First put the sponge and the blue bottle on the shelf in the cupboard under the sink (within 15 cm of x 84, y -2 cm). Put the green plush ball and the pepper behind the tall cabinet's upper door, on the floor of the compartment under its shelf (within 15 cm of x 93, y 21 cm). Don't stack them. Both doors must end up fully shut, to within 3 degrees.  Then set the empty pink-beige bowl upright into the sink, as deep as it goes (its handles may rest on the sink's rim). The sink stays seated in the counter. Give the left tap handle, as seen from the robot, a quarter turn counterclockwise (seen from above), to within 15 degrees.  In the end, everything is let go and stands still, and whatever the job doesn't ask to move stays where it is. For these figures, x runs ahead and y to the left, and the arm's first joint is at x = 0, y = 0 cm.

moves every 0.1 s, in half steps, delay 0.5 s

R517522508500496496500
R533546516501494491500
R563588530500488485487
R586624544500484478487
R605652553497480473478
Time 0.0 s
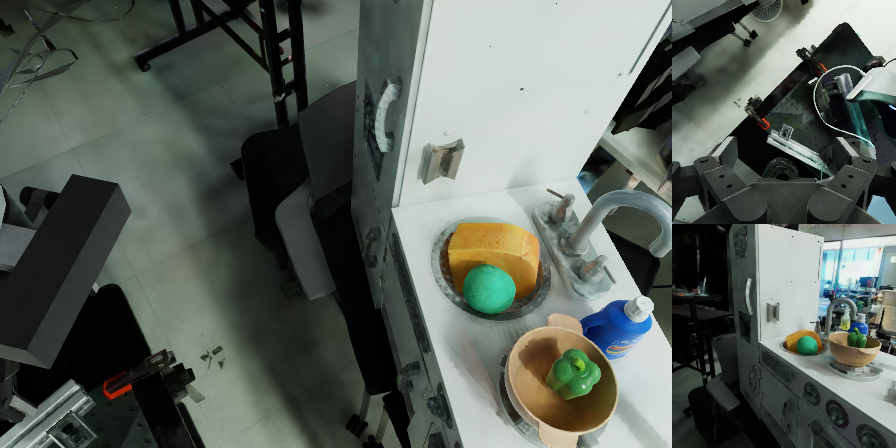C557 R449596285496600500479499402085

R616670559498476470478
R622680563497474468481
R625686564499474468483
R626688566499474466482
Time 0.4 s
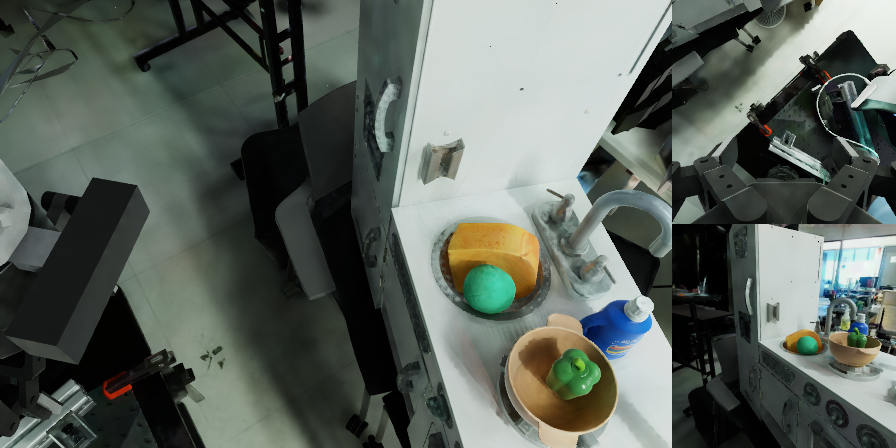C557 R455602288500600500482500402085

R628690565499474466483
R626694566499474466481
R625698564499474466482
R620702558499476466486
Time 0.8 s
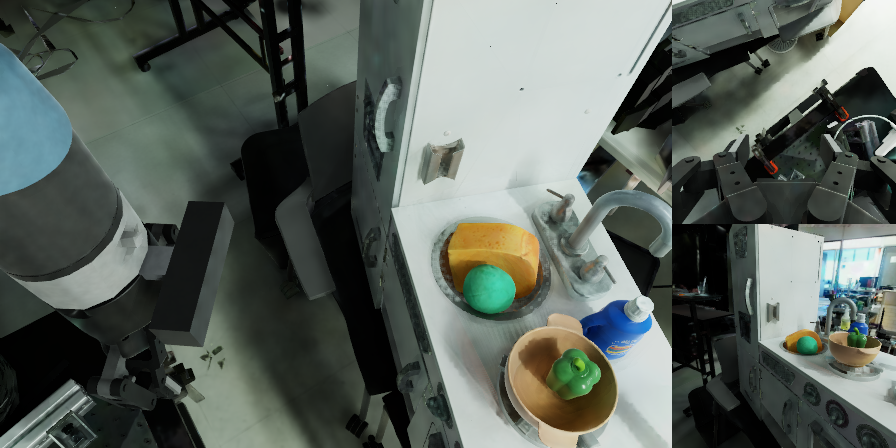C557 R470622295514599500491501400063

R613702552500478465488
R605702542501480467495
R595702535501482467500
R583690528503484471500
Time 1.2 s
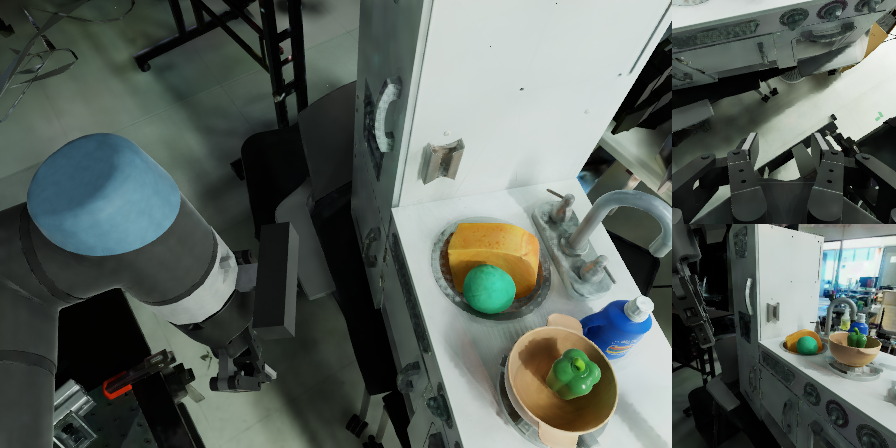C557 R488647304530595502504501400043

R575680523504486472500
R557648517501488478500
R544620512501490482500
R527582508502494488500
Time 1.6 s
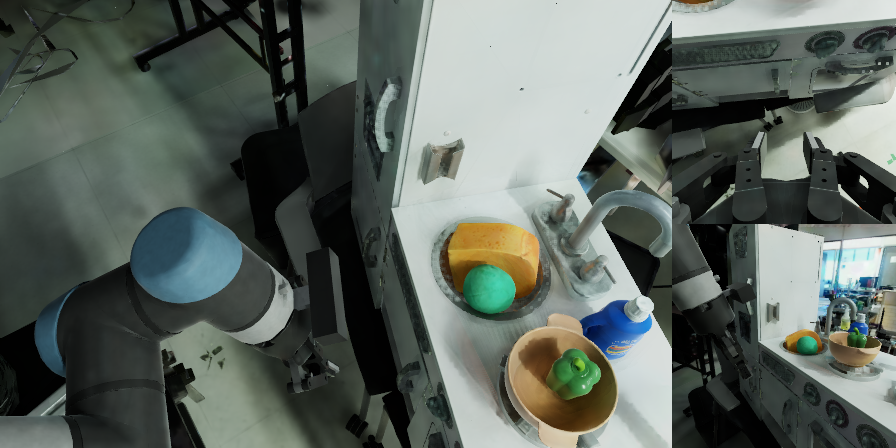C557 R502671309543590506512501401034

R515552505501496493500
R507530501
R502516499
R500510500
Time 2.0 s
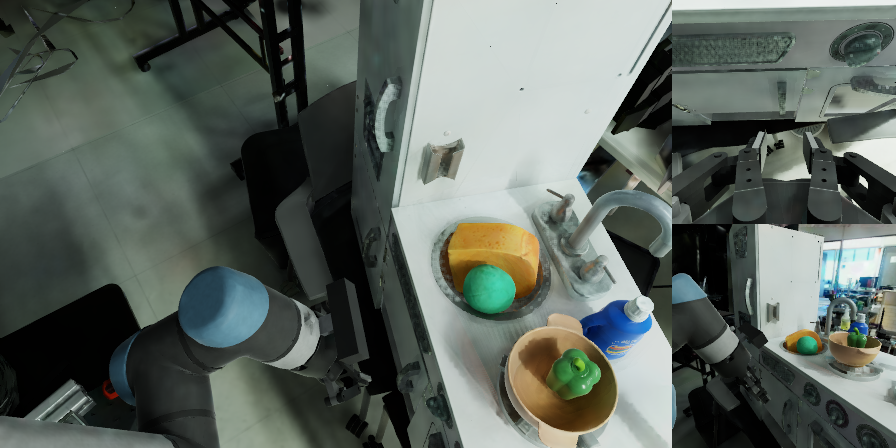C557 R511689312552585509518500402034

R499506498
R499504498
hold
hold
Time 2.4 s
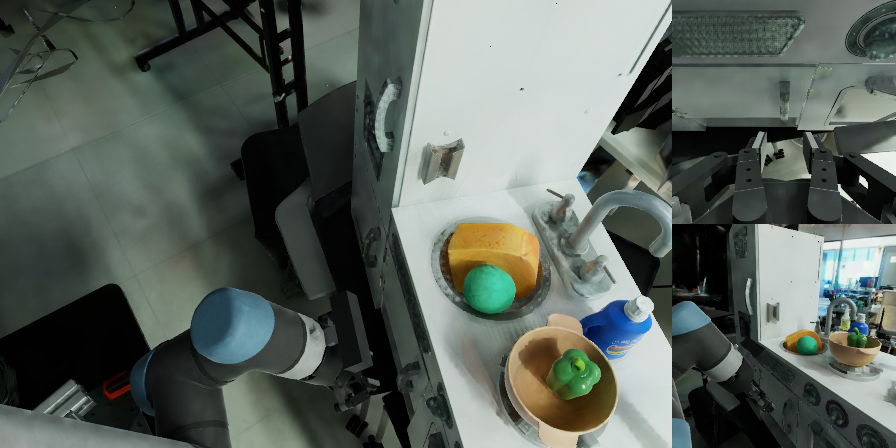C557 R512693312554584510519500402034

hold
hold
R517516504
R535532507
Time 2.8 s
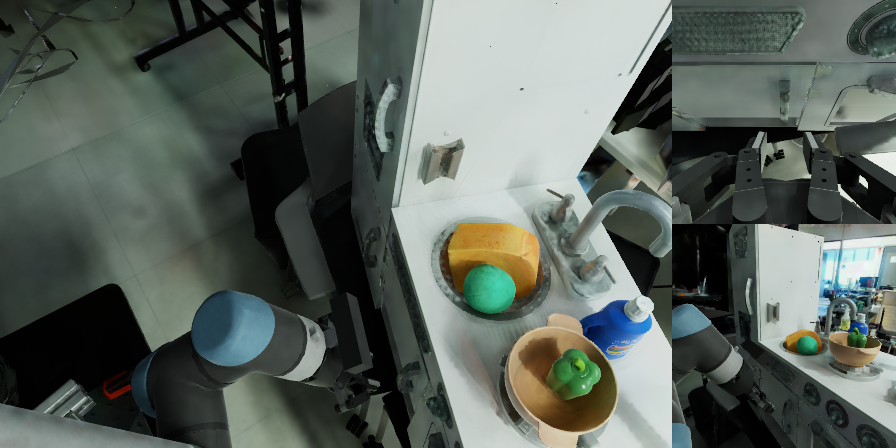C557 R512694312554584511519500402034

R557552513
R573566514
R573568514
R566564513
R554556510
R543548510
R529534507500500500491
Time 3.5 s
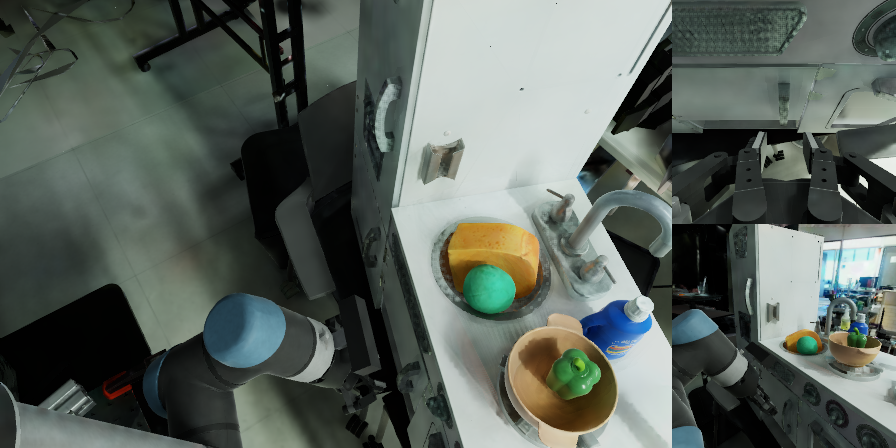C557 R518699313554584510519500402034

R519522505500500500491
R510512502500500500485
R503506501500500500485
R500502500500500500487
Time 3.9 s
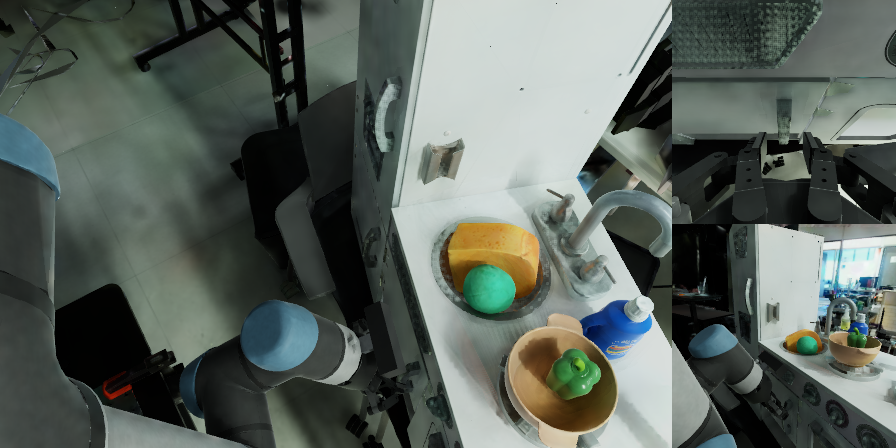C557 R525706315553584510519500402034

R497500499500500500489
R497500499500500500488
R496500500500500500489
R496500500500500500485
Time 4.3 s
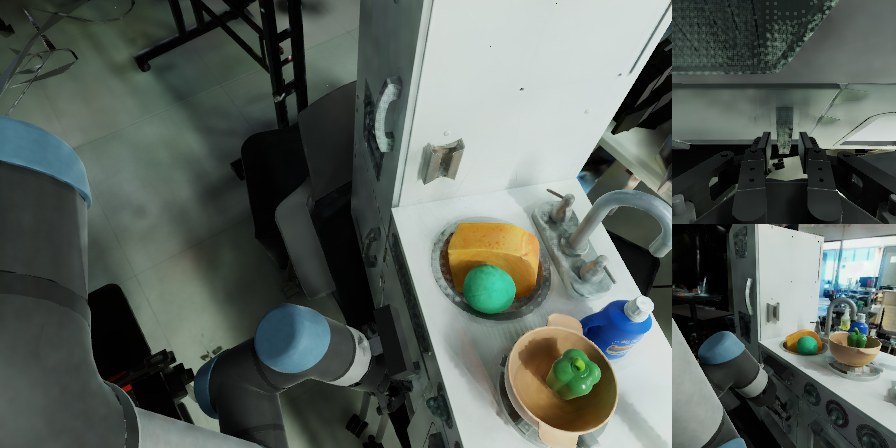C557 R526709315553584510519500402023

R495500498500500500486
R495500498500500500488
R495500498500500500488
R497500497498500501488
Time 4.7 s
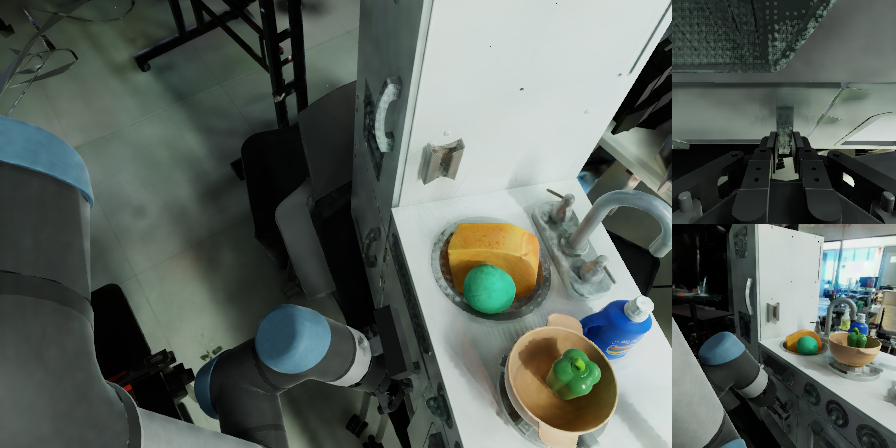C557 R526709315553584511519500402014

hold
hold
hold
hold
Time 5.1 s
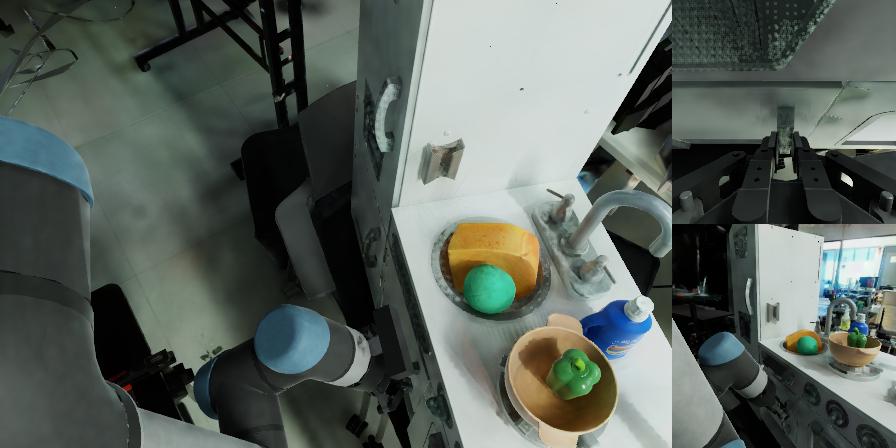C557 R526709315553584511519500402013

hold
R481500497498512501490
R464498498498522501490
R444498500498534501490
R429498502500542500490
R418498507500546500490
R413498511500548500490
R409498517500550500490
R409498521500550500490
R418498522500546500490
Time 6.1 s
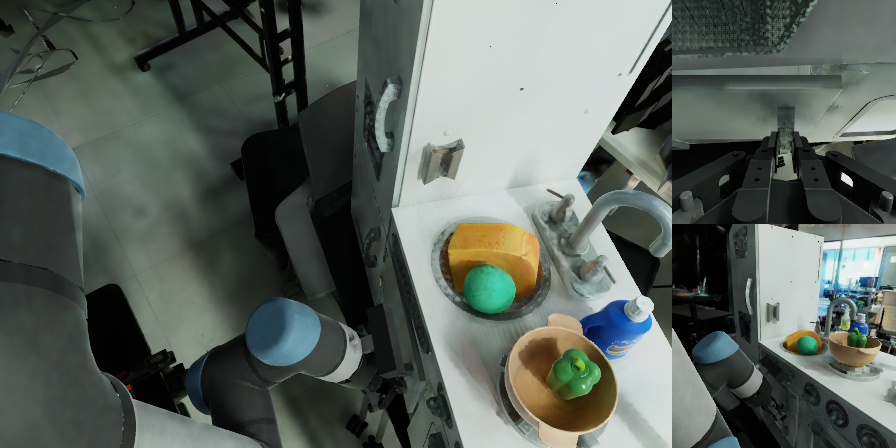C557 R520709315554584504507500400013

R427498522500540500490
R447498518500528500522
R464496513500518500522
R479496507498508501522
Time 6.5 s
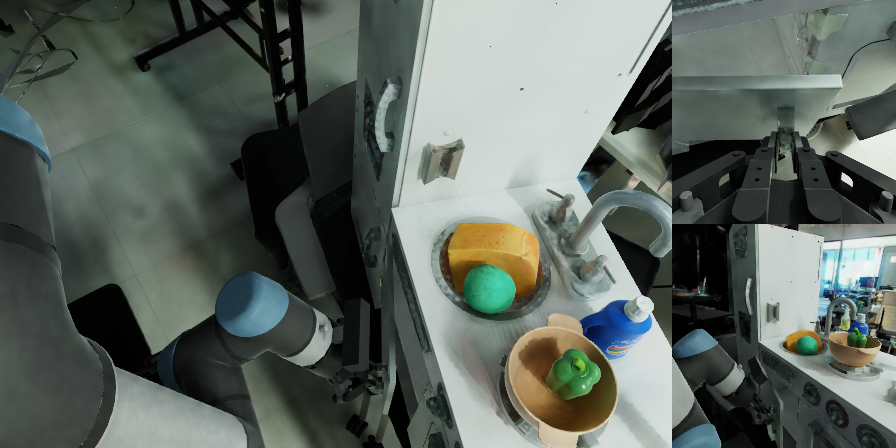C557 R510709317554584493487500401013

R487496505498504501522
R481470506501498506514
R474444511503496512500
R476404510507492521500
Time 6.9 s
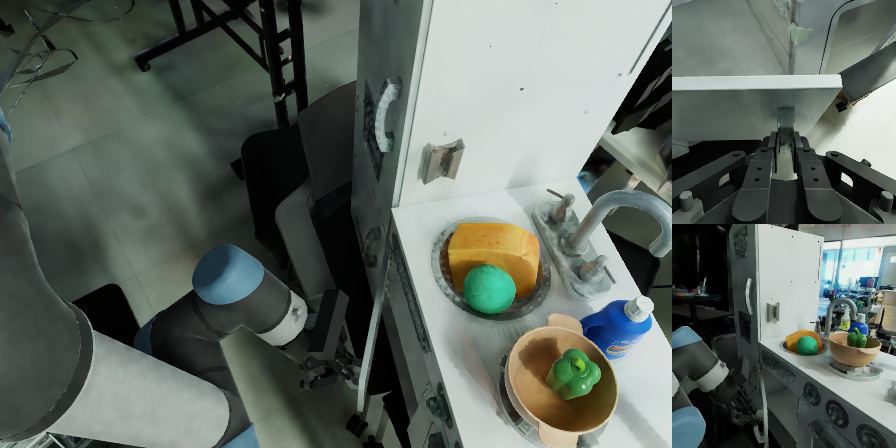C557 R504709319552584486473500404016

R480370509507490527500
R511352500510488533500
R541344489510488535500
R591380474509488531500
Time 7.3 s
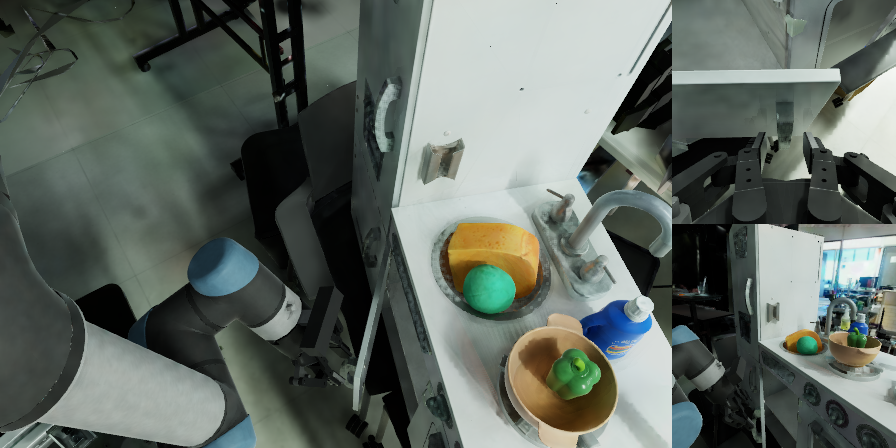C557 R502708319551585485473499404035

R633418461506488525500
R630482462505488517500
R612534468505490511500
R553562482502494506500
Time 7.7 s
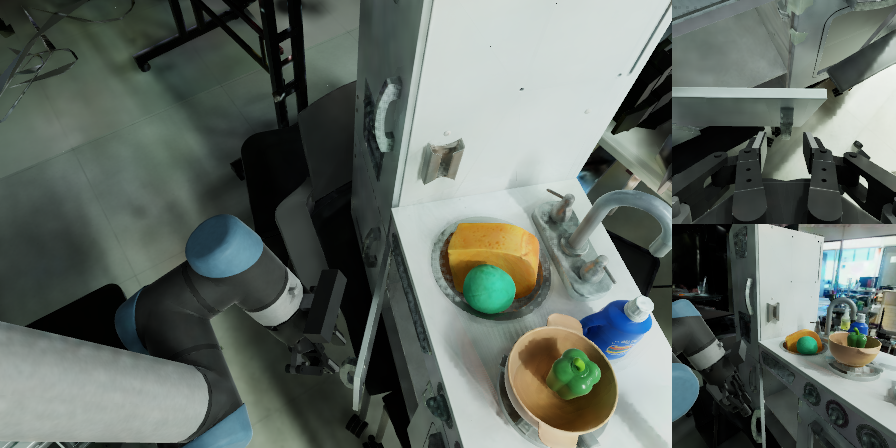C557 R501693320541591489477499403034

R501574497
R440558517501504502500
R394538532500508500500
R367522550500512500500
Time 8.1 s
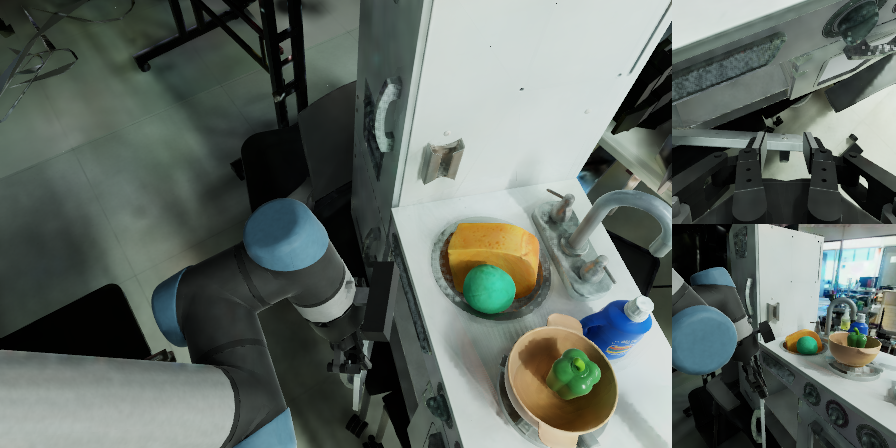C557 R516687316531595494482499402034

R352510565500514500500
R352502580500514500500
R353498595502514499500
R369496601501514497500
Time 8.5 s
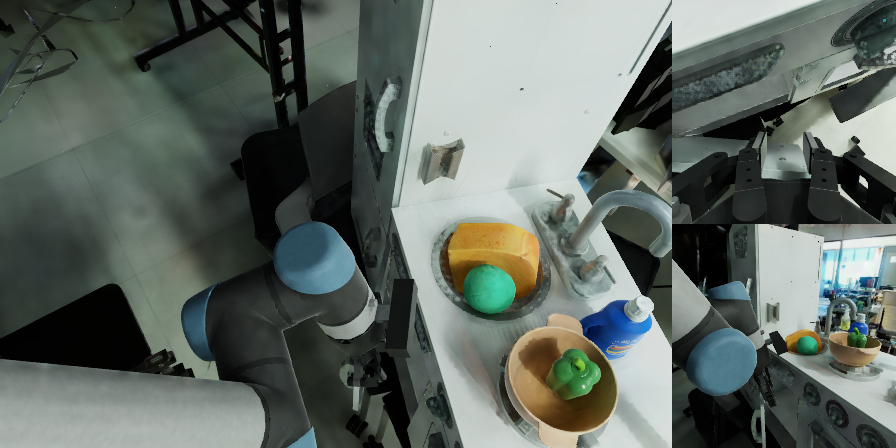C557 R511694317530595494481500402034

R382496607501514497500
R408496591499512498500
R431496577500510500500
R457496553500506500500
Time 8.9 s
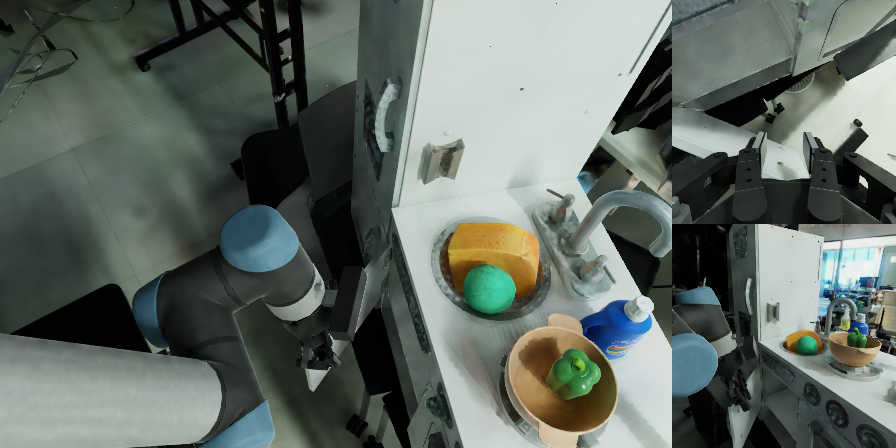C557 R496695324529595492476499403034

R475496534
R488496518
R496498510
R498498505
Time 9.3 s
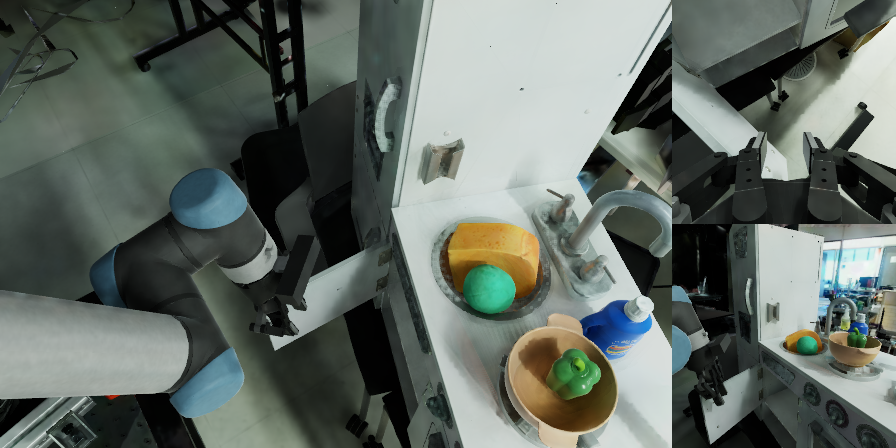C557 R482695337529595490470499405034

hold
hold
hold
hold
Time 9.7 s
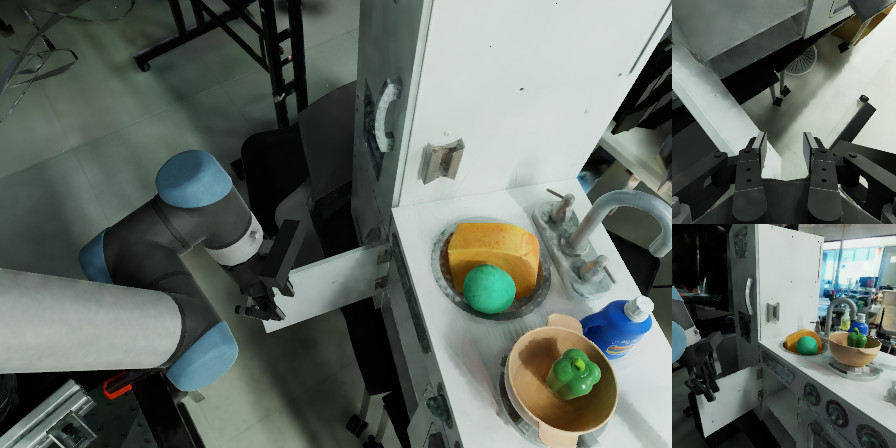C557 R479695340529595490469499405034

hold
R511472491500498496509
R519446483498494490509
R542398467497488482522
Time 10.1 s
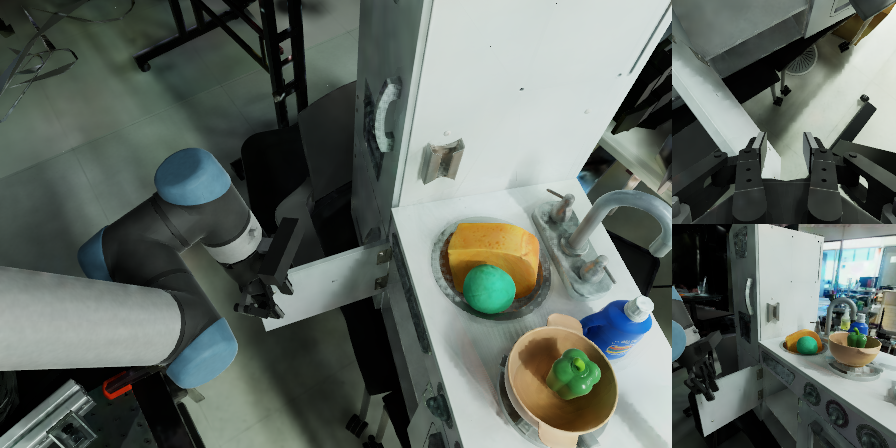C557 R479695340529595490469499405034

R562360452495482472522
R589330438493476464526
R607310430492474456525
R625302425490472452525
R635296423491470447523
R648306429491472449519
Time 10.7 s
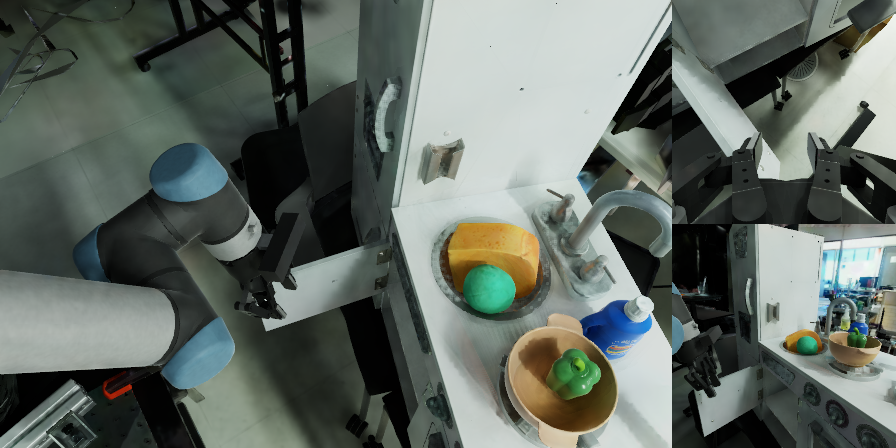C557 R482687338534594490472500404043

R656316434492472451517
R669336448494474455508
R678354459495476458506
R676376469498480464500
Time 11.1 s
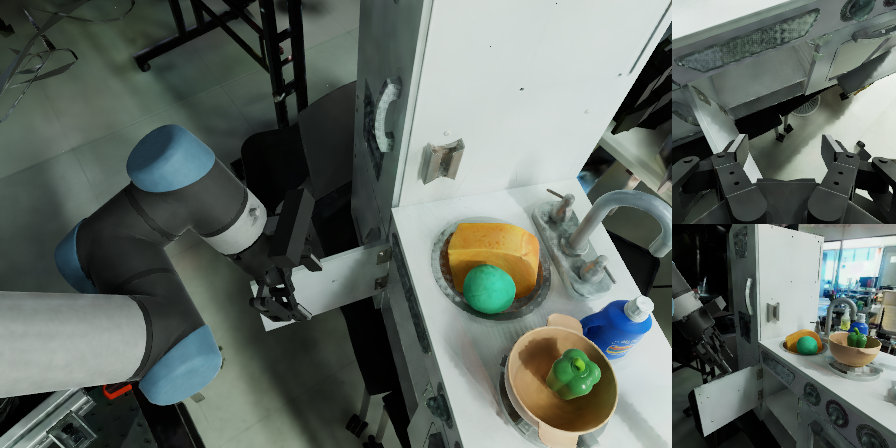C557 R496665330551586493484501401068

R669394478499482468500
R641420484500486474500
R615440488500488480500
R577462491501492487500
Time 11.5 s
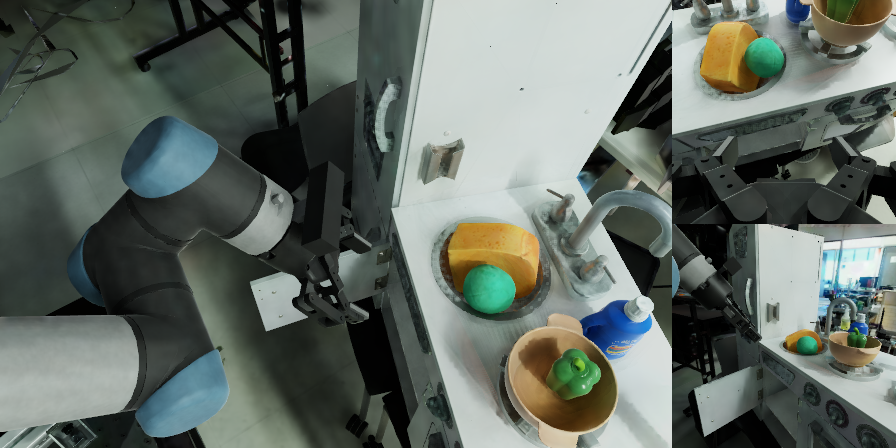C557 R518642323569572498497500400085

R548480495499496492500
R526492495
R514498496
R507502497
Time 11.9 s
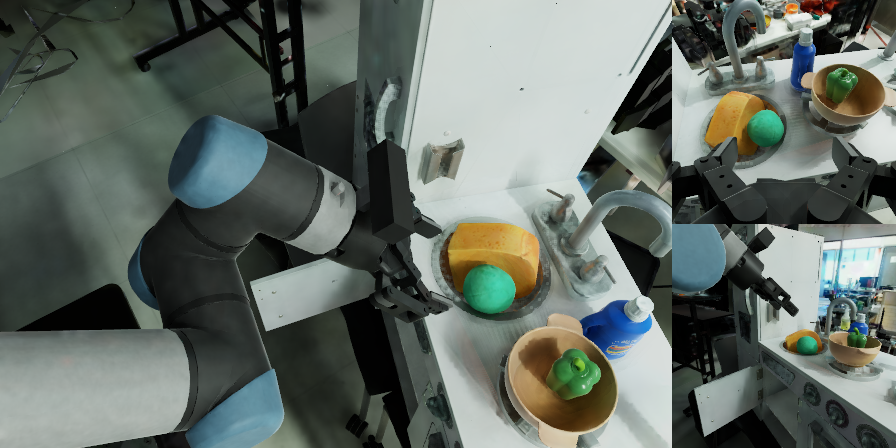C557 R534631321577564502503500400085

R506502498
R503502497
hold
hold
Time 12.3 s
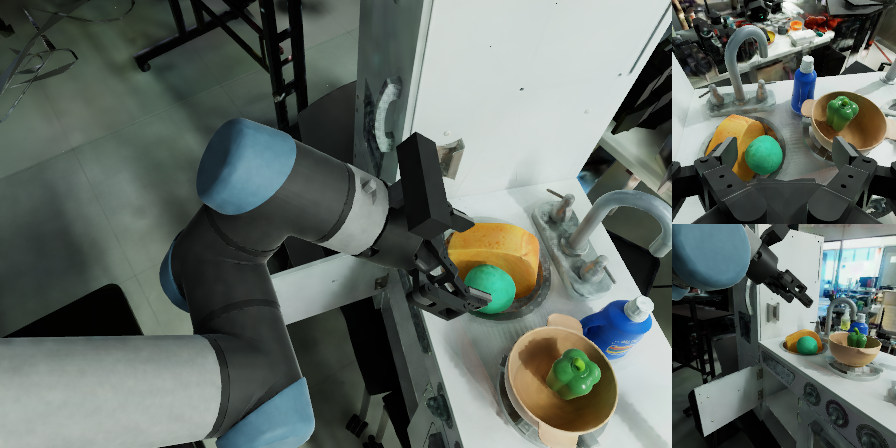C557 R539628321579562504505500400085

hold
hold
hold
hold
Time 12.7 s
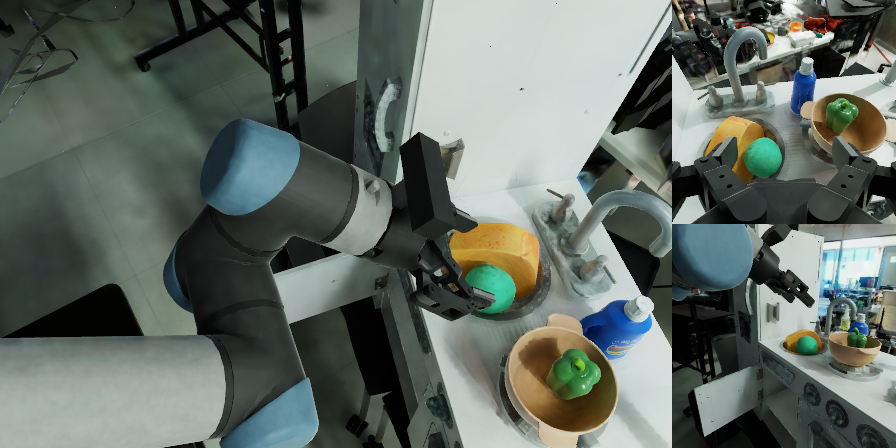C557 R540629321579561504505499400085

R525504498500506496500
R550508494501512491500
R597512487499524483500
R636516482499534477500
R650518480499538472500
R654520480499540472500
R630518484499534477500
R606516488498528481500
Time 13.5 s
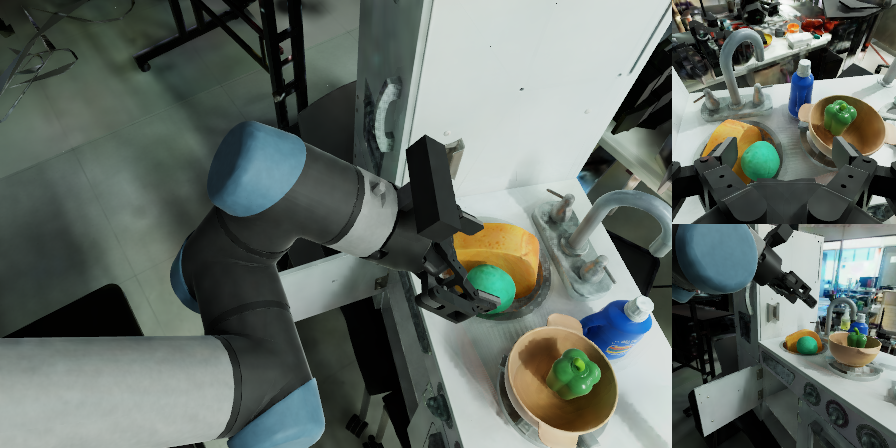C557 R544629320580560501502499400085

R569510494499518487500
R542506497501510491500
R522504501500506496500
R510502502
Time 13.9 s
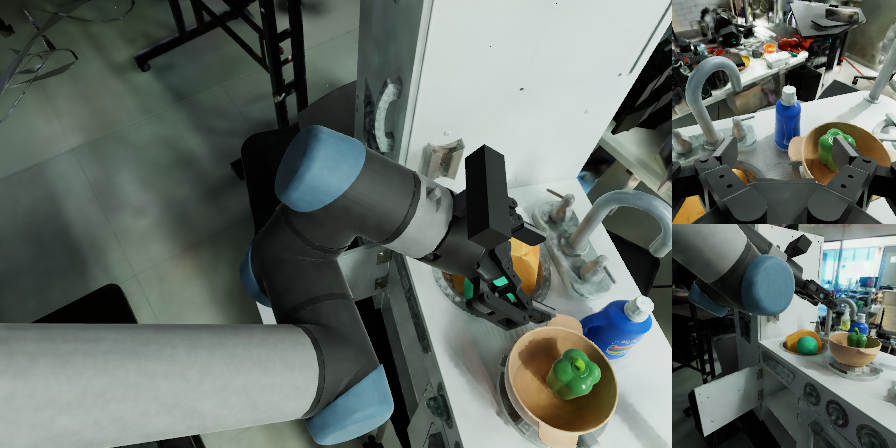C557 R564632316586550486484499401085

R504500505
R502500504
R500500504
hold
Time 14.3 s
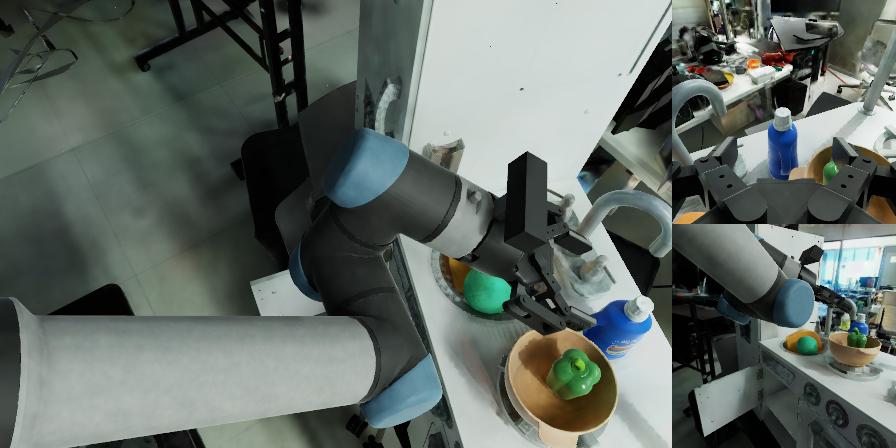C557 R570633315587546480478500402085

hold
hold
hold
hold
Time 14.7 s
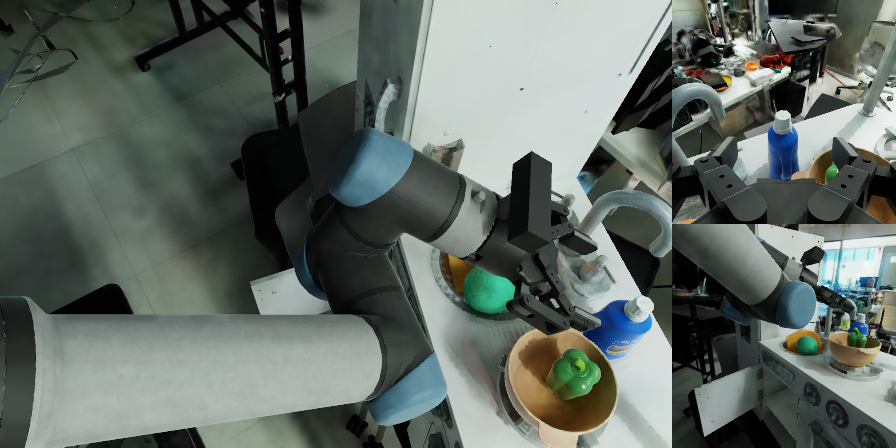C557 R571632316587546480477500403085

hold
R516508496498498490483
R530516494496498480483
R550526490495498472466
R565532485492500466466
R580536479493500473475
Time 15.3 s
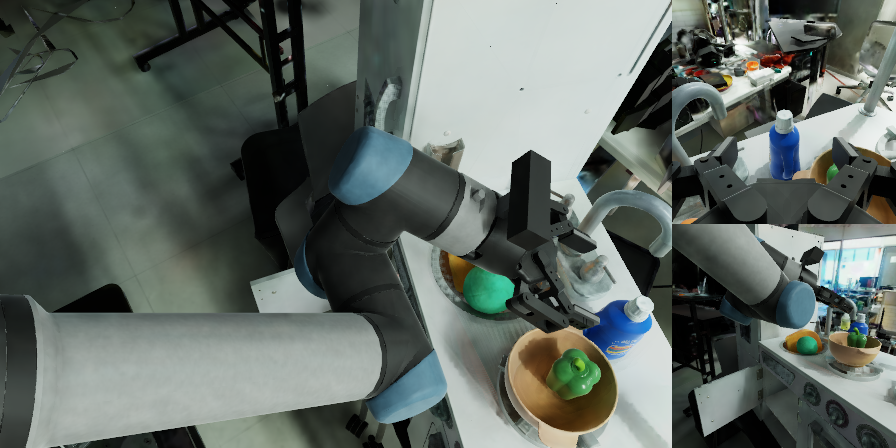C557 R571633316587546480477500403085

R590538477495502478480
R578532478496502486491
R566524481499502492500
R544516486498500496488
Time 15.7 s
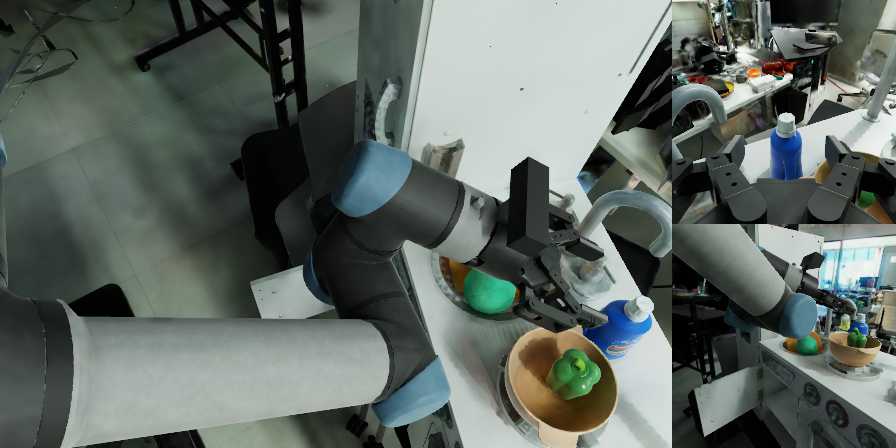C557 R574635316590538480478500402068

R526508489499500498488
R514504492500500500460
R507502495500500500460
R505502496500500500462
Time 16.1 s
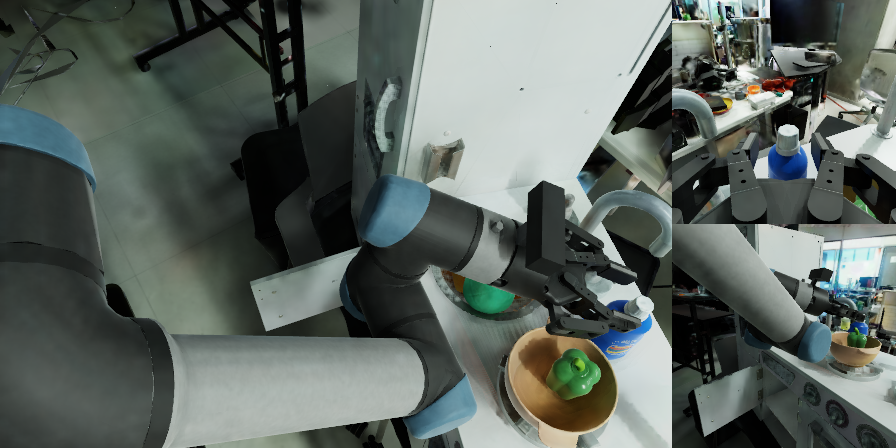C557 R584639314593530479478500402048

R503502497500500500464
R503500497500500500476
R501500497500500500476
R501500497500500500476
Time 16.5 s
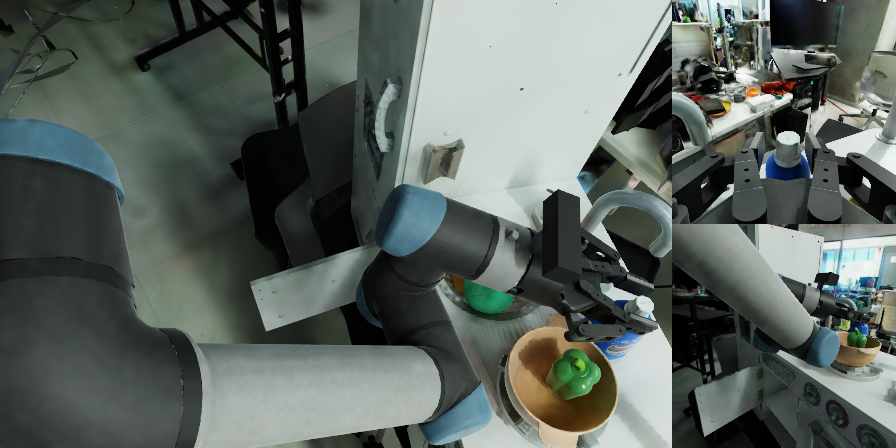C557 R587640313593530479478500402036

hold
hold
hold
hold
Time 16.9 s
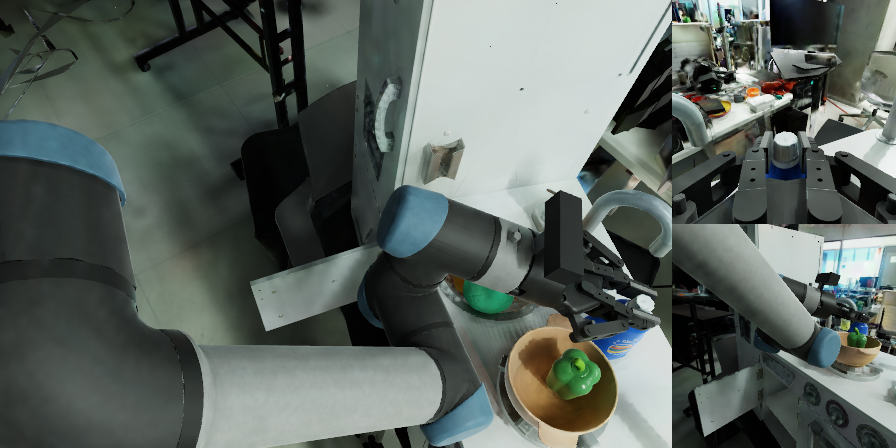C557 R587640313593530479478500402024

R498474501
R496448500
R494406501
R491368499
R487346501
R481332502500498500490
R441352510501486502490
R402374520502474504490
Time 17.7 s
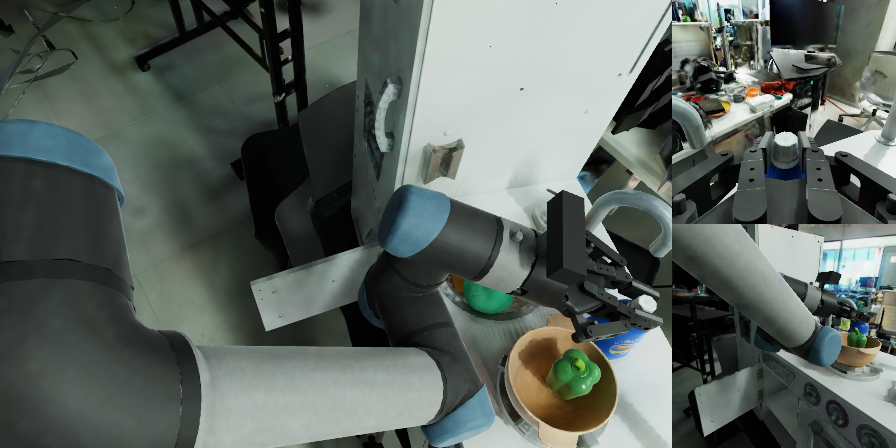C557 R587636312593530479478500402024

R354410534502466504490
R317440545502464504490
R292466553502470504490
R277482562501476502490
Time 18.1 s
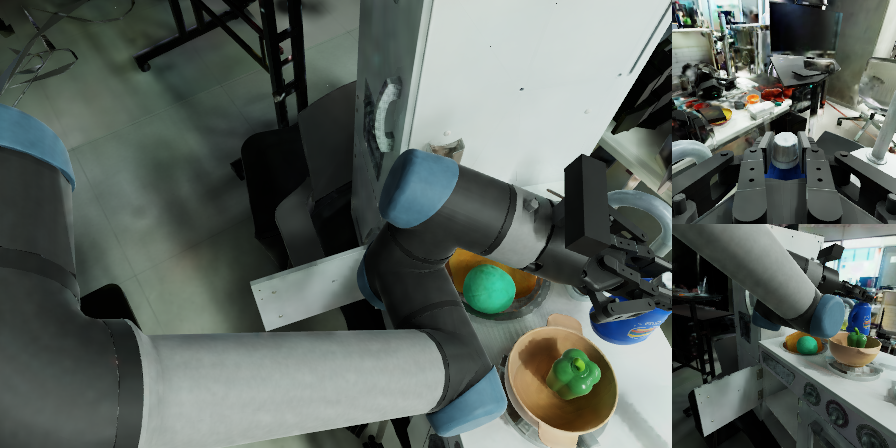C557 R585619312593531481480499402024

R272496567501480502490
R273506568501484502490
R294542562501484506490
R317574554500484511490
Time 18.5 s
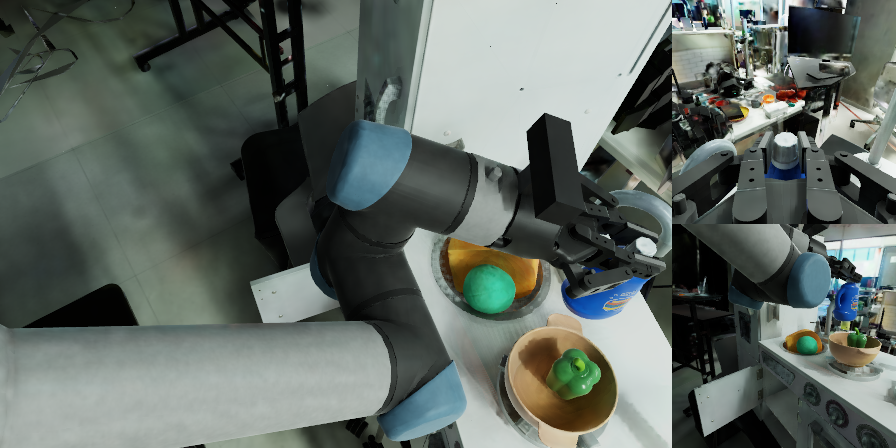C557 R569612316594533492492500400024

R351622544500482520490
R380660534498480527490
R401690527497480534490
R414708523497478538490
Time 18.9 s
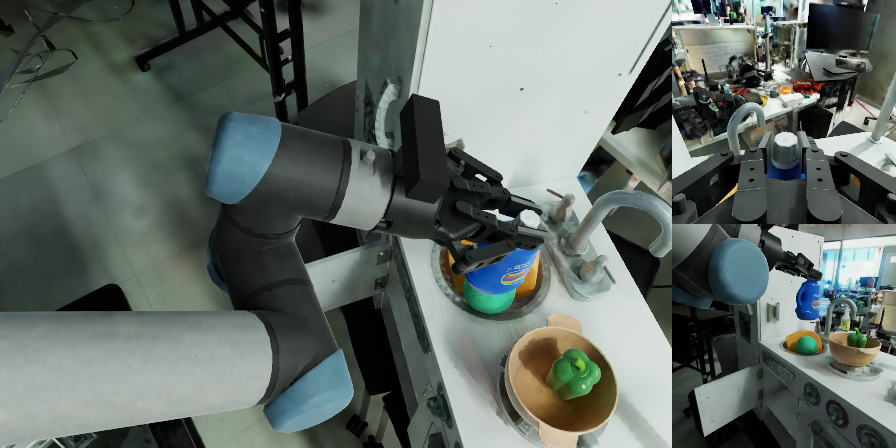C557 R542613324594534500500500400024

R425722523496478543490
R433730522495478545490
R446736521492478549490
R455740521491480551490
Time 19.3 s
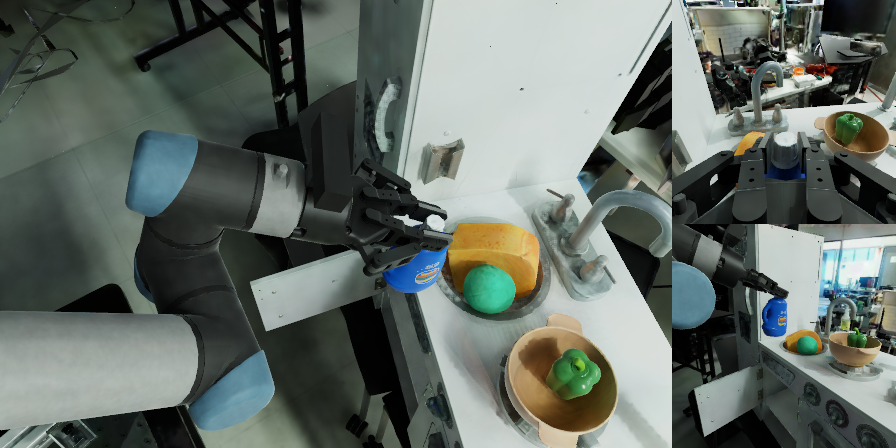C557 R525628329590542506507499400024

R478730520492484543490
R497722519493488535490
R526700521497492519490
R550680525500494504490
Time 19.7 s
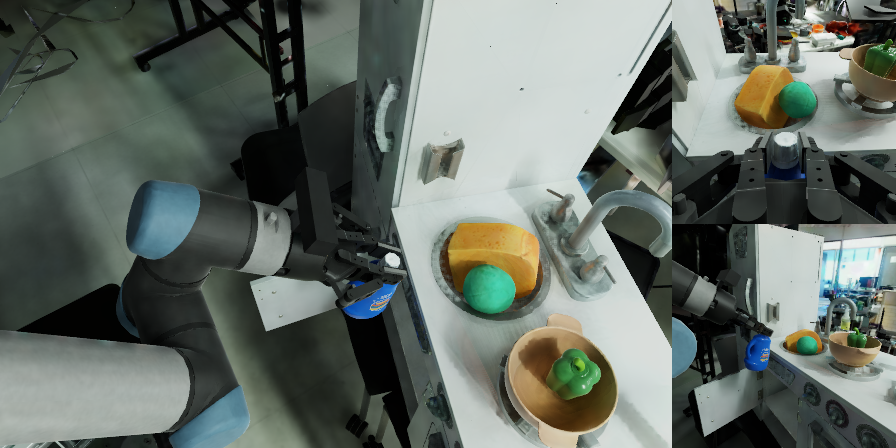C557 R516659332579560514518499402024

R569648529503494488490
R581620533507494475490
R582582535511492460490
R580552535514492451490
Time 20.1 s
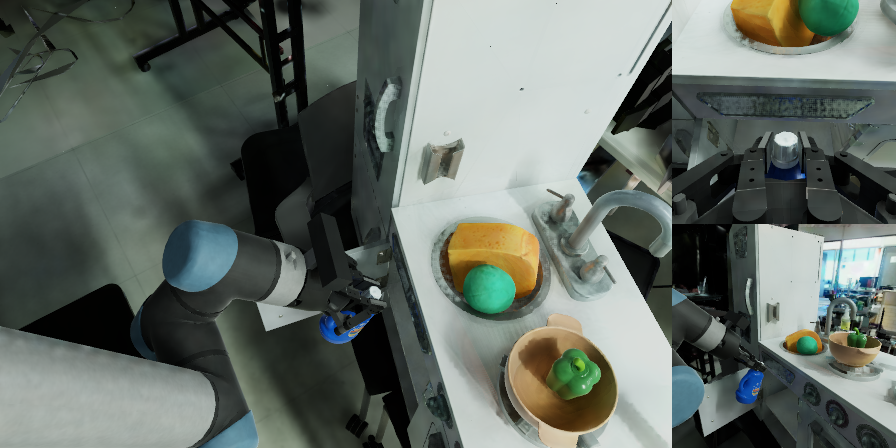C557 R515683335568571516523500403024

R574526536515492444490
R567510535518490440490
R563500536519490442490
R559496538519488442490
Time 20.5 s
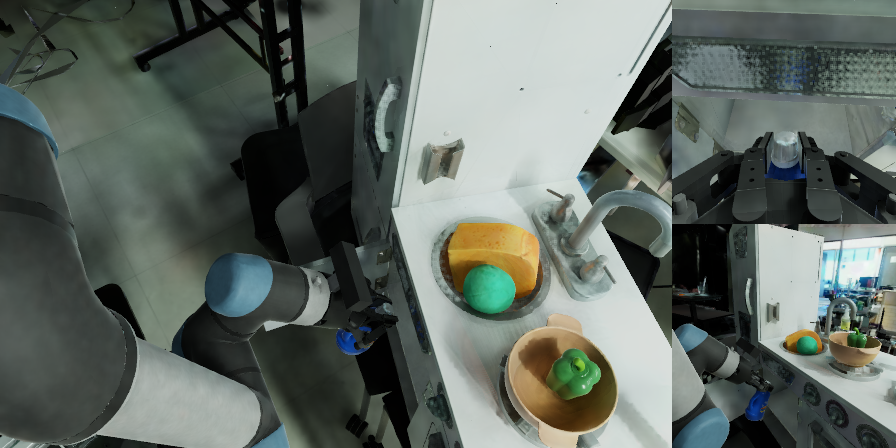C557 R523700338571567519526500403024

R555496537517488449490
R553496538515486454490
R545502533512488467490
R535506526508490477490
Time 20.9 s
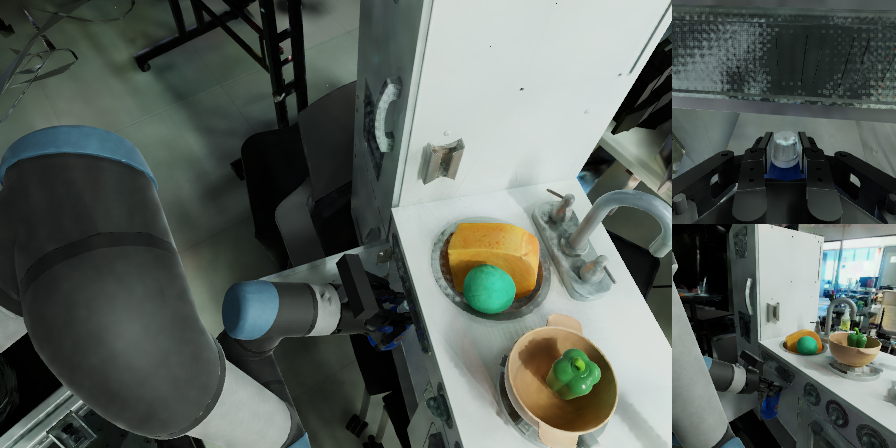C557 R533704343584547526529500404024

R523506518505494485490
R514504512503496492490
R507502506502498495521
R503500503501498497521
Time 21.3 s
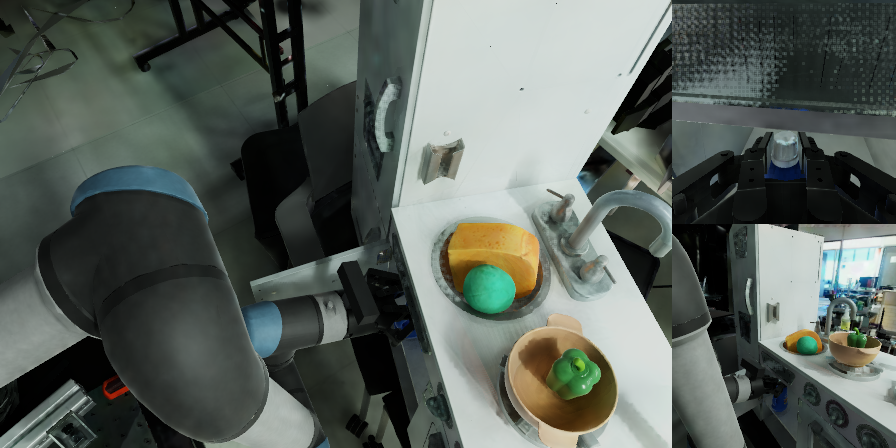C557 R539703347590527533534500406024

R503500501500500500521
R501498502500500500521
R500498500500500500516
R500498500
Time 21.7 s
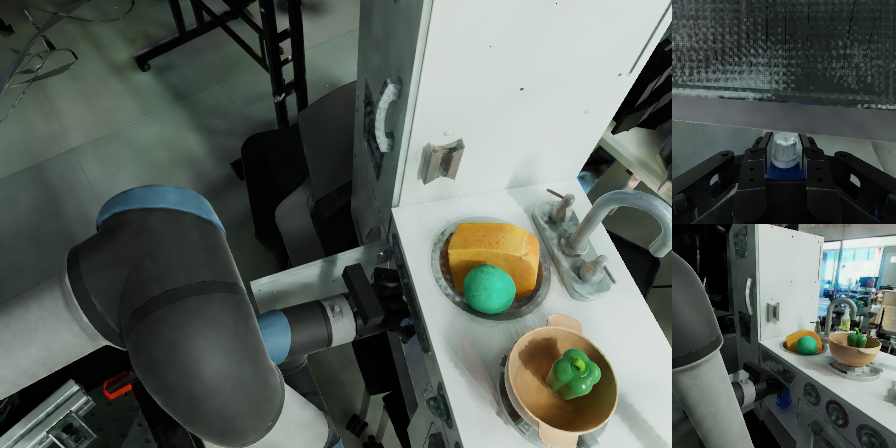C557 R542704349591521536537500407024

hold
hold
hold
hold
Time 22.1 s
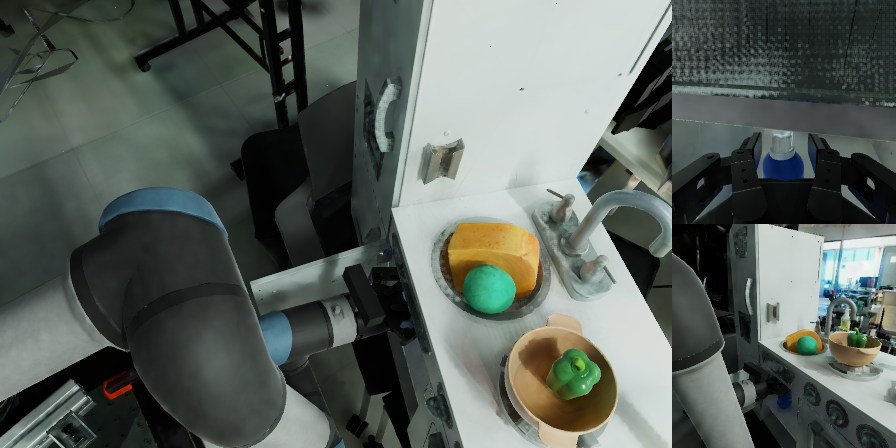C557 R542704349591521536537500407044

hold
R481496491501502502500
R459494480499506503500
R444492471495508513500
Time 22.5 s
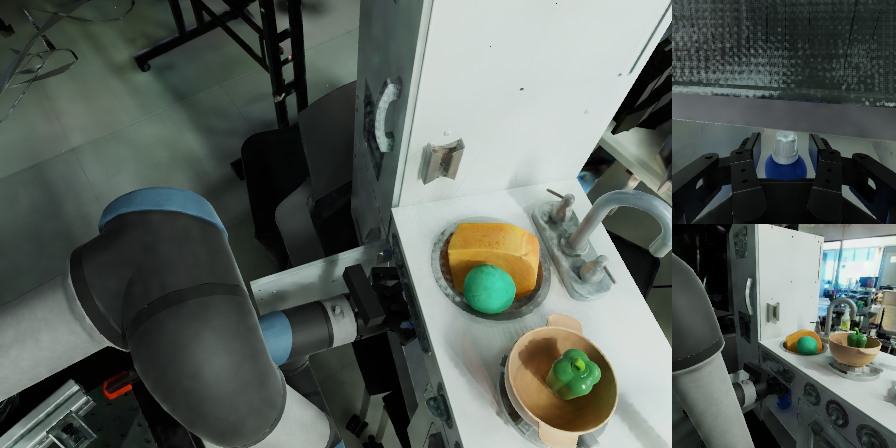C557 R542704349591521536537500407044

R438492468492512523500
R438494466486512539500
R439498465483514551500
R439498463480512561500
R436496462479512568500
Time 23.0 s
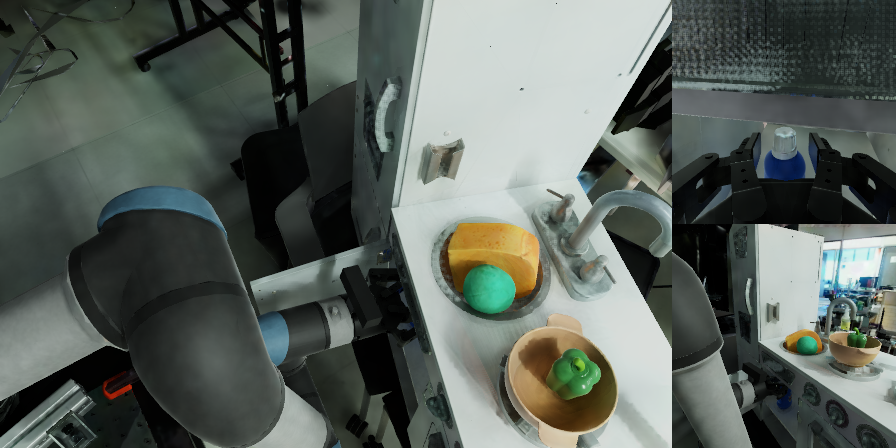C557 R538704347591523534535500406044

R429478461481512567500
R420462460482510564500
R408418467486510554500
R398382474488508544500
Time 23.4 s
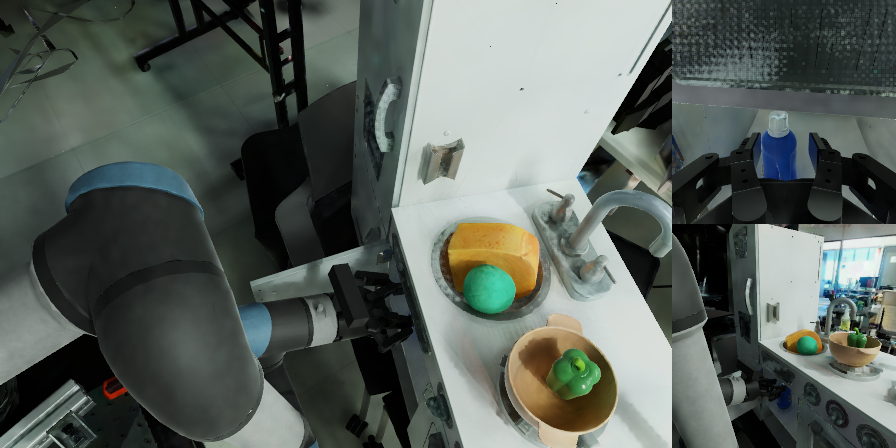C557 R532704343587539529531500405044

R401344497492506527500
R407316516495506513500
R416300538498504501500
R424292552499504494500
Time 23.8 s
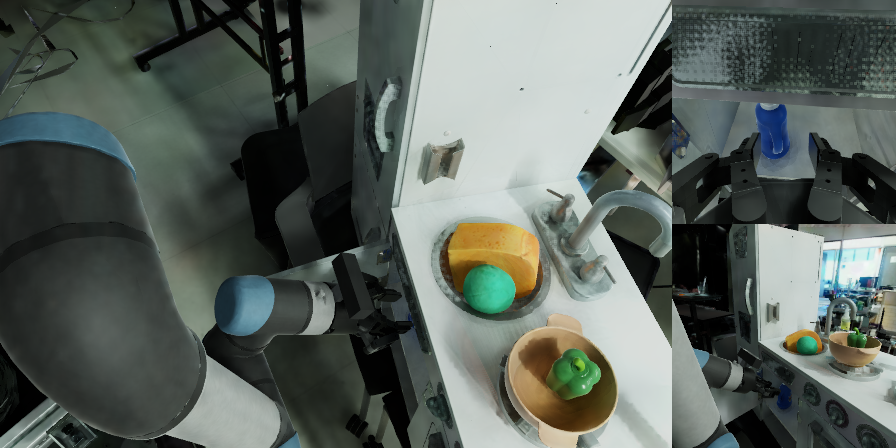C557 R524701339574564521526500404044

R433292568502504490500
R440296578503504488500
R448302592503504488495
R457306603503504488495
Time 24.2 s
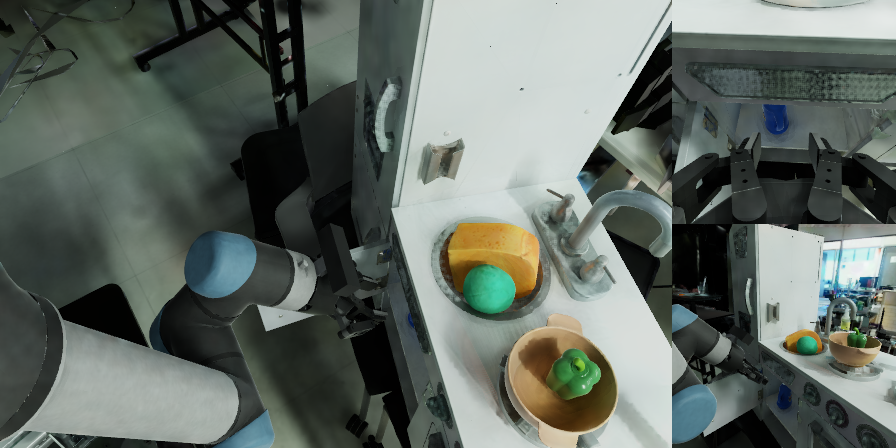C557 R513682339567572516524500403044

R463310611503504486492
R467314616503504486492
R471330610503502488495
R471344601503502488495
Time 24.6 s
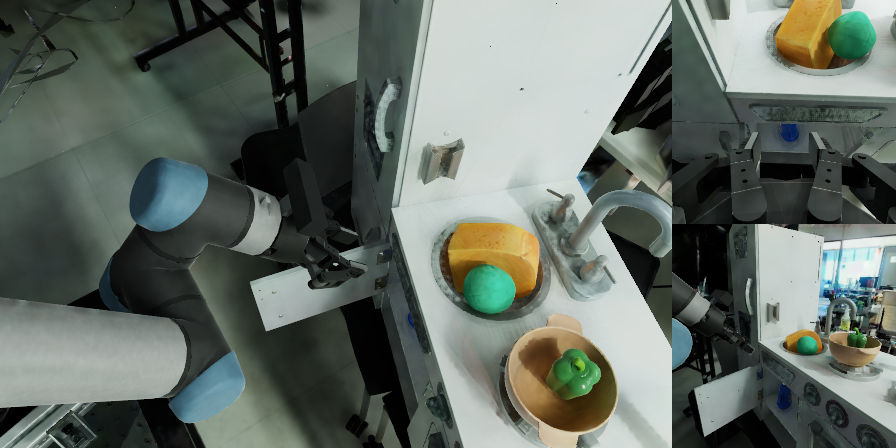C557 R505655348571569516522500402044

R477374584502502490500
R482400566503502492500
R486432545
R492456527
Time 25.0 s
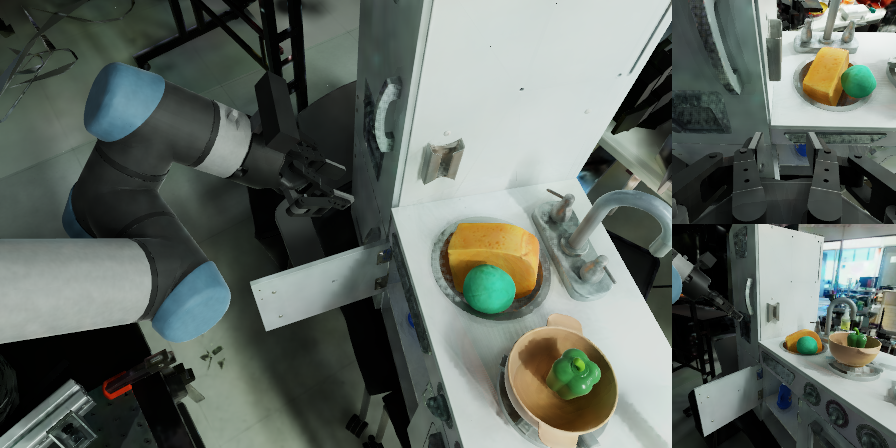C557 R501636360574565515520499402037

R495474515
R497484508
R498490505
R499494503
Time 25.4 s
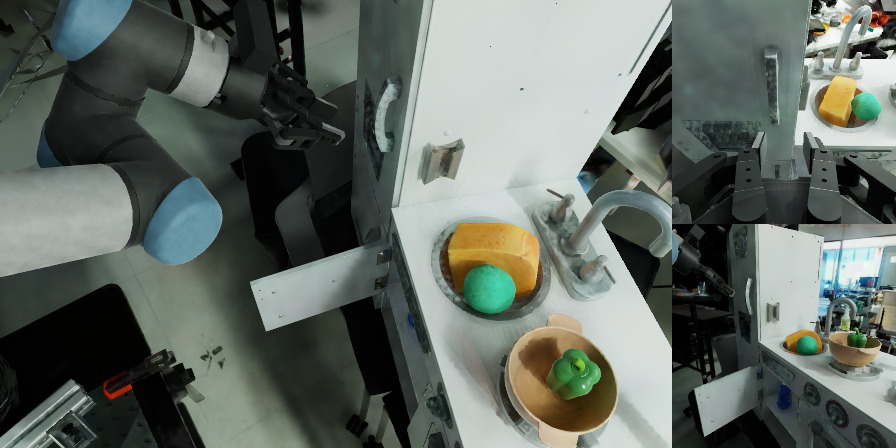C557 R499622369577562515520500402035

R499496503
hold
hold
hold
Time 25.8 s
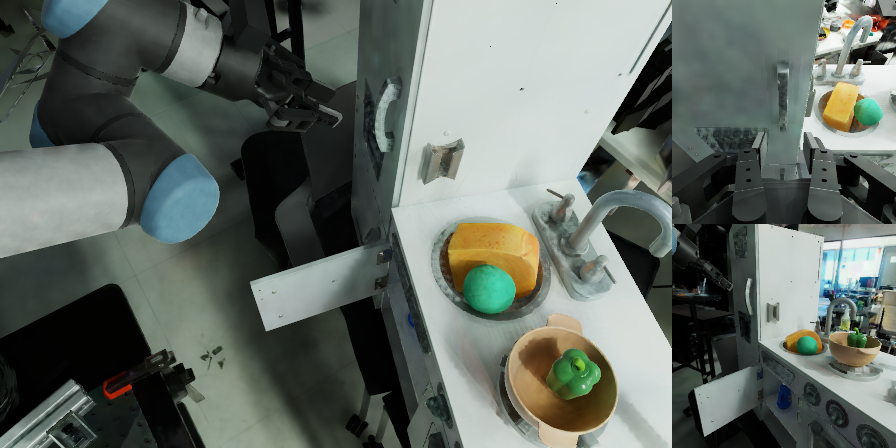C557 R499620371577562515519500402035

hold
R520512502
R542522506
R566532511
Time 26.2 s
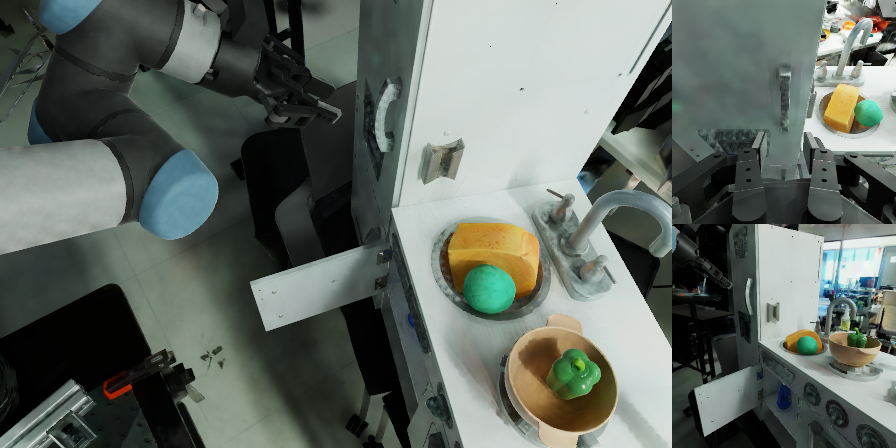C557 R498619372577561515519500402035

R582542515
R582546513
R575546514
R563544510
R554540510
R539532505498500501491
R526524504498500501491
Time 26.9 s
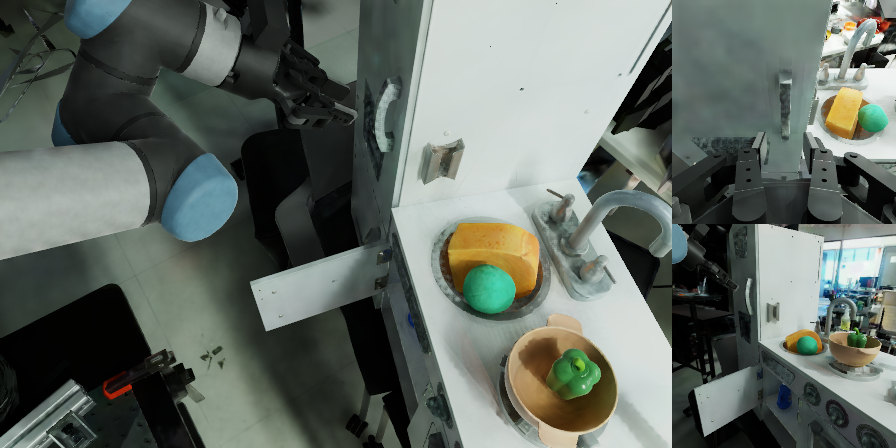C557 R507622373577561516519500402035

R515518500498500501484
R506512499498500501484
R504510498500500500487
R502510499500500500488
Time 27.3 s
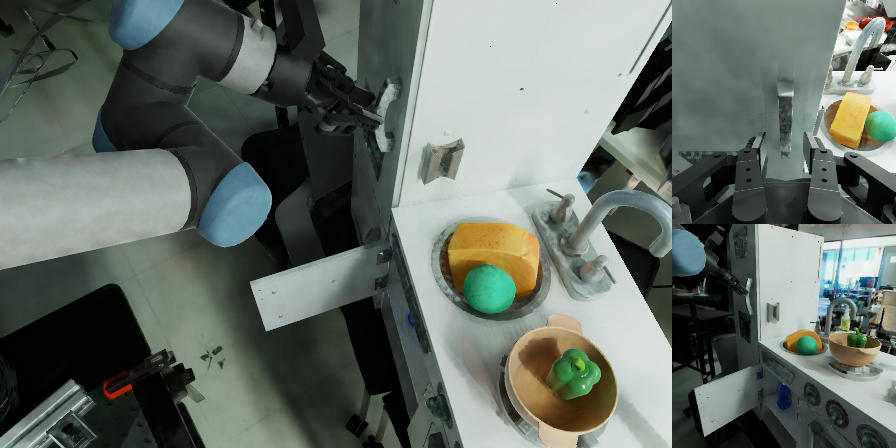C557 R513626374577561516519500402035

R499510498500500500489
R499510498499500503490
R497512497499500503485
R497512497499500503486
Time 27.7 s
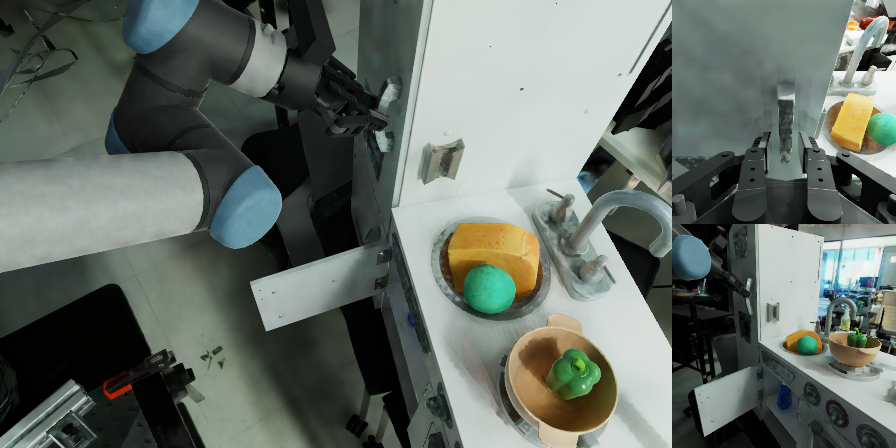C557 R514627375577561515519500402020

R497512499499500503488
R497512499498500501488
R497512499498500501488
R497512499
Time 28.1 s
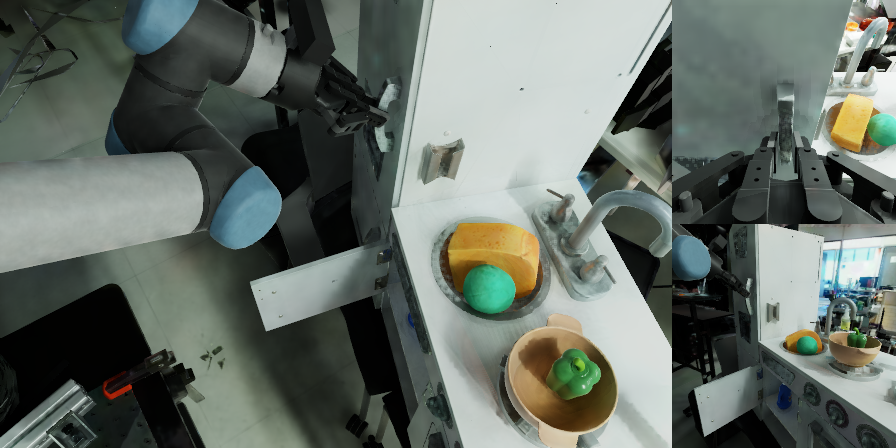C557 R514627375578561515519500402012

R499512498
R499510498
R499510498
R499510498
R480512500499510503490
R461514501499520503490
R436514503499532503490
R418514507499542503490
R406514514499548503490
R398514520499550503490
R405512521499546503490
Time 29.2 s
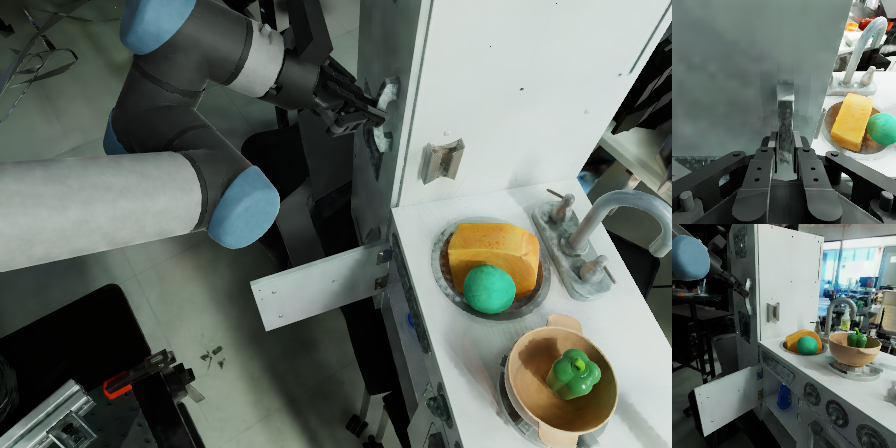C557 R513627375578561514517500402013

R414512523497540503490
R439512520496528502540
R460512513496518502540
R477512508498510501540
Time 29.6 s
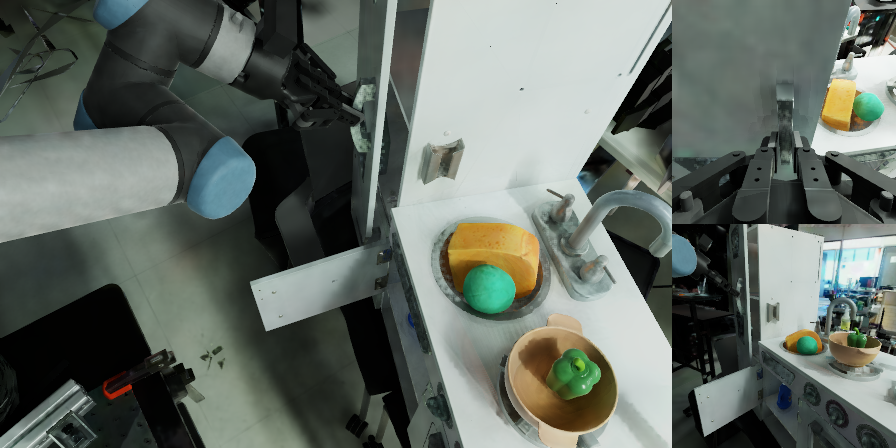C557 R503627375579561500499501400013

R489512505499504503540
R483514501500490500540
R475514498499476498540
R471520493500458496535
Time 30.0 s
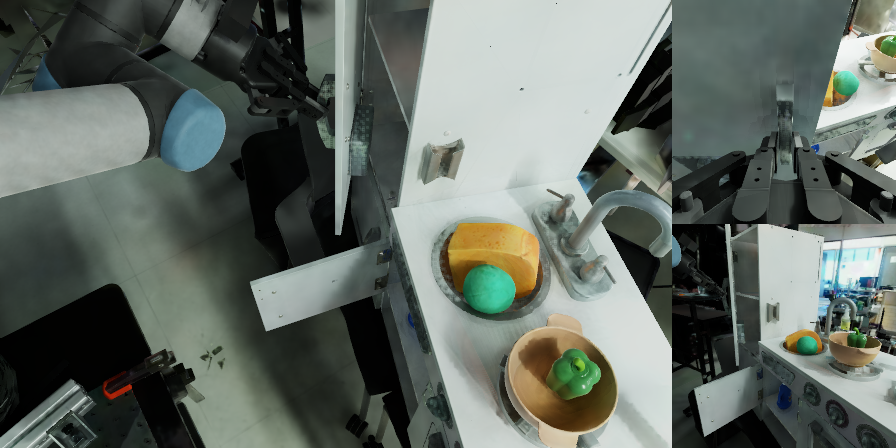C557 R494627378578561487483500401017

R471520488501444493533
R480522484501434491525
R490524481502428490512
R497526477502426490500
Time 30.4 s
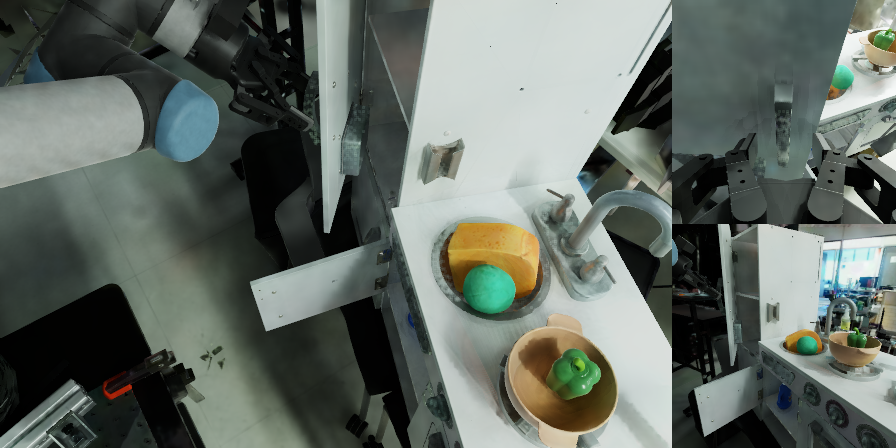C557 R492629378578562487484500401053

R503526477503424488500
R510532476504422490500
R515538474506422489500
R520544474506422489500
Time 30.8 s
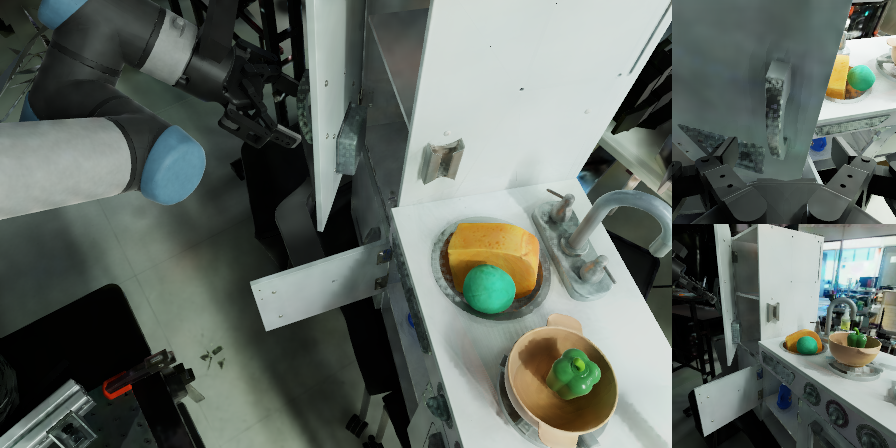C557 R489633377579560509511500401085

R521548474506422489500
R528556479508422488500
R533564486508422488500
R528566510509430490500
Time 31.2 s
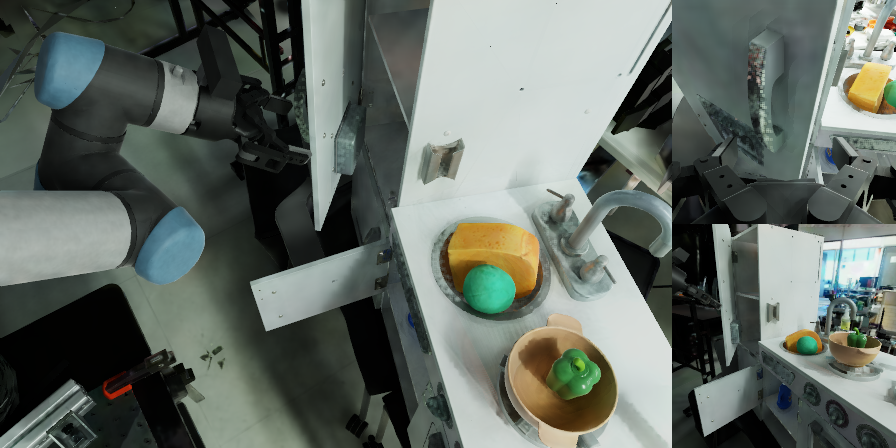C557 R490638374574558535542501409085

R521566528508436492500
R488550542506462493494
R458534550503484497494
R429518554503506497485
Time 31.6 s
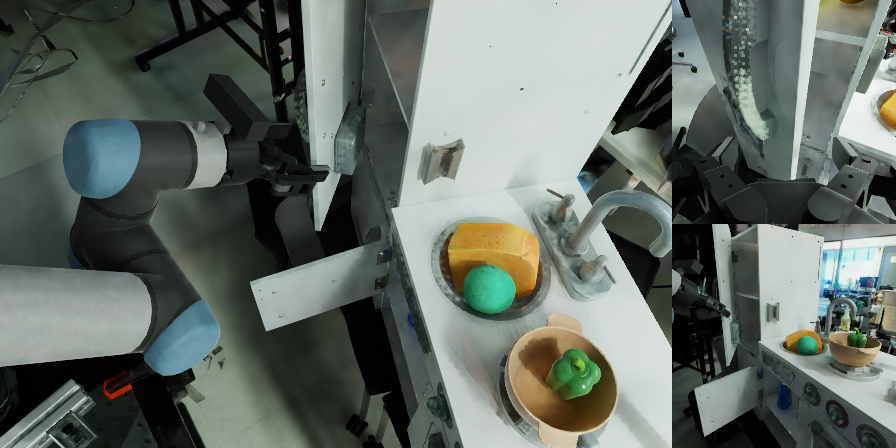C557 R493645372561554559569501428085

R409508556501522497485
R393502561501536497477
R384500564501544497478
R381498572501550497470
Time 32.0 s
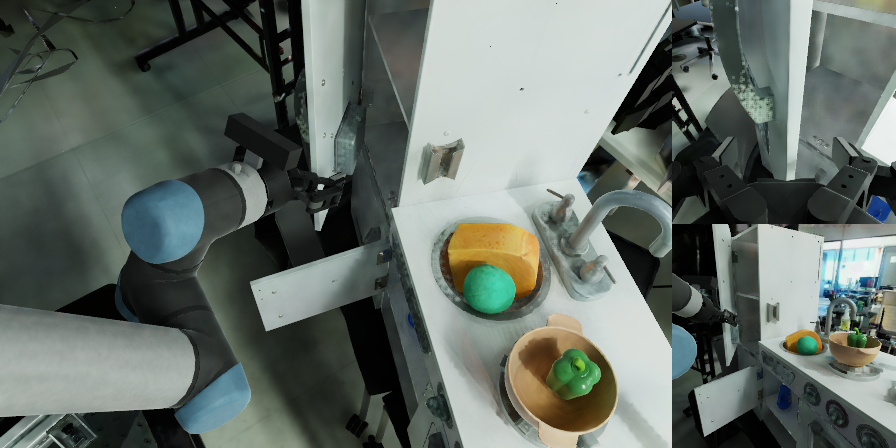C557 R493652376549551570581501442085

R382496581501552497471
R389494591501554497471
R394494599501554497474
R409494602501550497481
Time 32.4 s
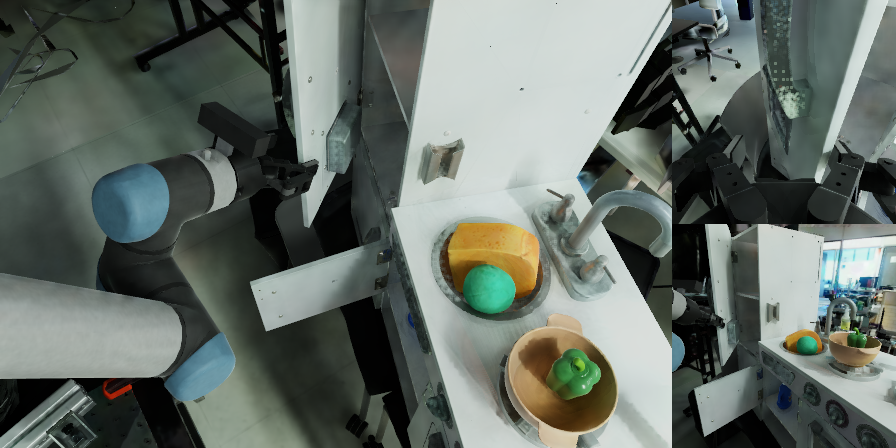C557 R482653383556551565575501434070

R420494599501546497484
R436496595501540497494
R449496589499536498495
R459496578500530500500
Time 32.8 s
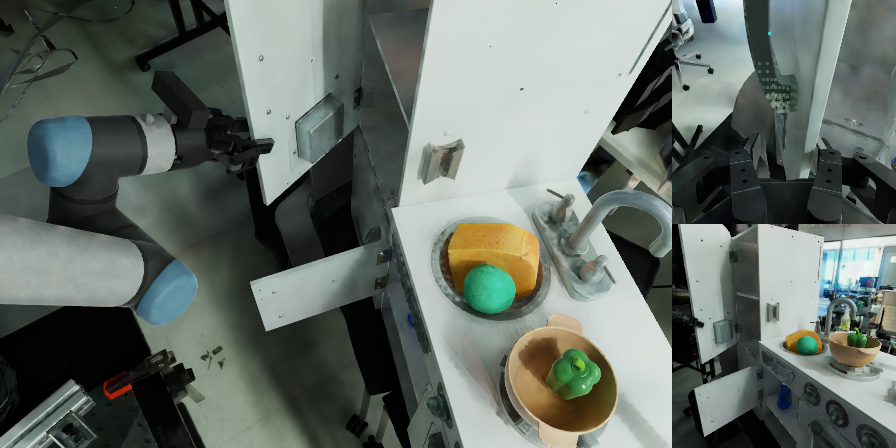C557 R467654395571551549557500418037

R467496571500526500500
R478496551500518500500
R486498534500512500500
R493498518499508498500
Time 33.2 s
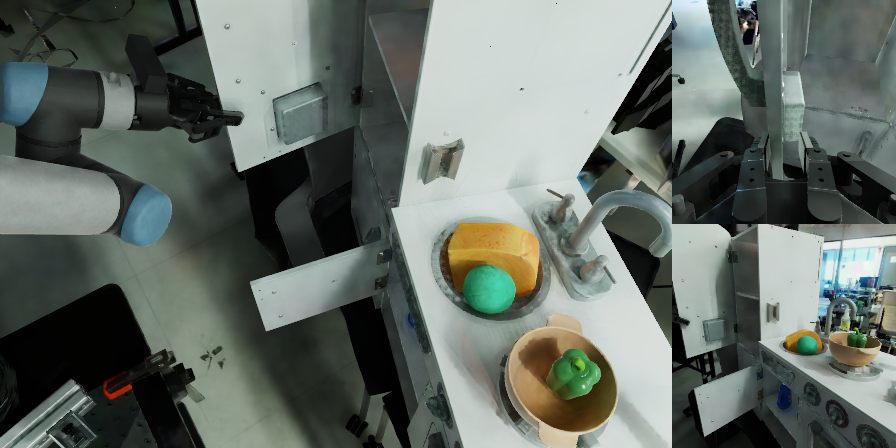C557 R459653405578551537542500409026

R498498510
R500500504
hold
hold
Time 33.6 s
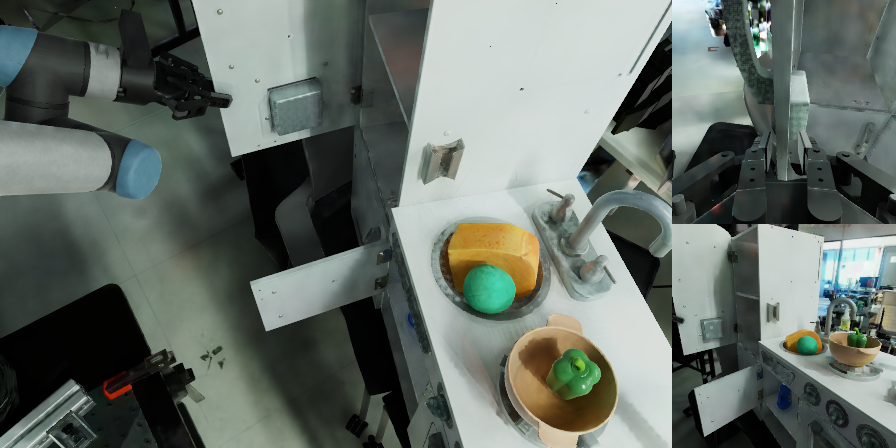C557 R455653413581551528533500406026

hold
hold
hold
R477484492503498501518
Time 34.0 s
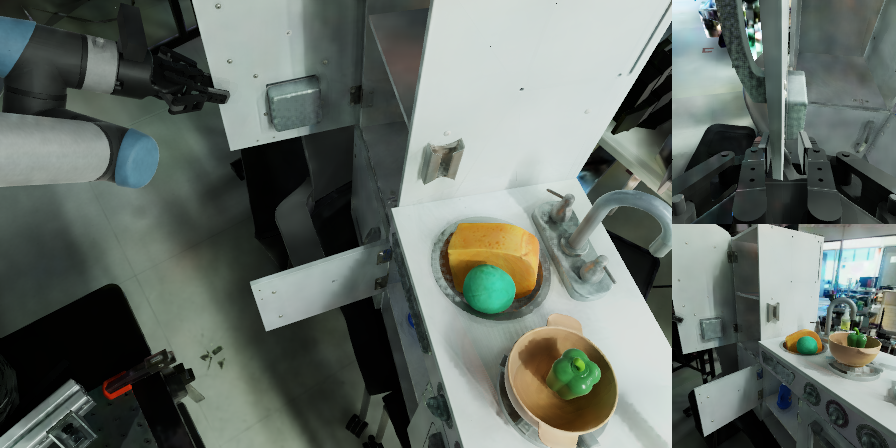C557 R455653414582551527531499405026

R454470485503498501518
R428450468501500502540
R409434454499500503540
R434432406497502512530
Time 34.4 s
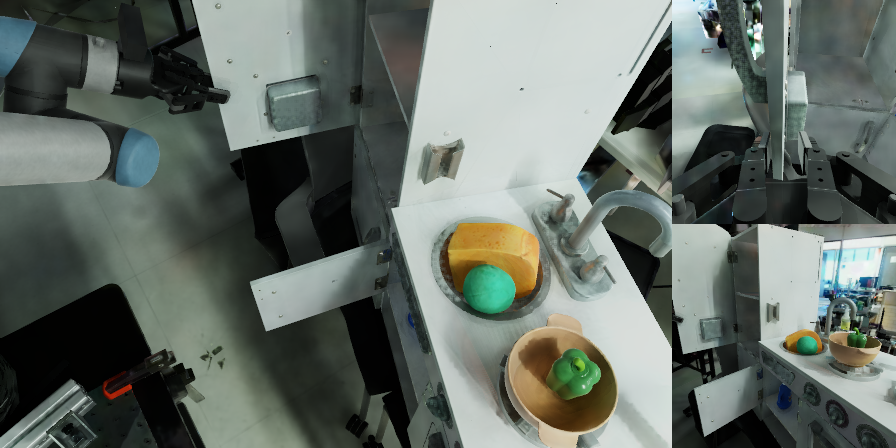C557 R455653414582550526531499405026

R464436365492504523525
R509444333490502533513
R547452315488500538500
R595460319488492538505
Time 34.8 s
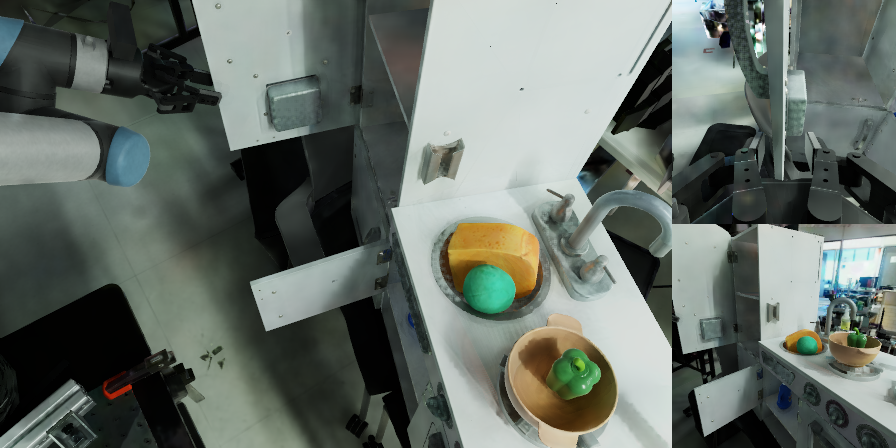C557 R448649411582551527531500405050

R632468329487484536505
R664472343487476531508
R684474355487470530508
R697476360487466530508
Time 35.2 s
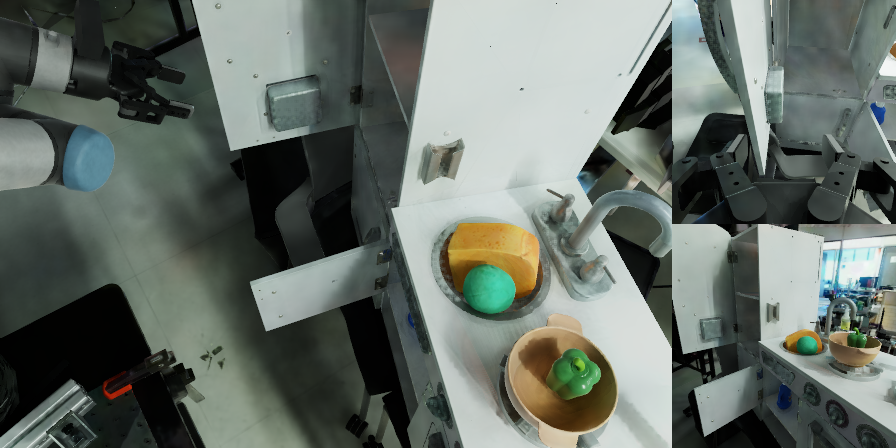C557 R446643396577559524531499405068

R702476362488464527507
R706480365487462530508
R709482368484460529507
R708490375478456531506
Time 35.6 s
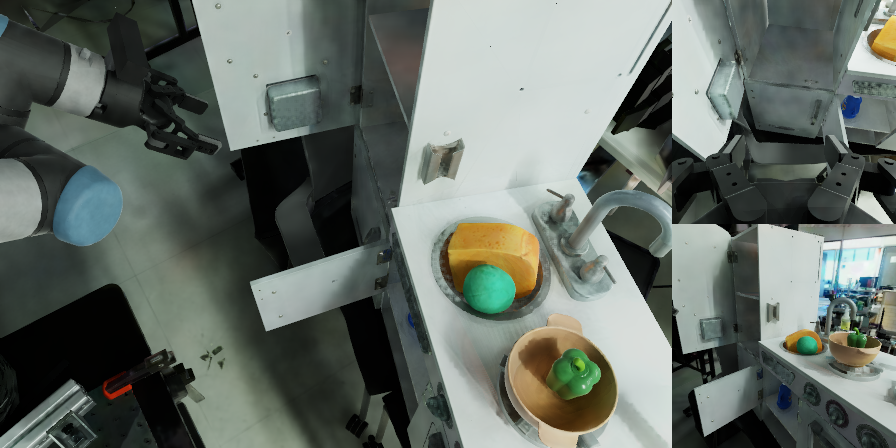C557 R463639377565572525537498407073

R707496379473452533505
R706510386465446536500
R706520393460442539500
R706530397456438540500
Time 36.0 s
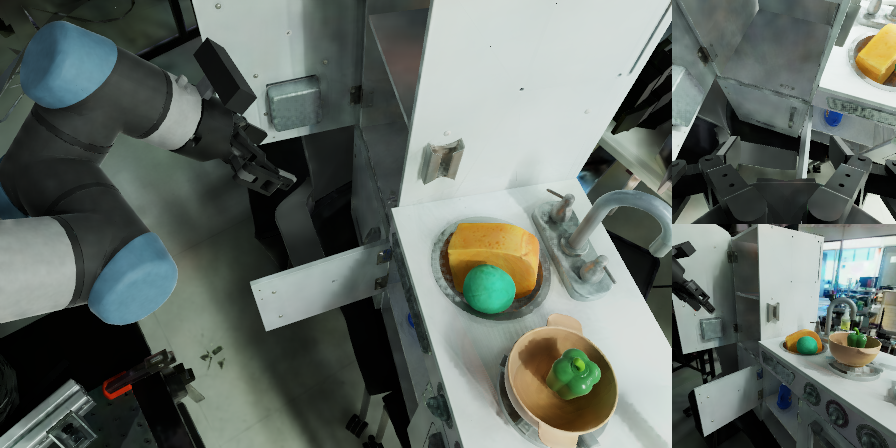C557 R491638359549582529553498415082

R705536400454434541500
R689536409455438538500
R673536416458442535500
R638530431465452530500
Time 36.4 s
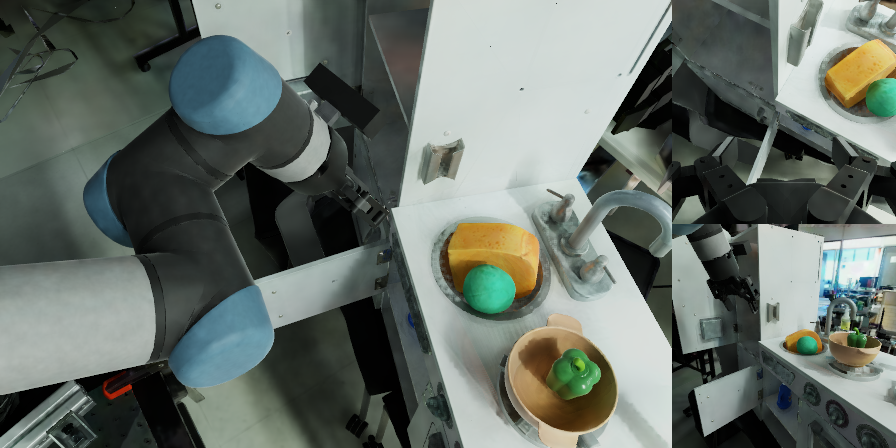C557 R513638347533590527568496427085

R608524443473462522500
R571516461481474517500
R544510475489484509500
R522504484493492505500
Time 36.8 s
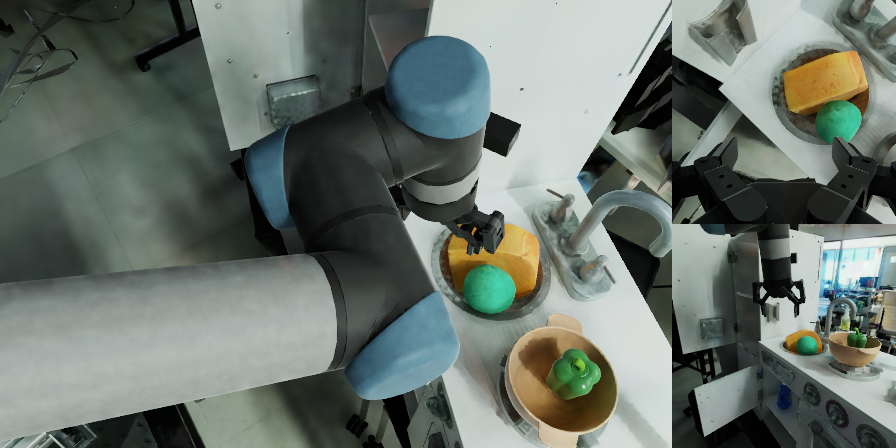C557 R540643335511599513587497451085

R511502491
R506500493
R502500495
R500500496
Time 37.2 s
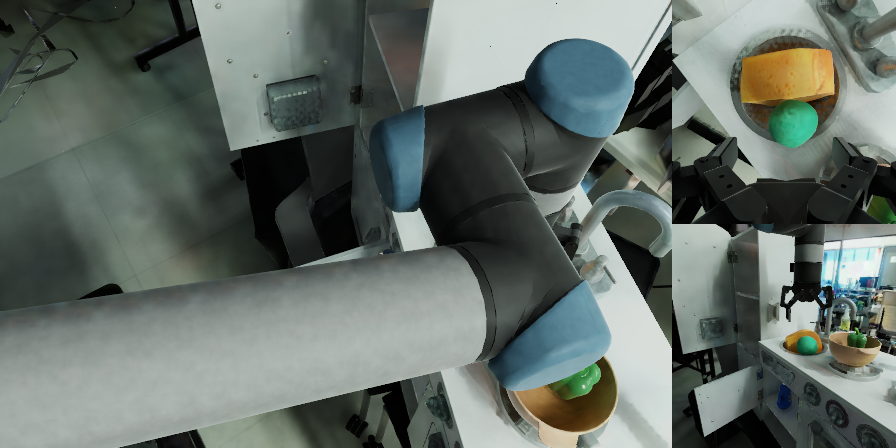C557 R549645330502600504593500462085

hold
hold
hold
hold
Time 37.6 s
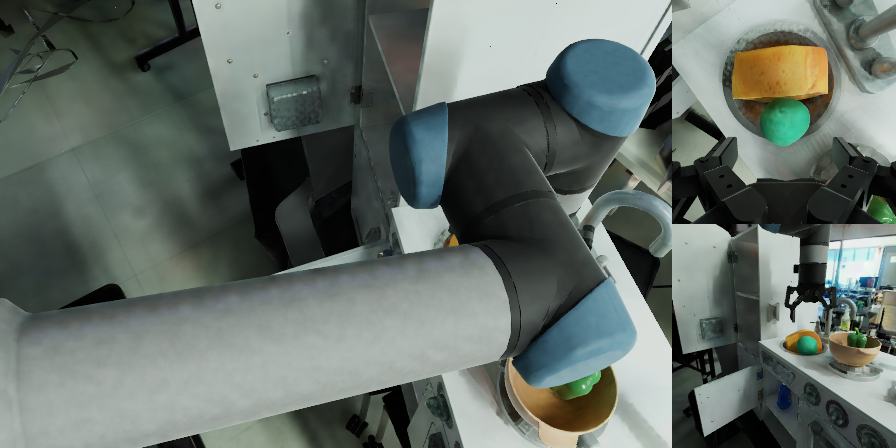C557 R551645330501600503593500464085

hold
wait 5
R501514502509496496500
R501532502517492495500
R501560502523488492500
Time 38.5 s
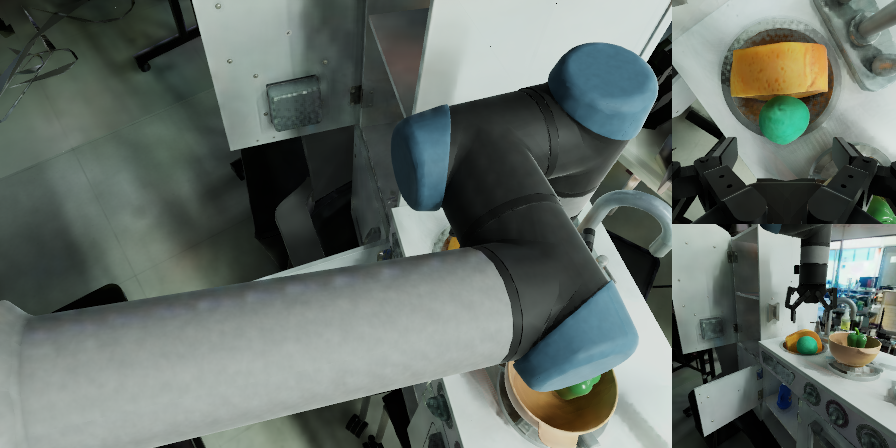C557 R551646329501600503593500464085

R501580502527486491500
R502596506521490493500
R504606509515492494500
R502590510509496496500
R502574510
R501552506502498499460
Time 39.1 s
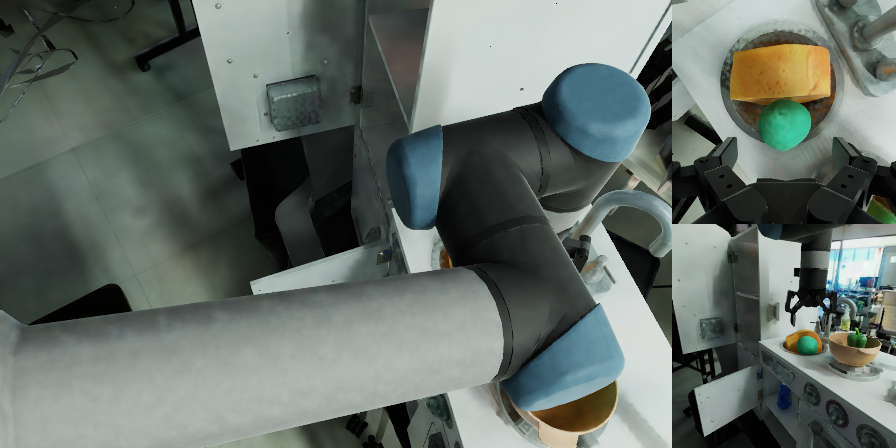C557 R551651330503599510594501467085

R501534502501500502460
R500522500501500502460
R500516500
R500514500499500503460
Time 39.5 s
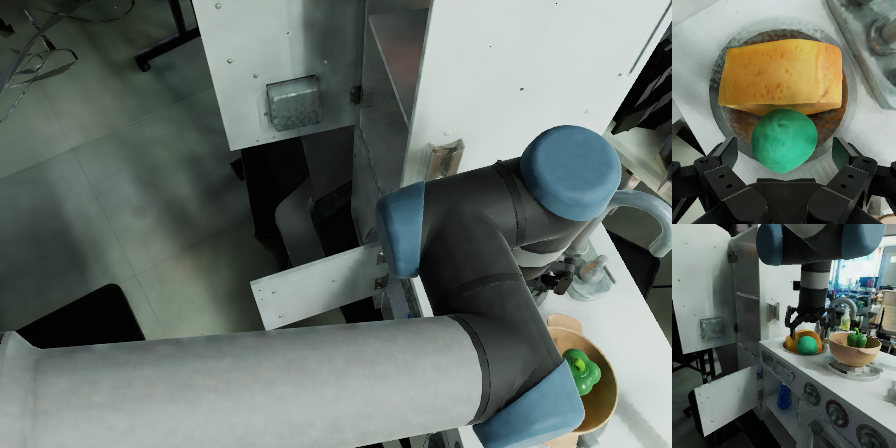C557 R551662331506598517595500470085

R500512500499500503460
R500512500499500503460
R500508500500500500460
R500504500500500500460
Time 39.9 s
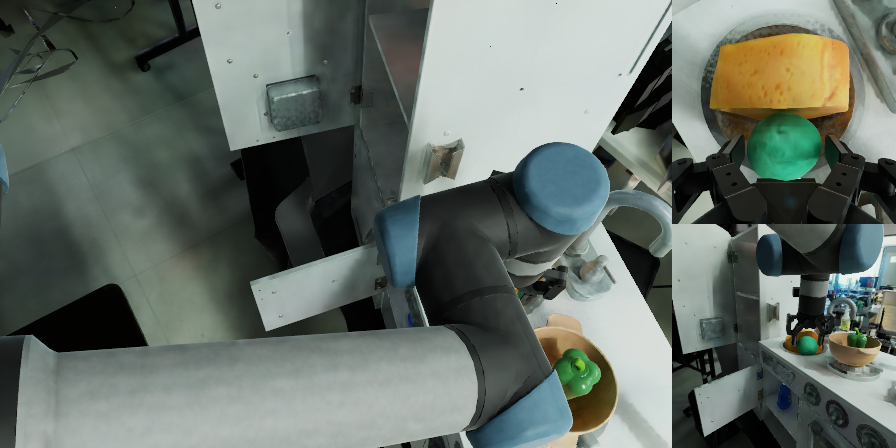C557 R551664331506598517595500470058

hold
hold
hold
R497474499
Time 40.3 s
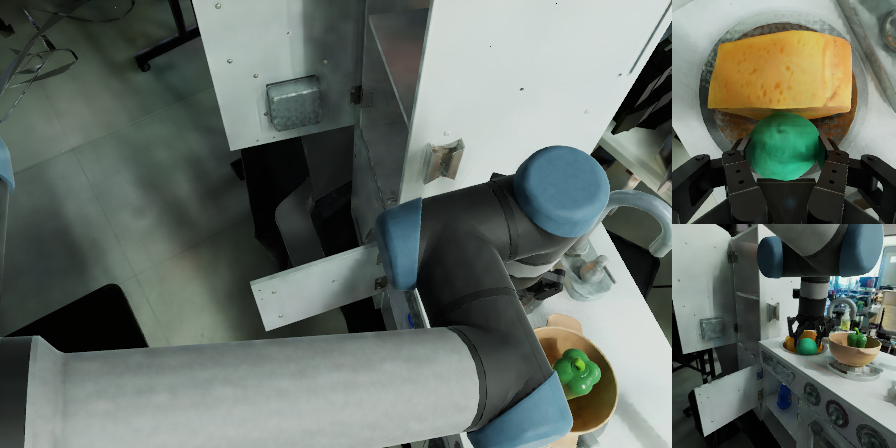C557 R551665331505598517595500470054

R498448496
R488416497502504499490
R480388498505508496490
R440390512515526489490
R402400526525542483490
R364422543536558476490
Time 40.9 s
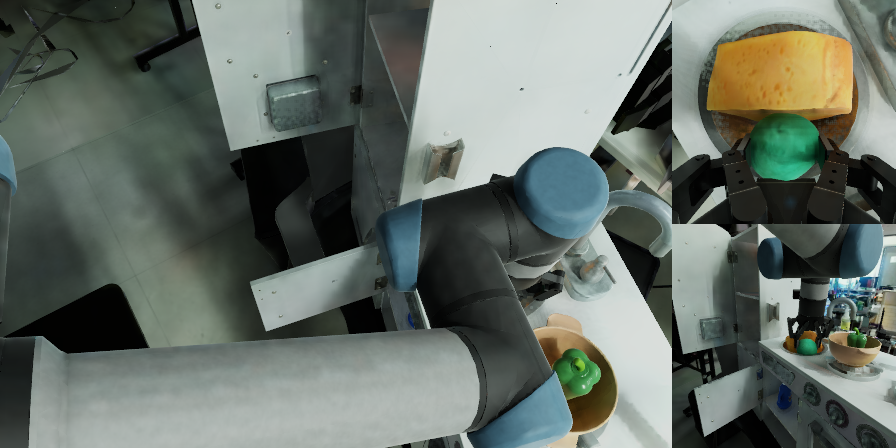C557 R551664331504599517595501470054

R338438554543570473490
R329460577546574470490
R327476595545574468490
R339498623542570465490
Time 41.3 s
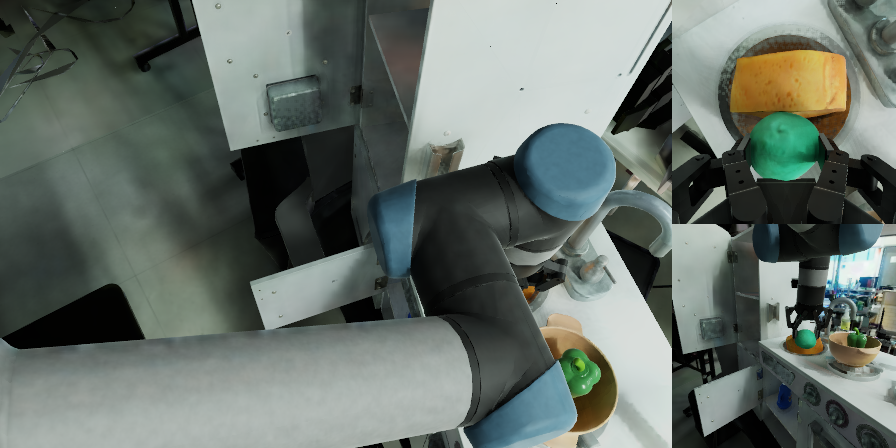C557 R545653332509597521592500461054

R349514647537568465490
R372530665533562464490
R391542679528558464490
R426556690525554468490
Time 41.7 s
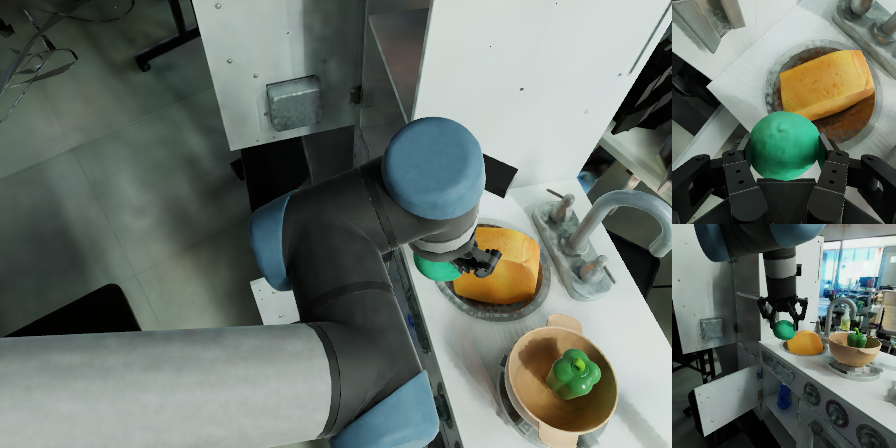C557 R528649339526592530579498438054

R454570698522548469490
R486580702518544471490
R509586705516542471490
R542584686514536472490
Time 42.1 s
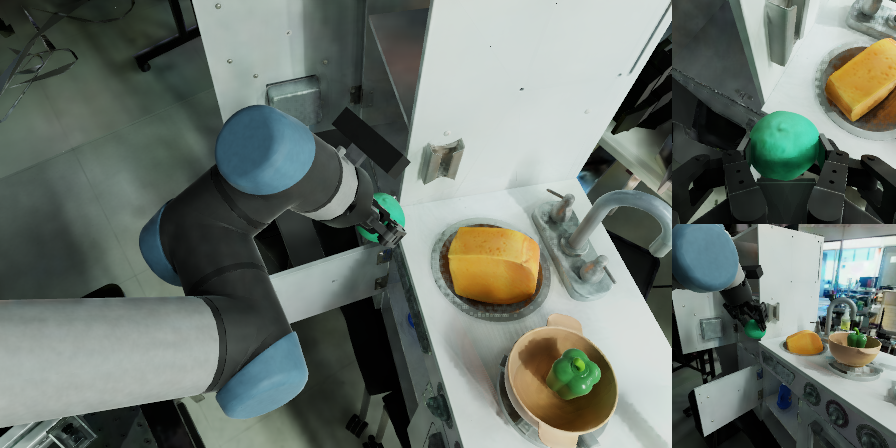C557 R510653359549581532556498417054

R569582666512532473490
R597574637511524476490
R619568612508518477490
R632558592507512482490
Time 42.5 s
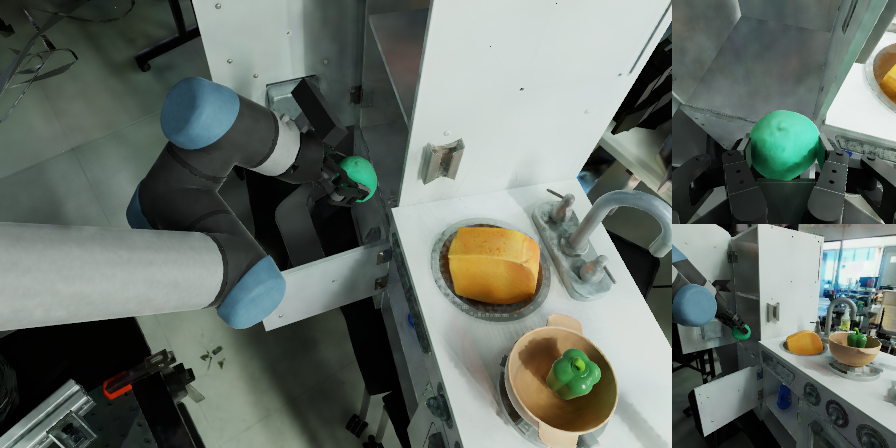C557 R508663383564572526538499408054

R639548576505508485490
R631540564504504490490
R627534553501502493490
R603528539
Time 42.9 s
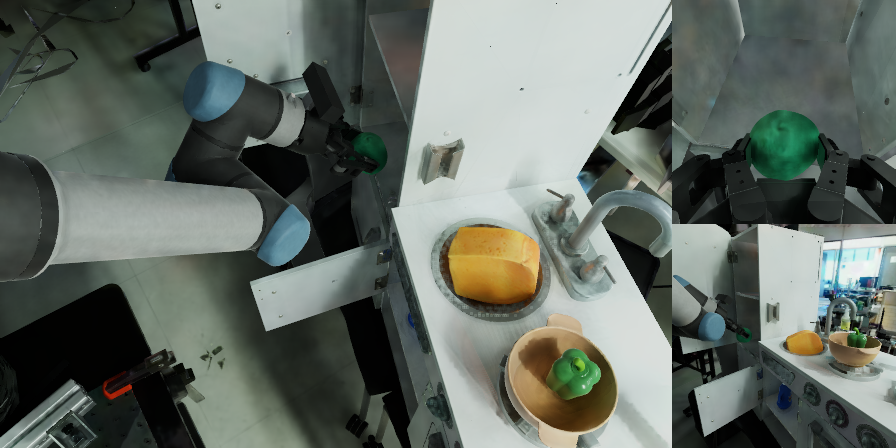C557 R519673400574564521528500404054

R582524530
R554516520
R533510512
R518504507502500499525
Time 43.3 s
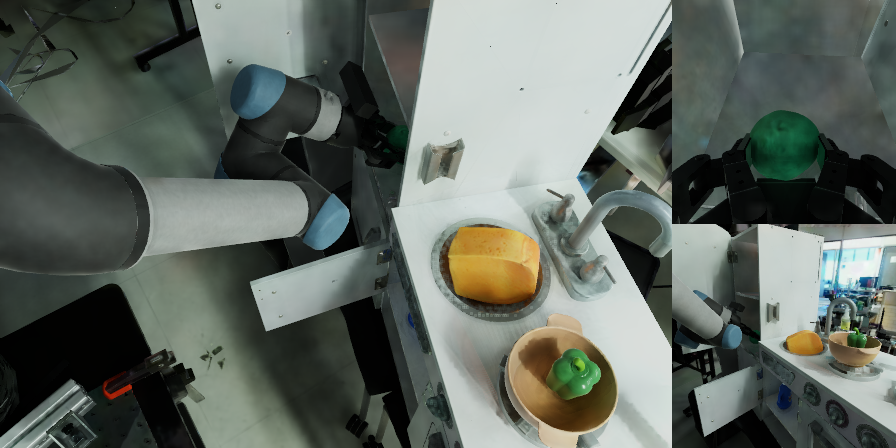C557 R533678408577560520525500403054

R510500504502500499525
R505496502502500499525
R505496502500500500525
R503494501500500500521
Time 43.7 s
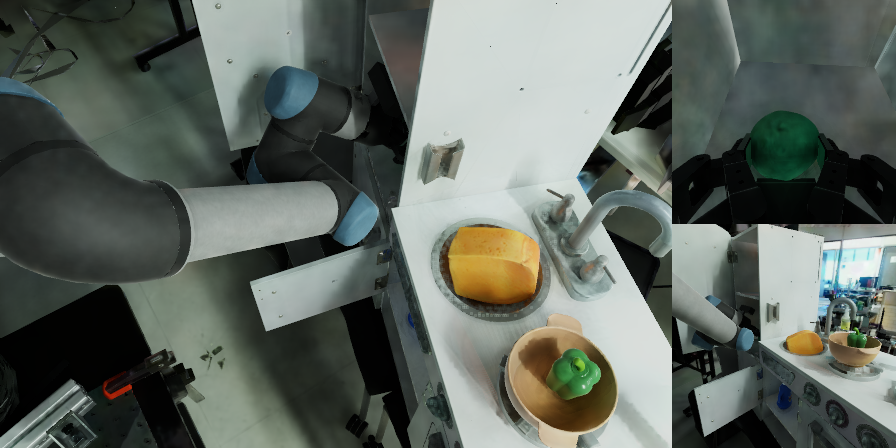C557 R542681411578559520525500403054

R503496501500500500506
hold
hold
hold
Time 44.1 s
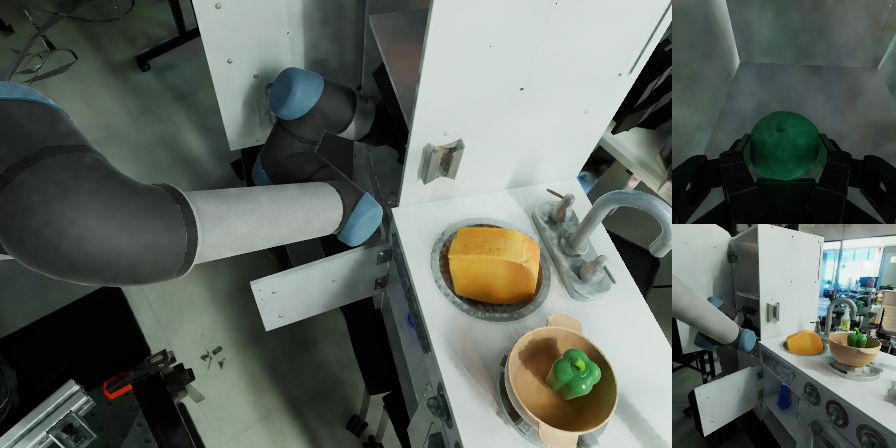C557 R543682411578559520525500403076

hold
R476490490
R455482482
R421466466500502500500
R391450457502504499500
R365440444500506500500
R349434436501506502500
R338430421501508506500
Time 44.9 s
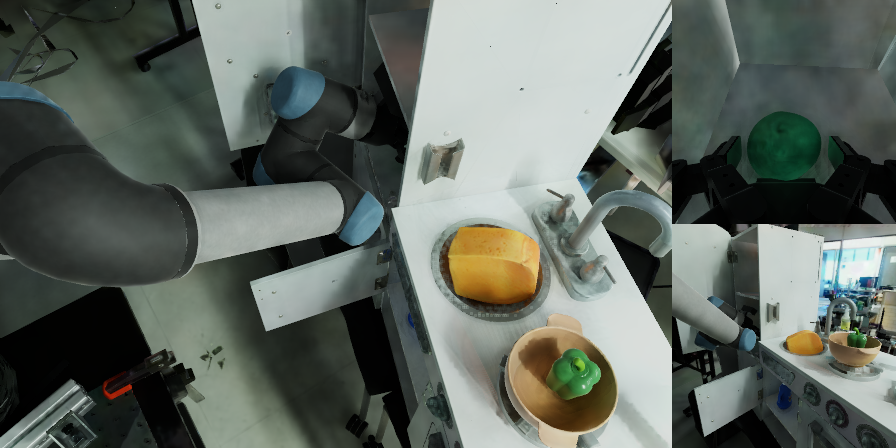C557 R541682410578560520525500403078

R332426411499510509500
R353416384499512513500
R374404362498514516500
R408394339497516519506
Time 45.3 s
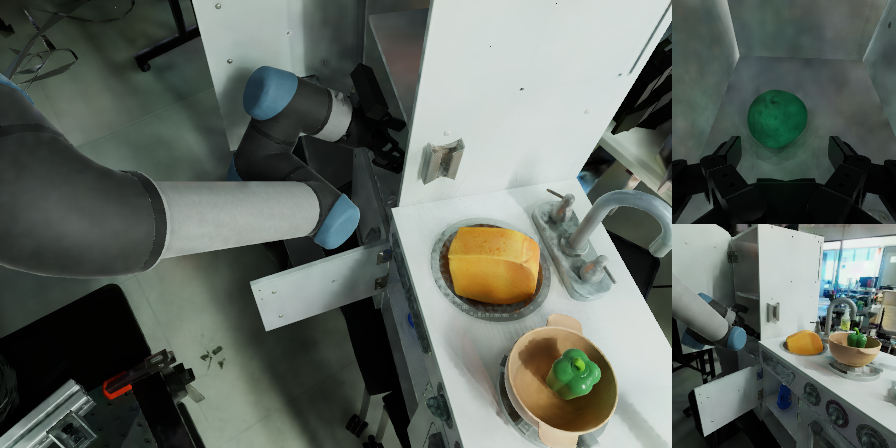C557 R529677405578560518523500403078

R436388323496518521506
R474390311498520525507
R506396304498522527507
R537404300499524529500
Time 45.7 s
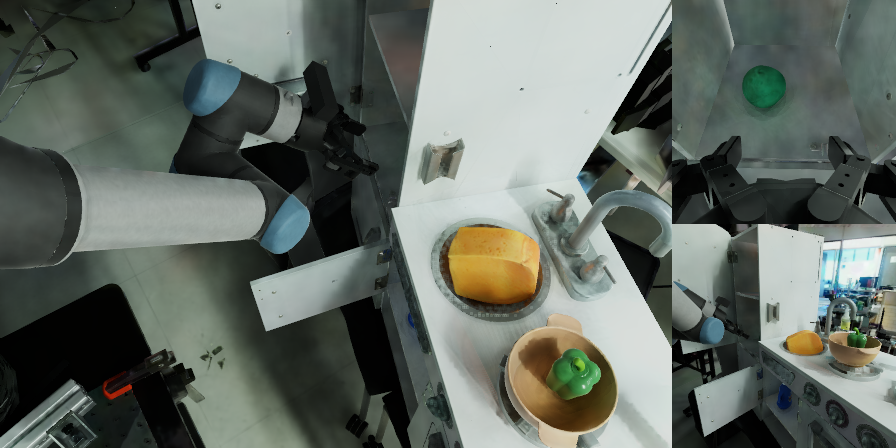C557 R509667391575564514518500402078

R558410299499526529500
R579418312500526530500
R595426325501526534500
R618444367502528540500
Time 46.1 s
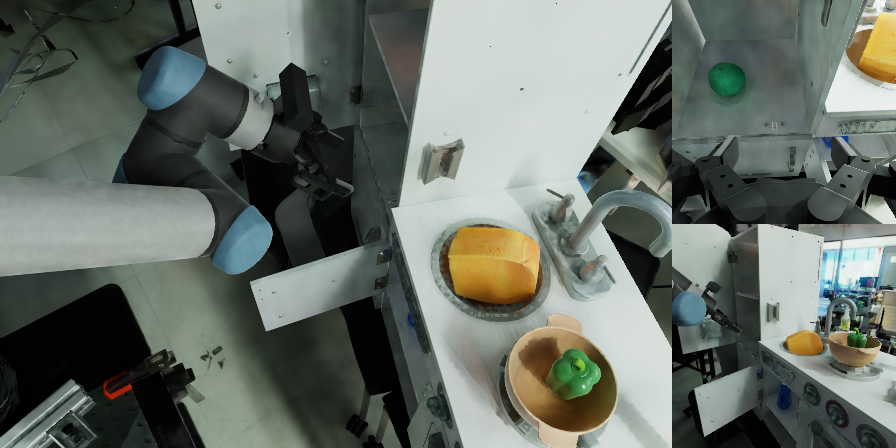C557 R505656372570571508512500401084

R637460407504528546500
R658478457507530553500
R673494494508532560500
R669506515509530557500
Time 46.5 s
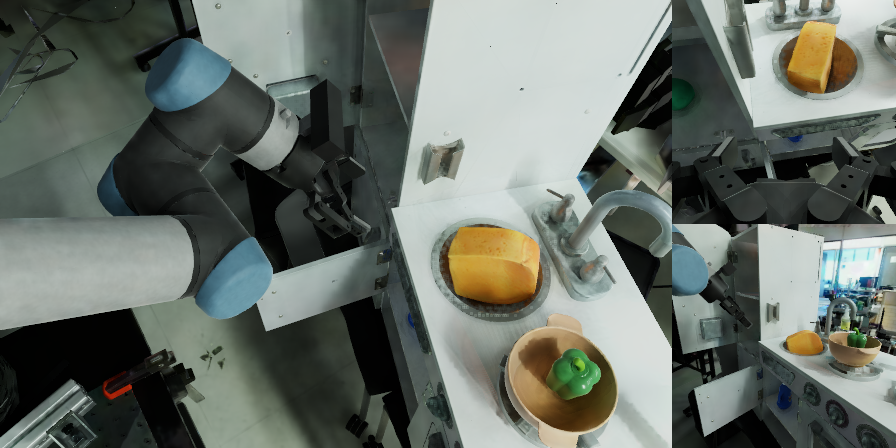C557 R514645347559580500500500400085

R659512526508528555500
R628512524506522545500
R603512522504518535500
R566508513503512523500
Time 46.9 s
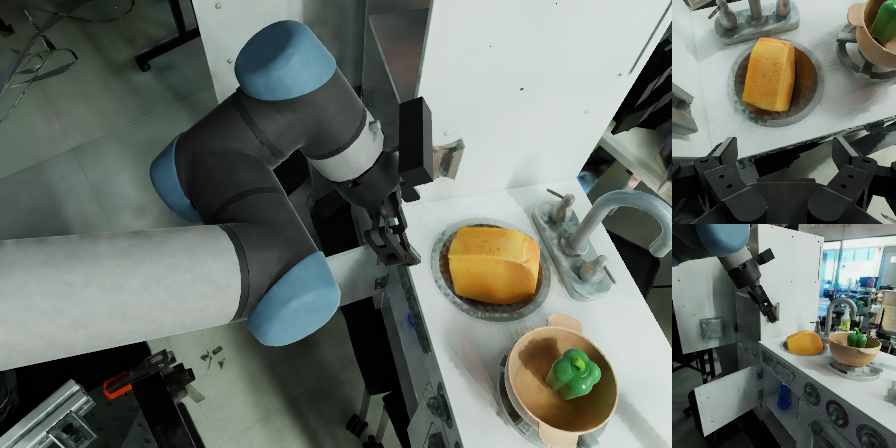C557 R533642340541591496487501401085

R541506509502508514500
R521504504501504508500
R510502502
R503502501
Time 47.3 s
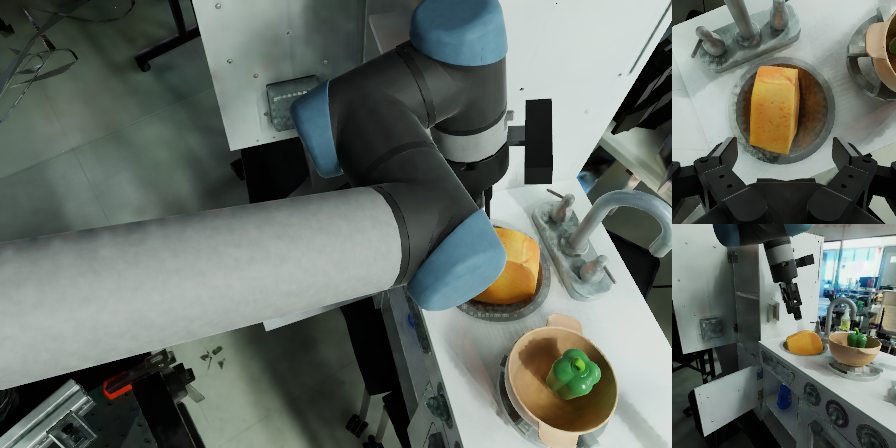C557 R550643343521598495478500403085

hold
hold
hold
hold
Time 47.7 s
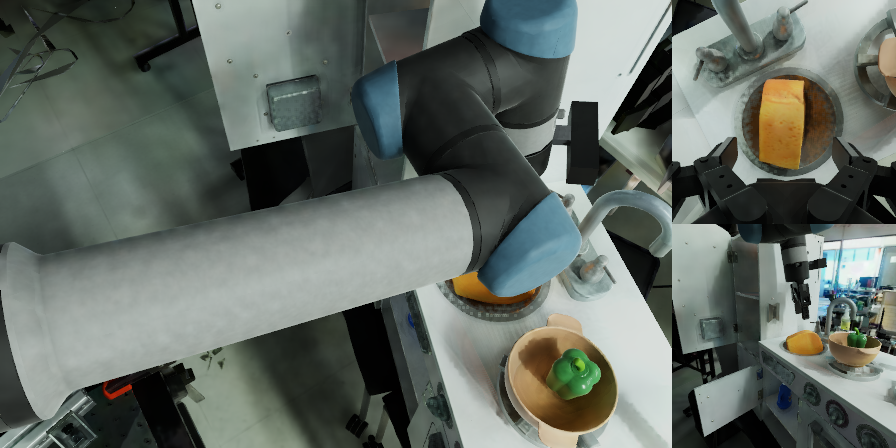C557 R553644343517598495475500403085

R504528500502500506500
R508554499503500512500
R514594498503500512500
R516622497503500512500
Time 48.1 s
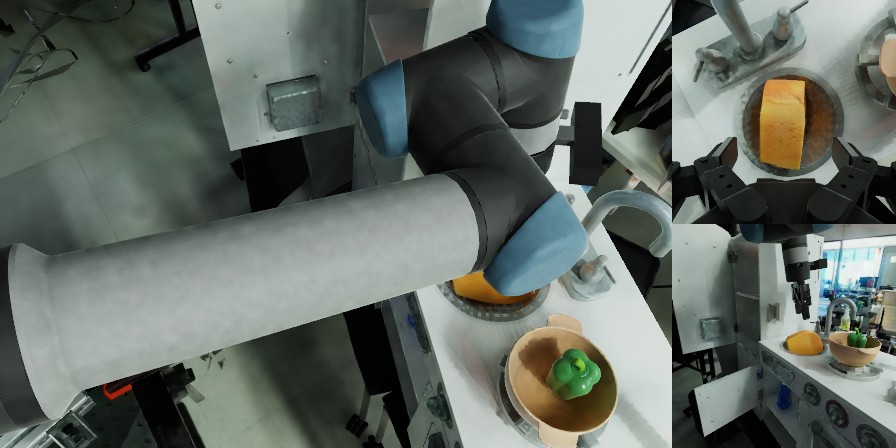C557 R553644343516599496475500403085

R514614496503500507500
R512598497
R506568498501500502460
R504542498501500502460
R502524499500500500460
R500512500
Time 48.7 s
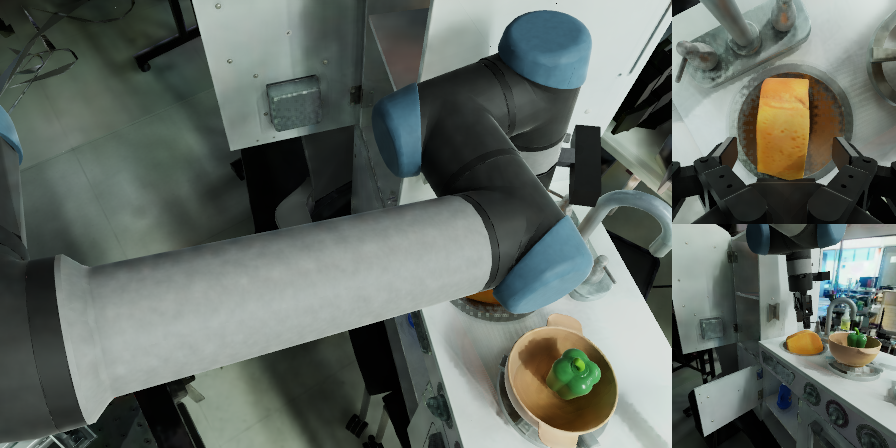C557 R555655343511599497475500403085

R500506500500500500460
R500504500500500500460
R497504499500500500460
R497502499500500500460
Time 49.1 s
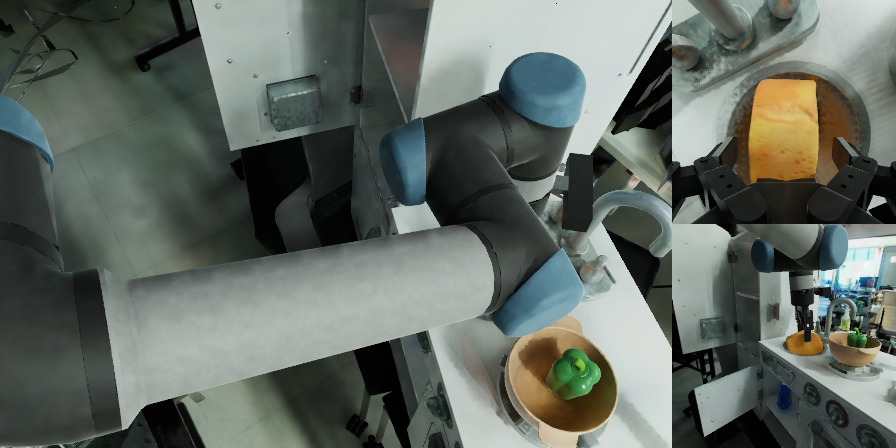C557 R556663343510599497475500403072

R497502499500500500460
R500500500
hold
hold
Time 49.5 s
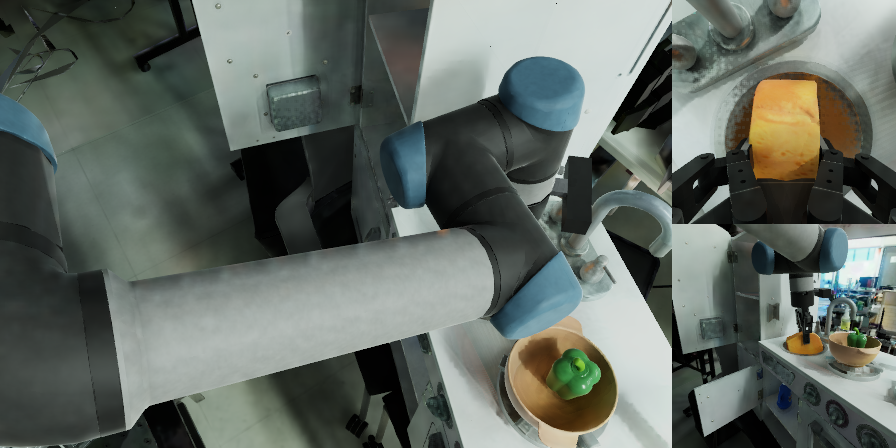C557 R556663343510599498475500403047

hold
R498470501
R497442499
R495400498
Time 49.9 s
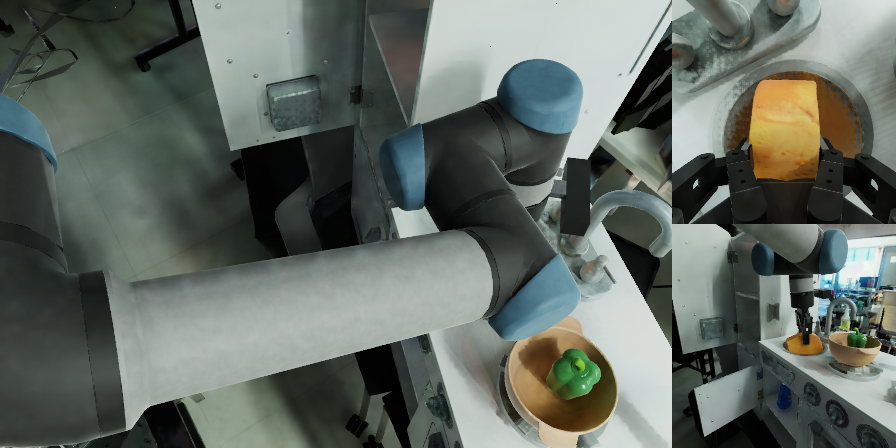C557 R556664343510599498475500403047

R493364499
R465356489497496488490
R436360477495494478490
R385384460492488460490
R344408445490486446490
R315442433489482439490
R299468427489482437490
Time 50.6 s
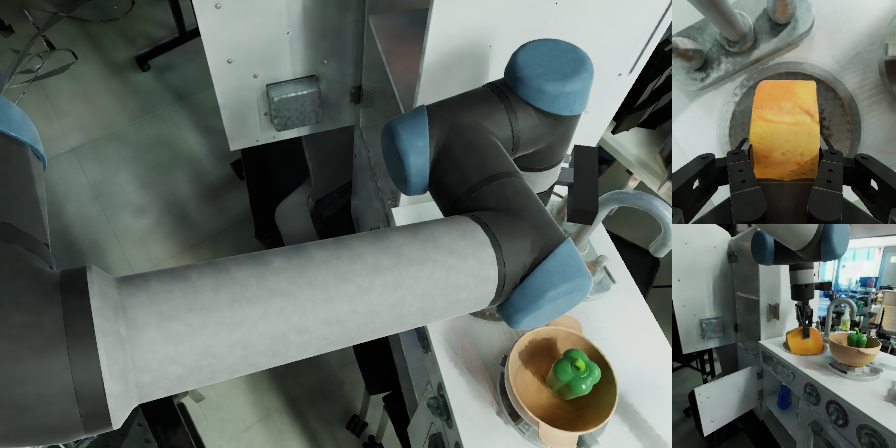C557 R555654342510599497475500403047

R299518427491482443490
R306558426492482451490
R326604433494484461490
R345636438496484469490
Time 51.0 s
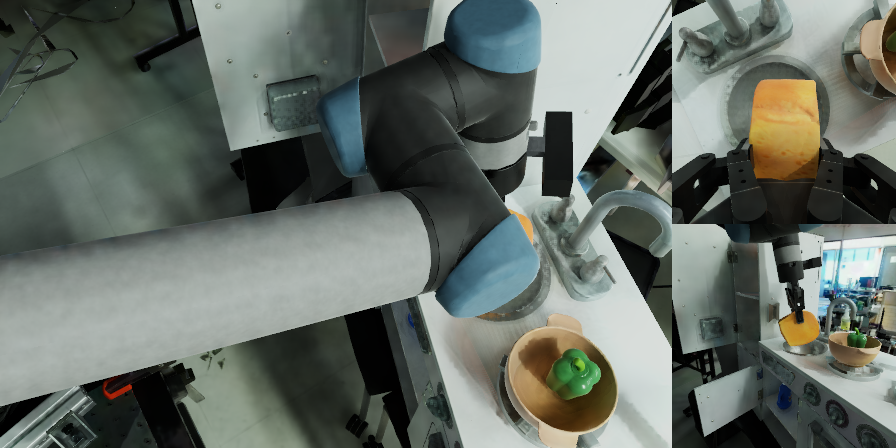C557 R539642336529595494480500402047

R381668451499486477490
R412688461499486483490
R454702478499488487490
R485710491500490489490
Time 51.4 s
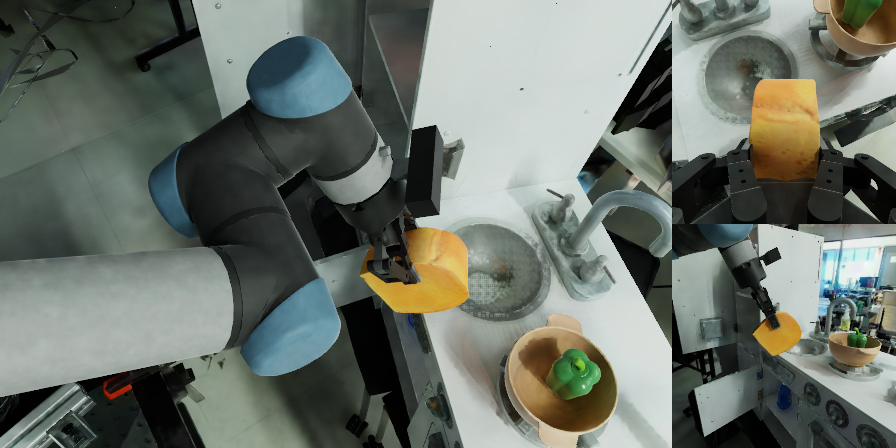C557 R516649328549587494487500401047

R524704505500490489490
R553696517500490489490
R587676526499490483490
R614656534499490477490
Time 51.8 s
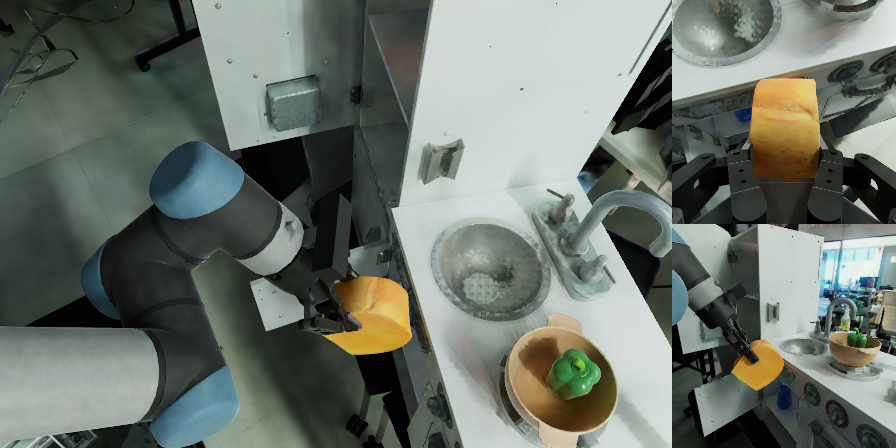C557 R505668323555583496492500400047

R631620533500490463490
R639592530500490450490
R627564522501490441490
R612544513502490434490
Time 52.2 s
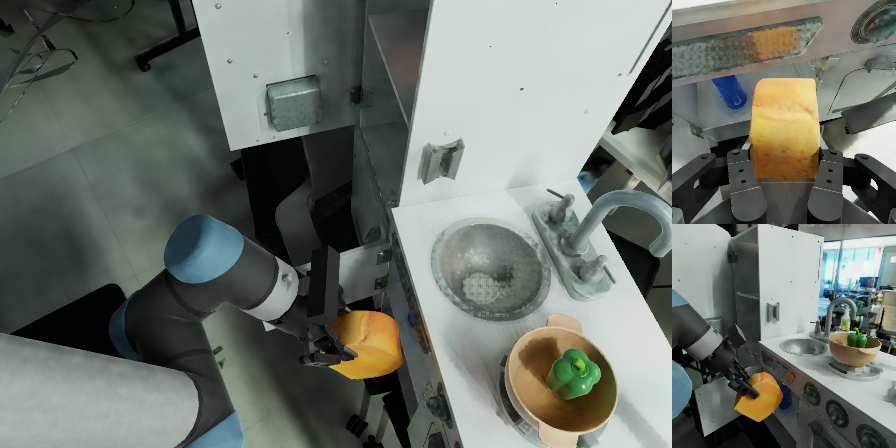C557 R510695324560580498497500400047

R598534506502492432490
R588530502502492432490
R584534499502494438490
R584540497502494443490
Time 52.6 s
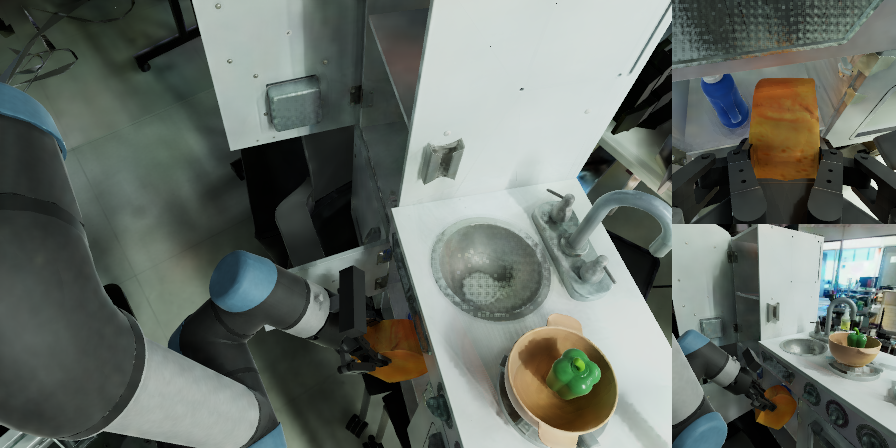C557 R523707328571571501501500400047

R566542498502496458490
R551540498501496471490
R532530499501498482490
R520518500501498491490
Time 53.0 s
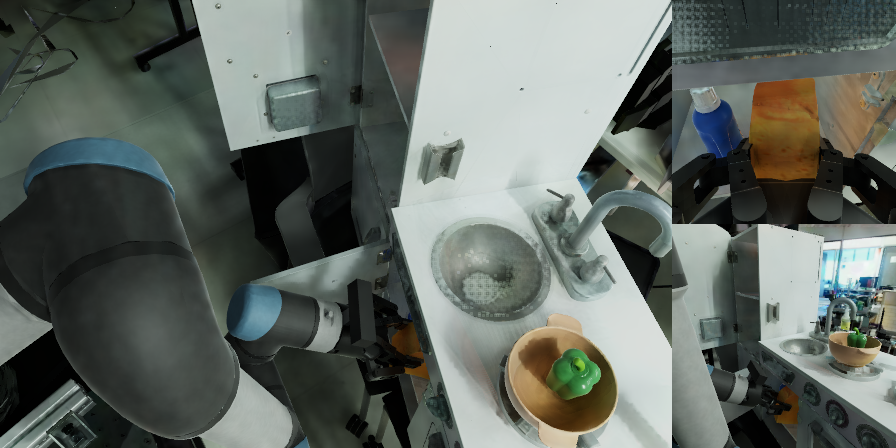C557 R535712329587548504505500400047

R512510502500500496518
R507504501501500497518
R504502500499500498518
R504500500500500500518
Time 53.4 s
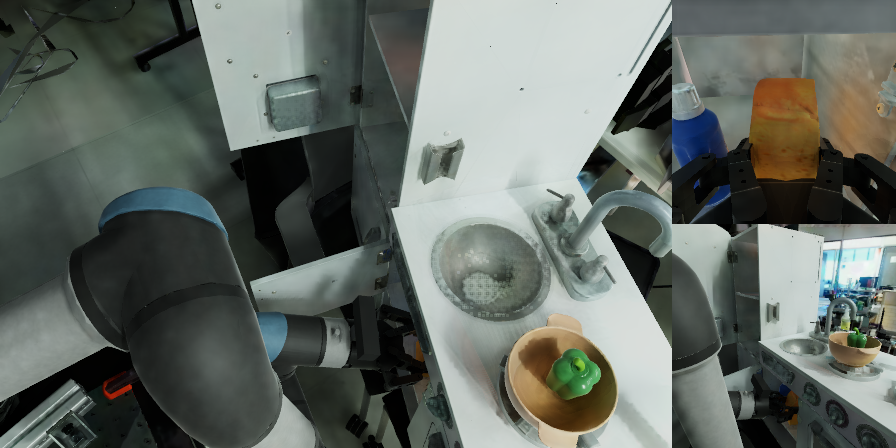C557 R543717328594533506507500400047

R503500501500500500515
hold
hold
hold
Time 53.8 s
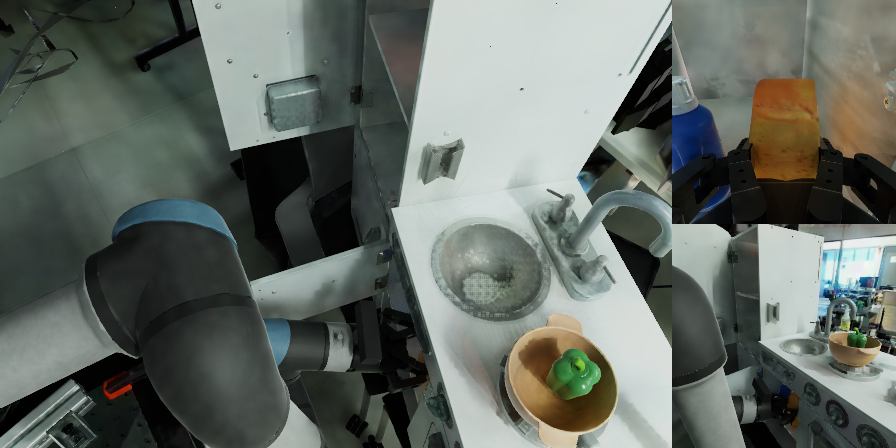C557 R544718328595531507507500400057

hold
hold
hold
R475490498499502503500
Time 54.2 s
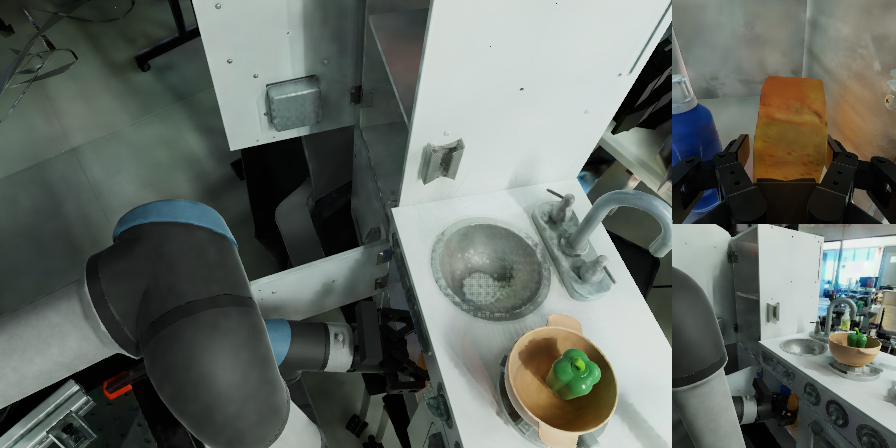C557 R544718328595531507507500400065

R451482497499502507500
R431472497500504520500
R420462497500506530500
R421458499500506546500
R426456501498508557500
R422450501498508568500
R415444499497508575500
R397420503497508571491
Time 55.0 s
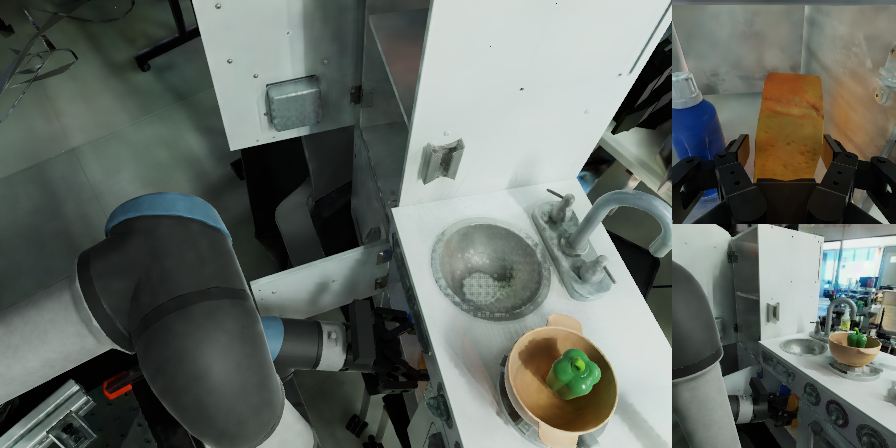C557 R538717328593536505506500400065

R379398508500506565491
R370370521500506550472
R364348532500504537472
R361350557500504526465
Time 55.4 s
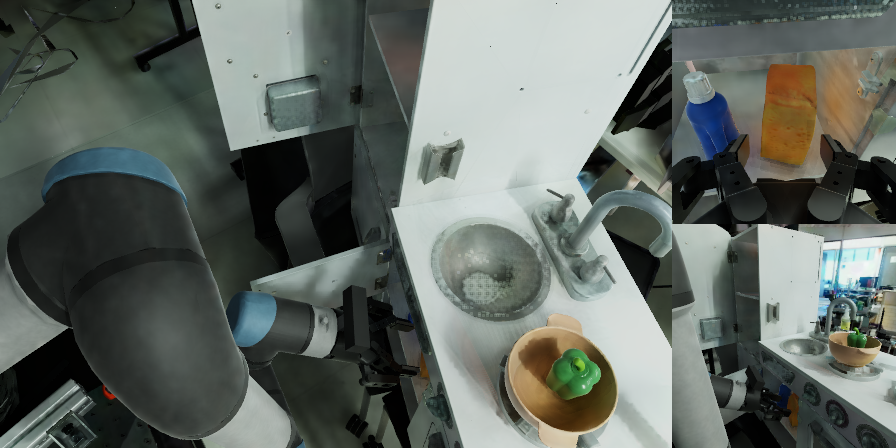C557 R529711328579562502502500400065

R361360577499504518466
R362394609500502511469
R362426635501502506476
R362456656499500503478
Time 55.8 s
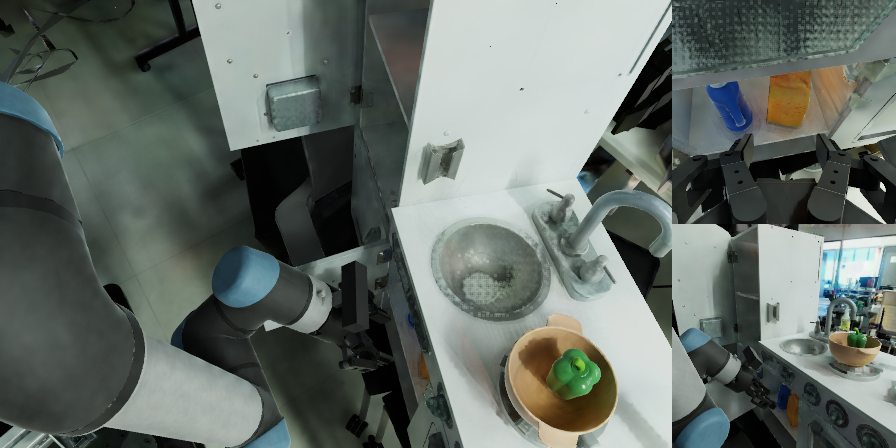C557 R514697330562578500499500400049

R363474669500500500481
R390512640500500500487
R414546610500500500488
R450578552
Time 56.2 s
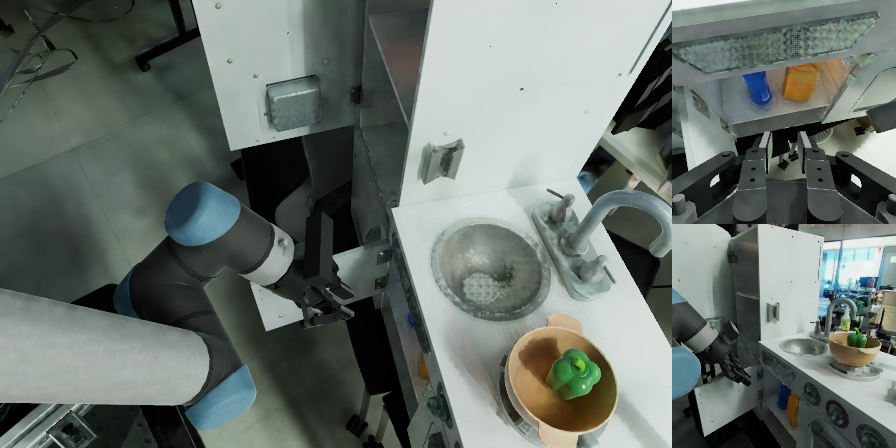C557 R500685339558582499498500400022

R478600505
R508584447500496500500
R530560402500494500500
R553536373500490500500
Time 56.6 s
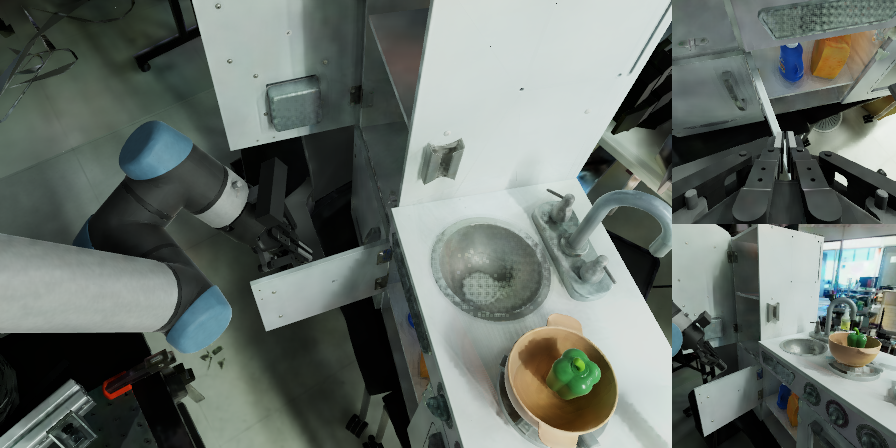C557 R485683358557582499498500400003

R570518357500488500499
R591508357499488498499
R606504361499488498499
R624498378499488498499
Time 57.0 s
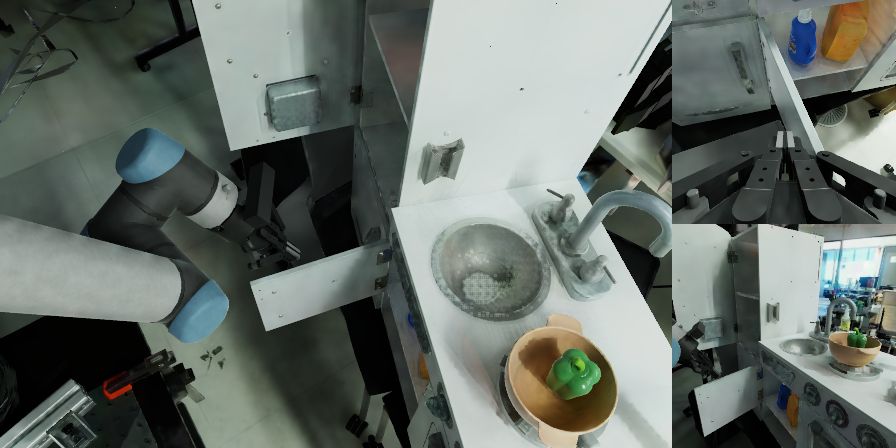C557 R484694355557582499499500400001

R638498391500488500499
R644500415500488500499
R648500433500488500499
R628500452500490500499
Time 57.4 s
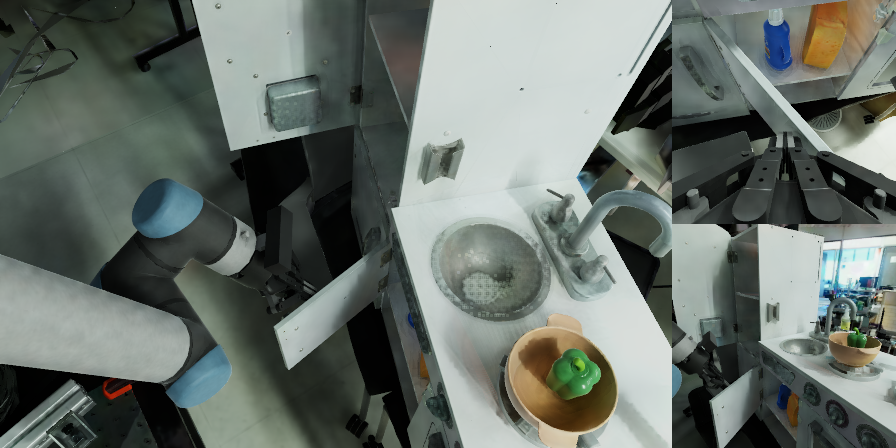C557 R495696339557582502504500400001

R606500468500492500499
R583500480
R567500489
R545502494
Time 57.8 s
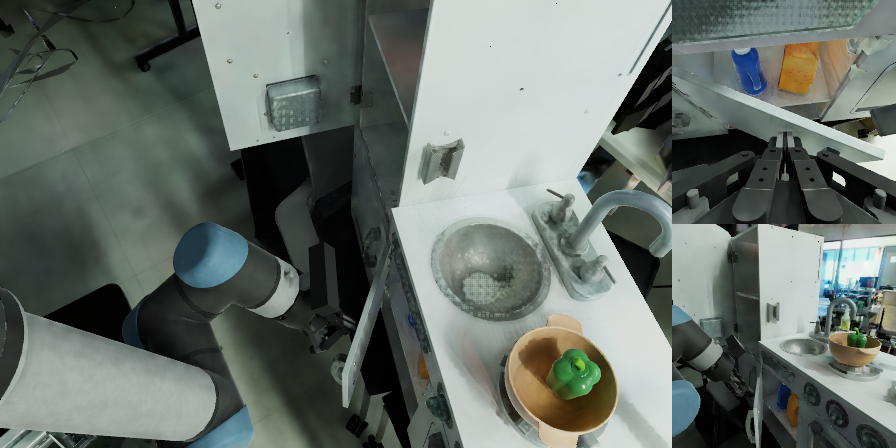C557 R512696328557582505509500400001

R529502496
R516502497
R508502499
hold
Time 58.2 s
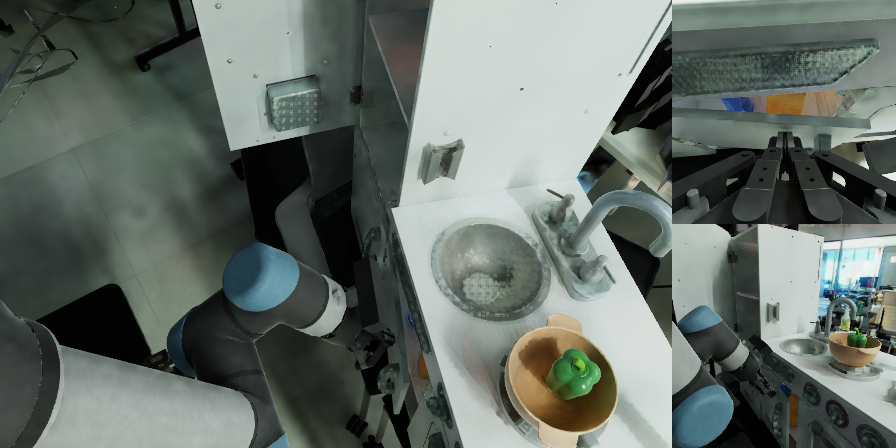C557 R522696325557582506511500401001

hold
hold
hold
hold
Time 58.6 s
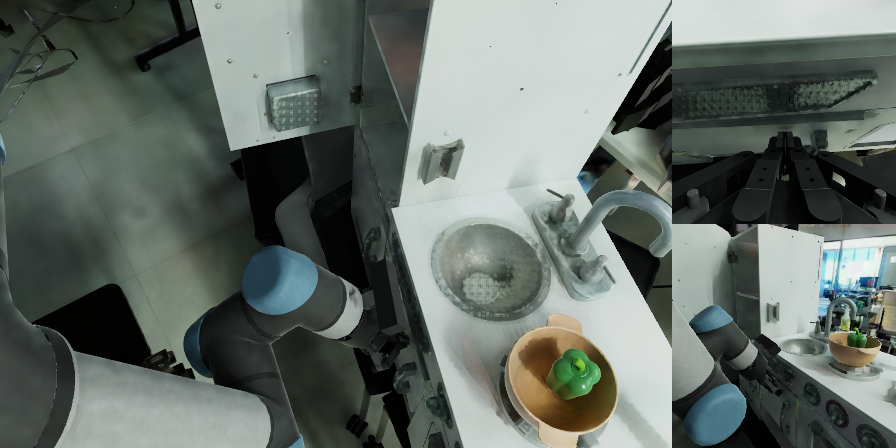C557 R525696325557582506511500401001

R484480494501498497499
R469462487
R460416478
R456374473
R468332470499498503499
R481304471499498507499
R502288469498496512515
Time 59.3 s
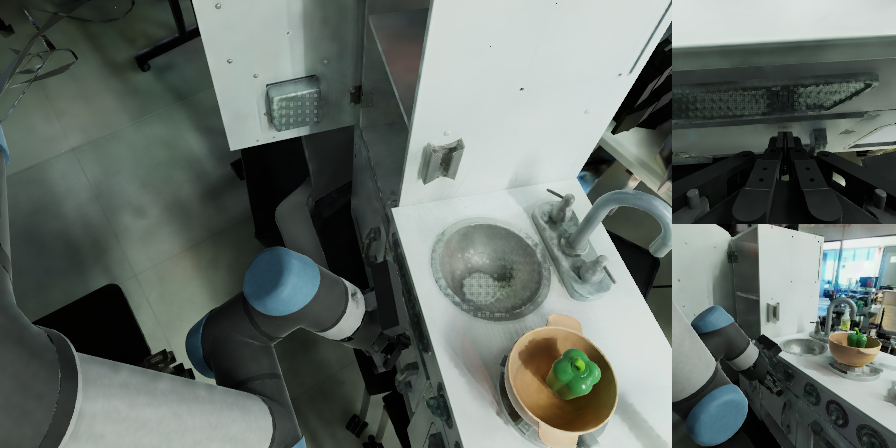C557 R525696324557582507512500401001

R519282468499496513515
R543282464499492513540
R564284462499490513540
R587308450499492509540
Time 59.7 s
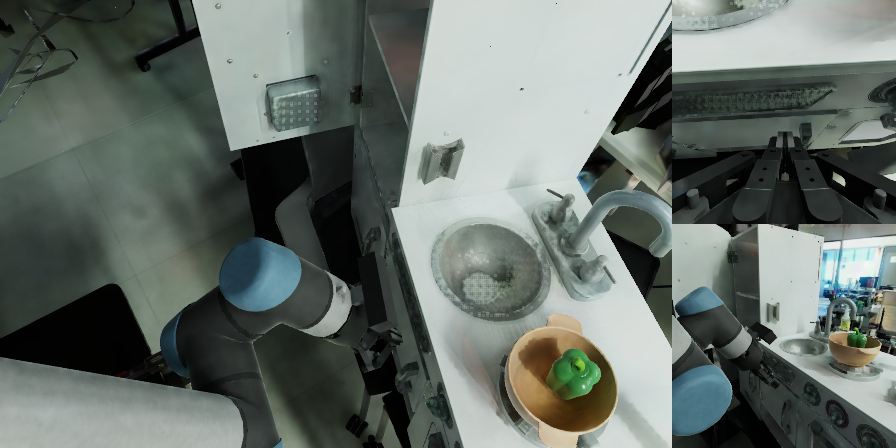C557 R521678321556583507513500401001

R607330439500494504540
R626374423501500497540
R642410409502504490540
R638442406503508486534
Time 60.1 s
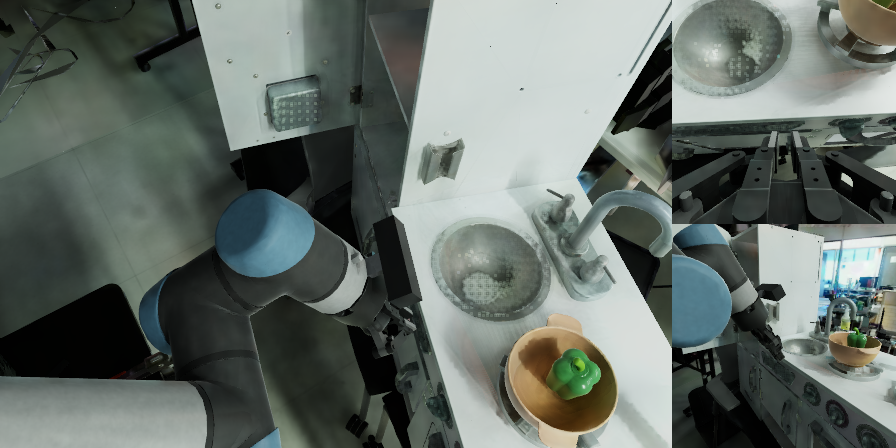C557 R524656317551586508515500401016

R635466408502510484530
R611482423502510484518
R588490436501508487506
R558494458501506491500
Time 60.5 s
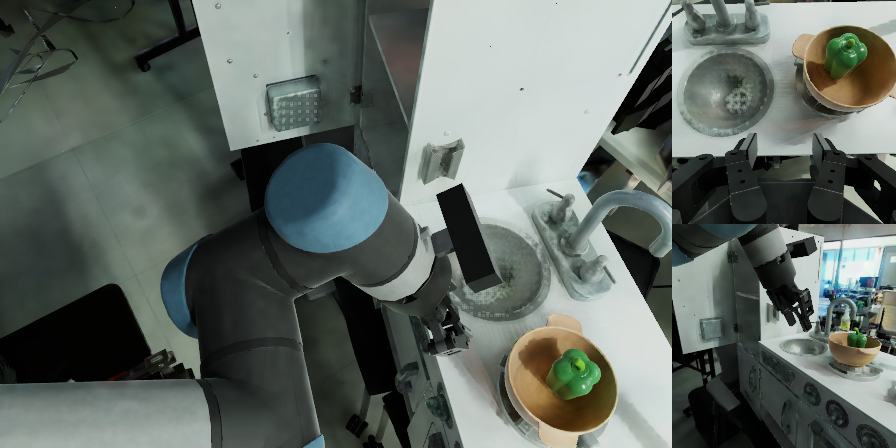C557 R540637308550586508516500401061

R537496474499504494500
R521496487
R510496493
R506496498
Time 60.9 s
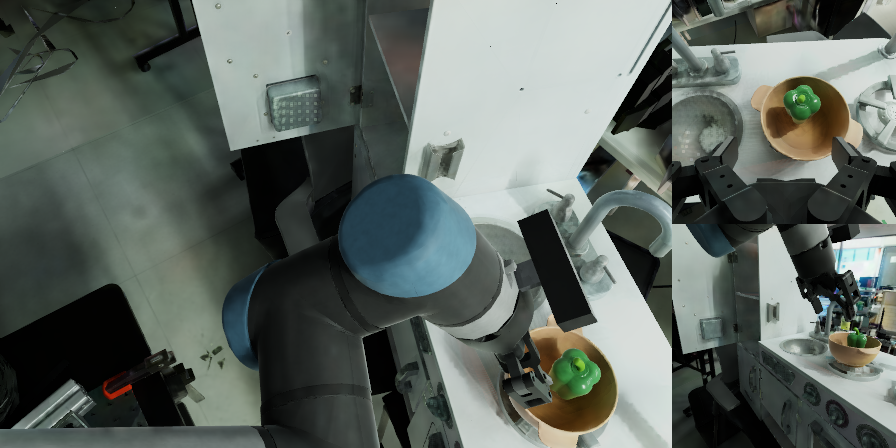C557 R554634298555583507512500401085

R502496499
hold
hold
hold
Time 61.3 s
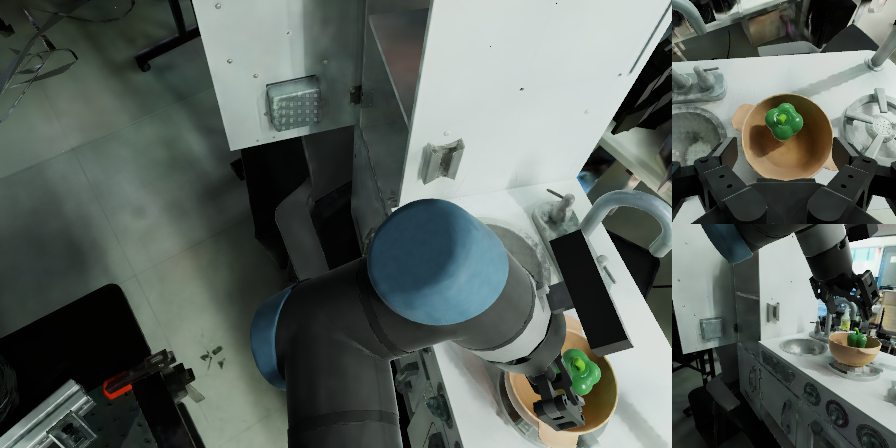C557 R557634296557582506511500401085

hold
R509514501501490502487
R520528500501478502487
R531546502501472502475
R541560504500466500475
R549574508502472499485
R555586511502480499488
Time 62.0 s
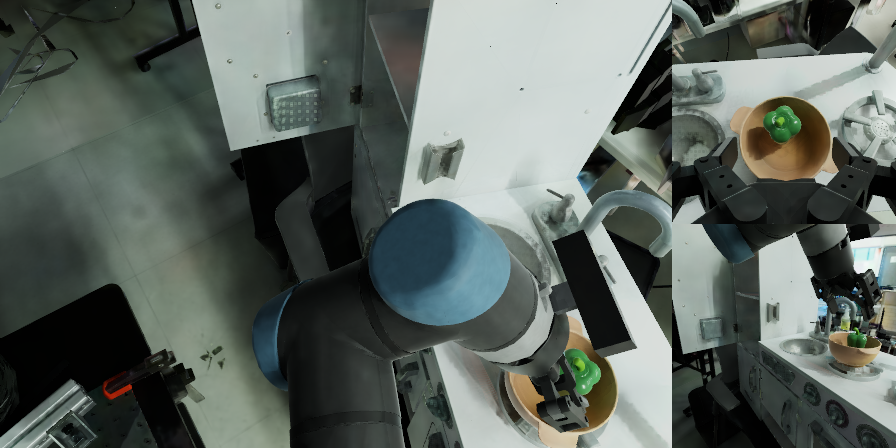C557 R557634296557582507512500401085

R548576510502488499500
R539566510500494500500
R527544506500496500494
R515528505500498500494
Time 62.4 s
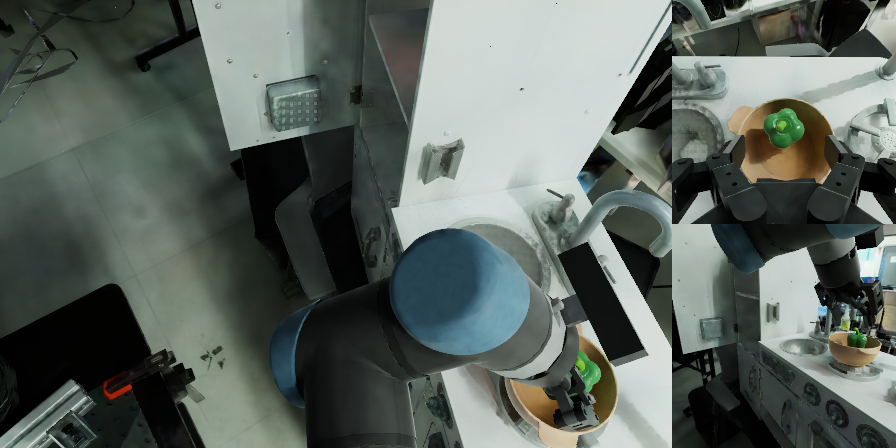C557 R562640296556582514524500403061

R508516503500498500460
R503508503500498500460
R501504502500498500460
R499502503501500502460
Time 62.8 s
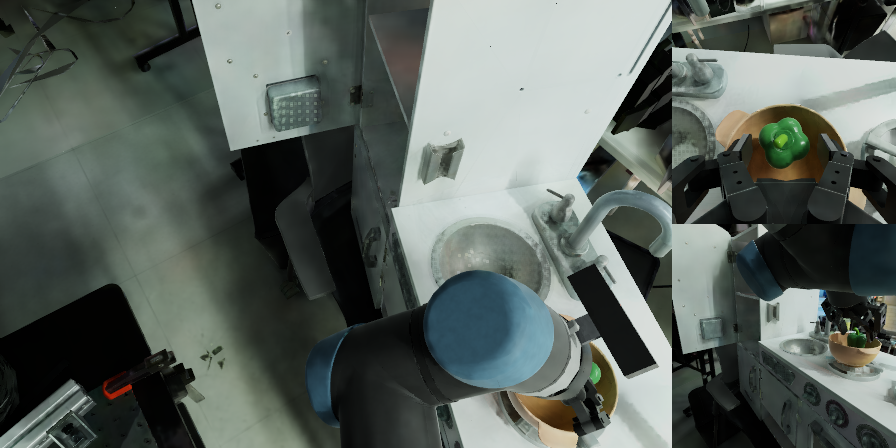C557 R567648297555582516527500404060

R498504501501500502460
R498504501501500502460
R498504501501500502460
R498504501500500500460
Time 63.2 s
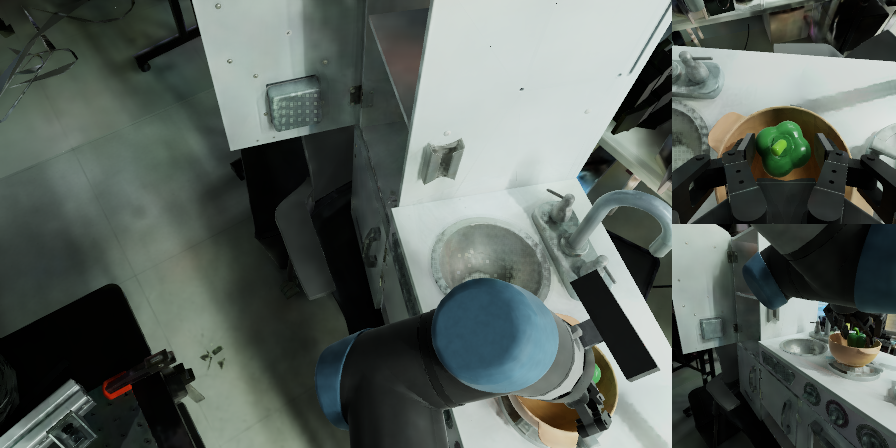C557 R568649297556582516528500404044

hold
hold
hold
hold
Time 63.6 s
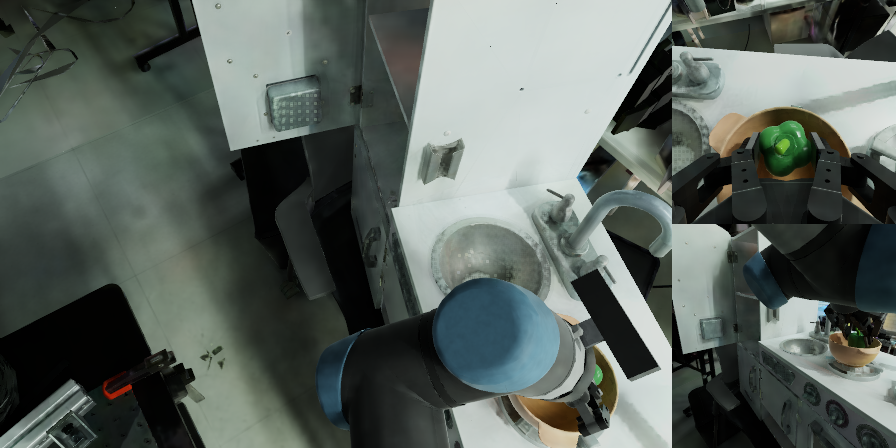C557 R568649298555582516528500404043

R497474499
R497446497
R489408500
R486374502
R445382523501496497490
R407400546500494496490
R360432575501490493490
R326460596501488493490
R308484612502490490490
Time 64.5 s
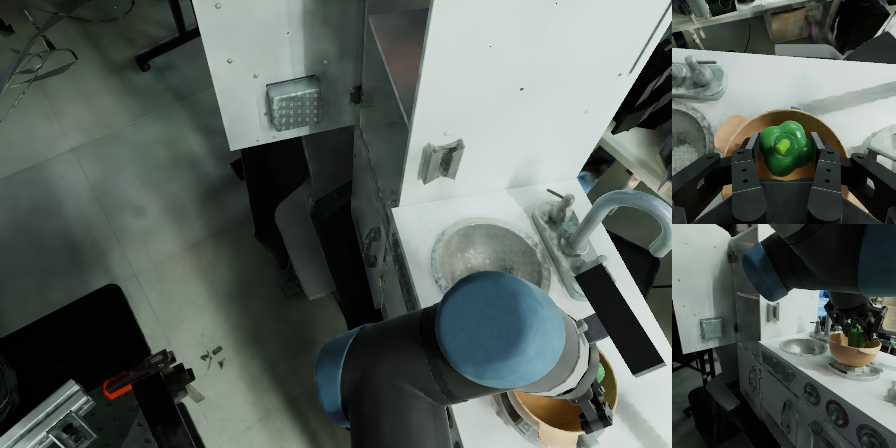C557 R567643298555582516528500404043

R301500624502492490490
R309522640503502488490
R323538651503510486490
R339556664503520486490
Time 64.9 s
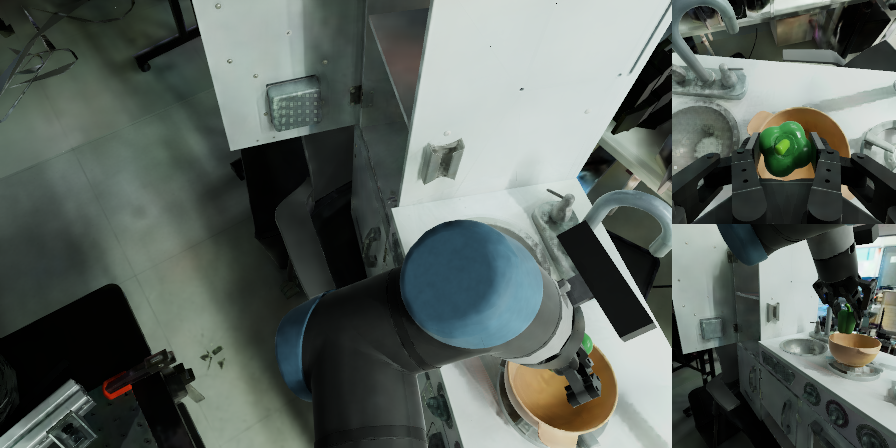C557 R555633304555582518531500405043

R353568675504526483490
R367578683504532483490
R375586688504534483490
R397594693504536483490
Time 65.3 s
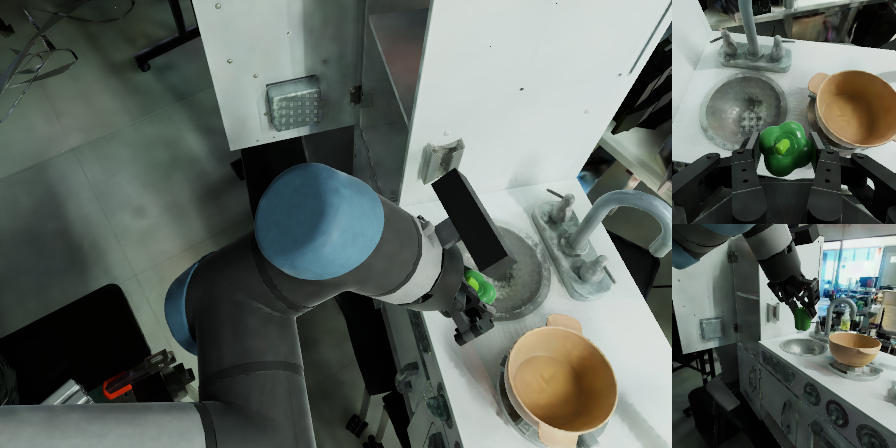C557 R530636322558579520532500405043

R416600696503536481490
R445606704503534481490
R467612709503534481490
R498612701503532481490
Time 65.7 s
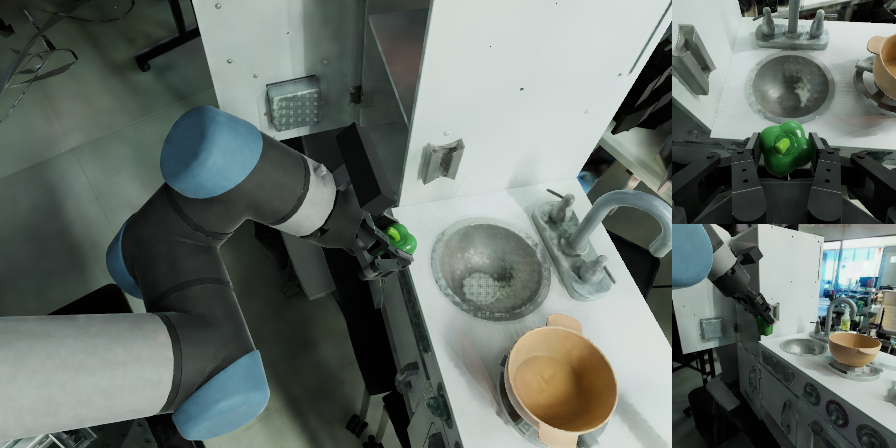C557 R515644341564576514522500402043

R521610689501530482490
R568596649501526482490
R608584611500522485490
R638564570500520489490
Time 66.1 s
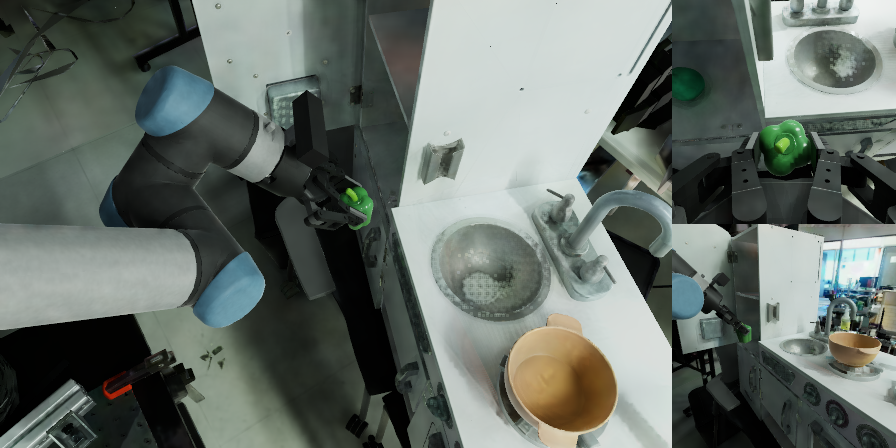C557 R507657364570571504507499400043

R658548539499516494490
R659528515501514502490
R654516500501512506490
R626512494501510506490
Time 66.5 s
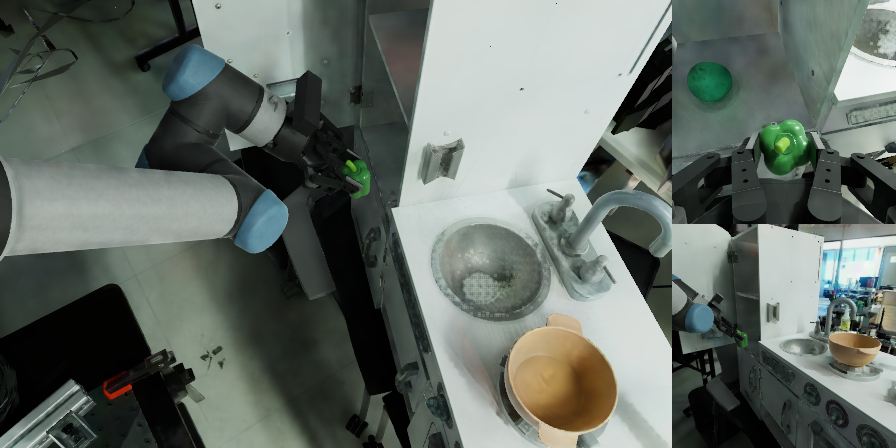C557 R511670386575566496495500400043

R596514492501508506490
R564510492
R537508495
R521502498
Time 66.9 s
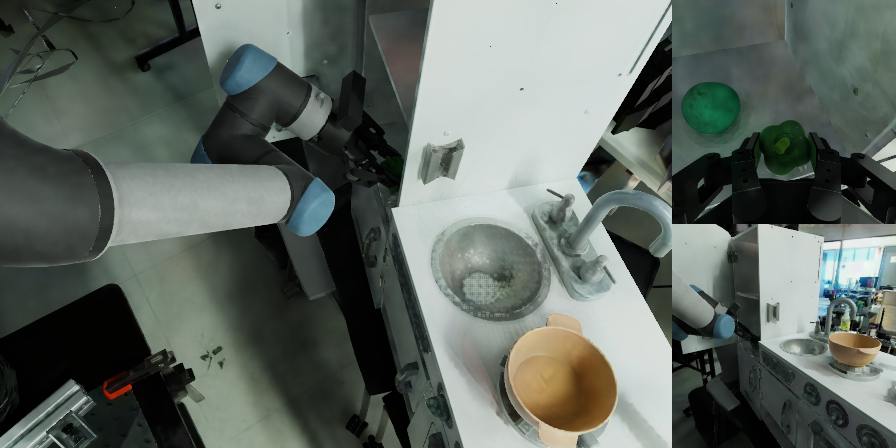C557 R532676390575566490488500401043

R510500498
R506498499
hold
hold
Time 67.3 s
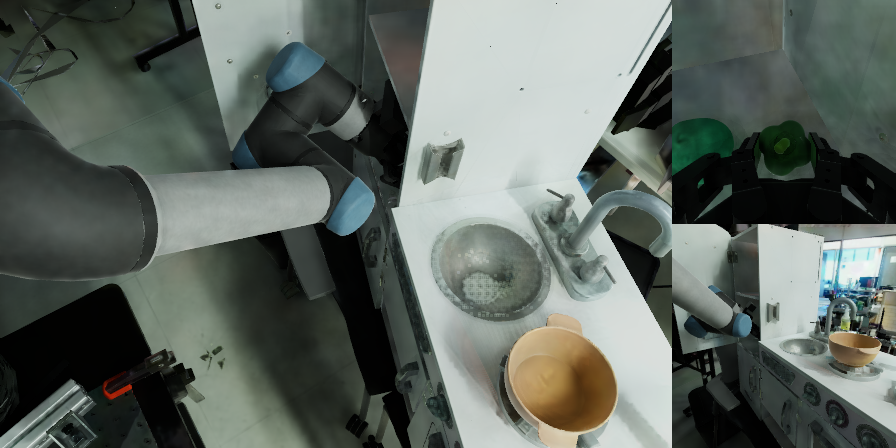C557 R540678389573567489485499401043

hold
hold
hold
hold
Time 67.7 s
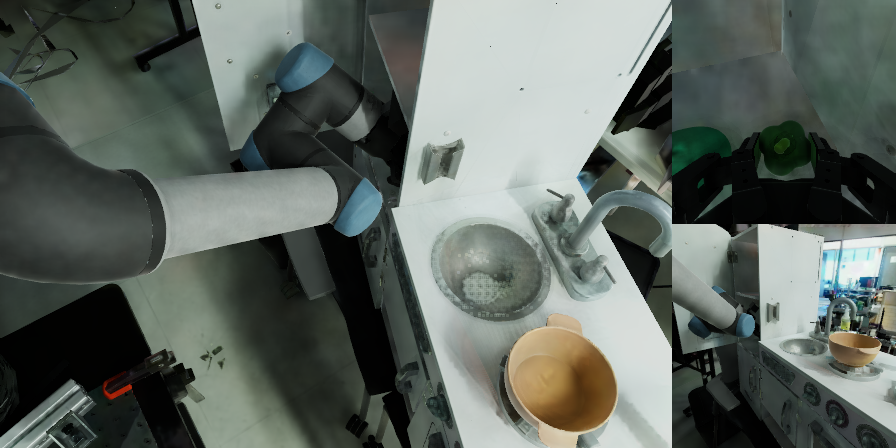C557 R542678389573567488485499401043

hold
hold
hold
hold
R498496501
R498496501
R500496500
R500496500
R500496500
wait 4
R500500500500500500515
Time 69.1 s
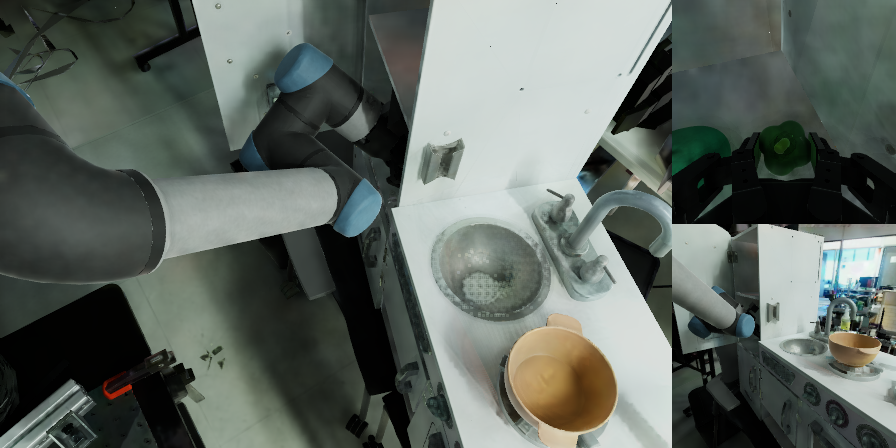C557 R542678389573567488485499401043

R500500500500500500515
R500500500500500500515
R500500500500500500515
R475498502501498497514
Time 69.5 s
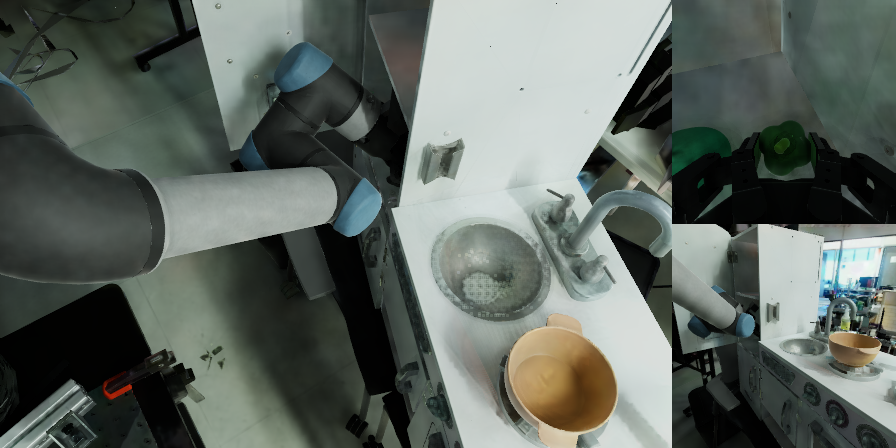C557 R542678389573567488485500401043

R450494504499496494500
R413490504501492491500
R385484505500490489500
R354478505499486487500
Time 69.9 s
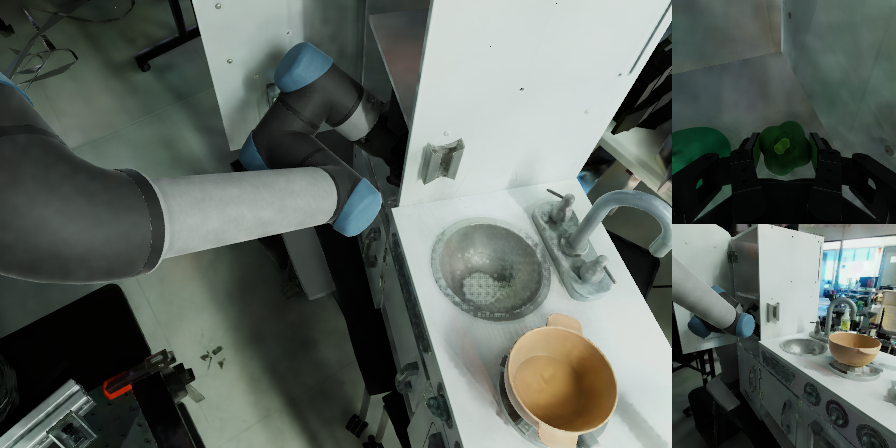C557 R541678389573567488485500401058

R332472504500484489500
R331470500498482490500
R336468498499482492500
R364474497499484494500
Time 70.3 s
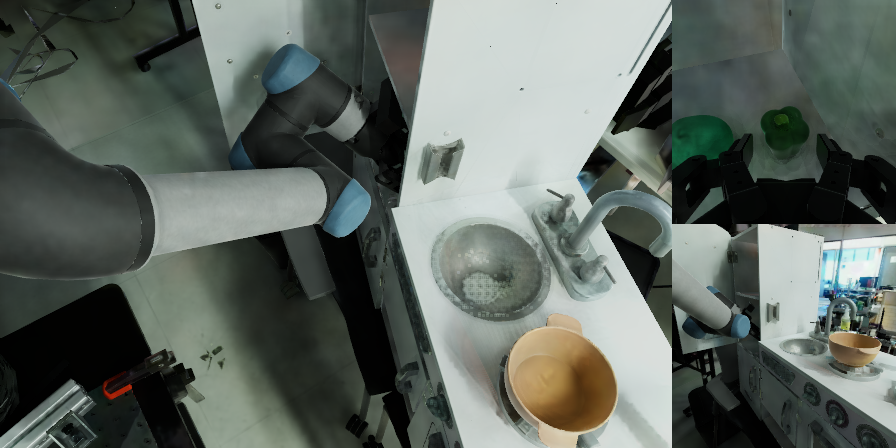C557 R533677390576565490487500401058

R391478499500488496500
R428486498501492497500
R456492499
R476496499
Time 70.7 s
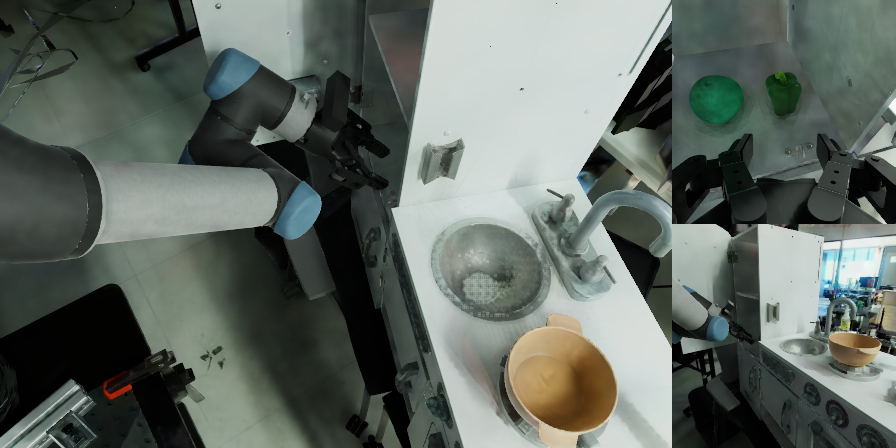C557 R513673390579562496494500400058

R489498500
R496500500
hold
hold
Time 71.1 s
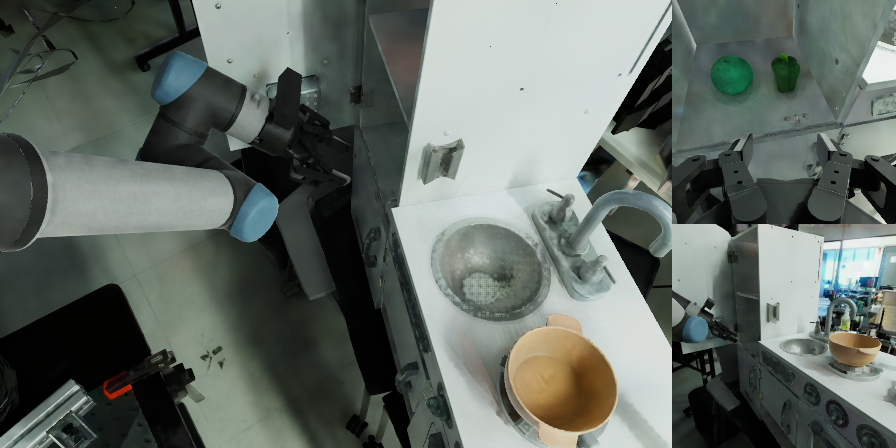C557 R503671390580560499498500400058

hold
hold
R475496502499500498492
R449490502499500498492
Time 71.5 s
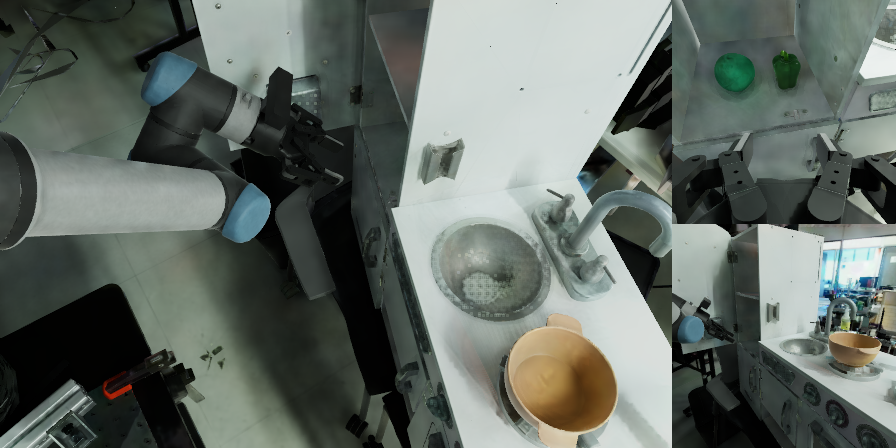C557 R501671390580560499499500400058

R398480506498500496477
R356472509498500496477
R322466510499500494468
R300462511499500494469
R290460513499500494465
R286458519499500494468
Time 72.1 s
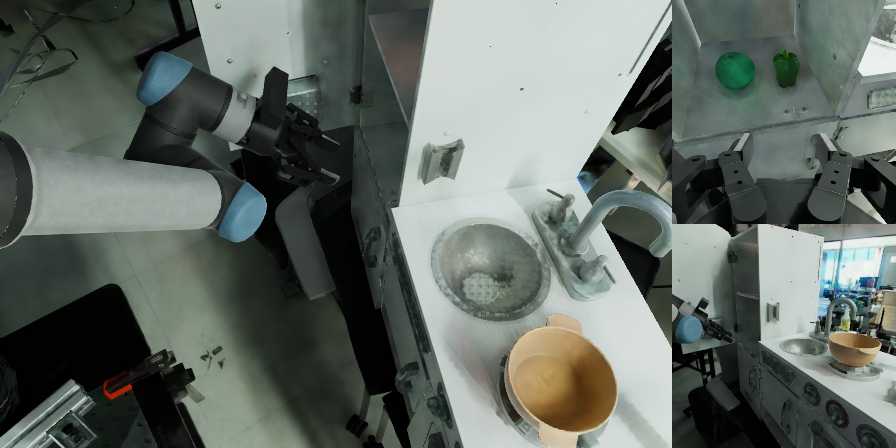C557 R496670390580560499499500400051

R297462543499502494477
R308464569499502492481
R327470604499504492493
R343472632499506492500
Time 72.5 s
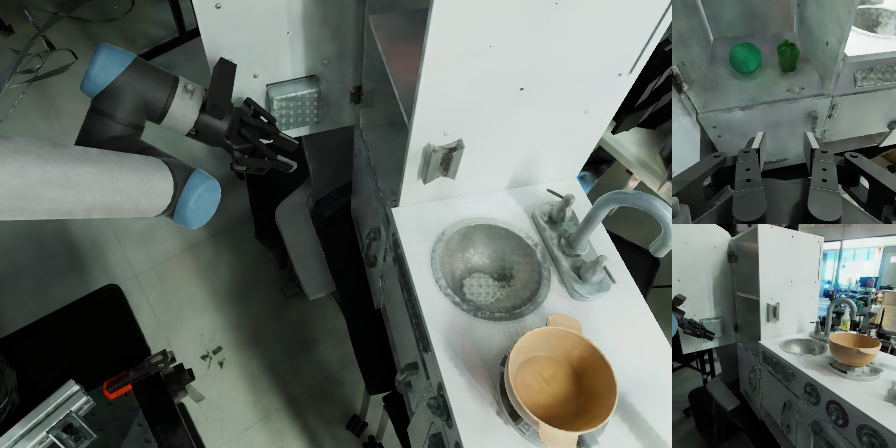C557 R473666392582558499499500400021

R385478660499506494500
R422488679498504494500
R480496658
R528502633
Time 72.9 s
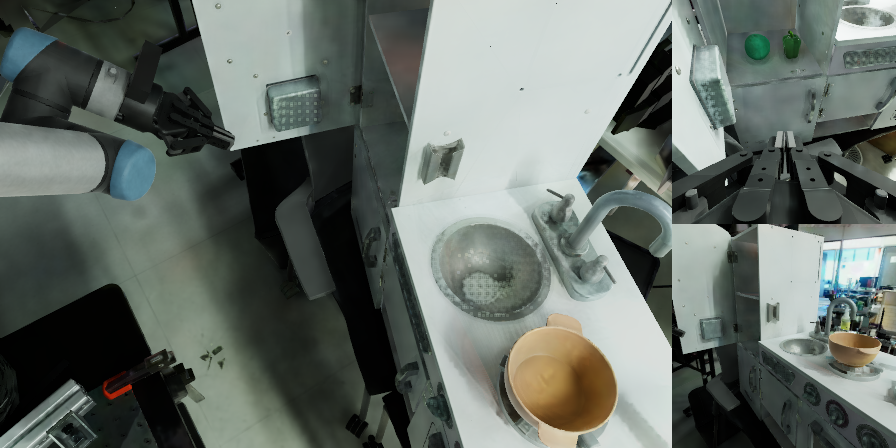C557 R450661400583555498498500400001

R576506592499502498499
R608508560
R606508524
R593510500
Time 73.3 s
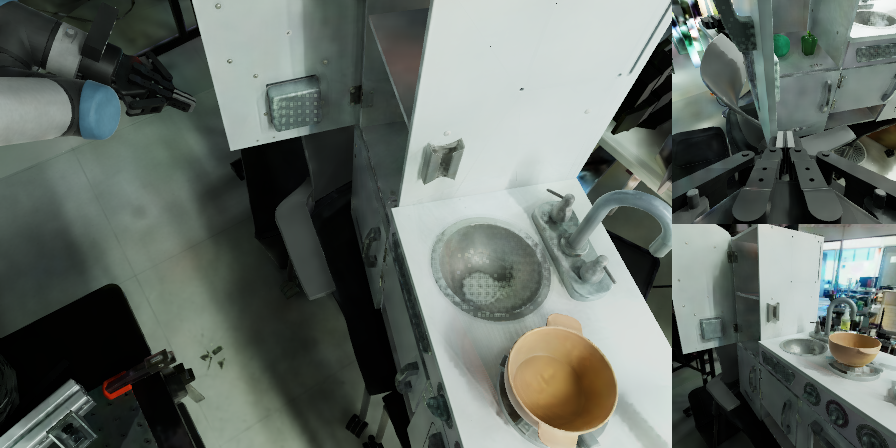C557 R440658419585553496496500400001

R569510473
R548510456
R535512435
R529506420499498503499
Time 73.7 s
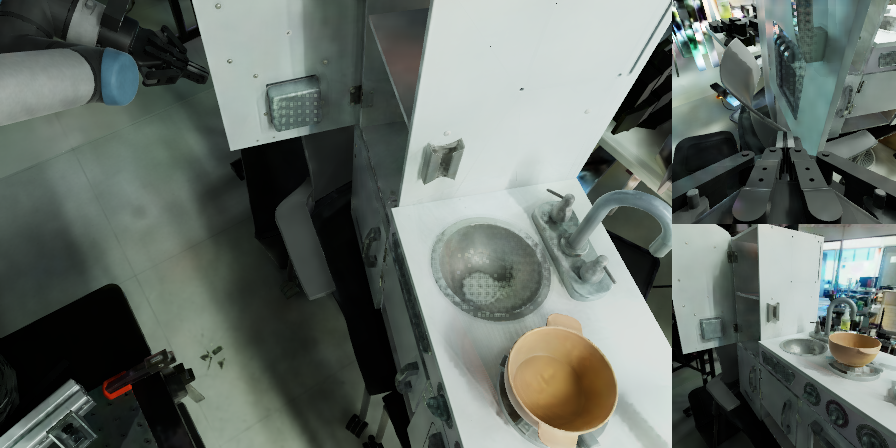C557 R448658428585552496495500400001

R530504407
R532502397499496503499
R538502390500494500499
R544500388500494500499
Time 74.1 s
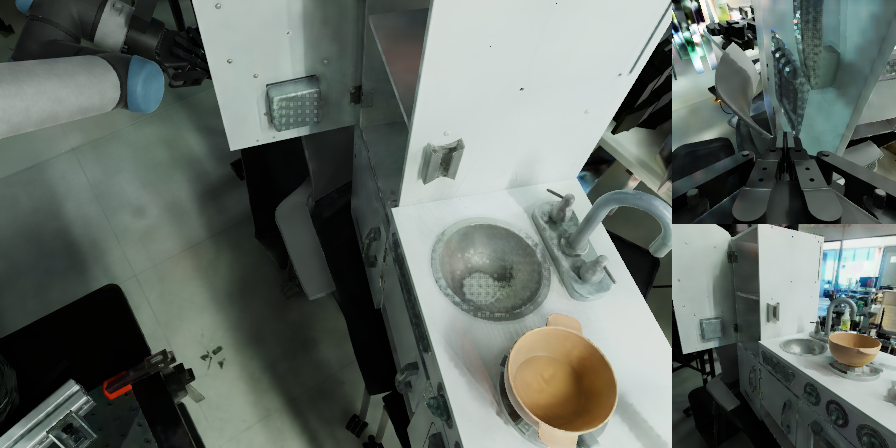C557 R456659425585552496495500400001

R551500389500494500499
R556500391500494500499
R562500395500494500499
R567500398500494500499
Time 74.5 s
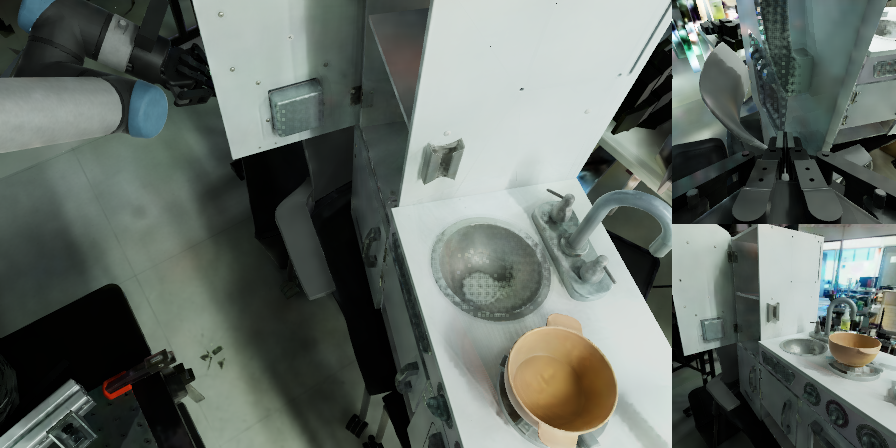C557 R459659414585553497496500400001

R576500403500494500499
R580500407500494500499
R588500415500494500499
R592500420500494500499
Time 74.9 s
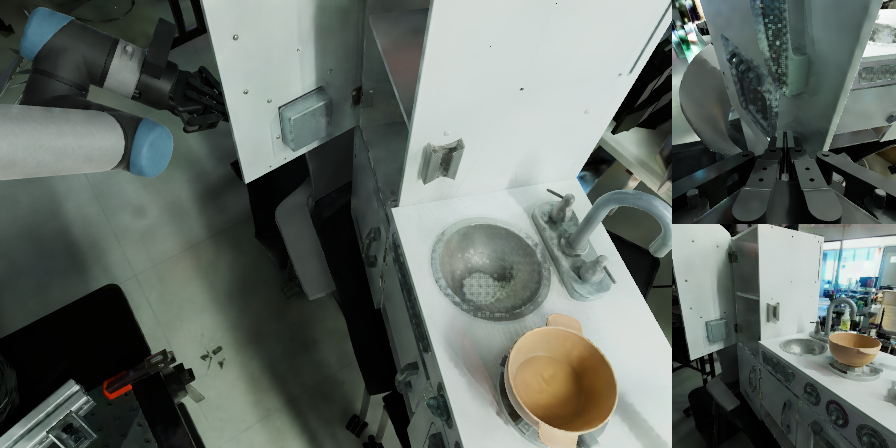C557 R466659399585553499499500400001

R599500425500494500499
R601500431498494501499
R606500438498494501499
R609500445498494501499
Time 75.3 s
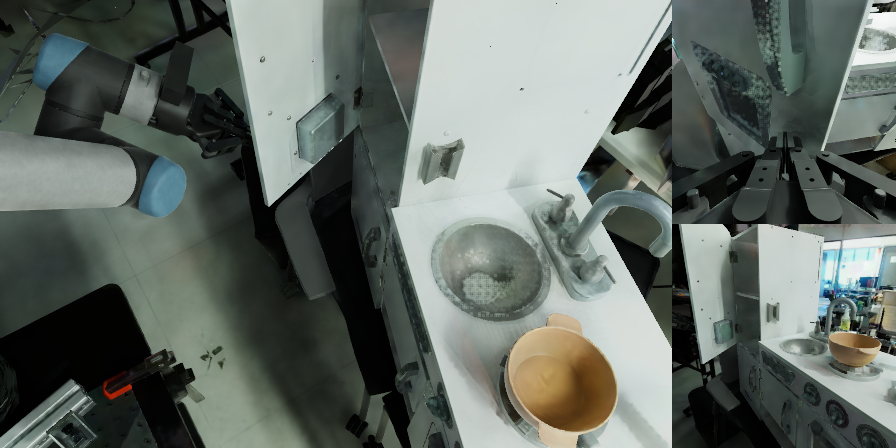C557 R475659388585553501502500400001

R612500452500494500499
R615500460500494500499
R616504466500494500499
R616506472500494500499
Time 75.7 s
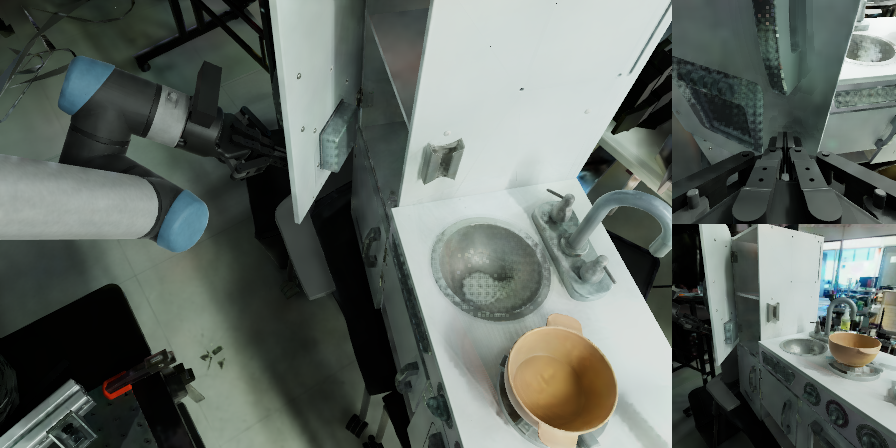C557 R487659380585553503504500400001

R602506479
R585508486
R572508491498496501499
R562508493
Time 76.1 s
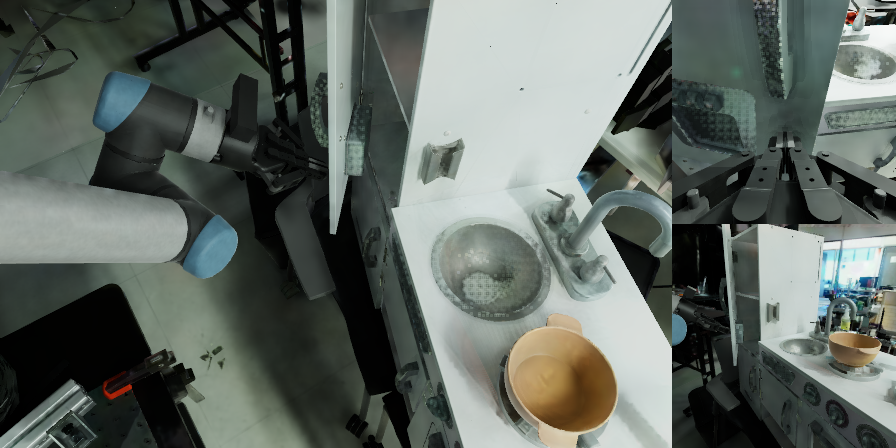C557 R501658375585553506507500400001

R544508496
R532508497
R519508498
R511510500
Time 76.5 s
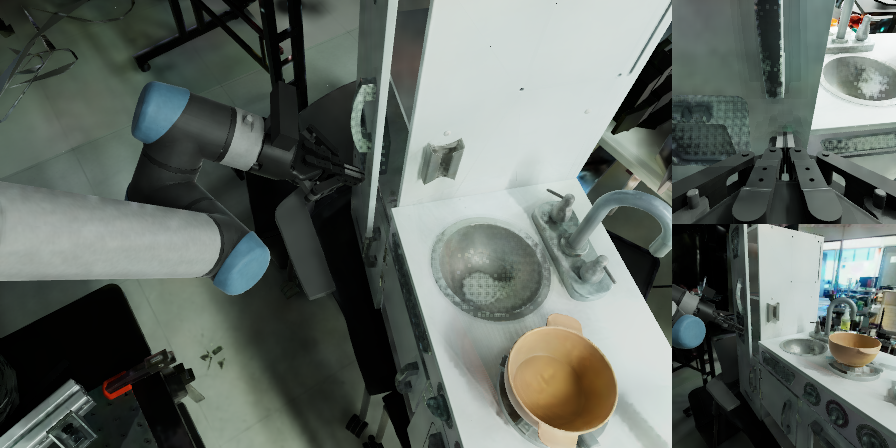C557 R511658373585553507508500400001

R506510499
R504510498
R504510498
R502508499
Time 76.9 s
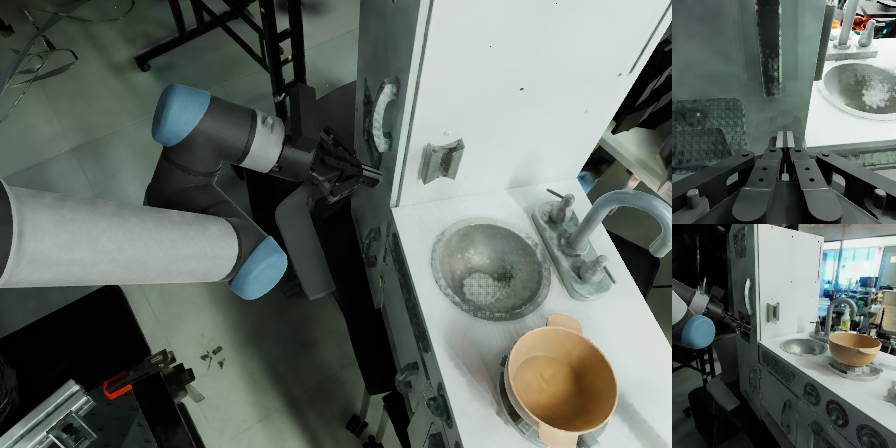C557 R515658373585552508509500400001

R502504499
hold
hold
hold
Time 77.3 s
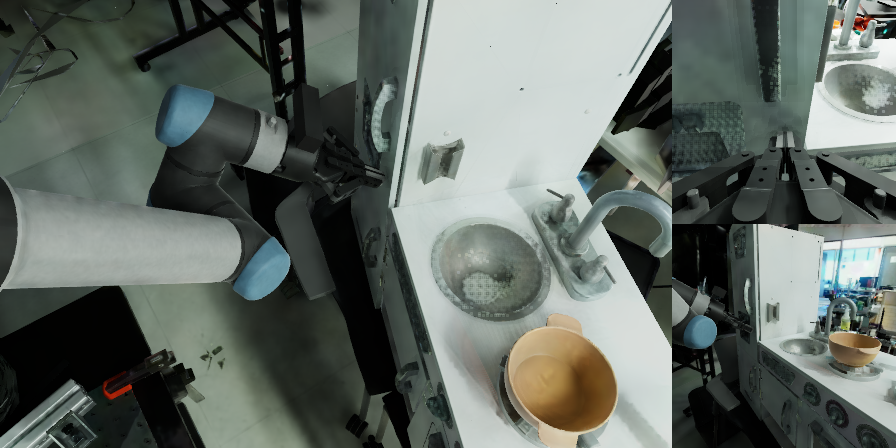C557 R516658372585553508509500400001

hold
R480488484501500502499
R462478466501500506499
R465450423497494519514
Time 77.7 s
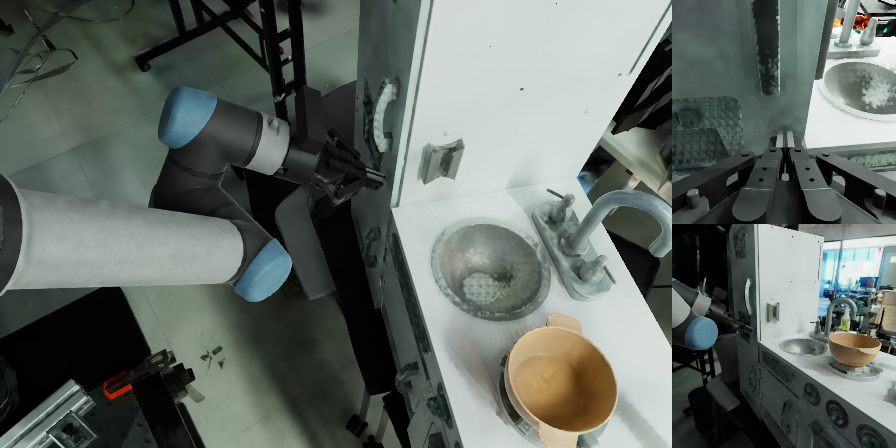C557 R516659372584553507509499400001

R476426382495488530507
R502404345493480544518
R522390321492474553518
R544388307491472556518
R557390302490470559520
R578406304490470554512
R593420309491472550511
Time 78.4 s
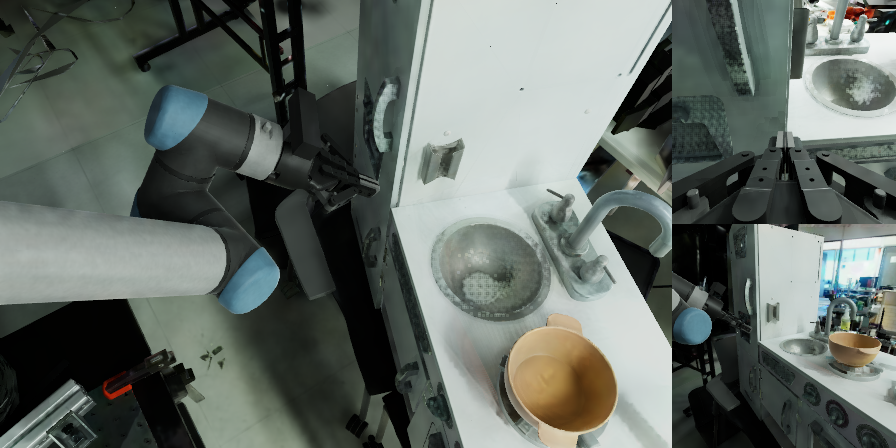C557 R514652360577563510514498401011

R613438315493472544500
R628452320493474540500
R640464323491474536500
R647470325491474534500
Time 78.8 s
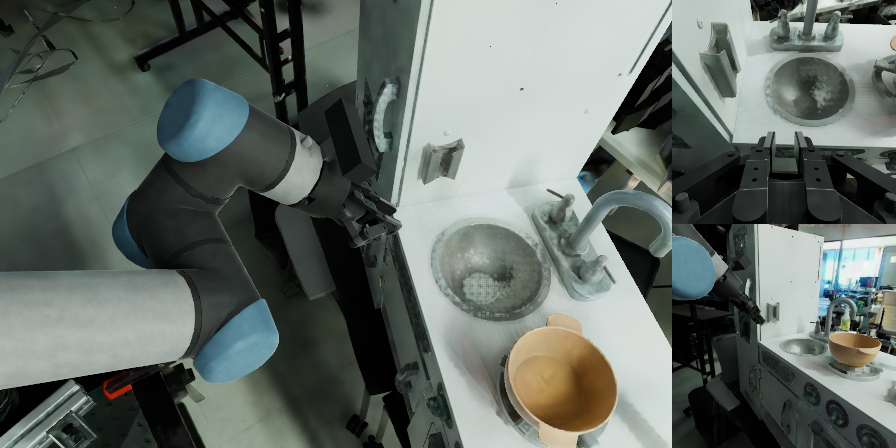C557 R520641340561578514524498403029

R651476327491474534500
R653480328491474534500
R641484340492476532500
R631486353494478531500
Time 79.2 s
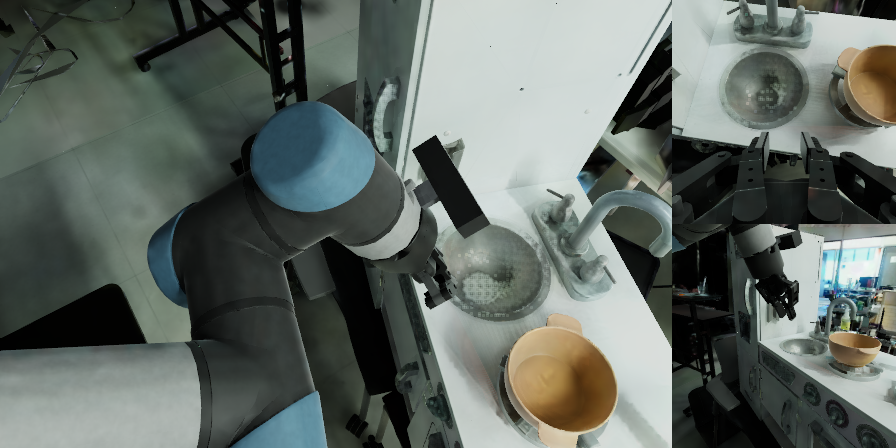C557 R534635318543589516535500407030

R604490382493484525500
R584492406495486519500
R554494438497492512500
R534498462499494507500
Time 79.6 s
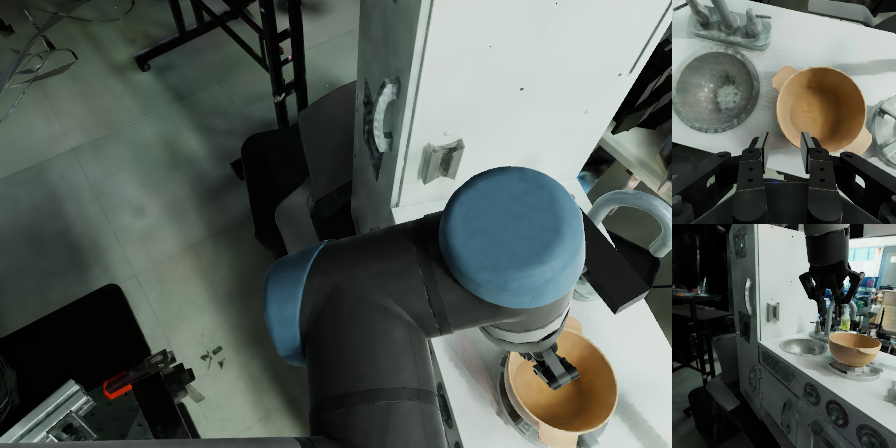C557 R552632297528595516545502411030

R517498480
R509500490
R504500494
hold
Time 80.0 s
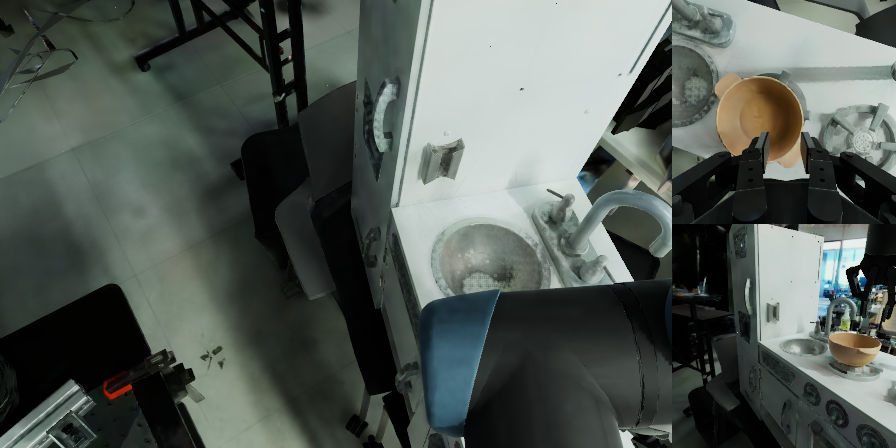C557 R565631283517597515551505414030

hold
hold
hold
hold
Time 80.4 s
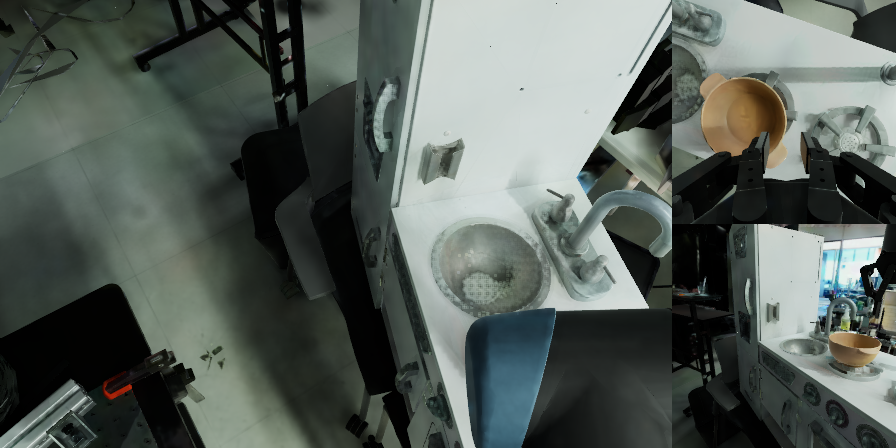C557 R567631281515598516552505415030

hold
R505526507
R511552511
R515578515
R519596518
R517594519
R514588518
R508564514498500501494
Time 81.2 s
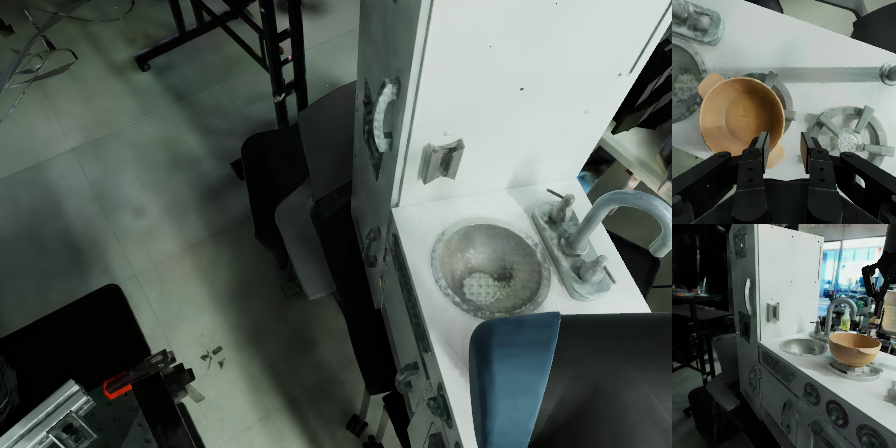C557 R568633281515598516552505415030

R504542509498500501494
R501524506498500501485
R500512504498500501485
R500508504500500500475
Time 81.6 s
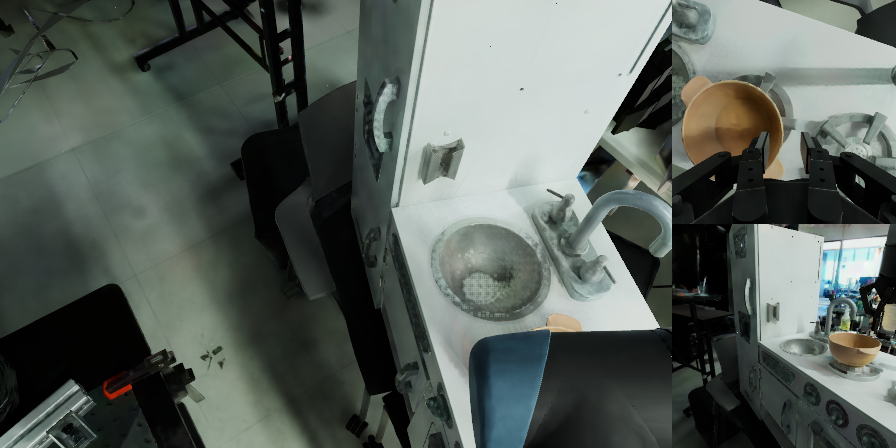C557 R570643283515598516552505415030

R499504503500500500476
R499502503500500500484
R498498501500500500485
hold
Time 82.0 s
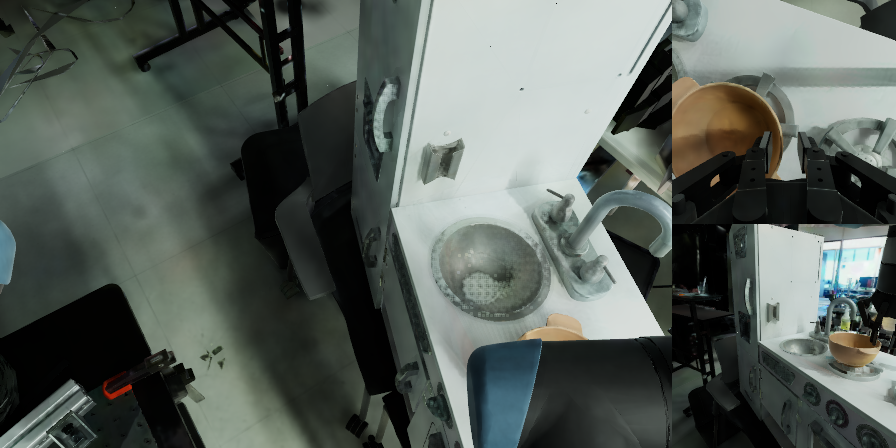C557 R570647283515598515552505415020

hold
hold
hold
R498472501
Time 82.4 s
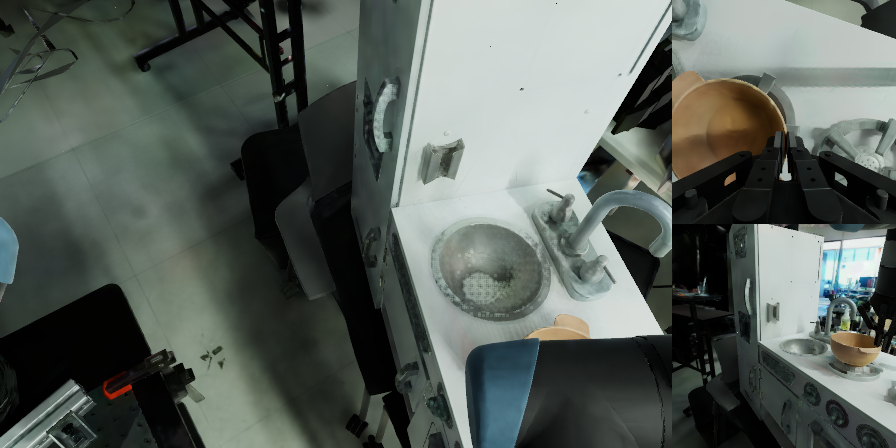C557 R570648284515598515552505415005

R500446500
R496430521
R492416543
R483438592
R474464637
R467488673
R461506695
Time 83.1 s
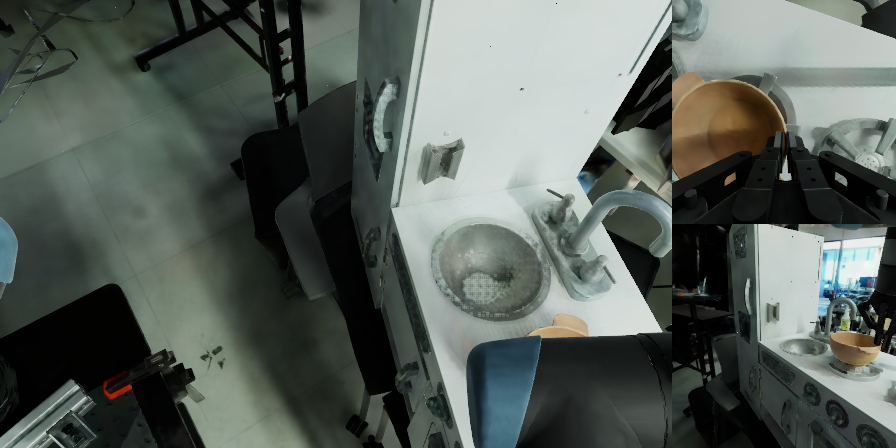C557 R570645284514598515552505415004

R462520697
R461532690
R470550654
R477562619
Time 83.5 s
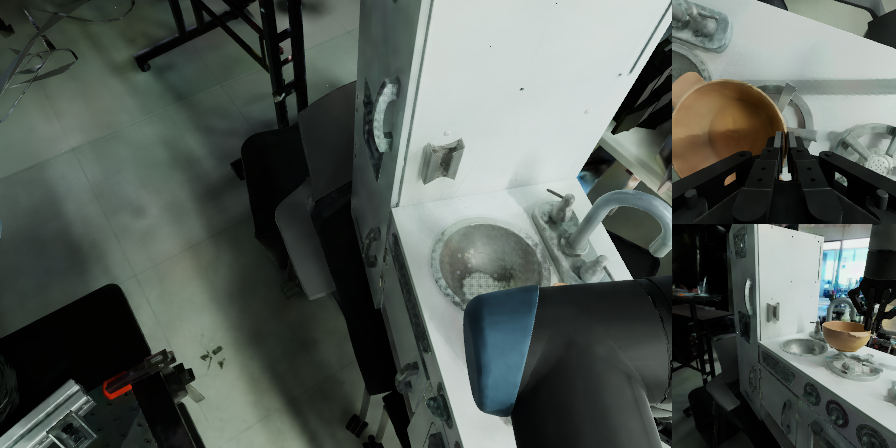C557 R568640296514598515552505415004

R485582578
R492598547
R498594525
R498586512
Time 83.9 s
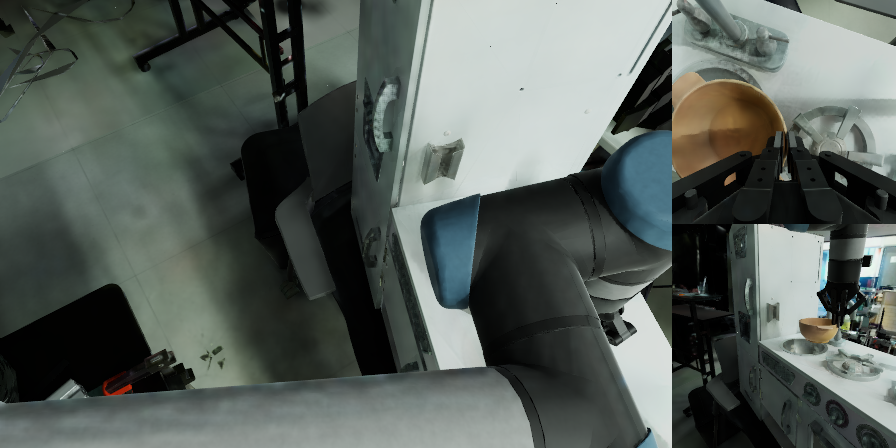C557 R563645321515598515552505415004

R500562504
R500538500
R500520500
R502508499
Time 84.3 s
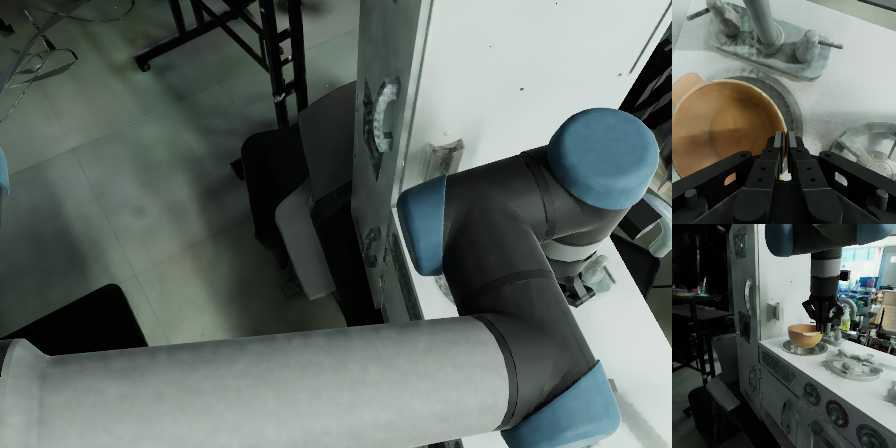C557 R561656329515598515552505415004

hold
hold
hold
hold
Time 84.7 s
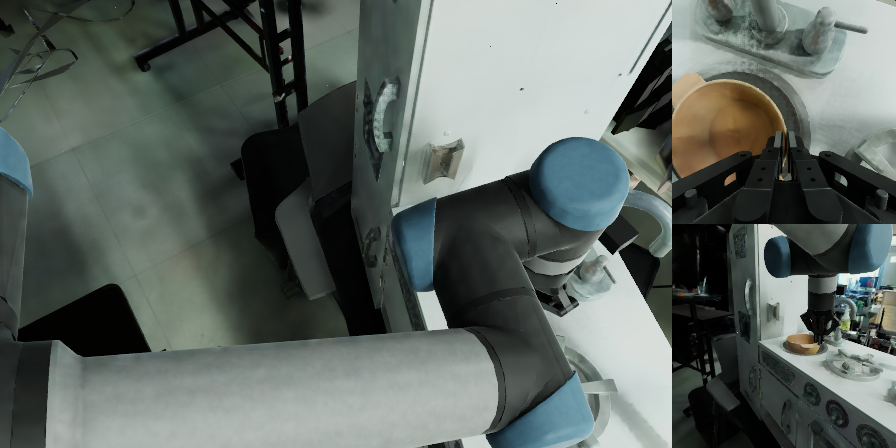C557 R561662329515598515552505415004

hold
hold
R500500500
R500502500
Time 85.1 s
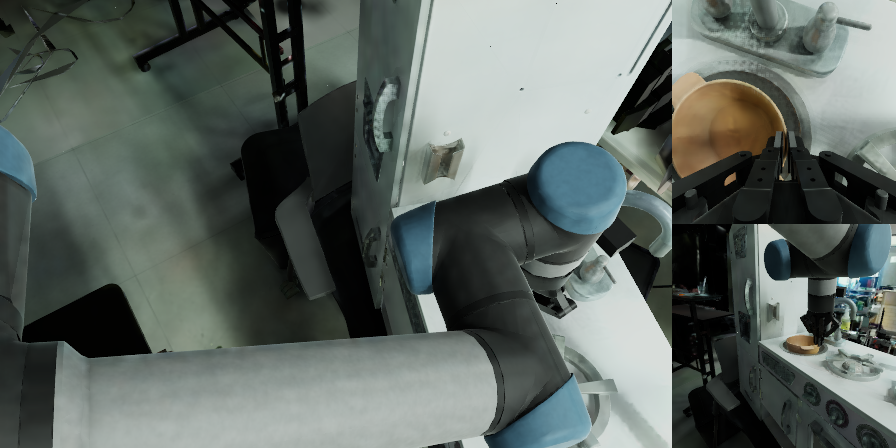C557 R561662329515598515552505415004

R499504498
R499504498
R499506498
R499508498
R499510498
R499510498
R499512498
R499512498
R499512498
R499510498
R499510498
R499510498
R499512498
R499512498
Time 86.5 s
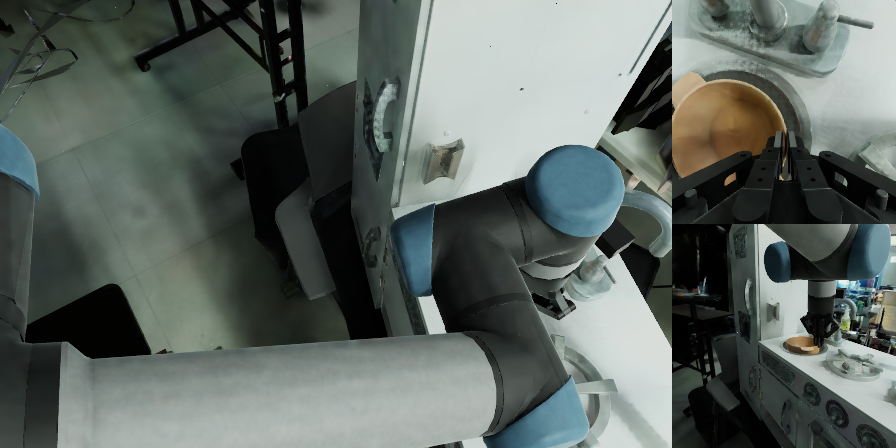C557 R561663329515598515552505415004

R499512498
R499512498
R499512498
R499510498
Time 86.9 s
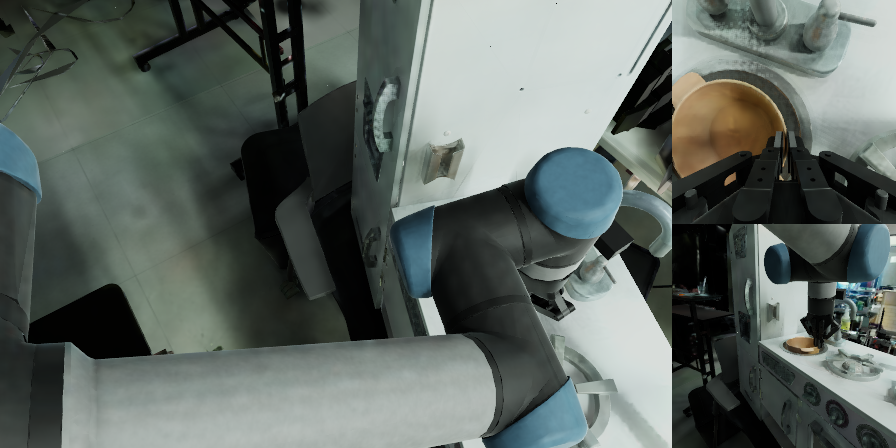C557 R561664329515598515552505415004

R500500500
hold
hold
hold
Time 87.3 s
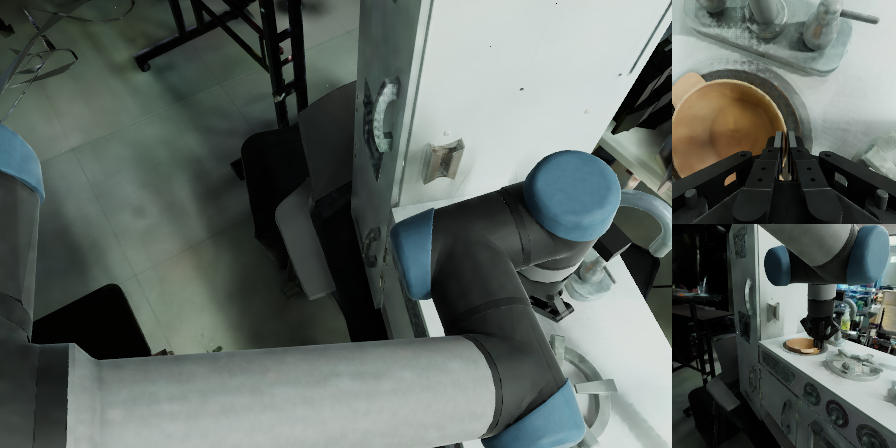C557 R562665329516598515552505415004

hold
hold
R500500500500500500514
R500500500500500500510
R500478500500500500510
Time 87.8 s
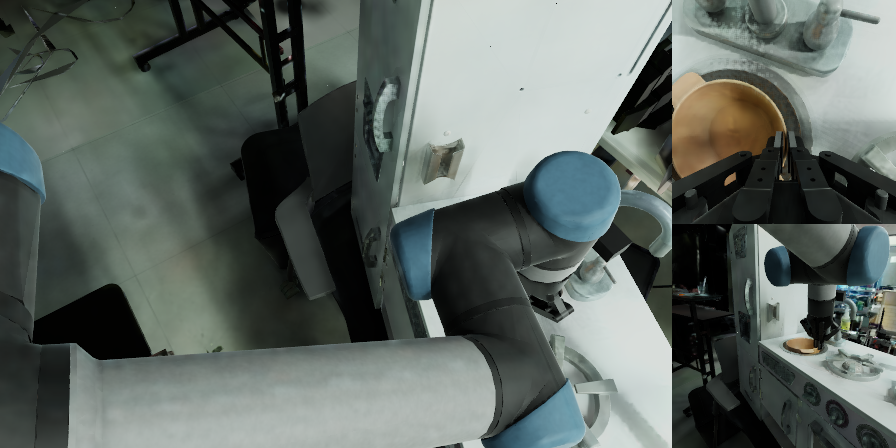C557 R562665329515598515552505415004

R500458500500500500510
R500426500
R500398500
R500394500
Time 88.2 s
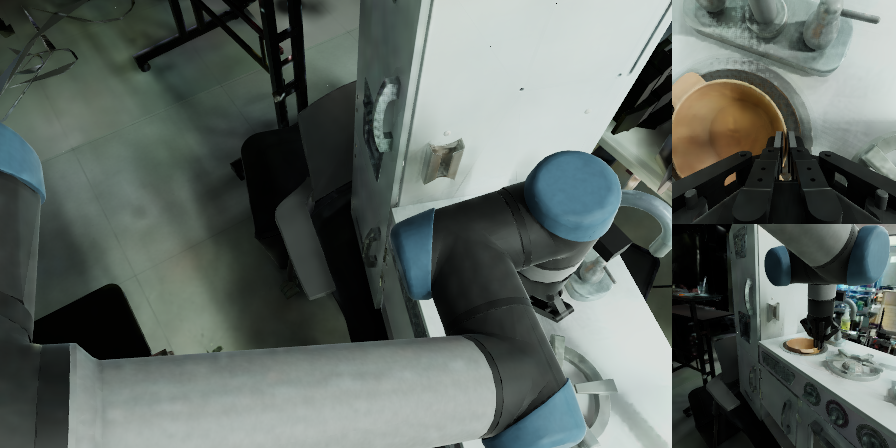C557 R561665329515598515552505415004

R500398500
R500422500
R500446500
R500464500
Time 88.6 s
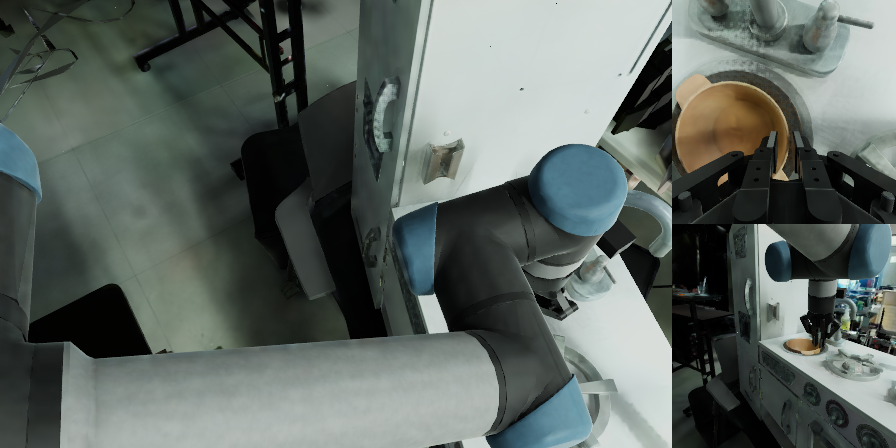C557 R561659329514598515552505415014

R500476500
R500484500
R500492500
hold
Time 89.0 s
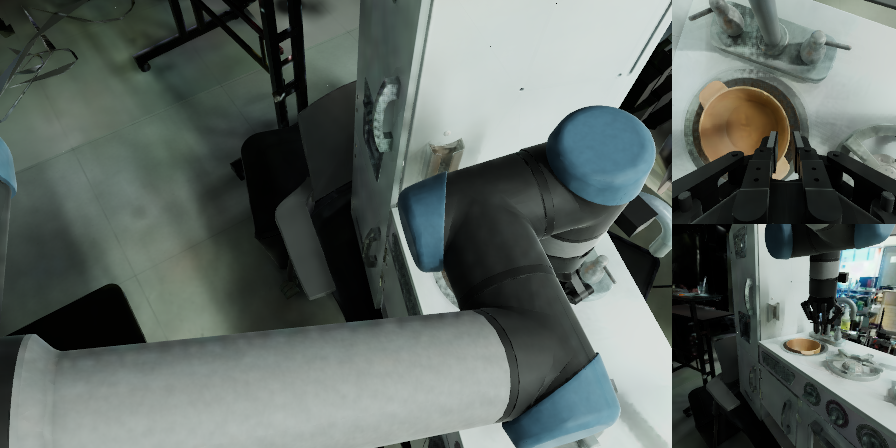C557 R561650329514598515552505415014

hold
R500504500
R500506500
R500506500
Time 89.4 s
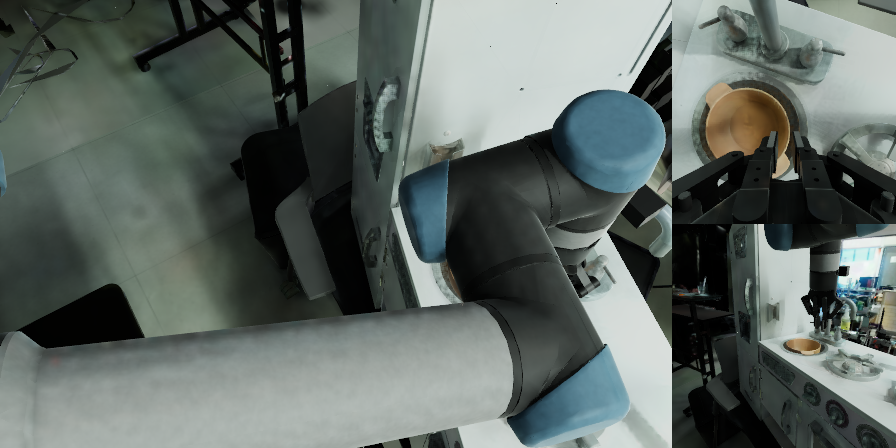C557 R561647329515598515552505415014

R500506500
R500506500
R500506500
R500504500
R500504500
R500504500
R500504500
hold
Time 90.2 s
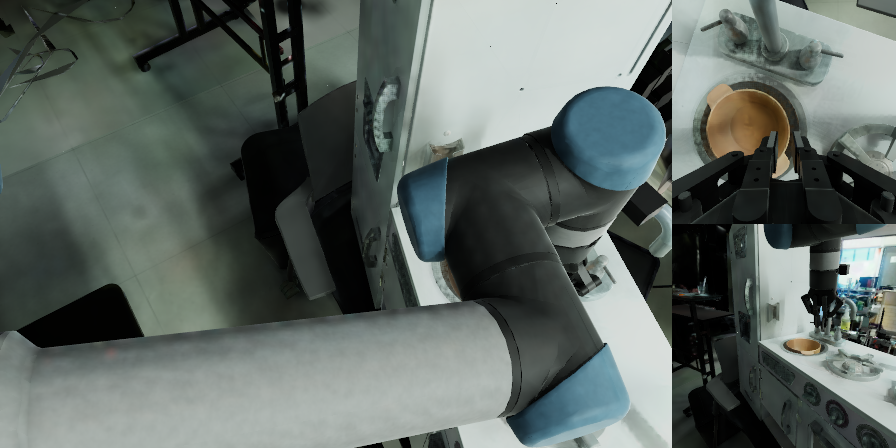C557 R562647329515598515552505415014

hold
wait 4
R502494510507510497500
R502492521513520495500
R505484542525540492494
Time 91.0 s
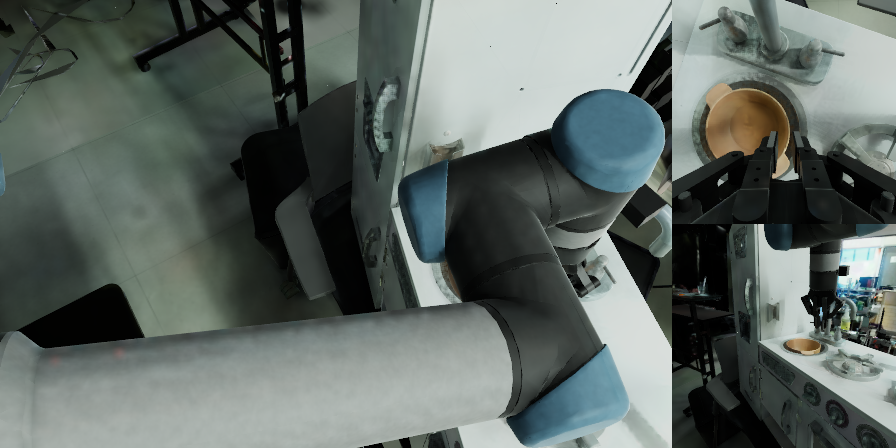C557 R562648329515598515552505415014

R505476557537556489494
R506468571545570488490
R506464580550578485490
R512464589553580486491
R516464593556582489492
R534474610561578496495
R550484622566574502500
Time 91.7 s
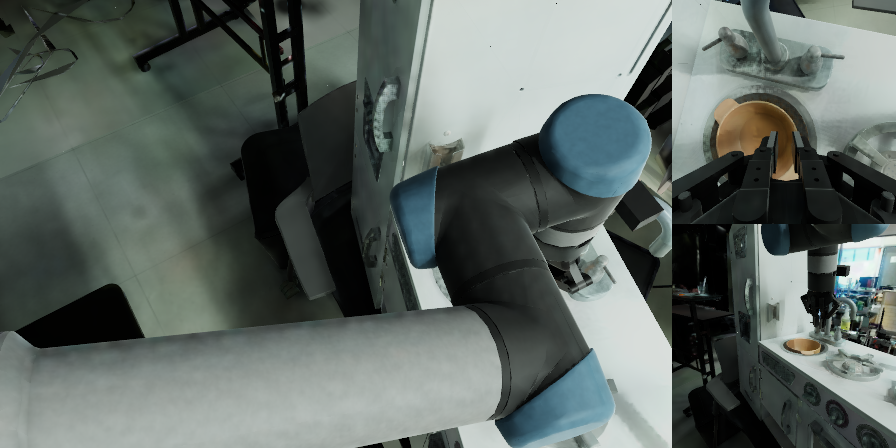C557 R562647334522595522536513408009

R563498632569570508500
R573506636570564512500
R570510624564556512500
R562512610557546511499
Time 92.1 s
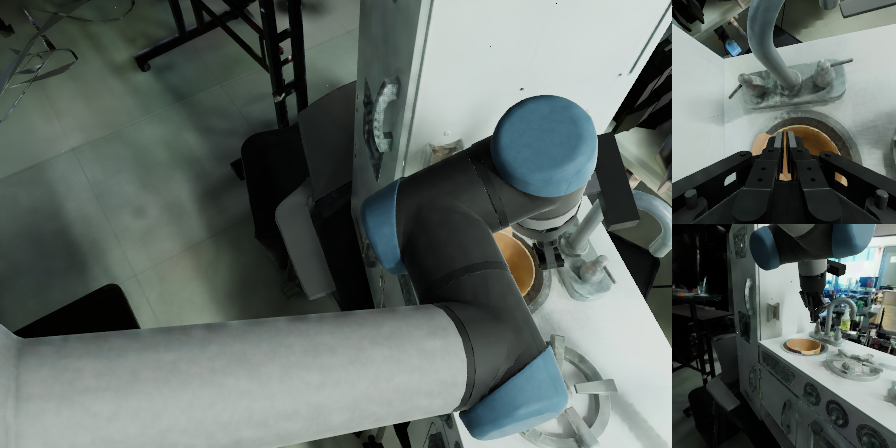C557 R565644344536588532505533406002

R546518583541534509499
R532524560529522507499
R521532539517512504499
R513538525510506502499
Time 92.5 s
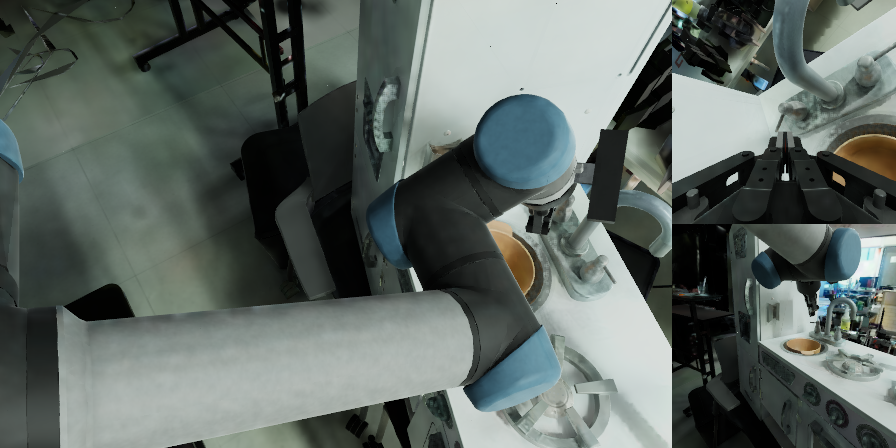C557 R573644360545578544478557421001

R507542517
R505544511
R501532508
R501522506
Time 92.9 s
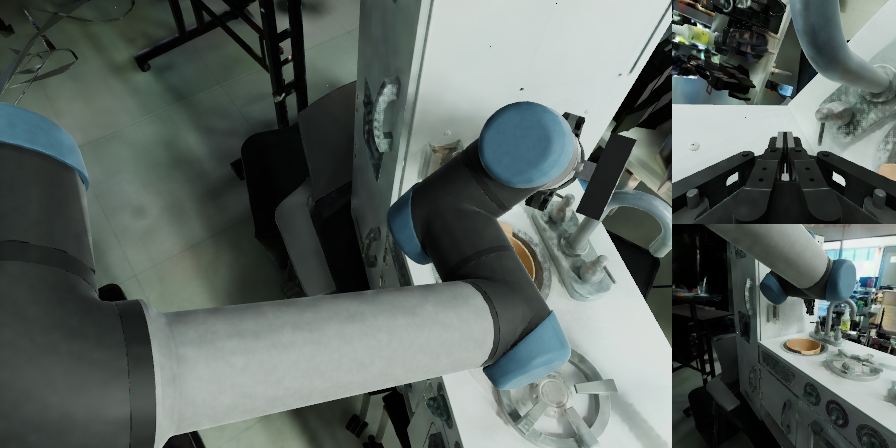C557 R578646369548572550465568436001

R498512505
R498506505
R498504505
R498502505
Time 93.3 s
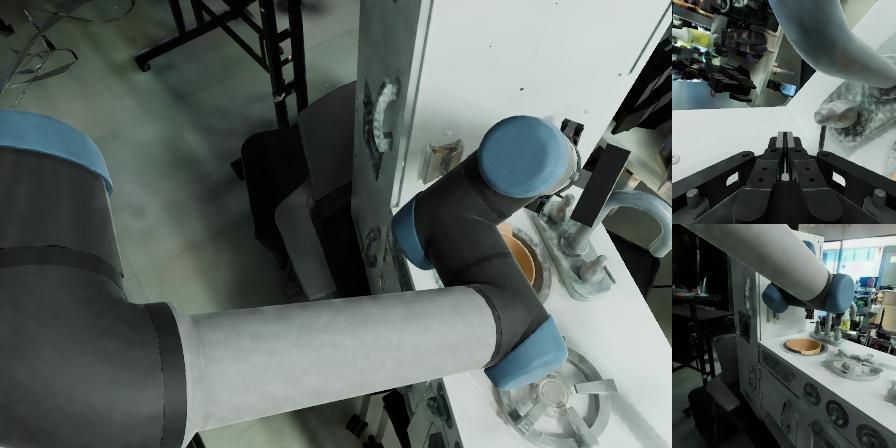C557 R579651370549571551464569437001

R497502503
hold
hold
hold
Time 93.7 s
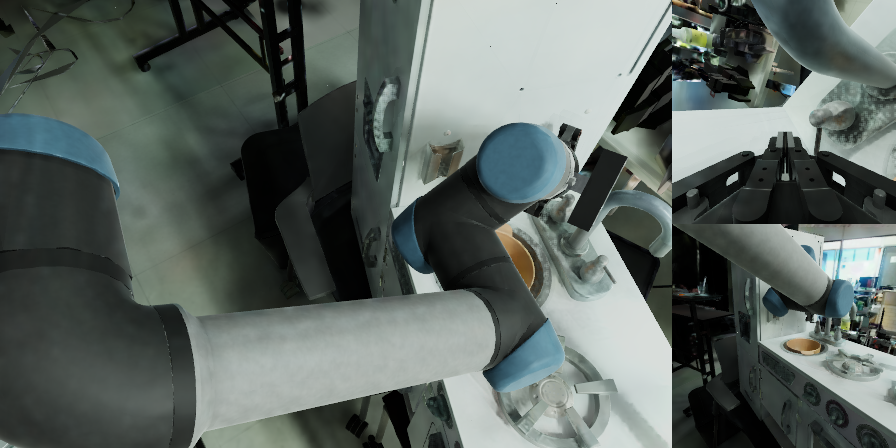C557 R579653371549571551464569438001

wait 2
R492498492
R484498483
R477496477
R471496473
R471494467
R473494462
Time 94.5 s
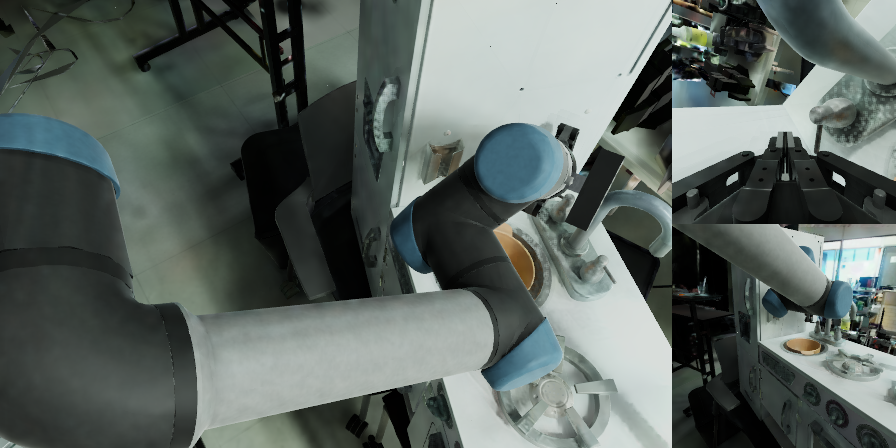C557 R579653371549571551464569438001

R481492456
R487488453
R497488451
R505486450
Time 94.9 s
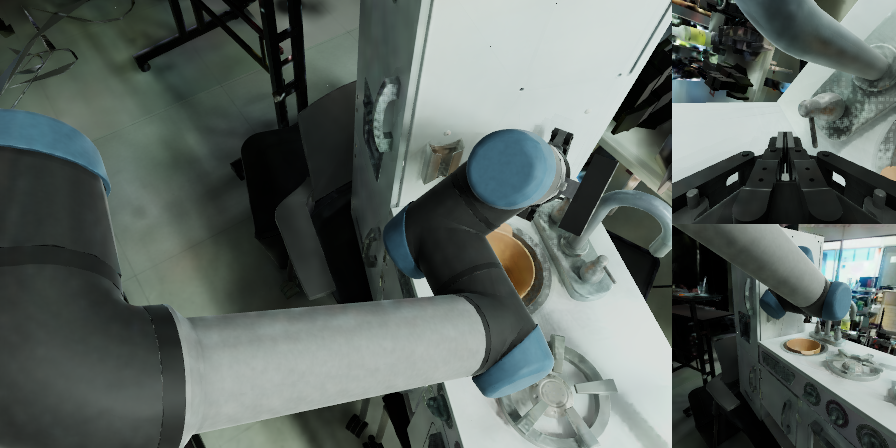C557 R576654369548571551464569437001

R509486450
R513486453
R512486462
R511486474
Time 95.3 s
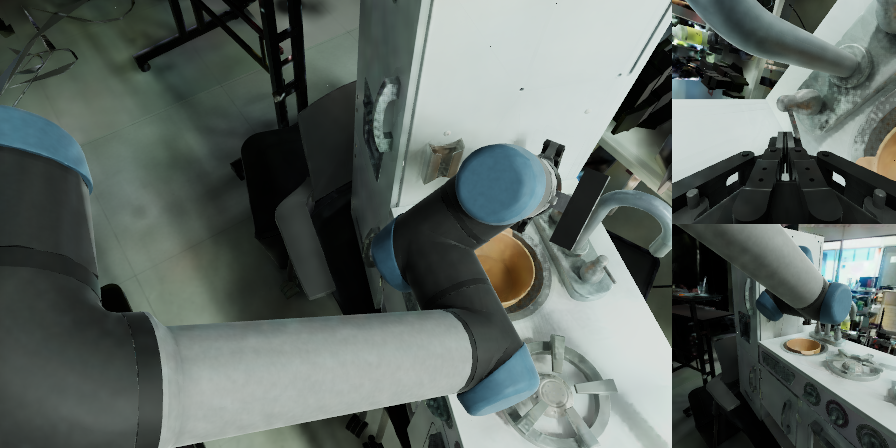C557 R573654363548571551464569437001

R507486482
R506486489
R503486492
R504486494
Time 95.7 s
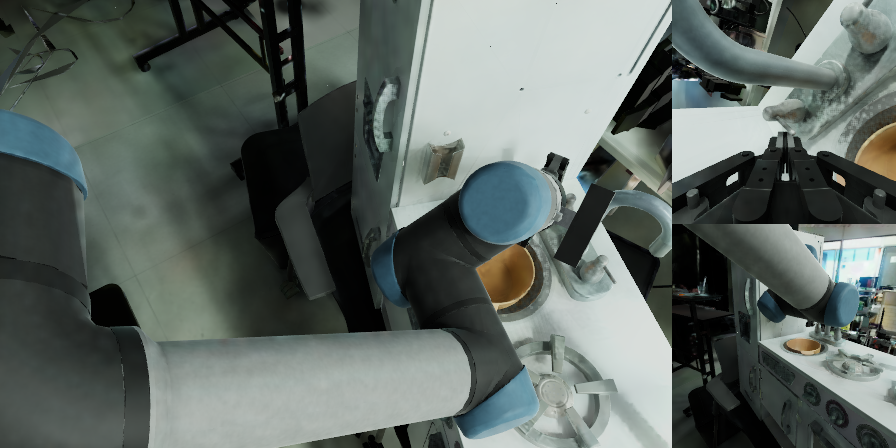C557 R574654359548571551464569437001

R502488495
R503490497
R501494497
hold
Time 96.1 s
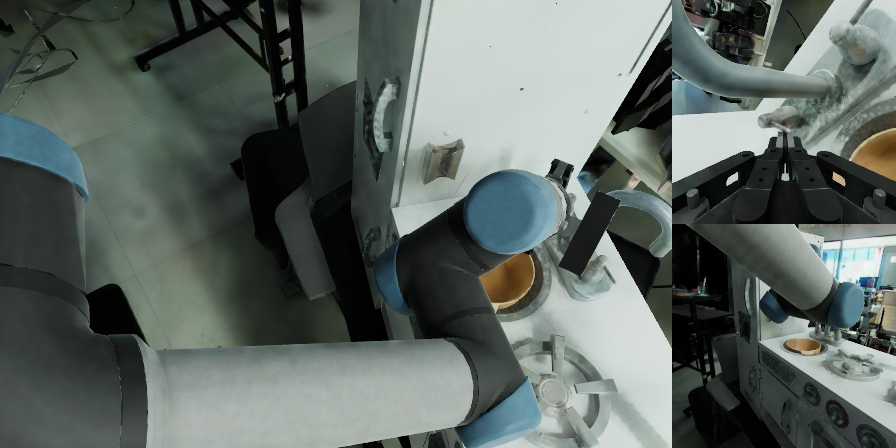C557 R575654357548571551464569437001

hold
hold
R499504503
R499504503
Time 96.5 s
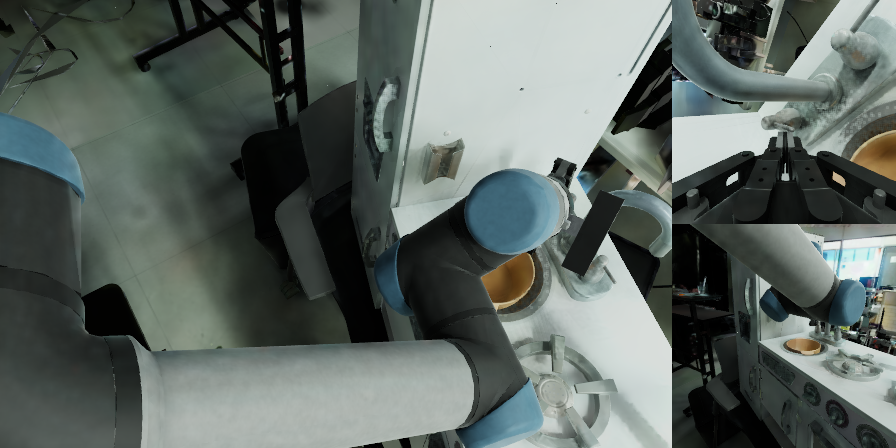C557 R575653357549571551464570438001

R499504503
R499504503
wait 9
R483490496
R467478494497500499499
R445446482484496498538
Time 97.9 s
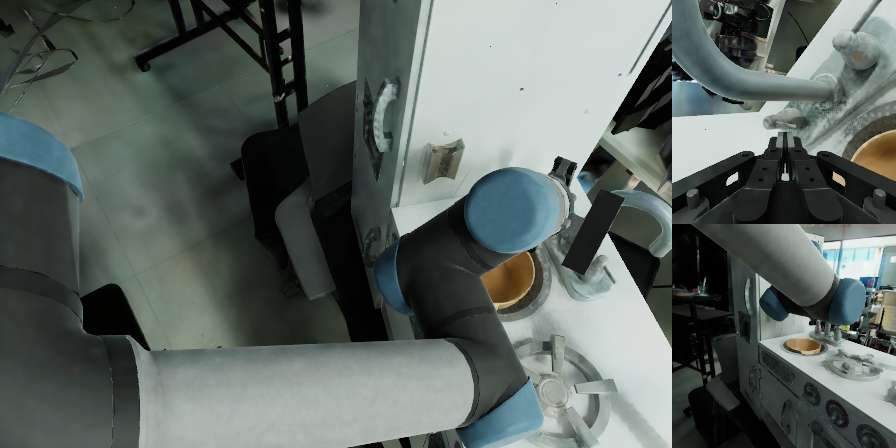C557 R575653357549571551464570438001

R427416470471490497538
R419394463459486496540
R414384456455484495540
R424394460459486496540
R435408465464488496540
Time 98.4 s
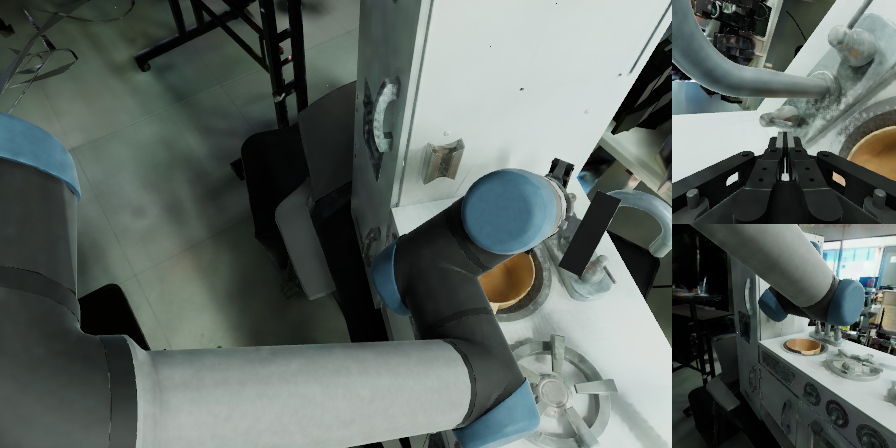C557 R572651356548572550464568436001

R455434476475492498540
R471456484484494498540
R483472492493496499534
R490482496497498499520
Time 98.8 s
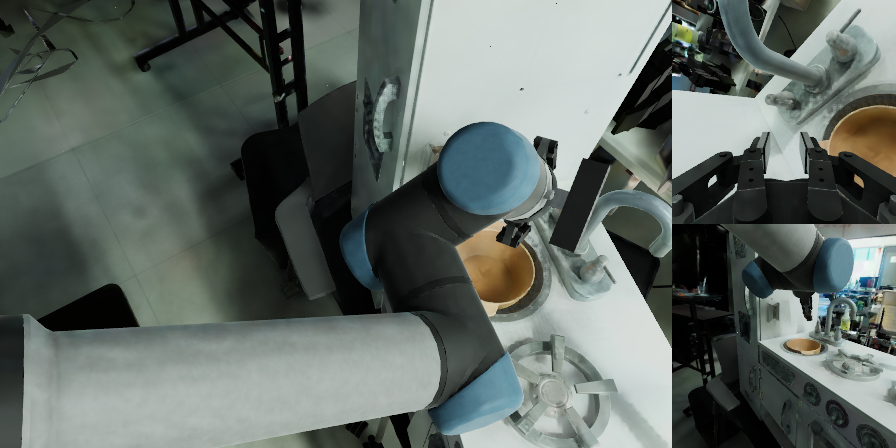C557 R563640352547579539469556423041

R493486499499498498506
R495488498
R497490499
R497492499
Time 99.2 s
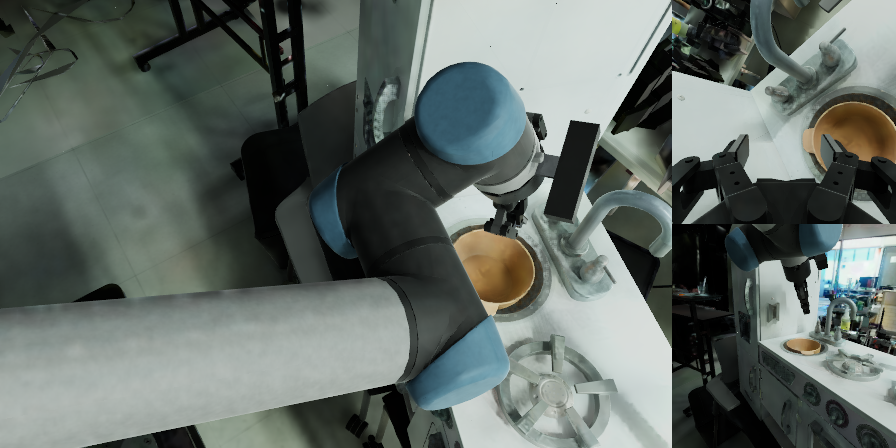C557 R559634349546582534472550418080

R499496498
hold
hold
hold
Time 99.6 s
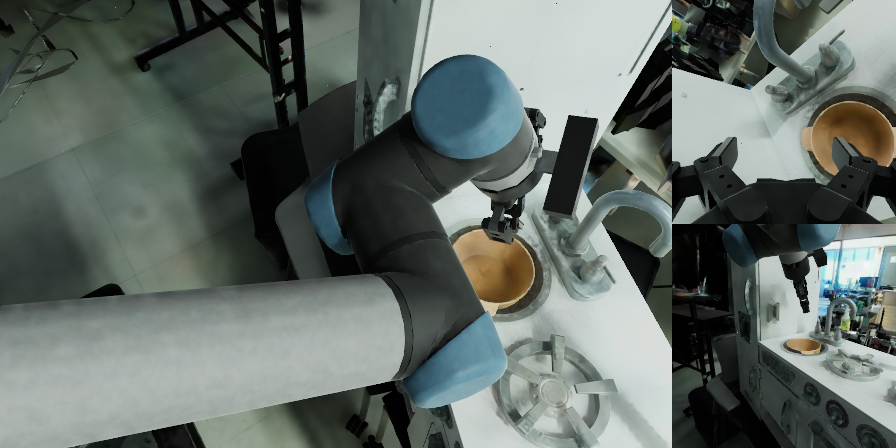C557 R558633349546582534472550418085

hold
hold
hold
hold
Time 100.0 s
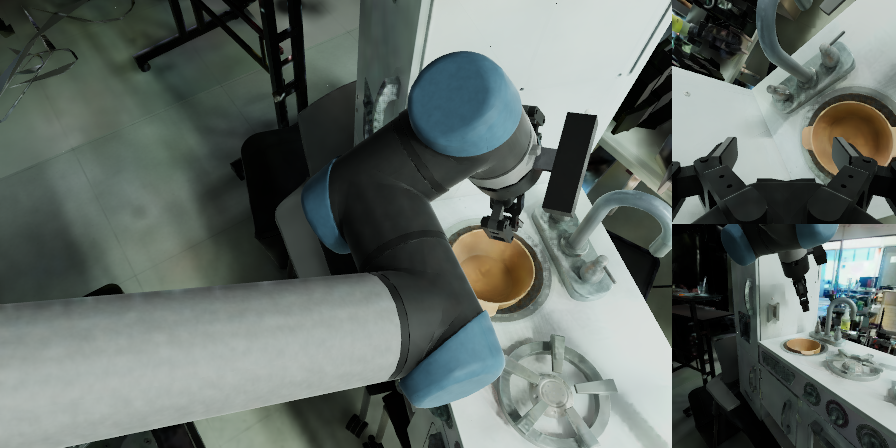C557 R558633349546582534473550418085

hold
hold
hold
hold
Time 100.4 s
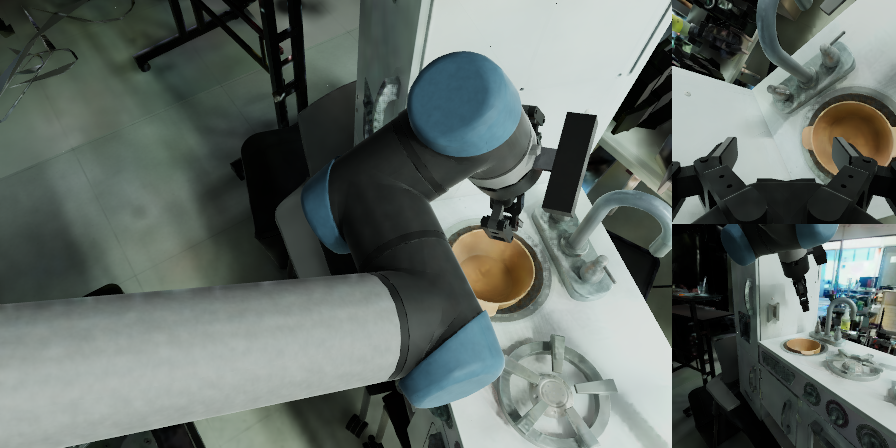C557 R558632349546582534473550418085

hold
hold
hold
hold
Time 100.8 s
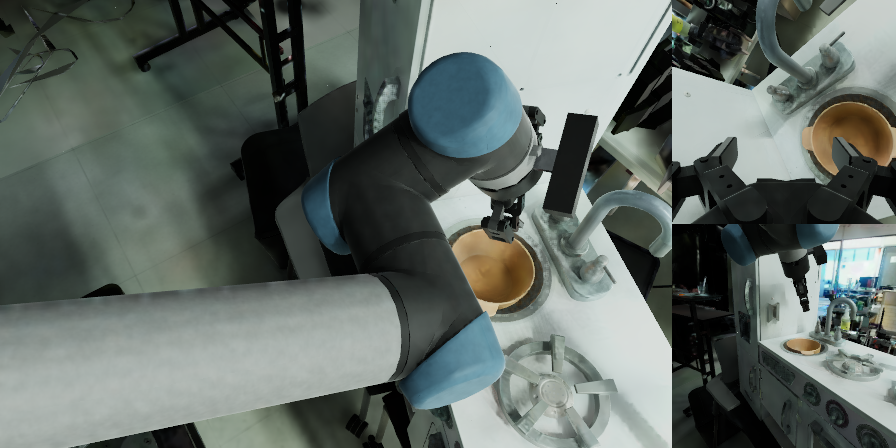C557 R558632349547582534473550418085

done
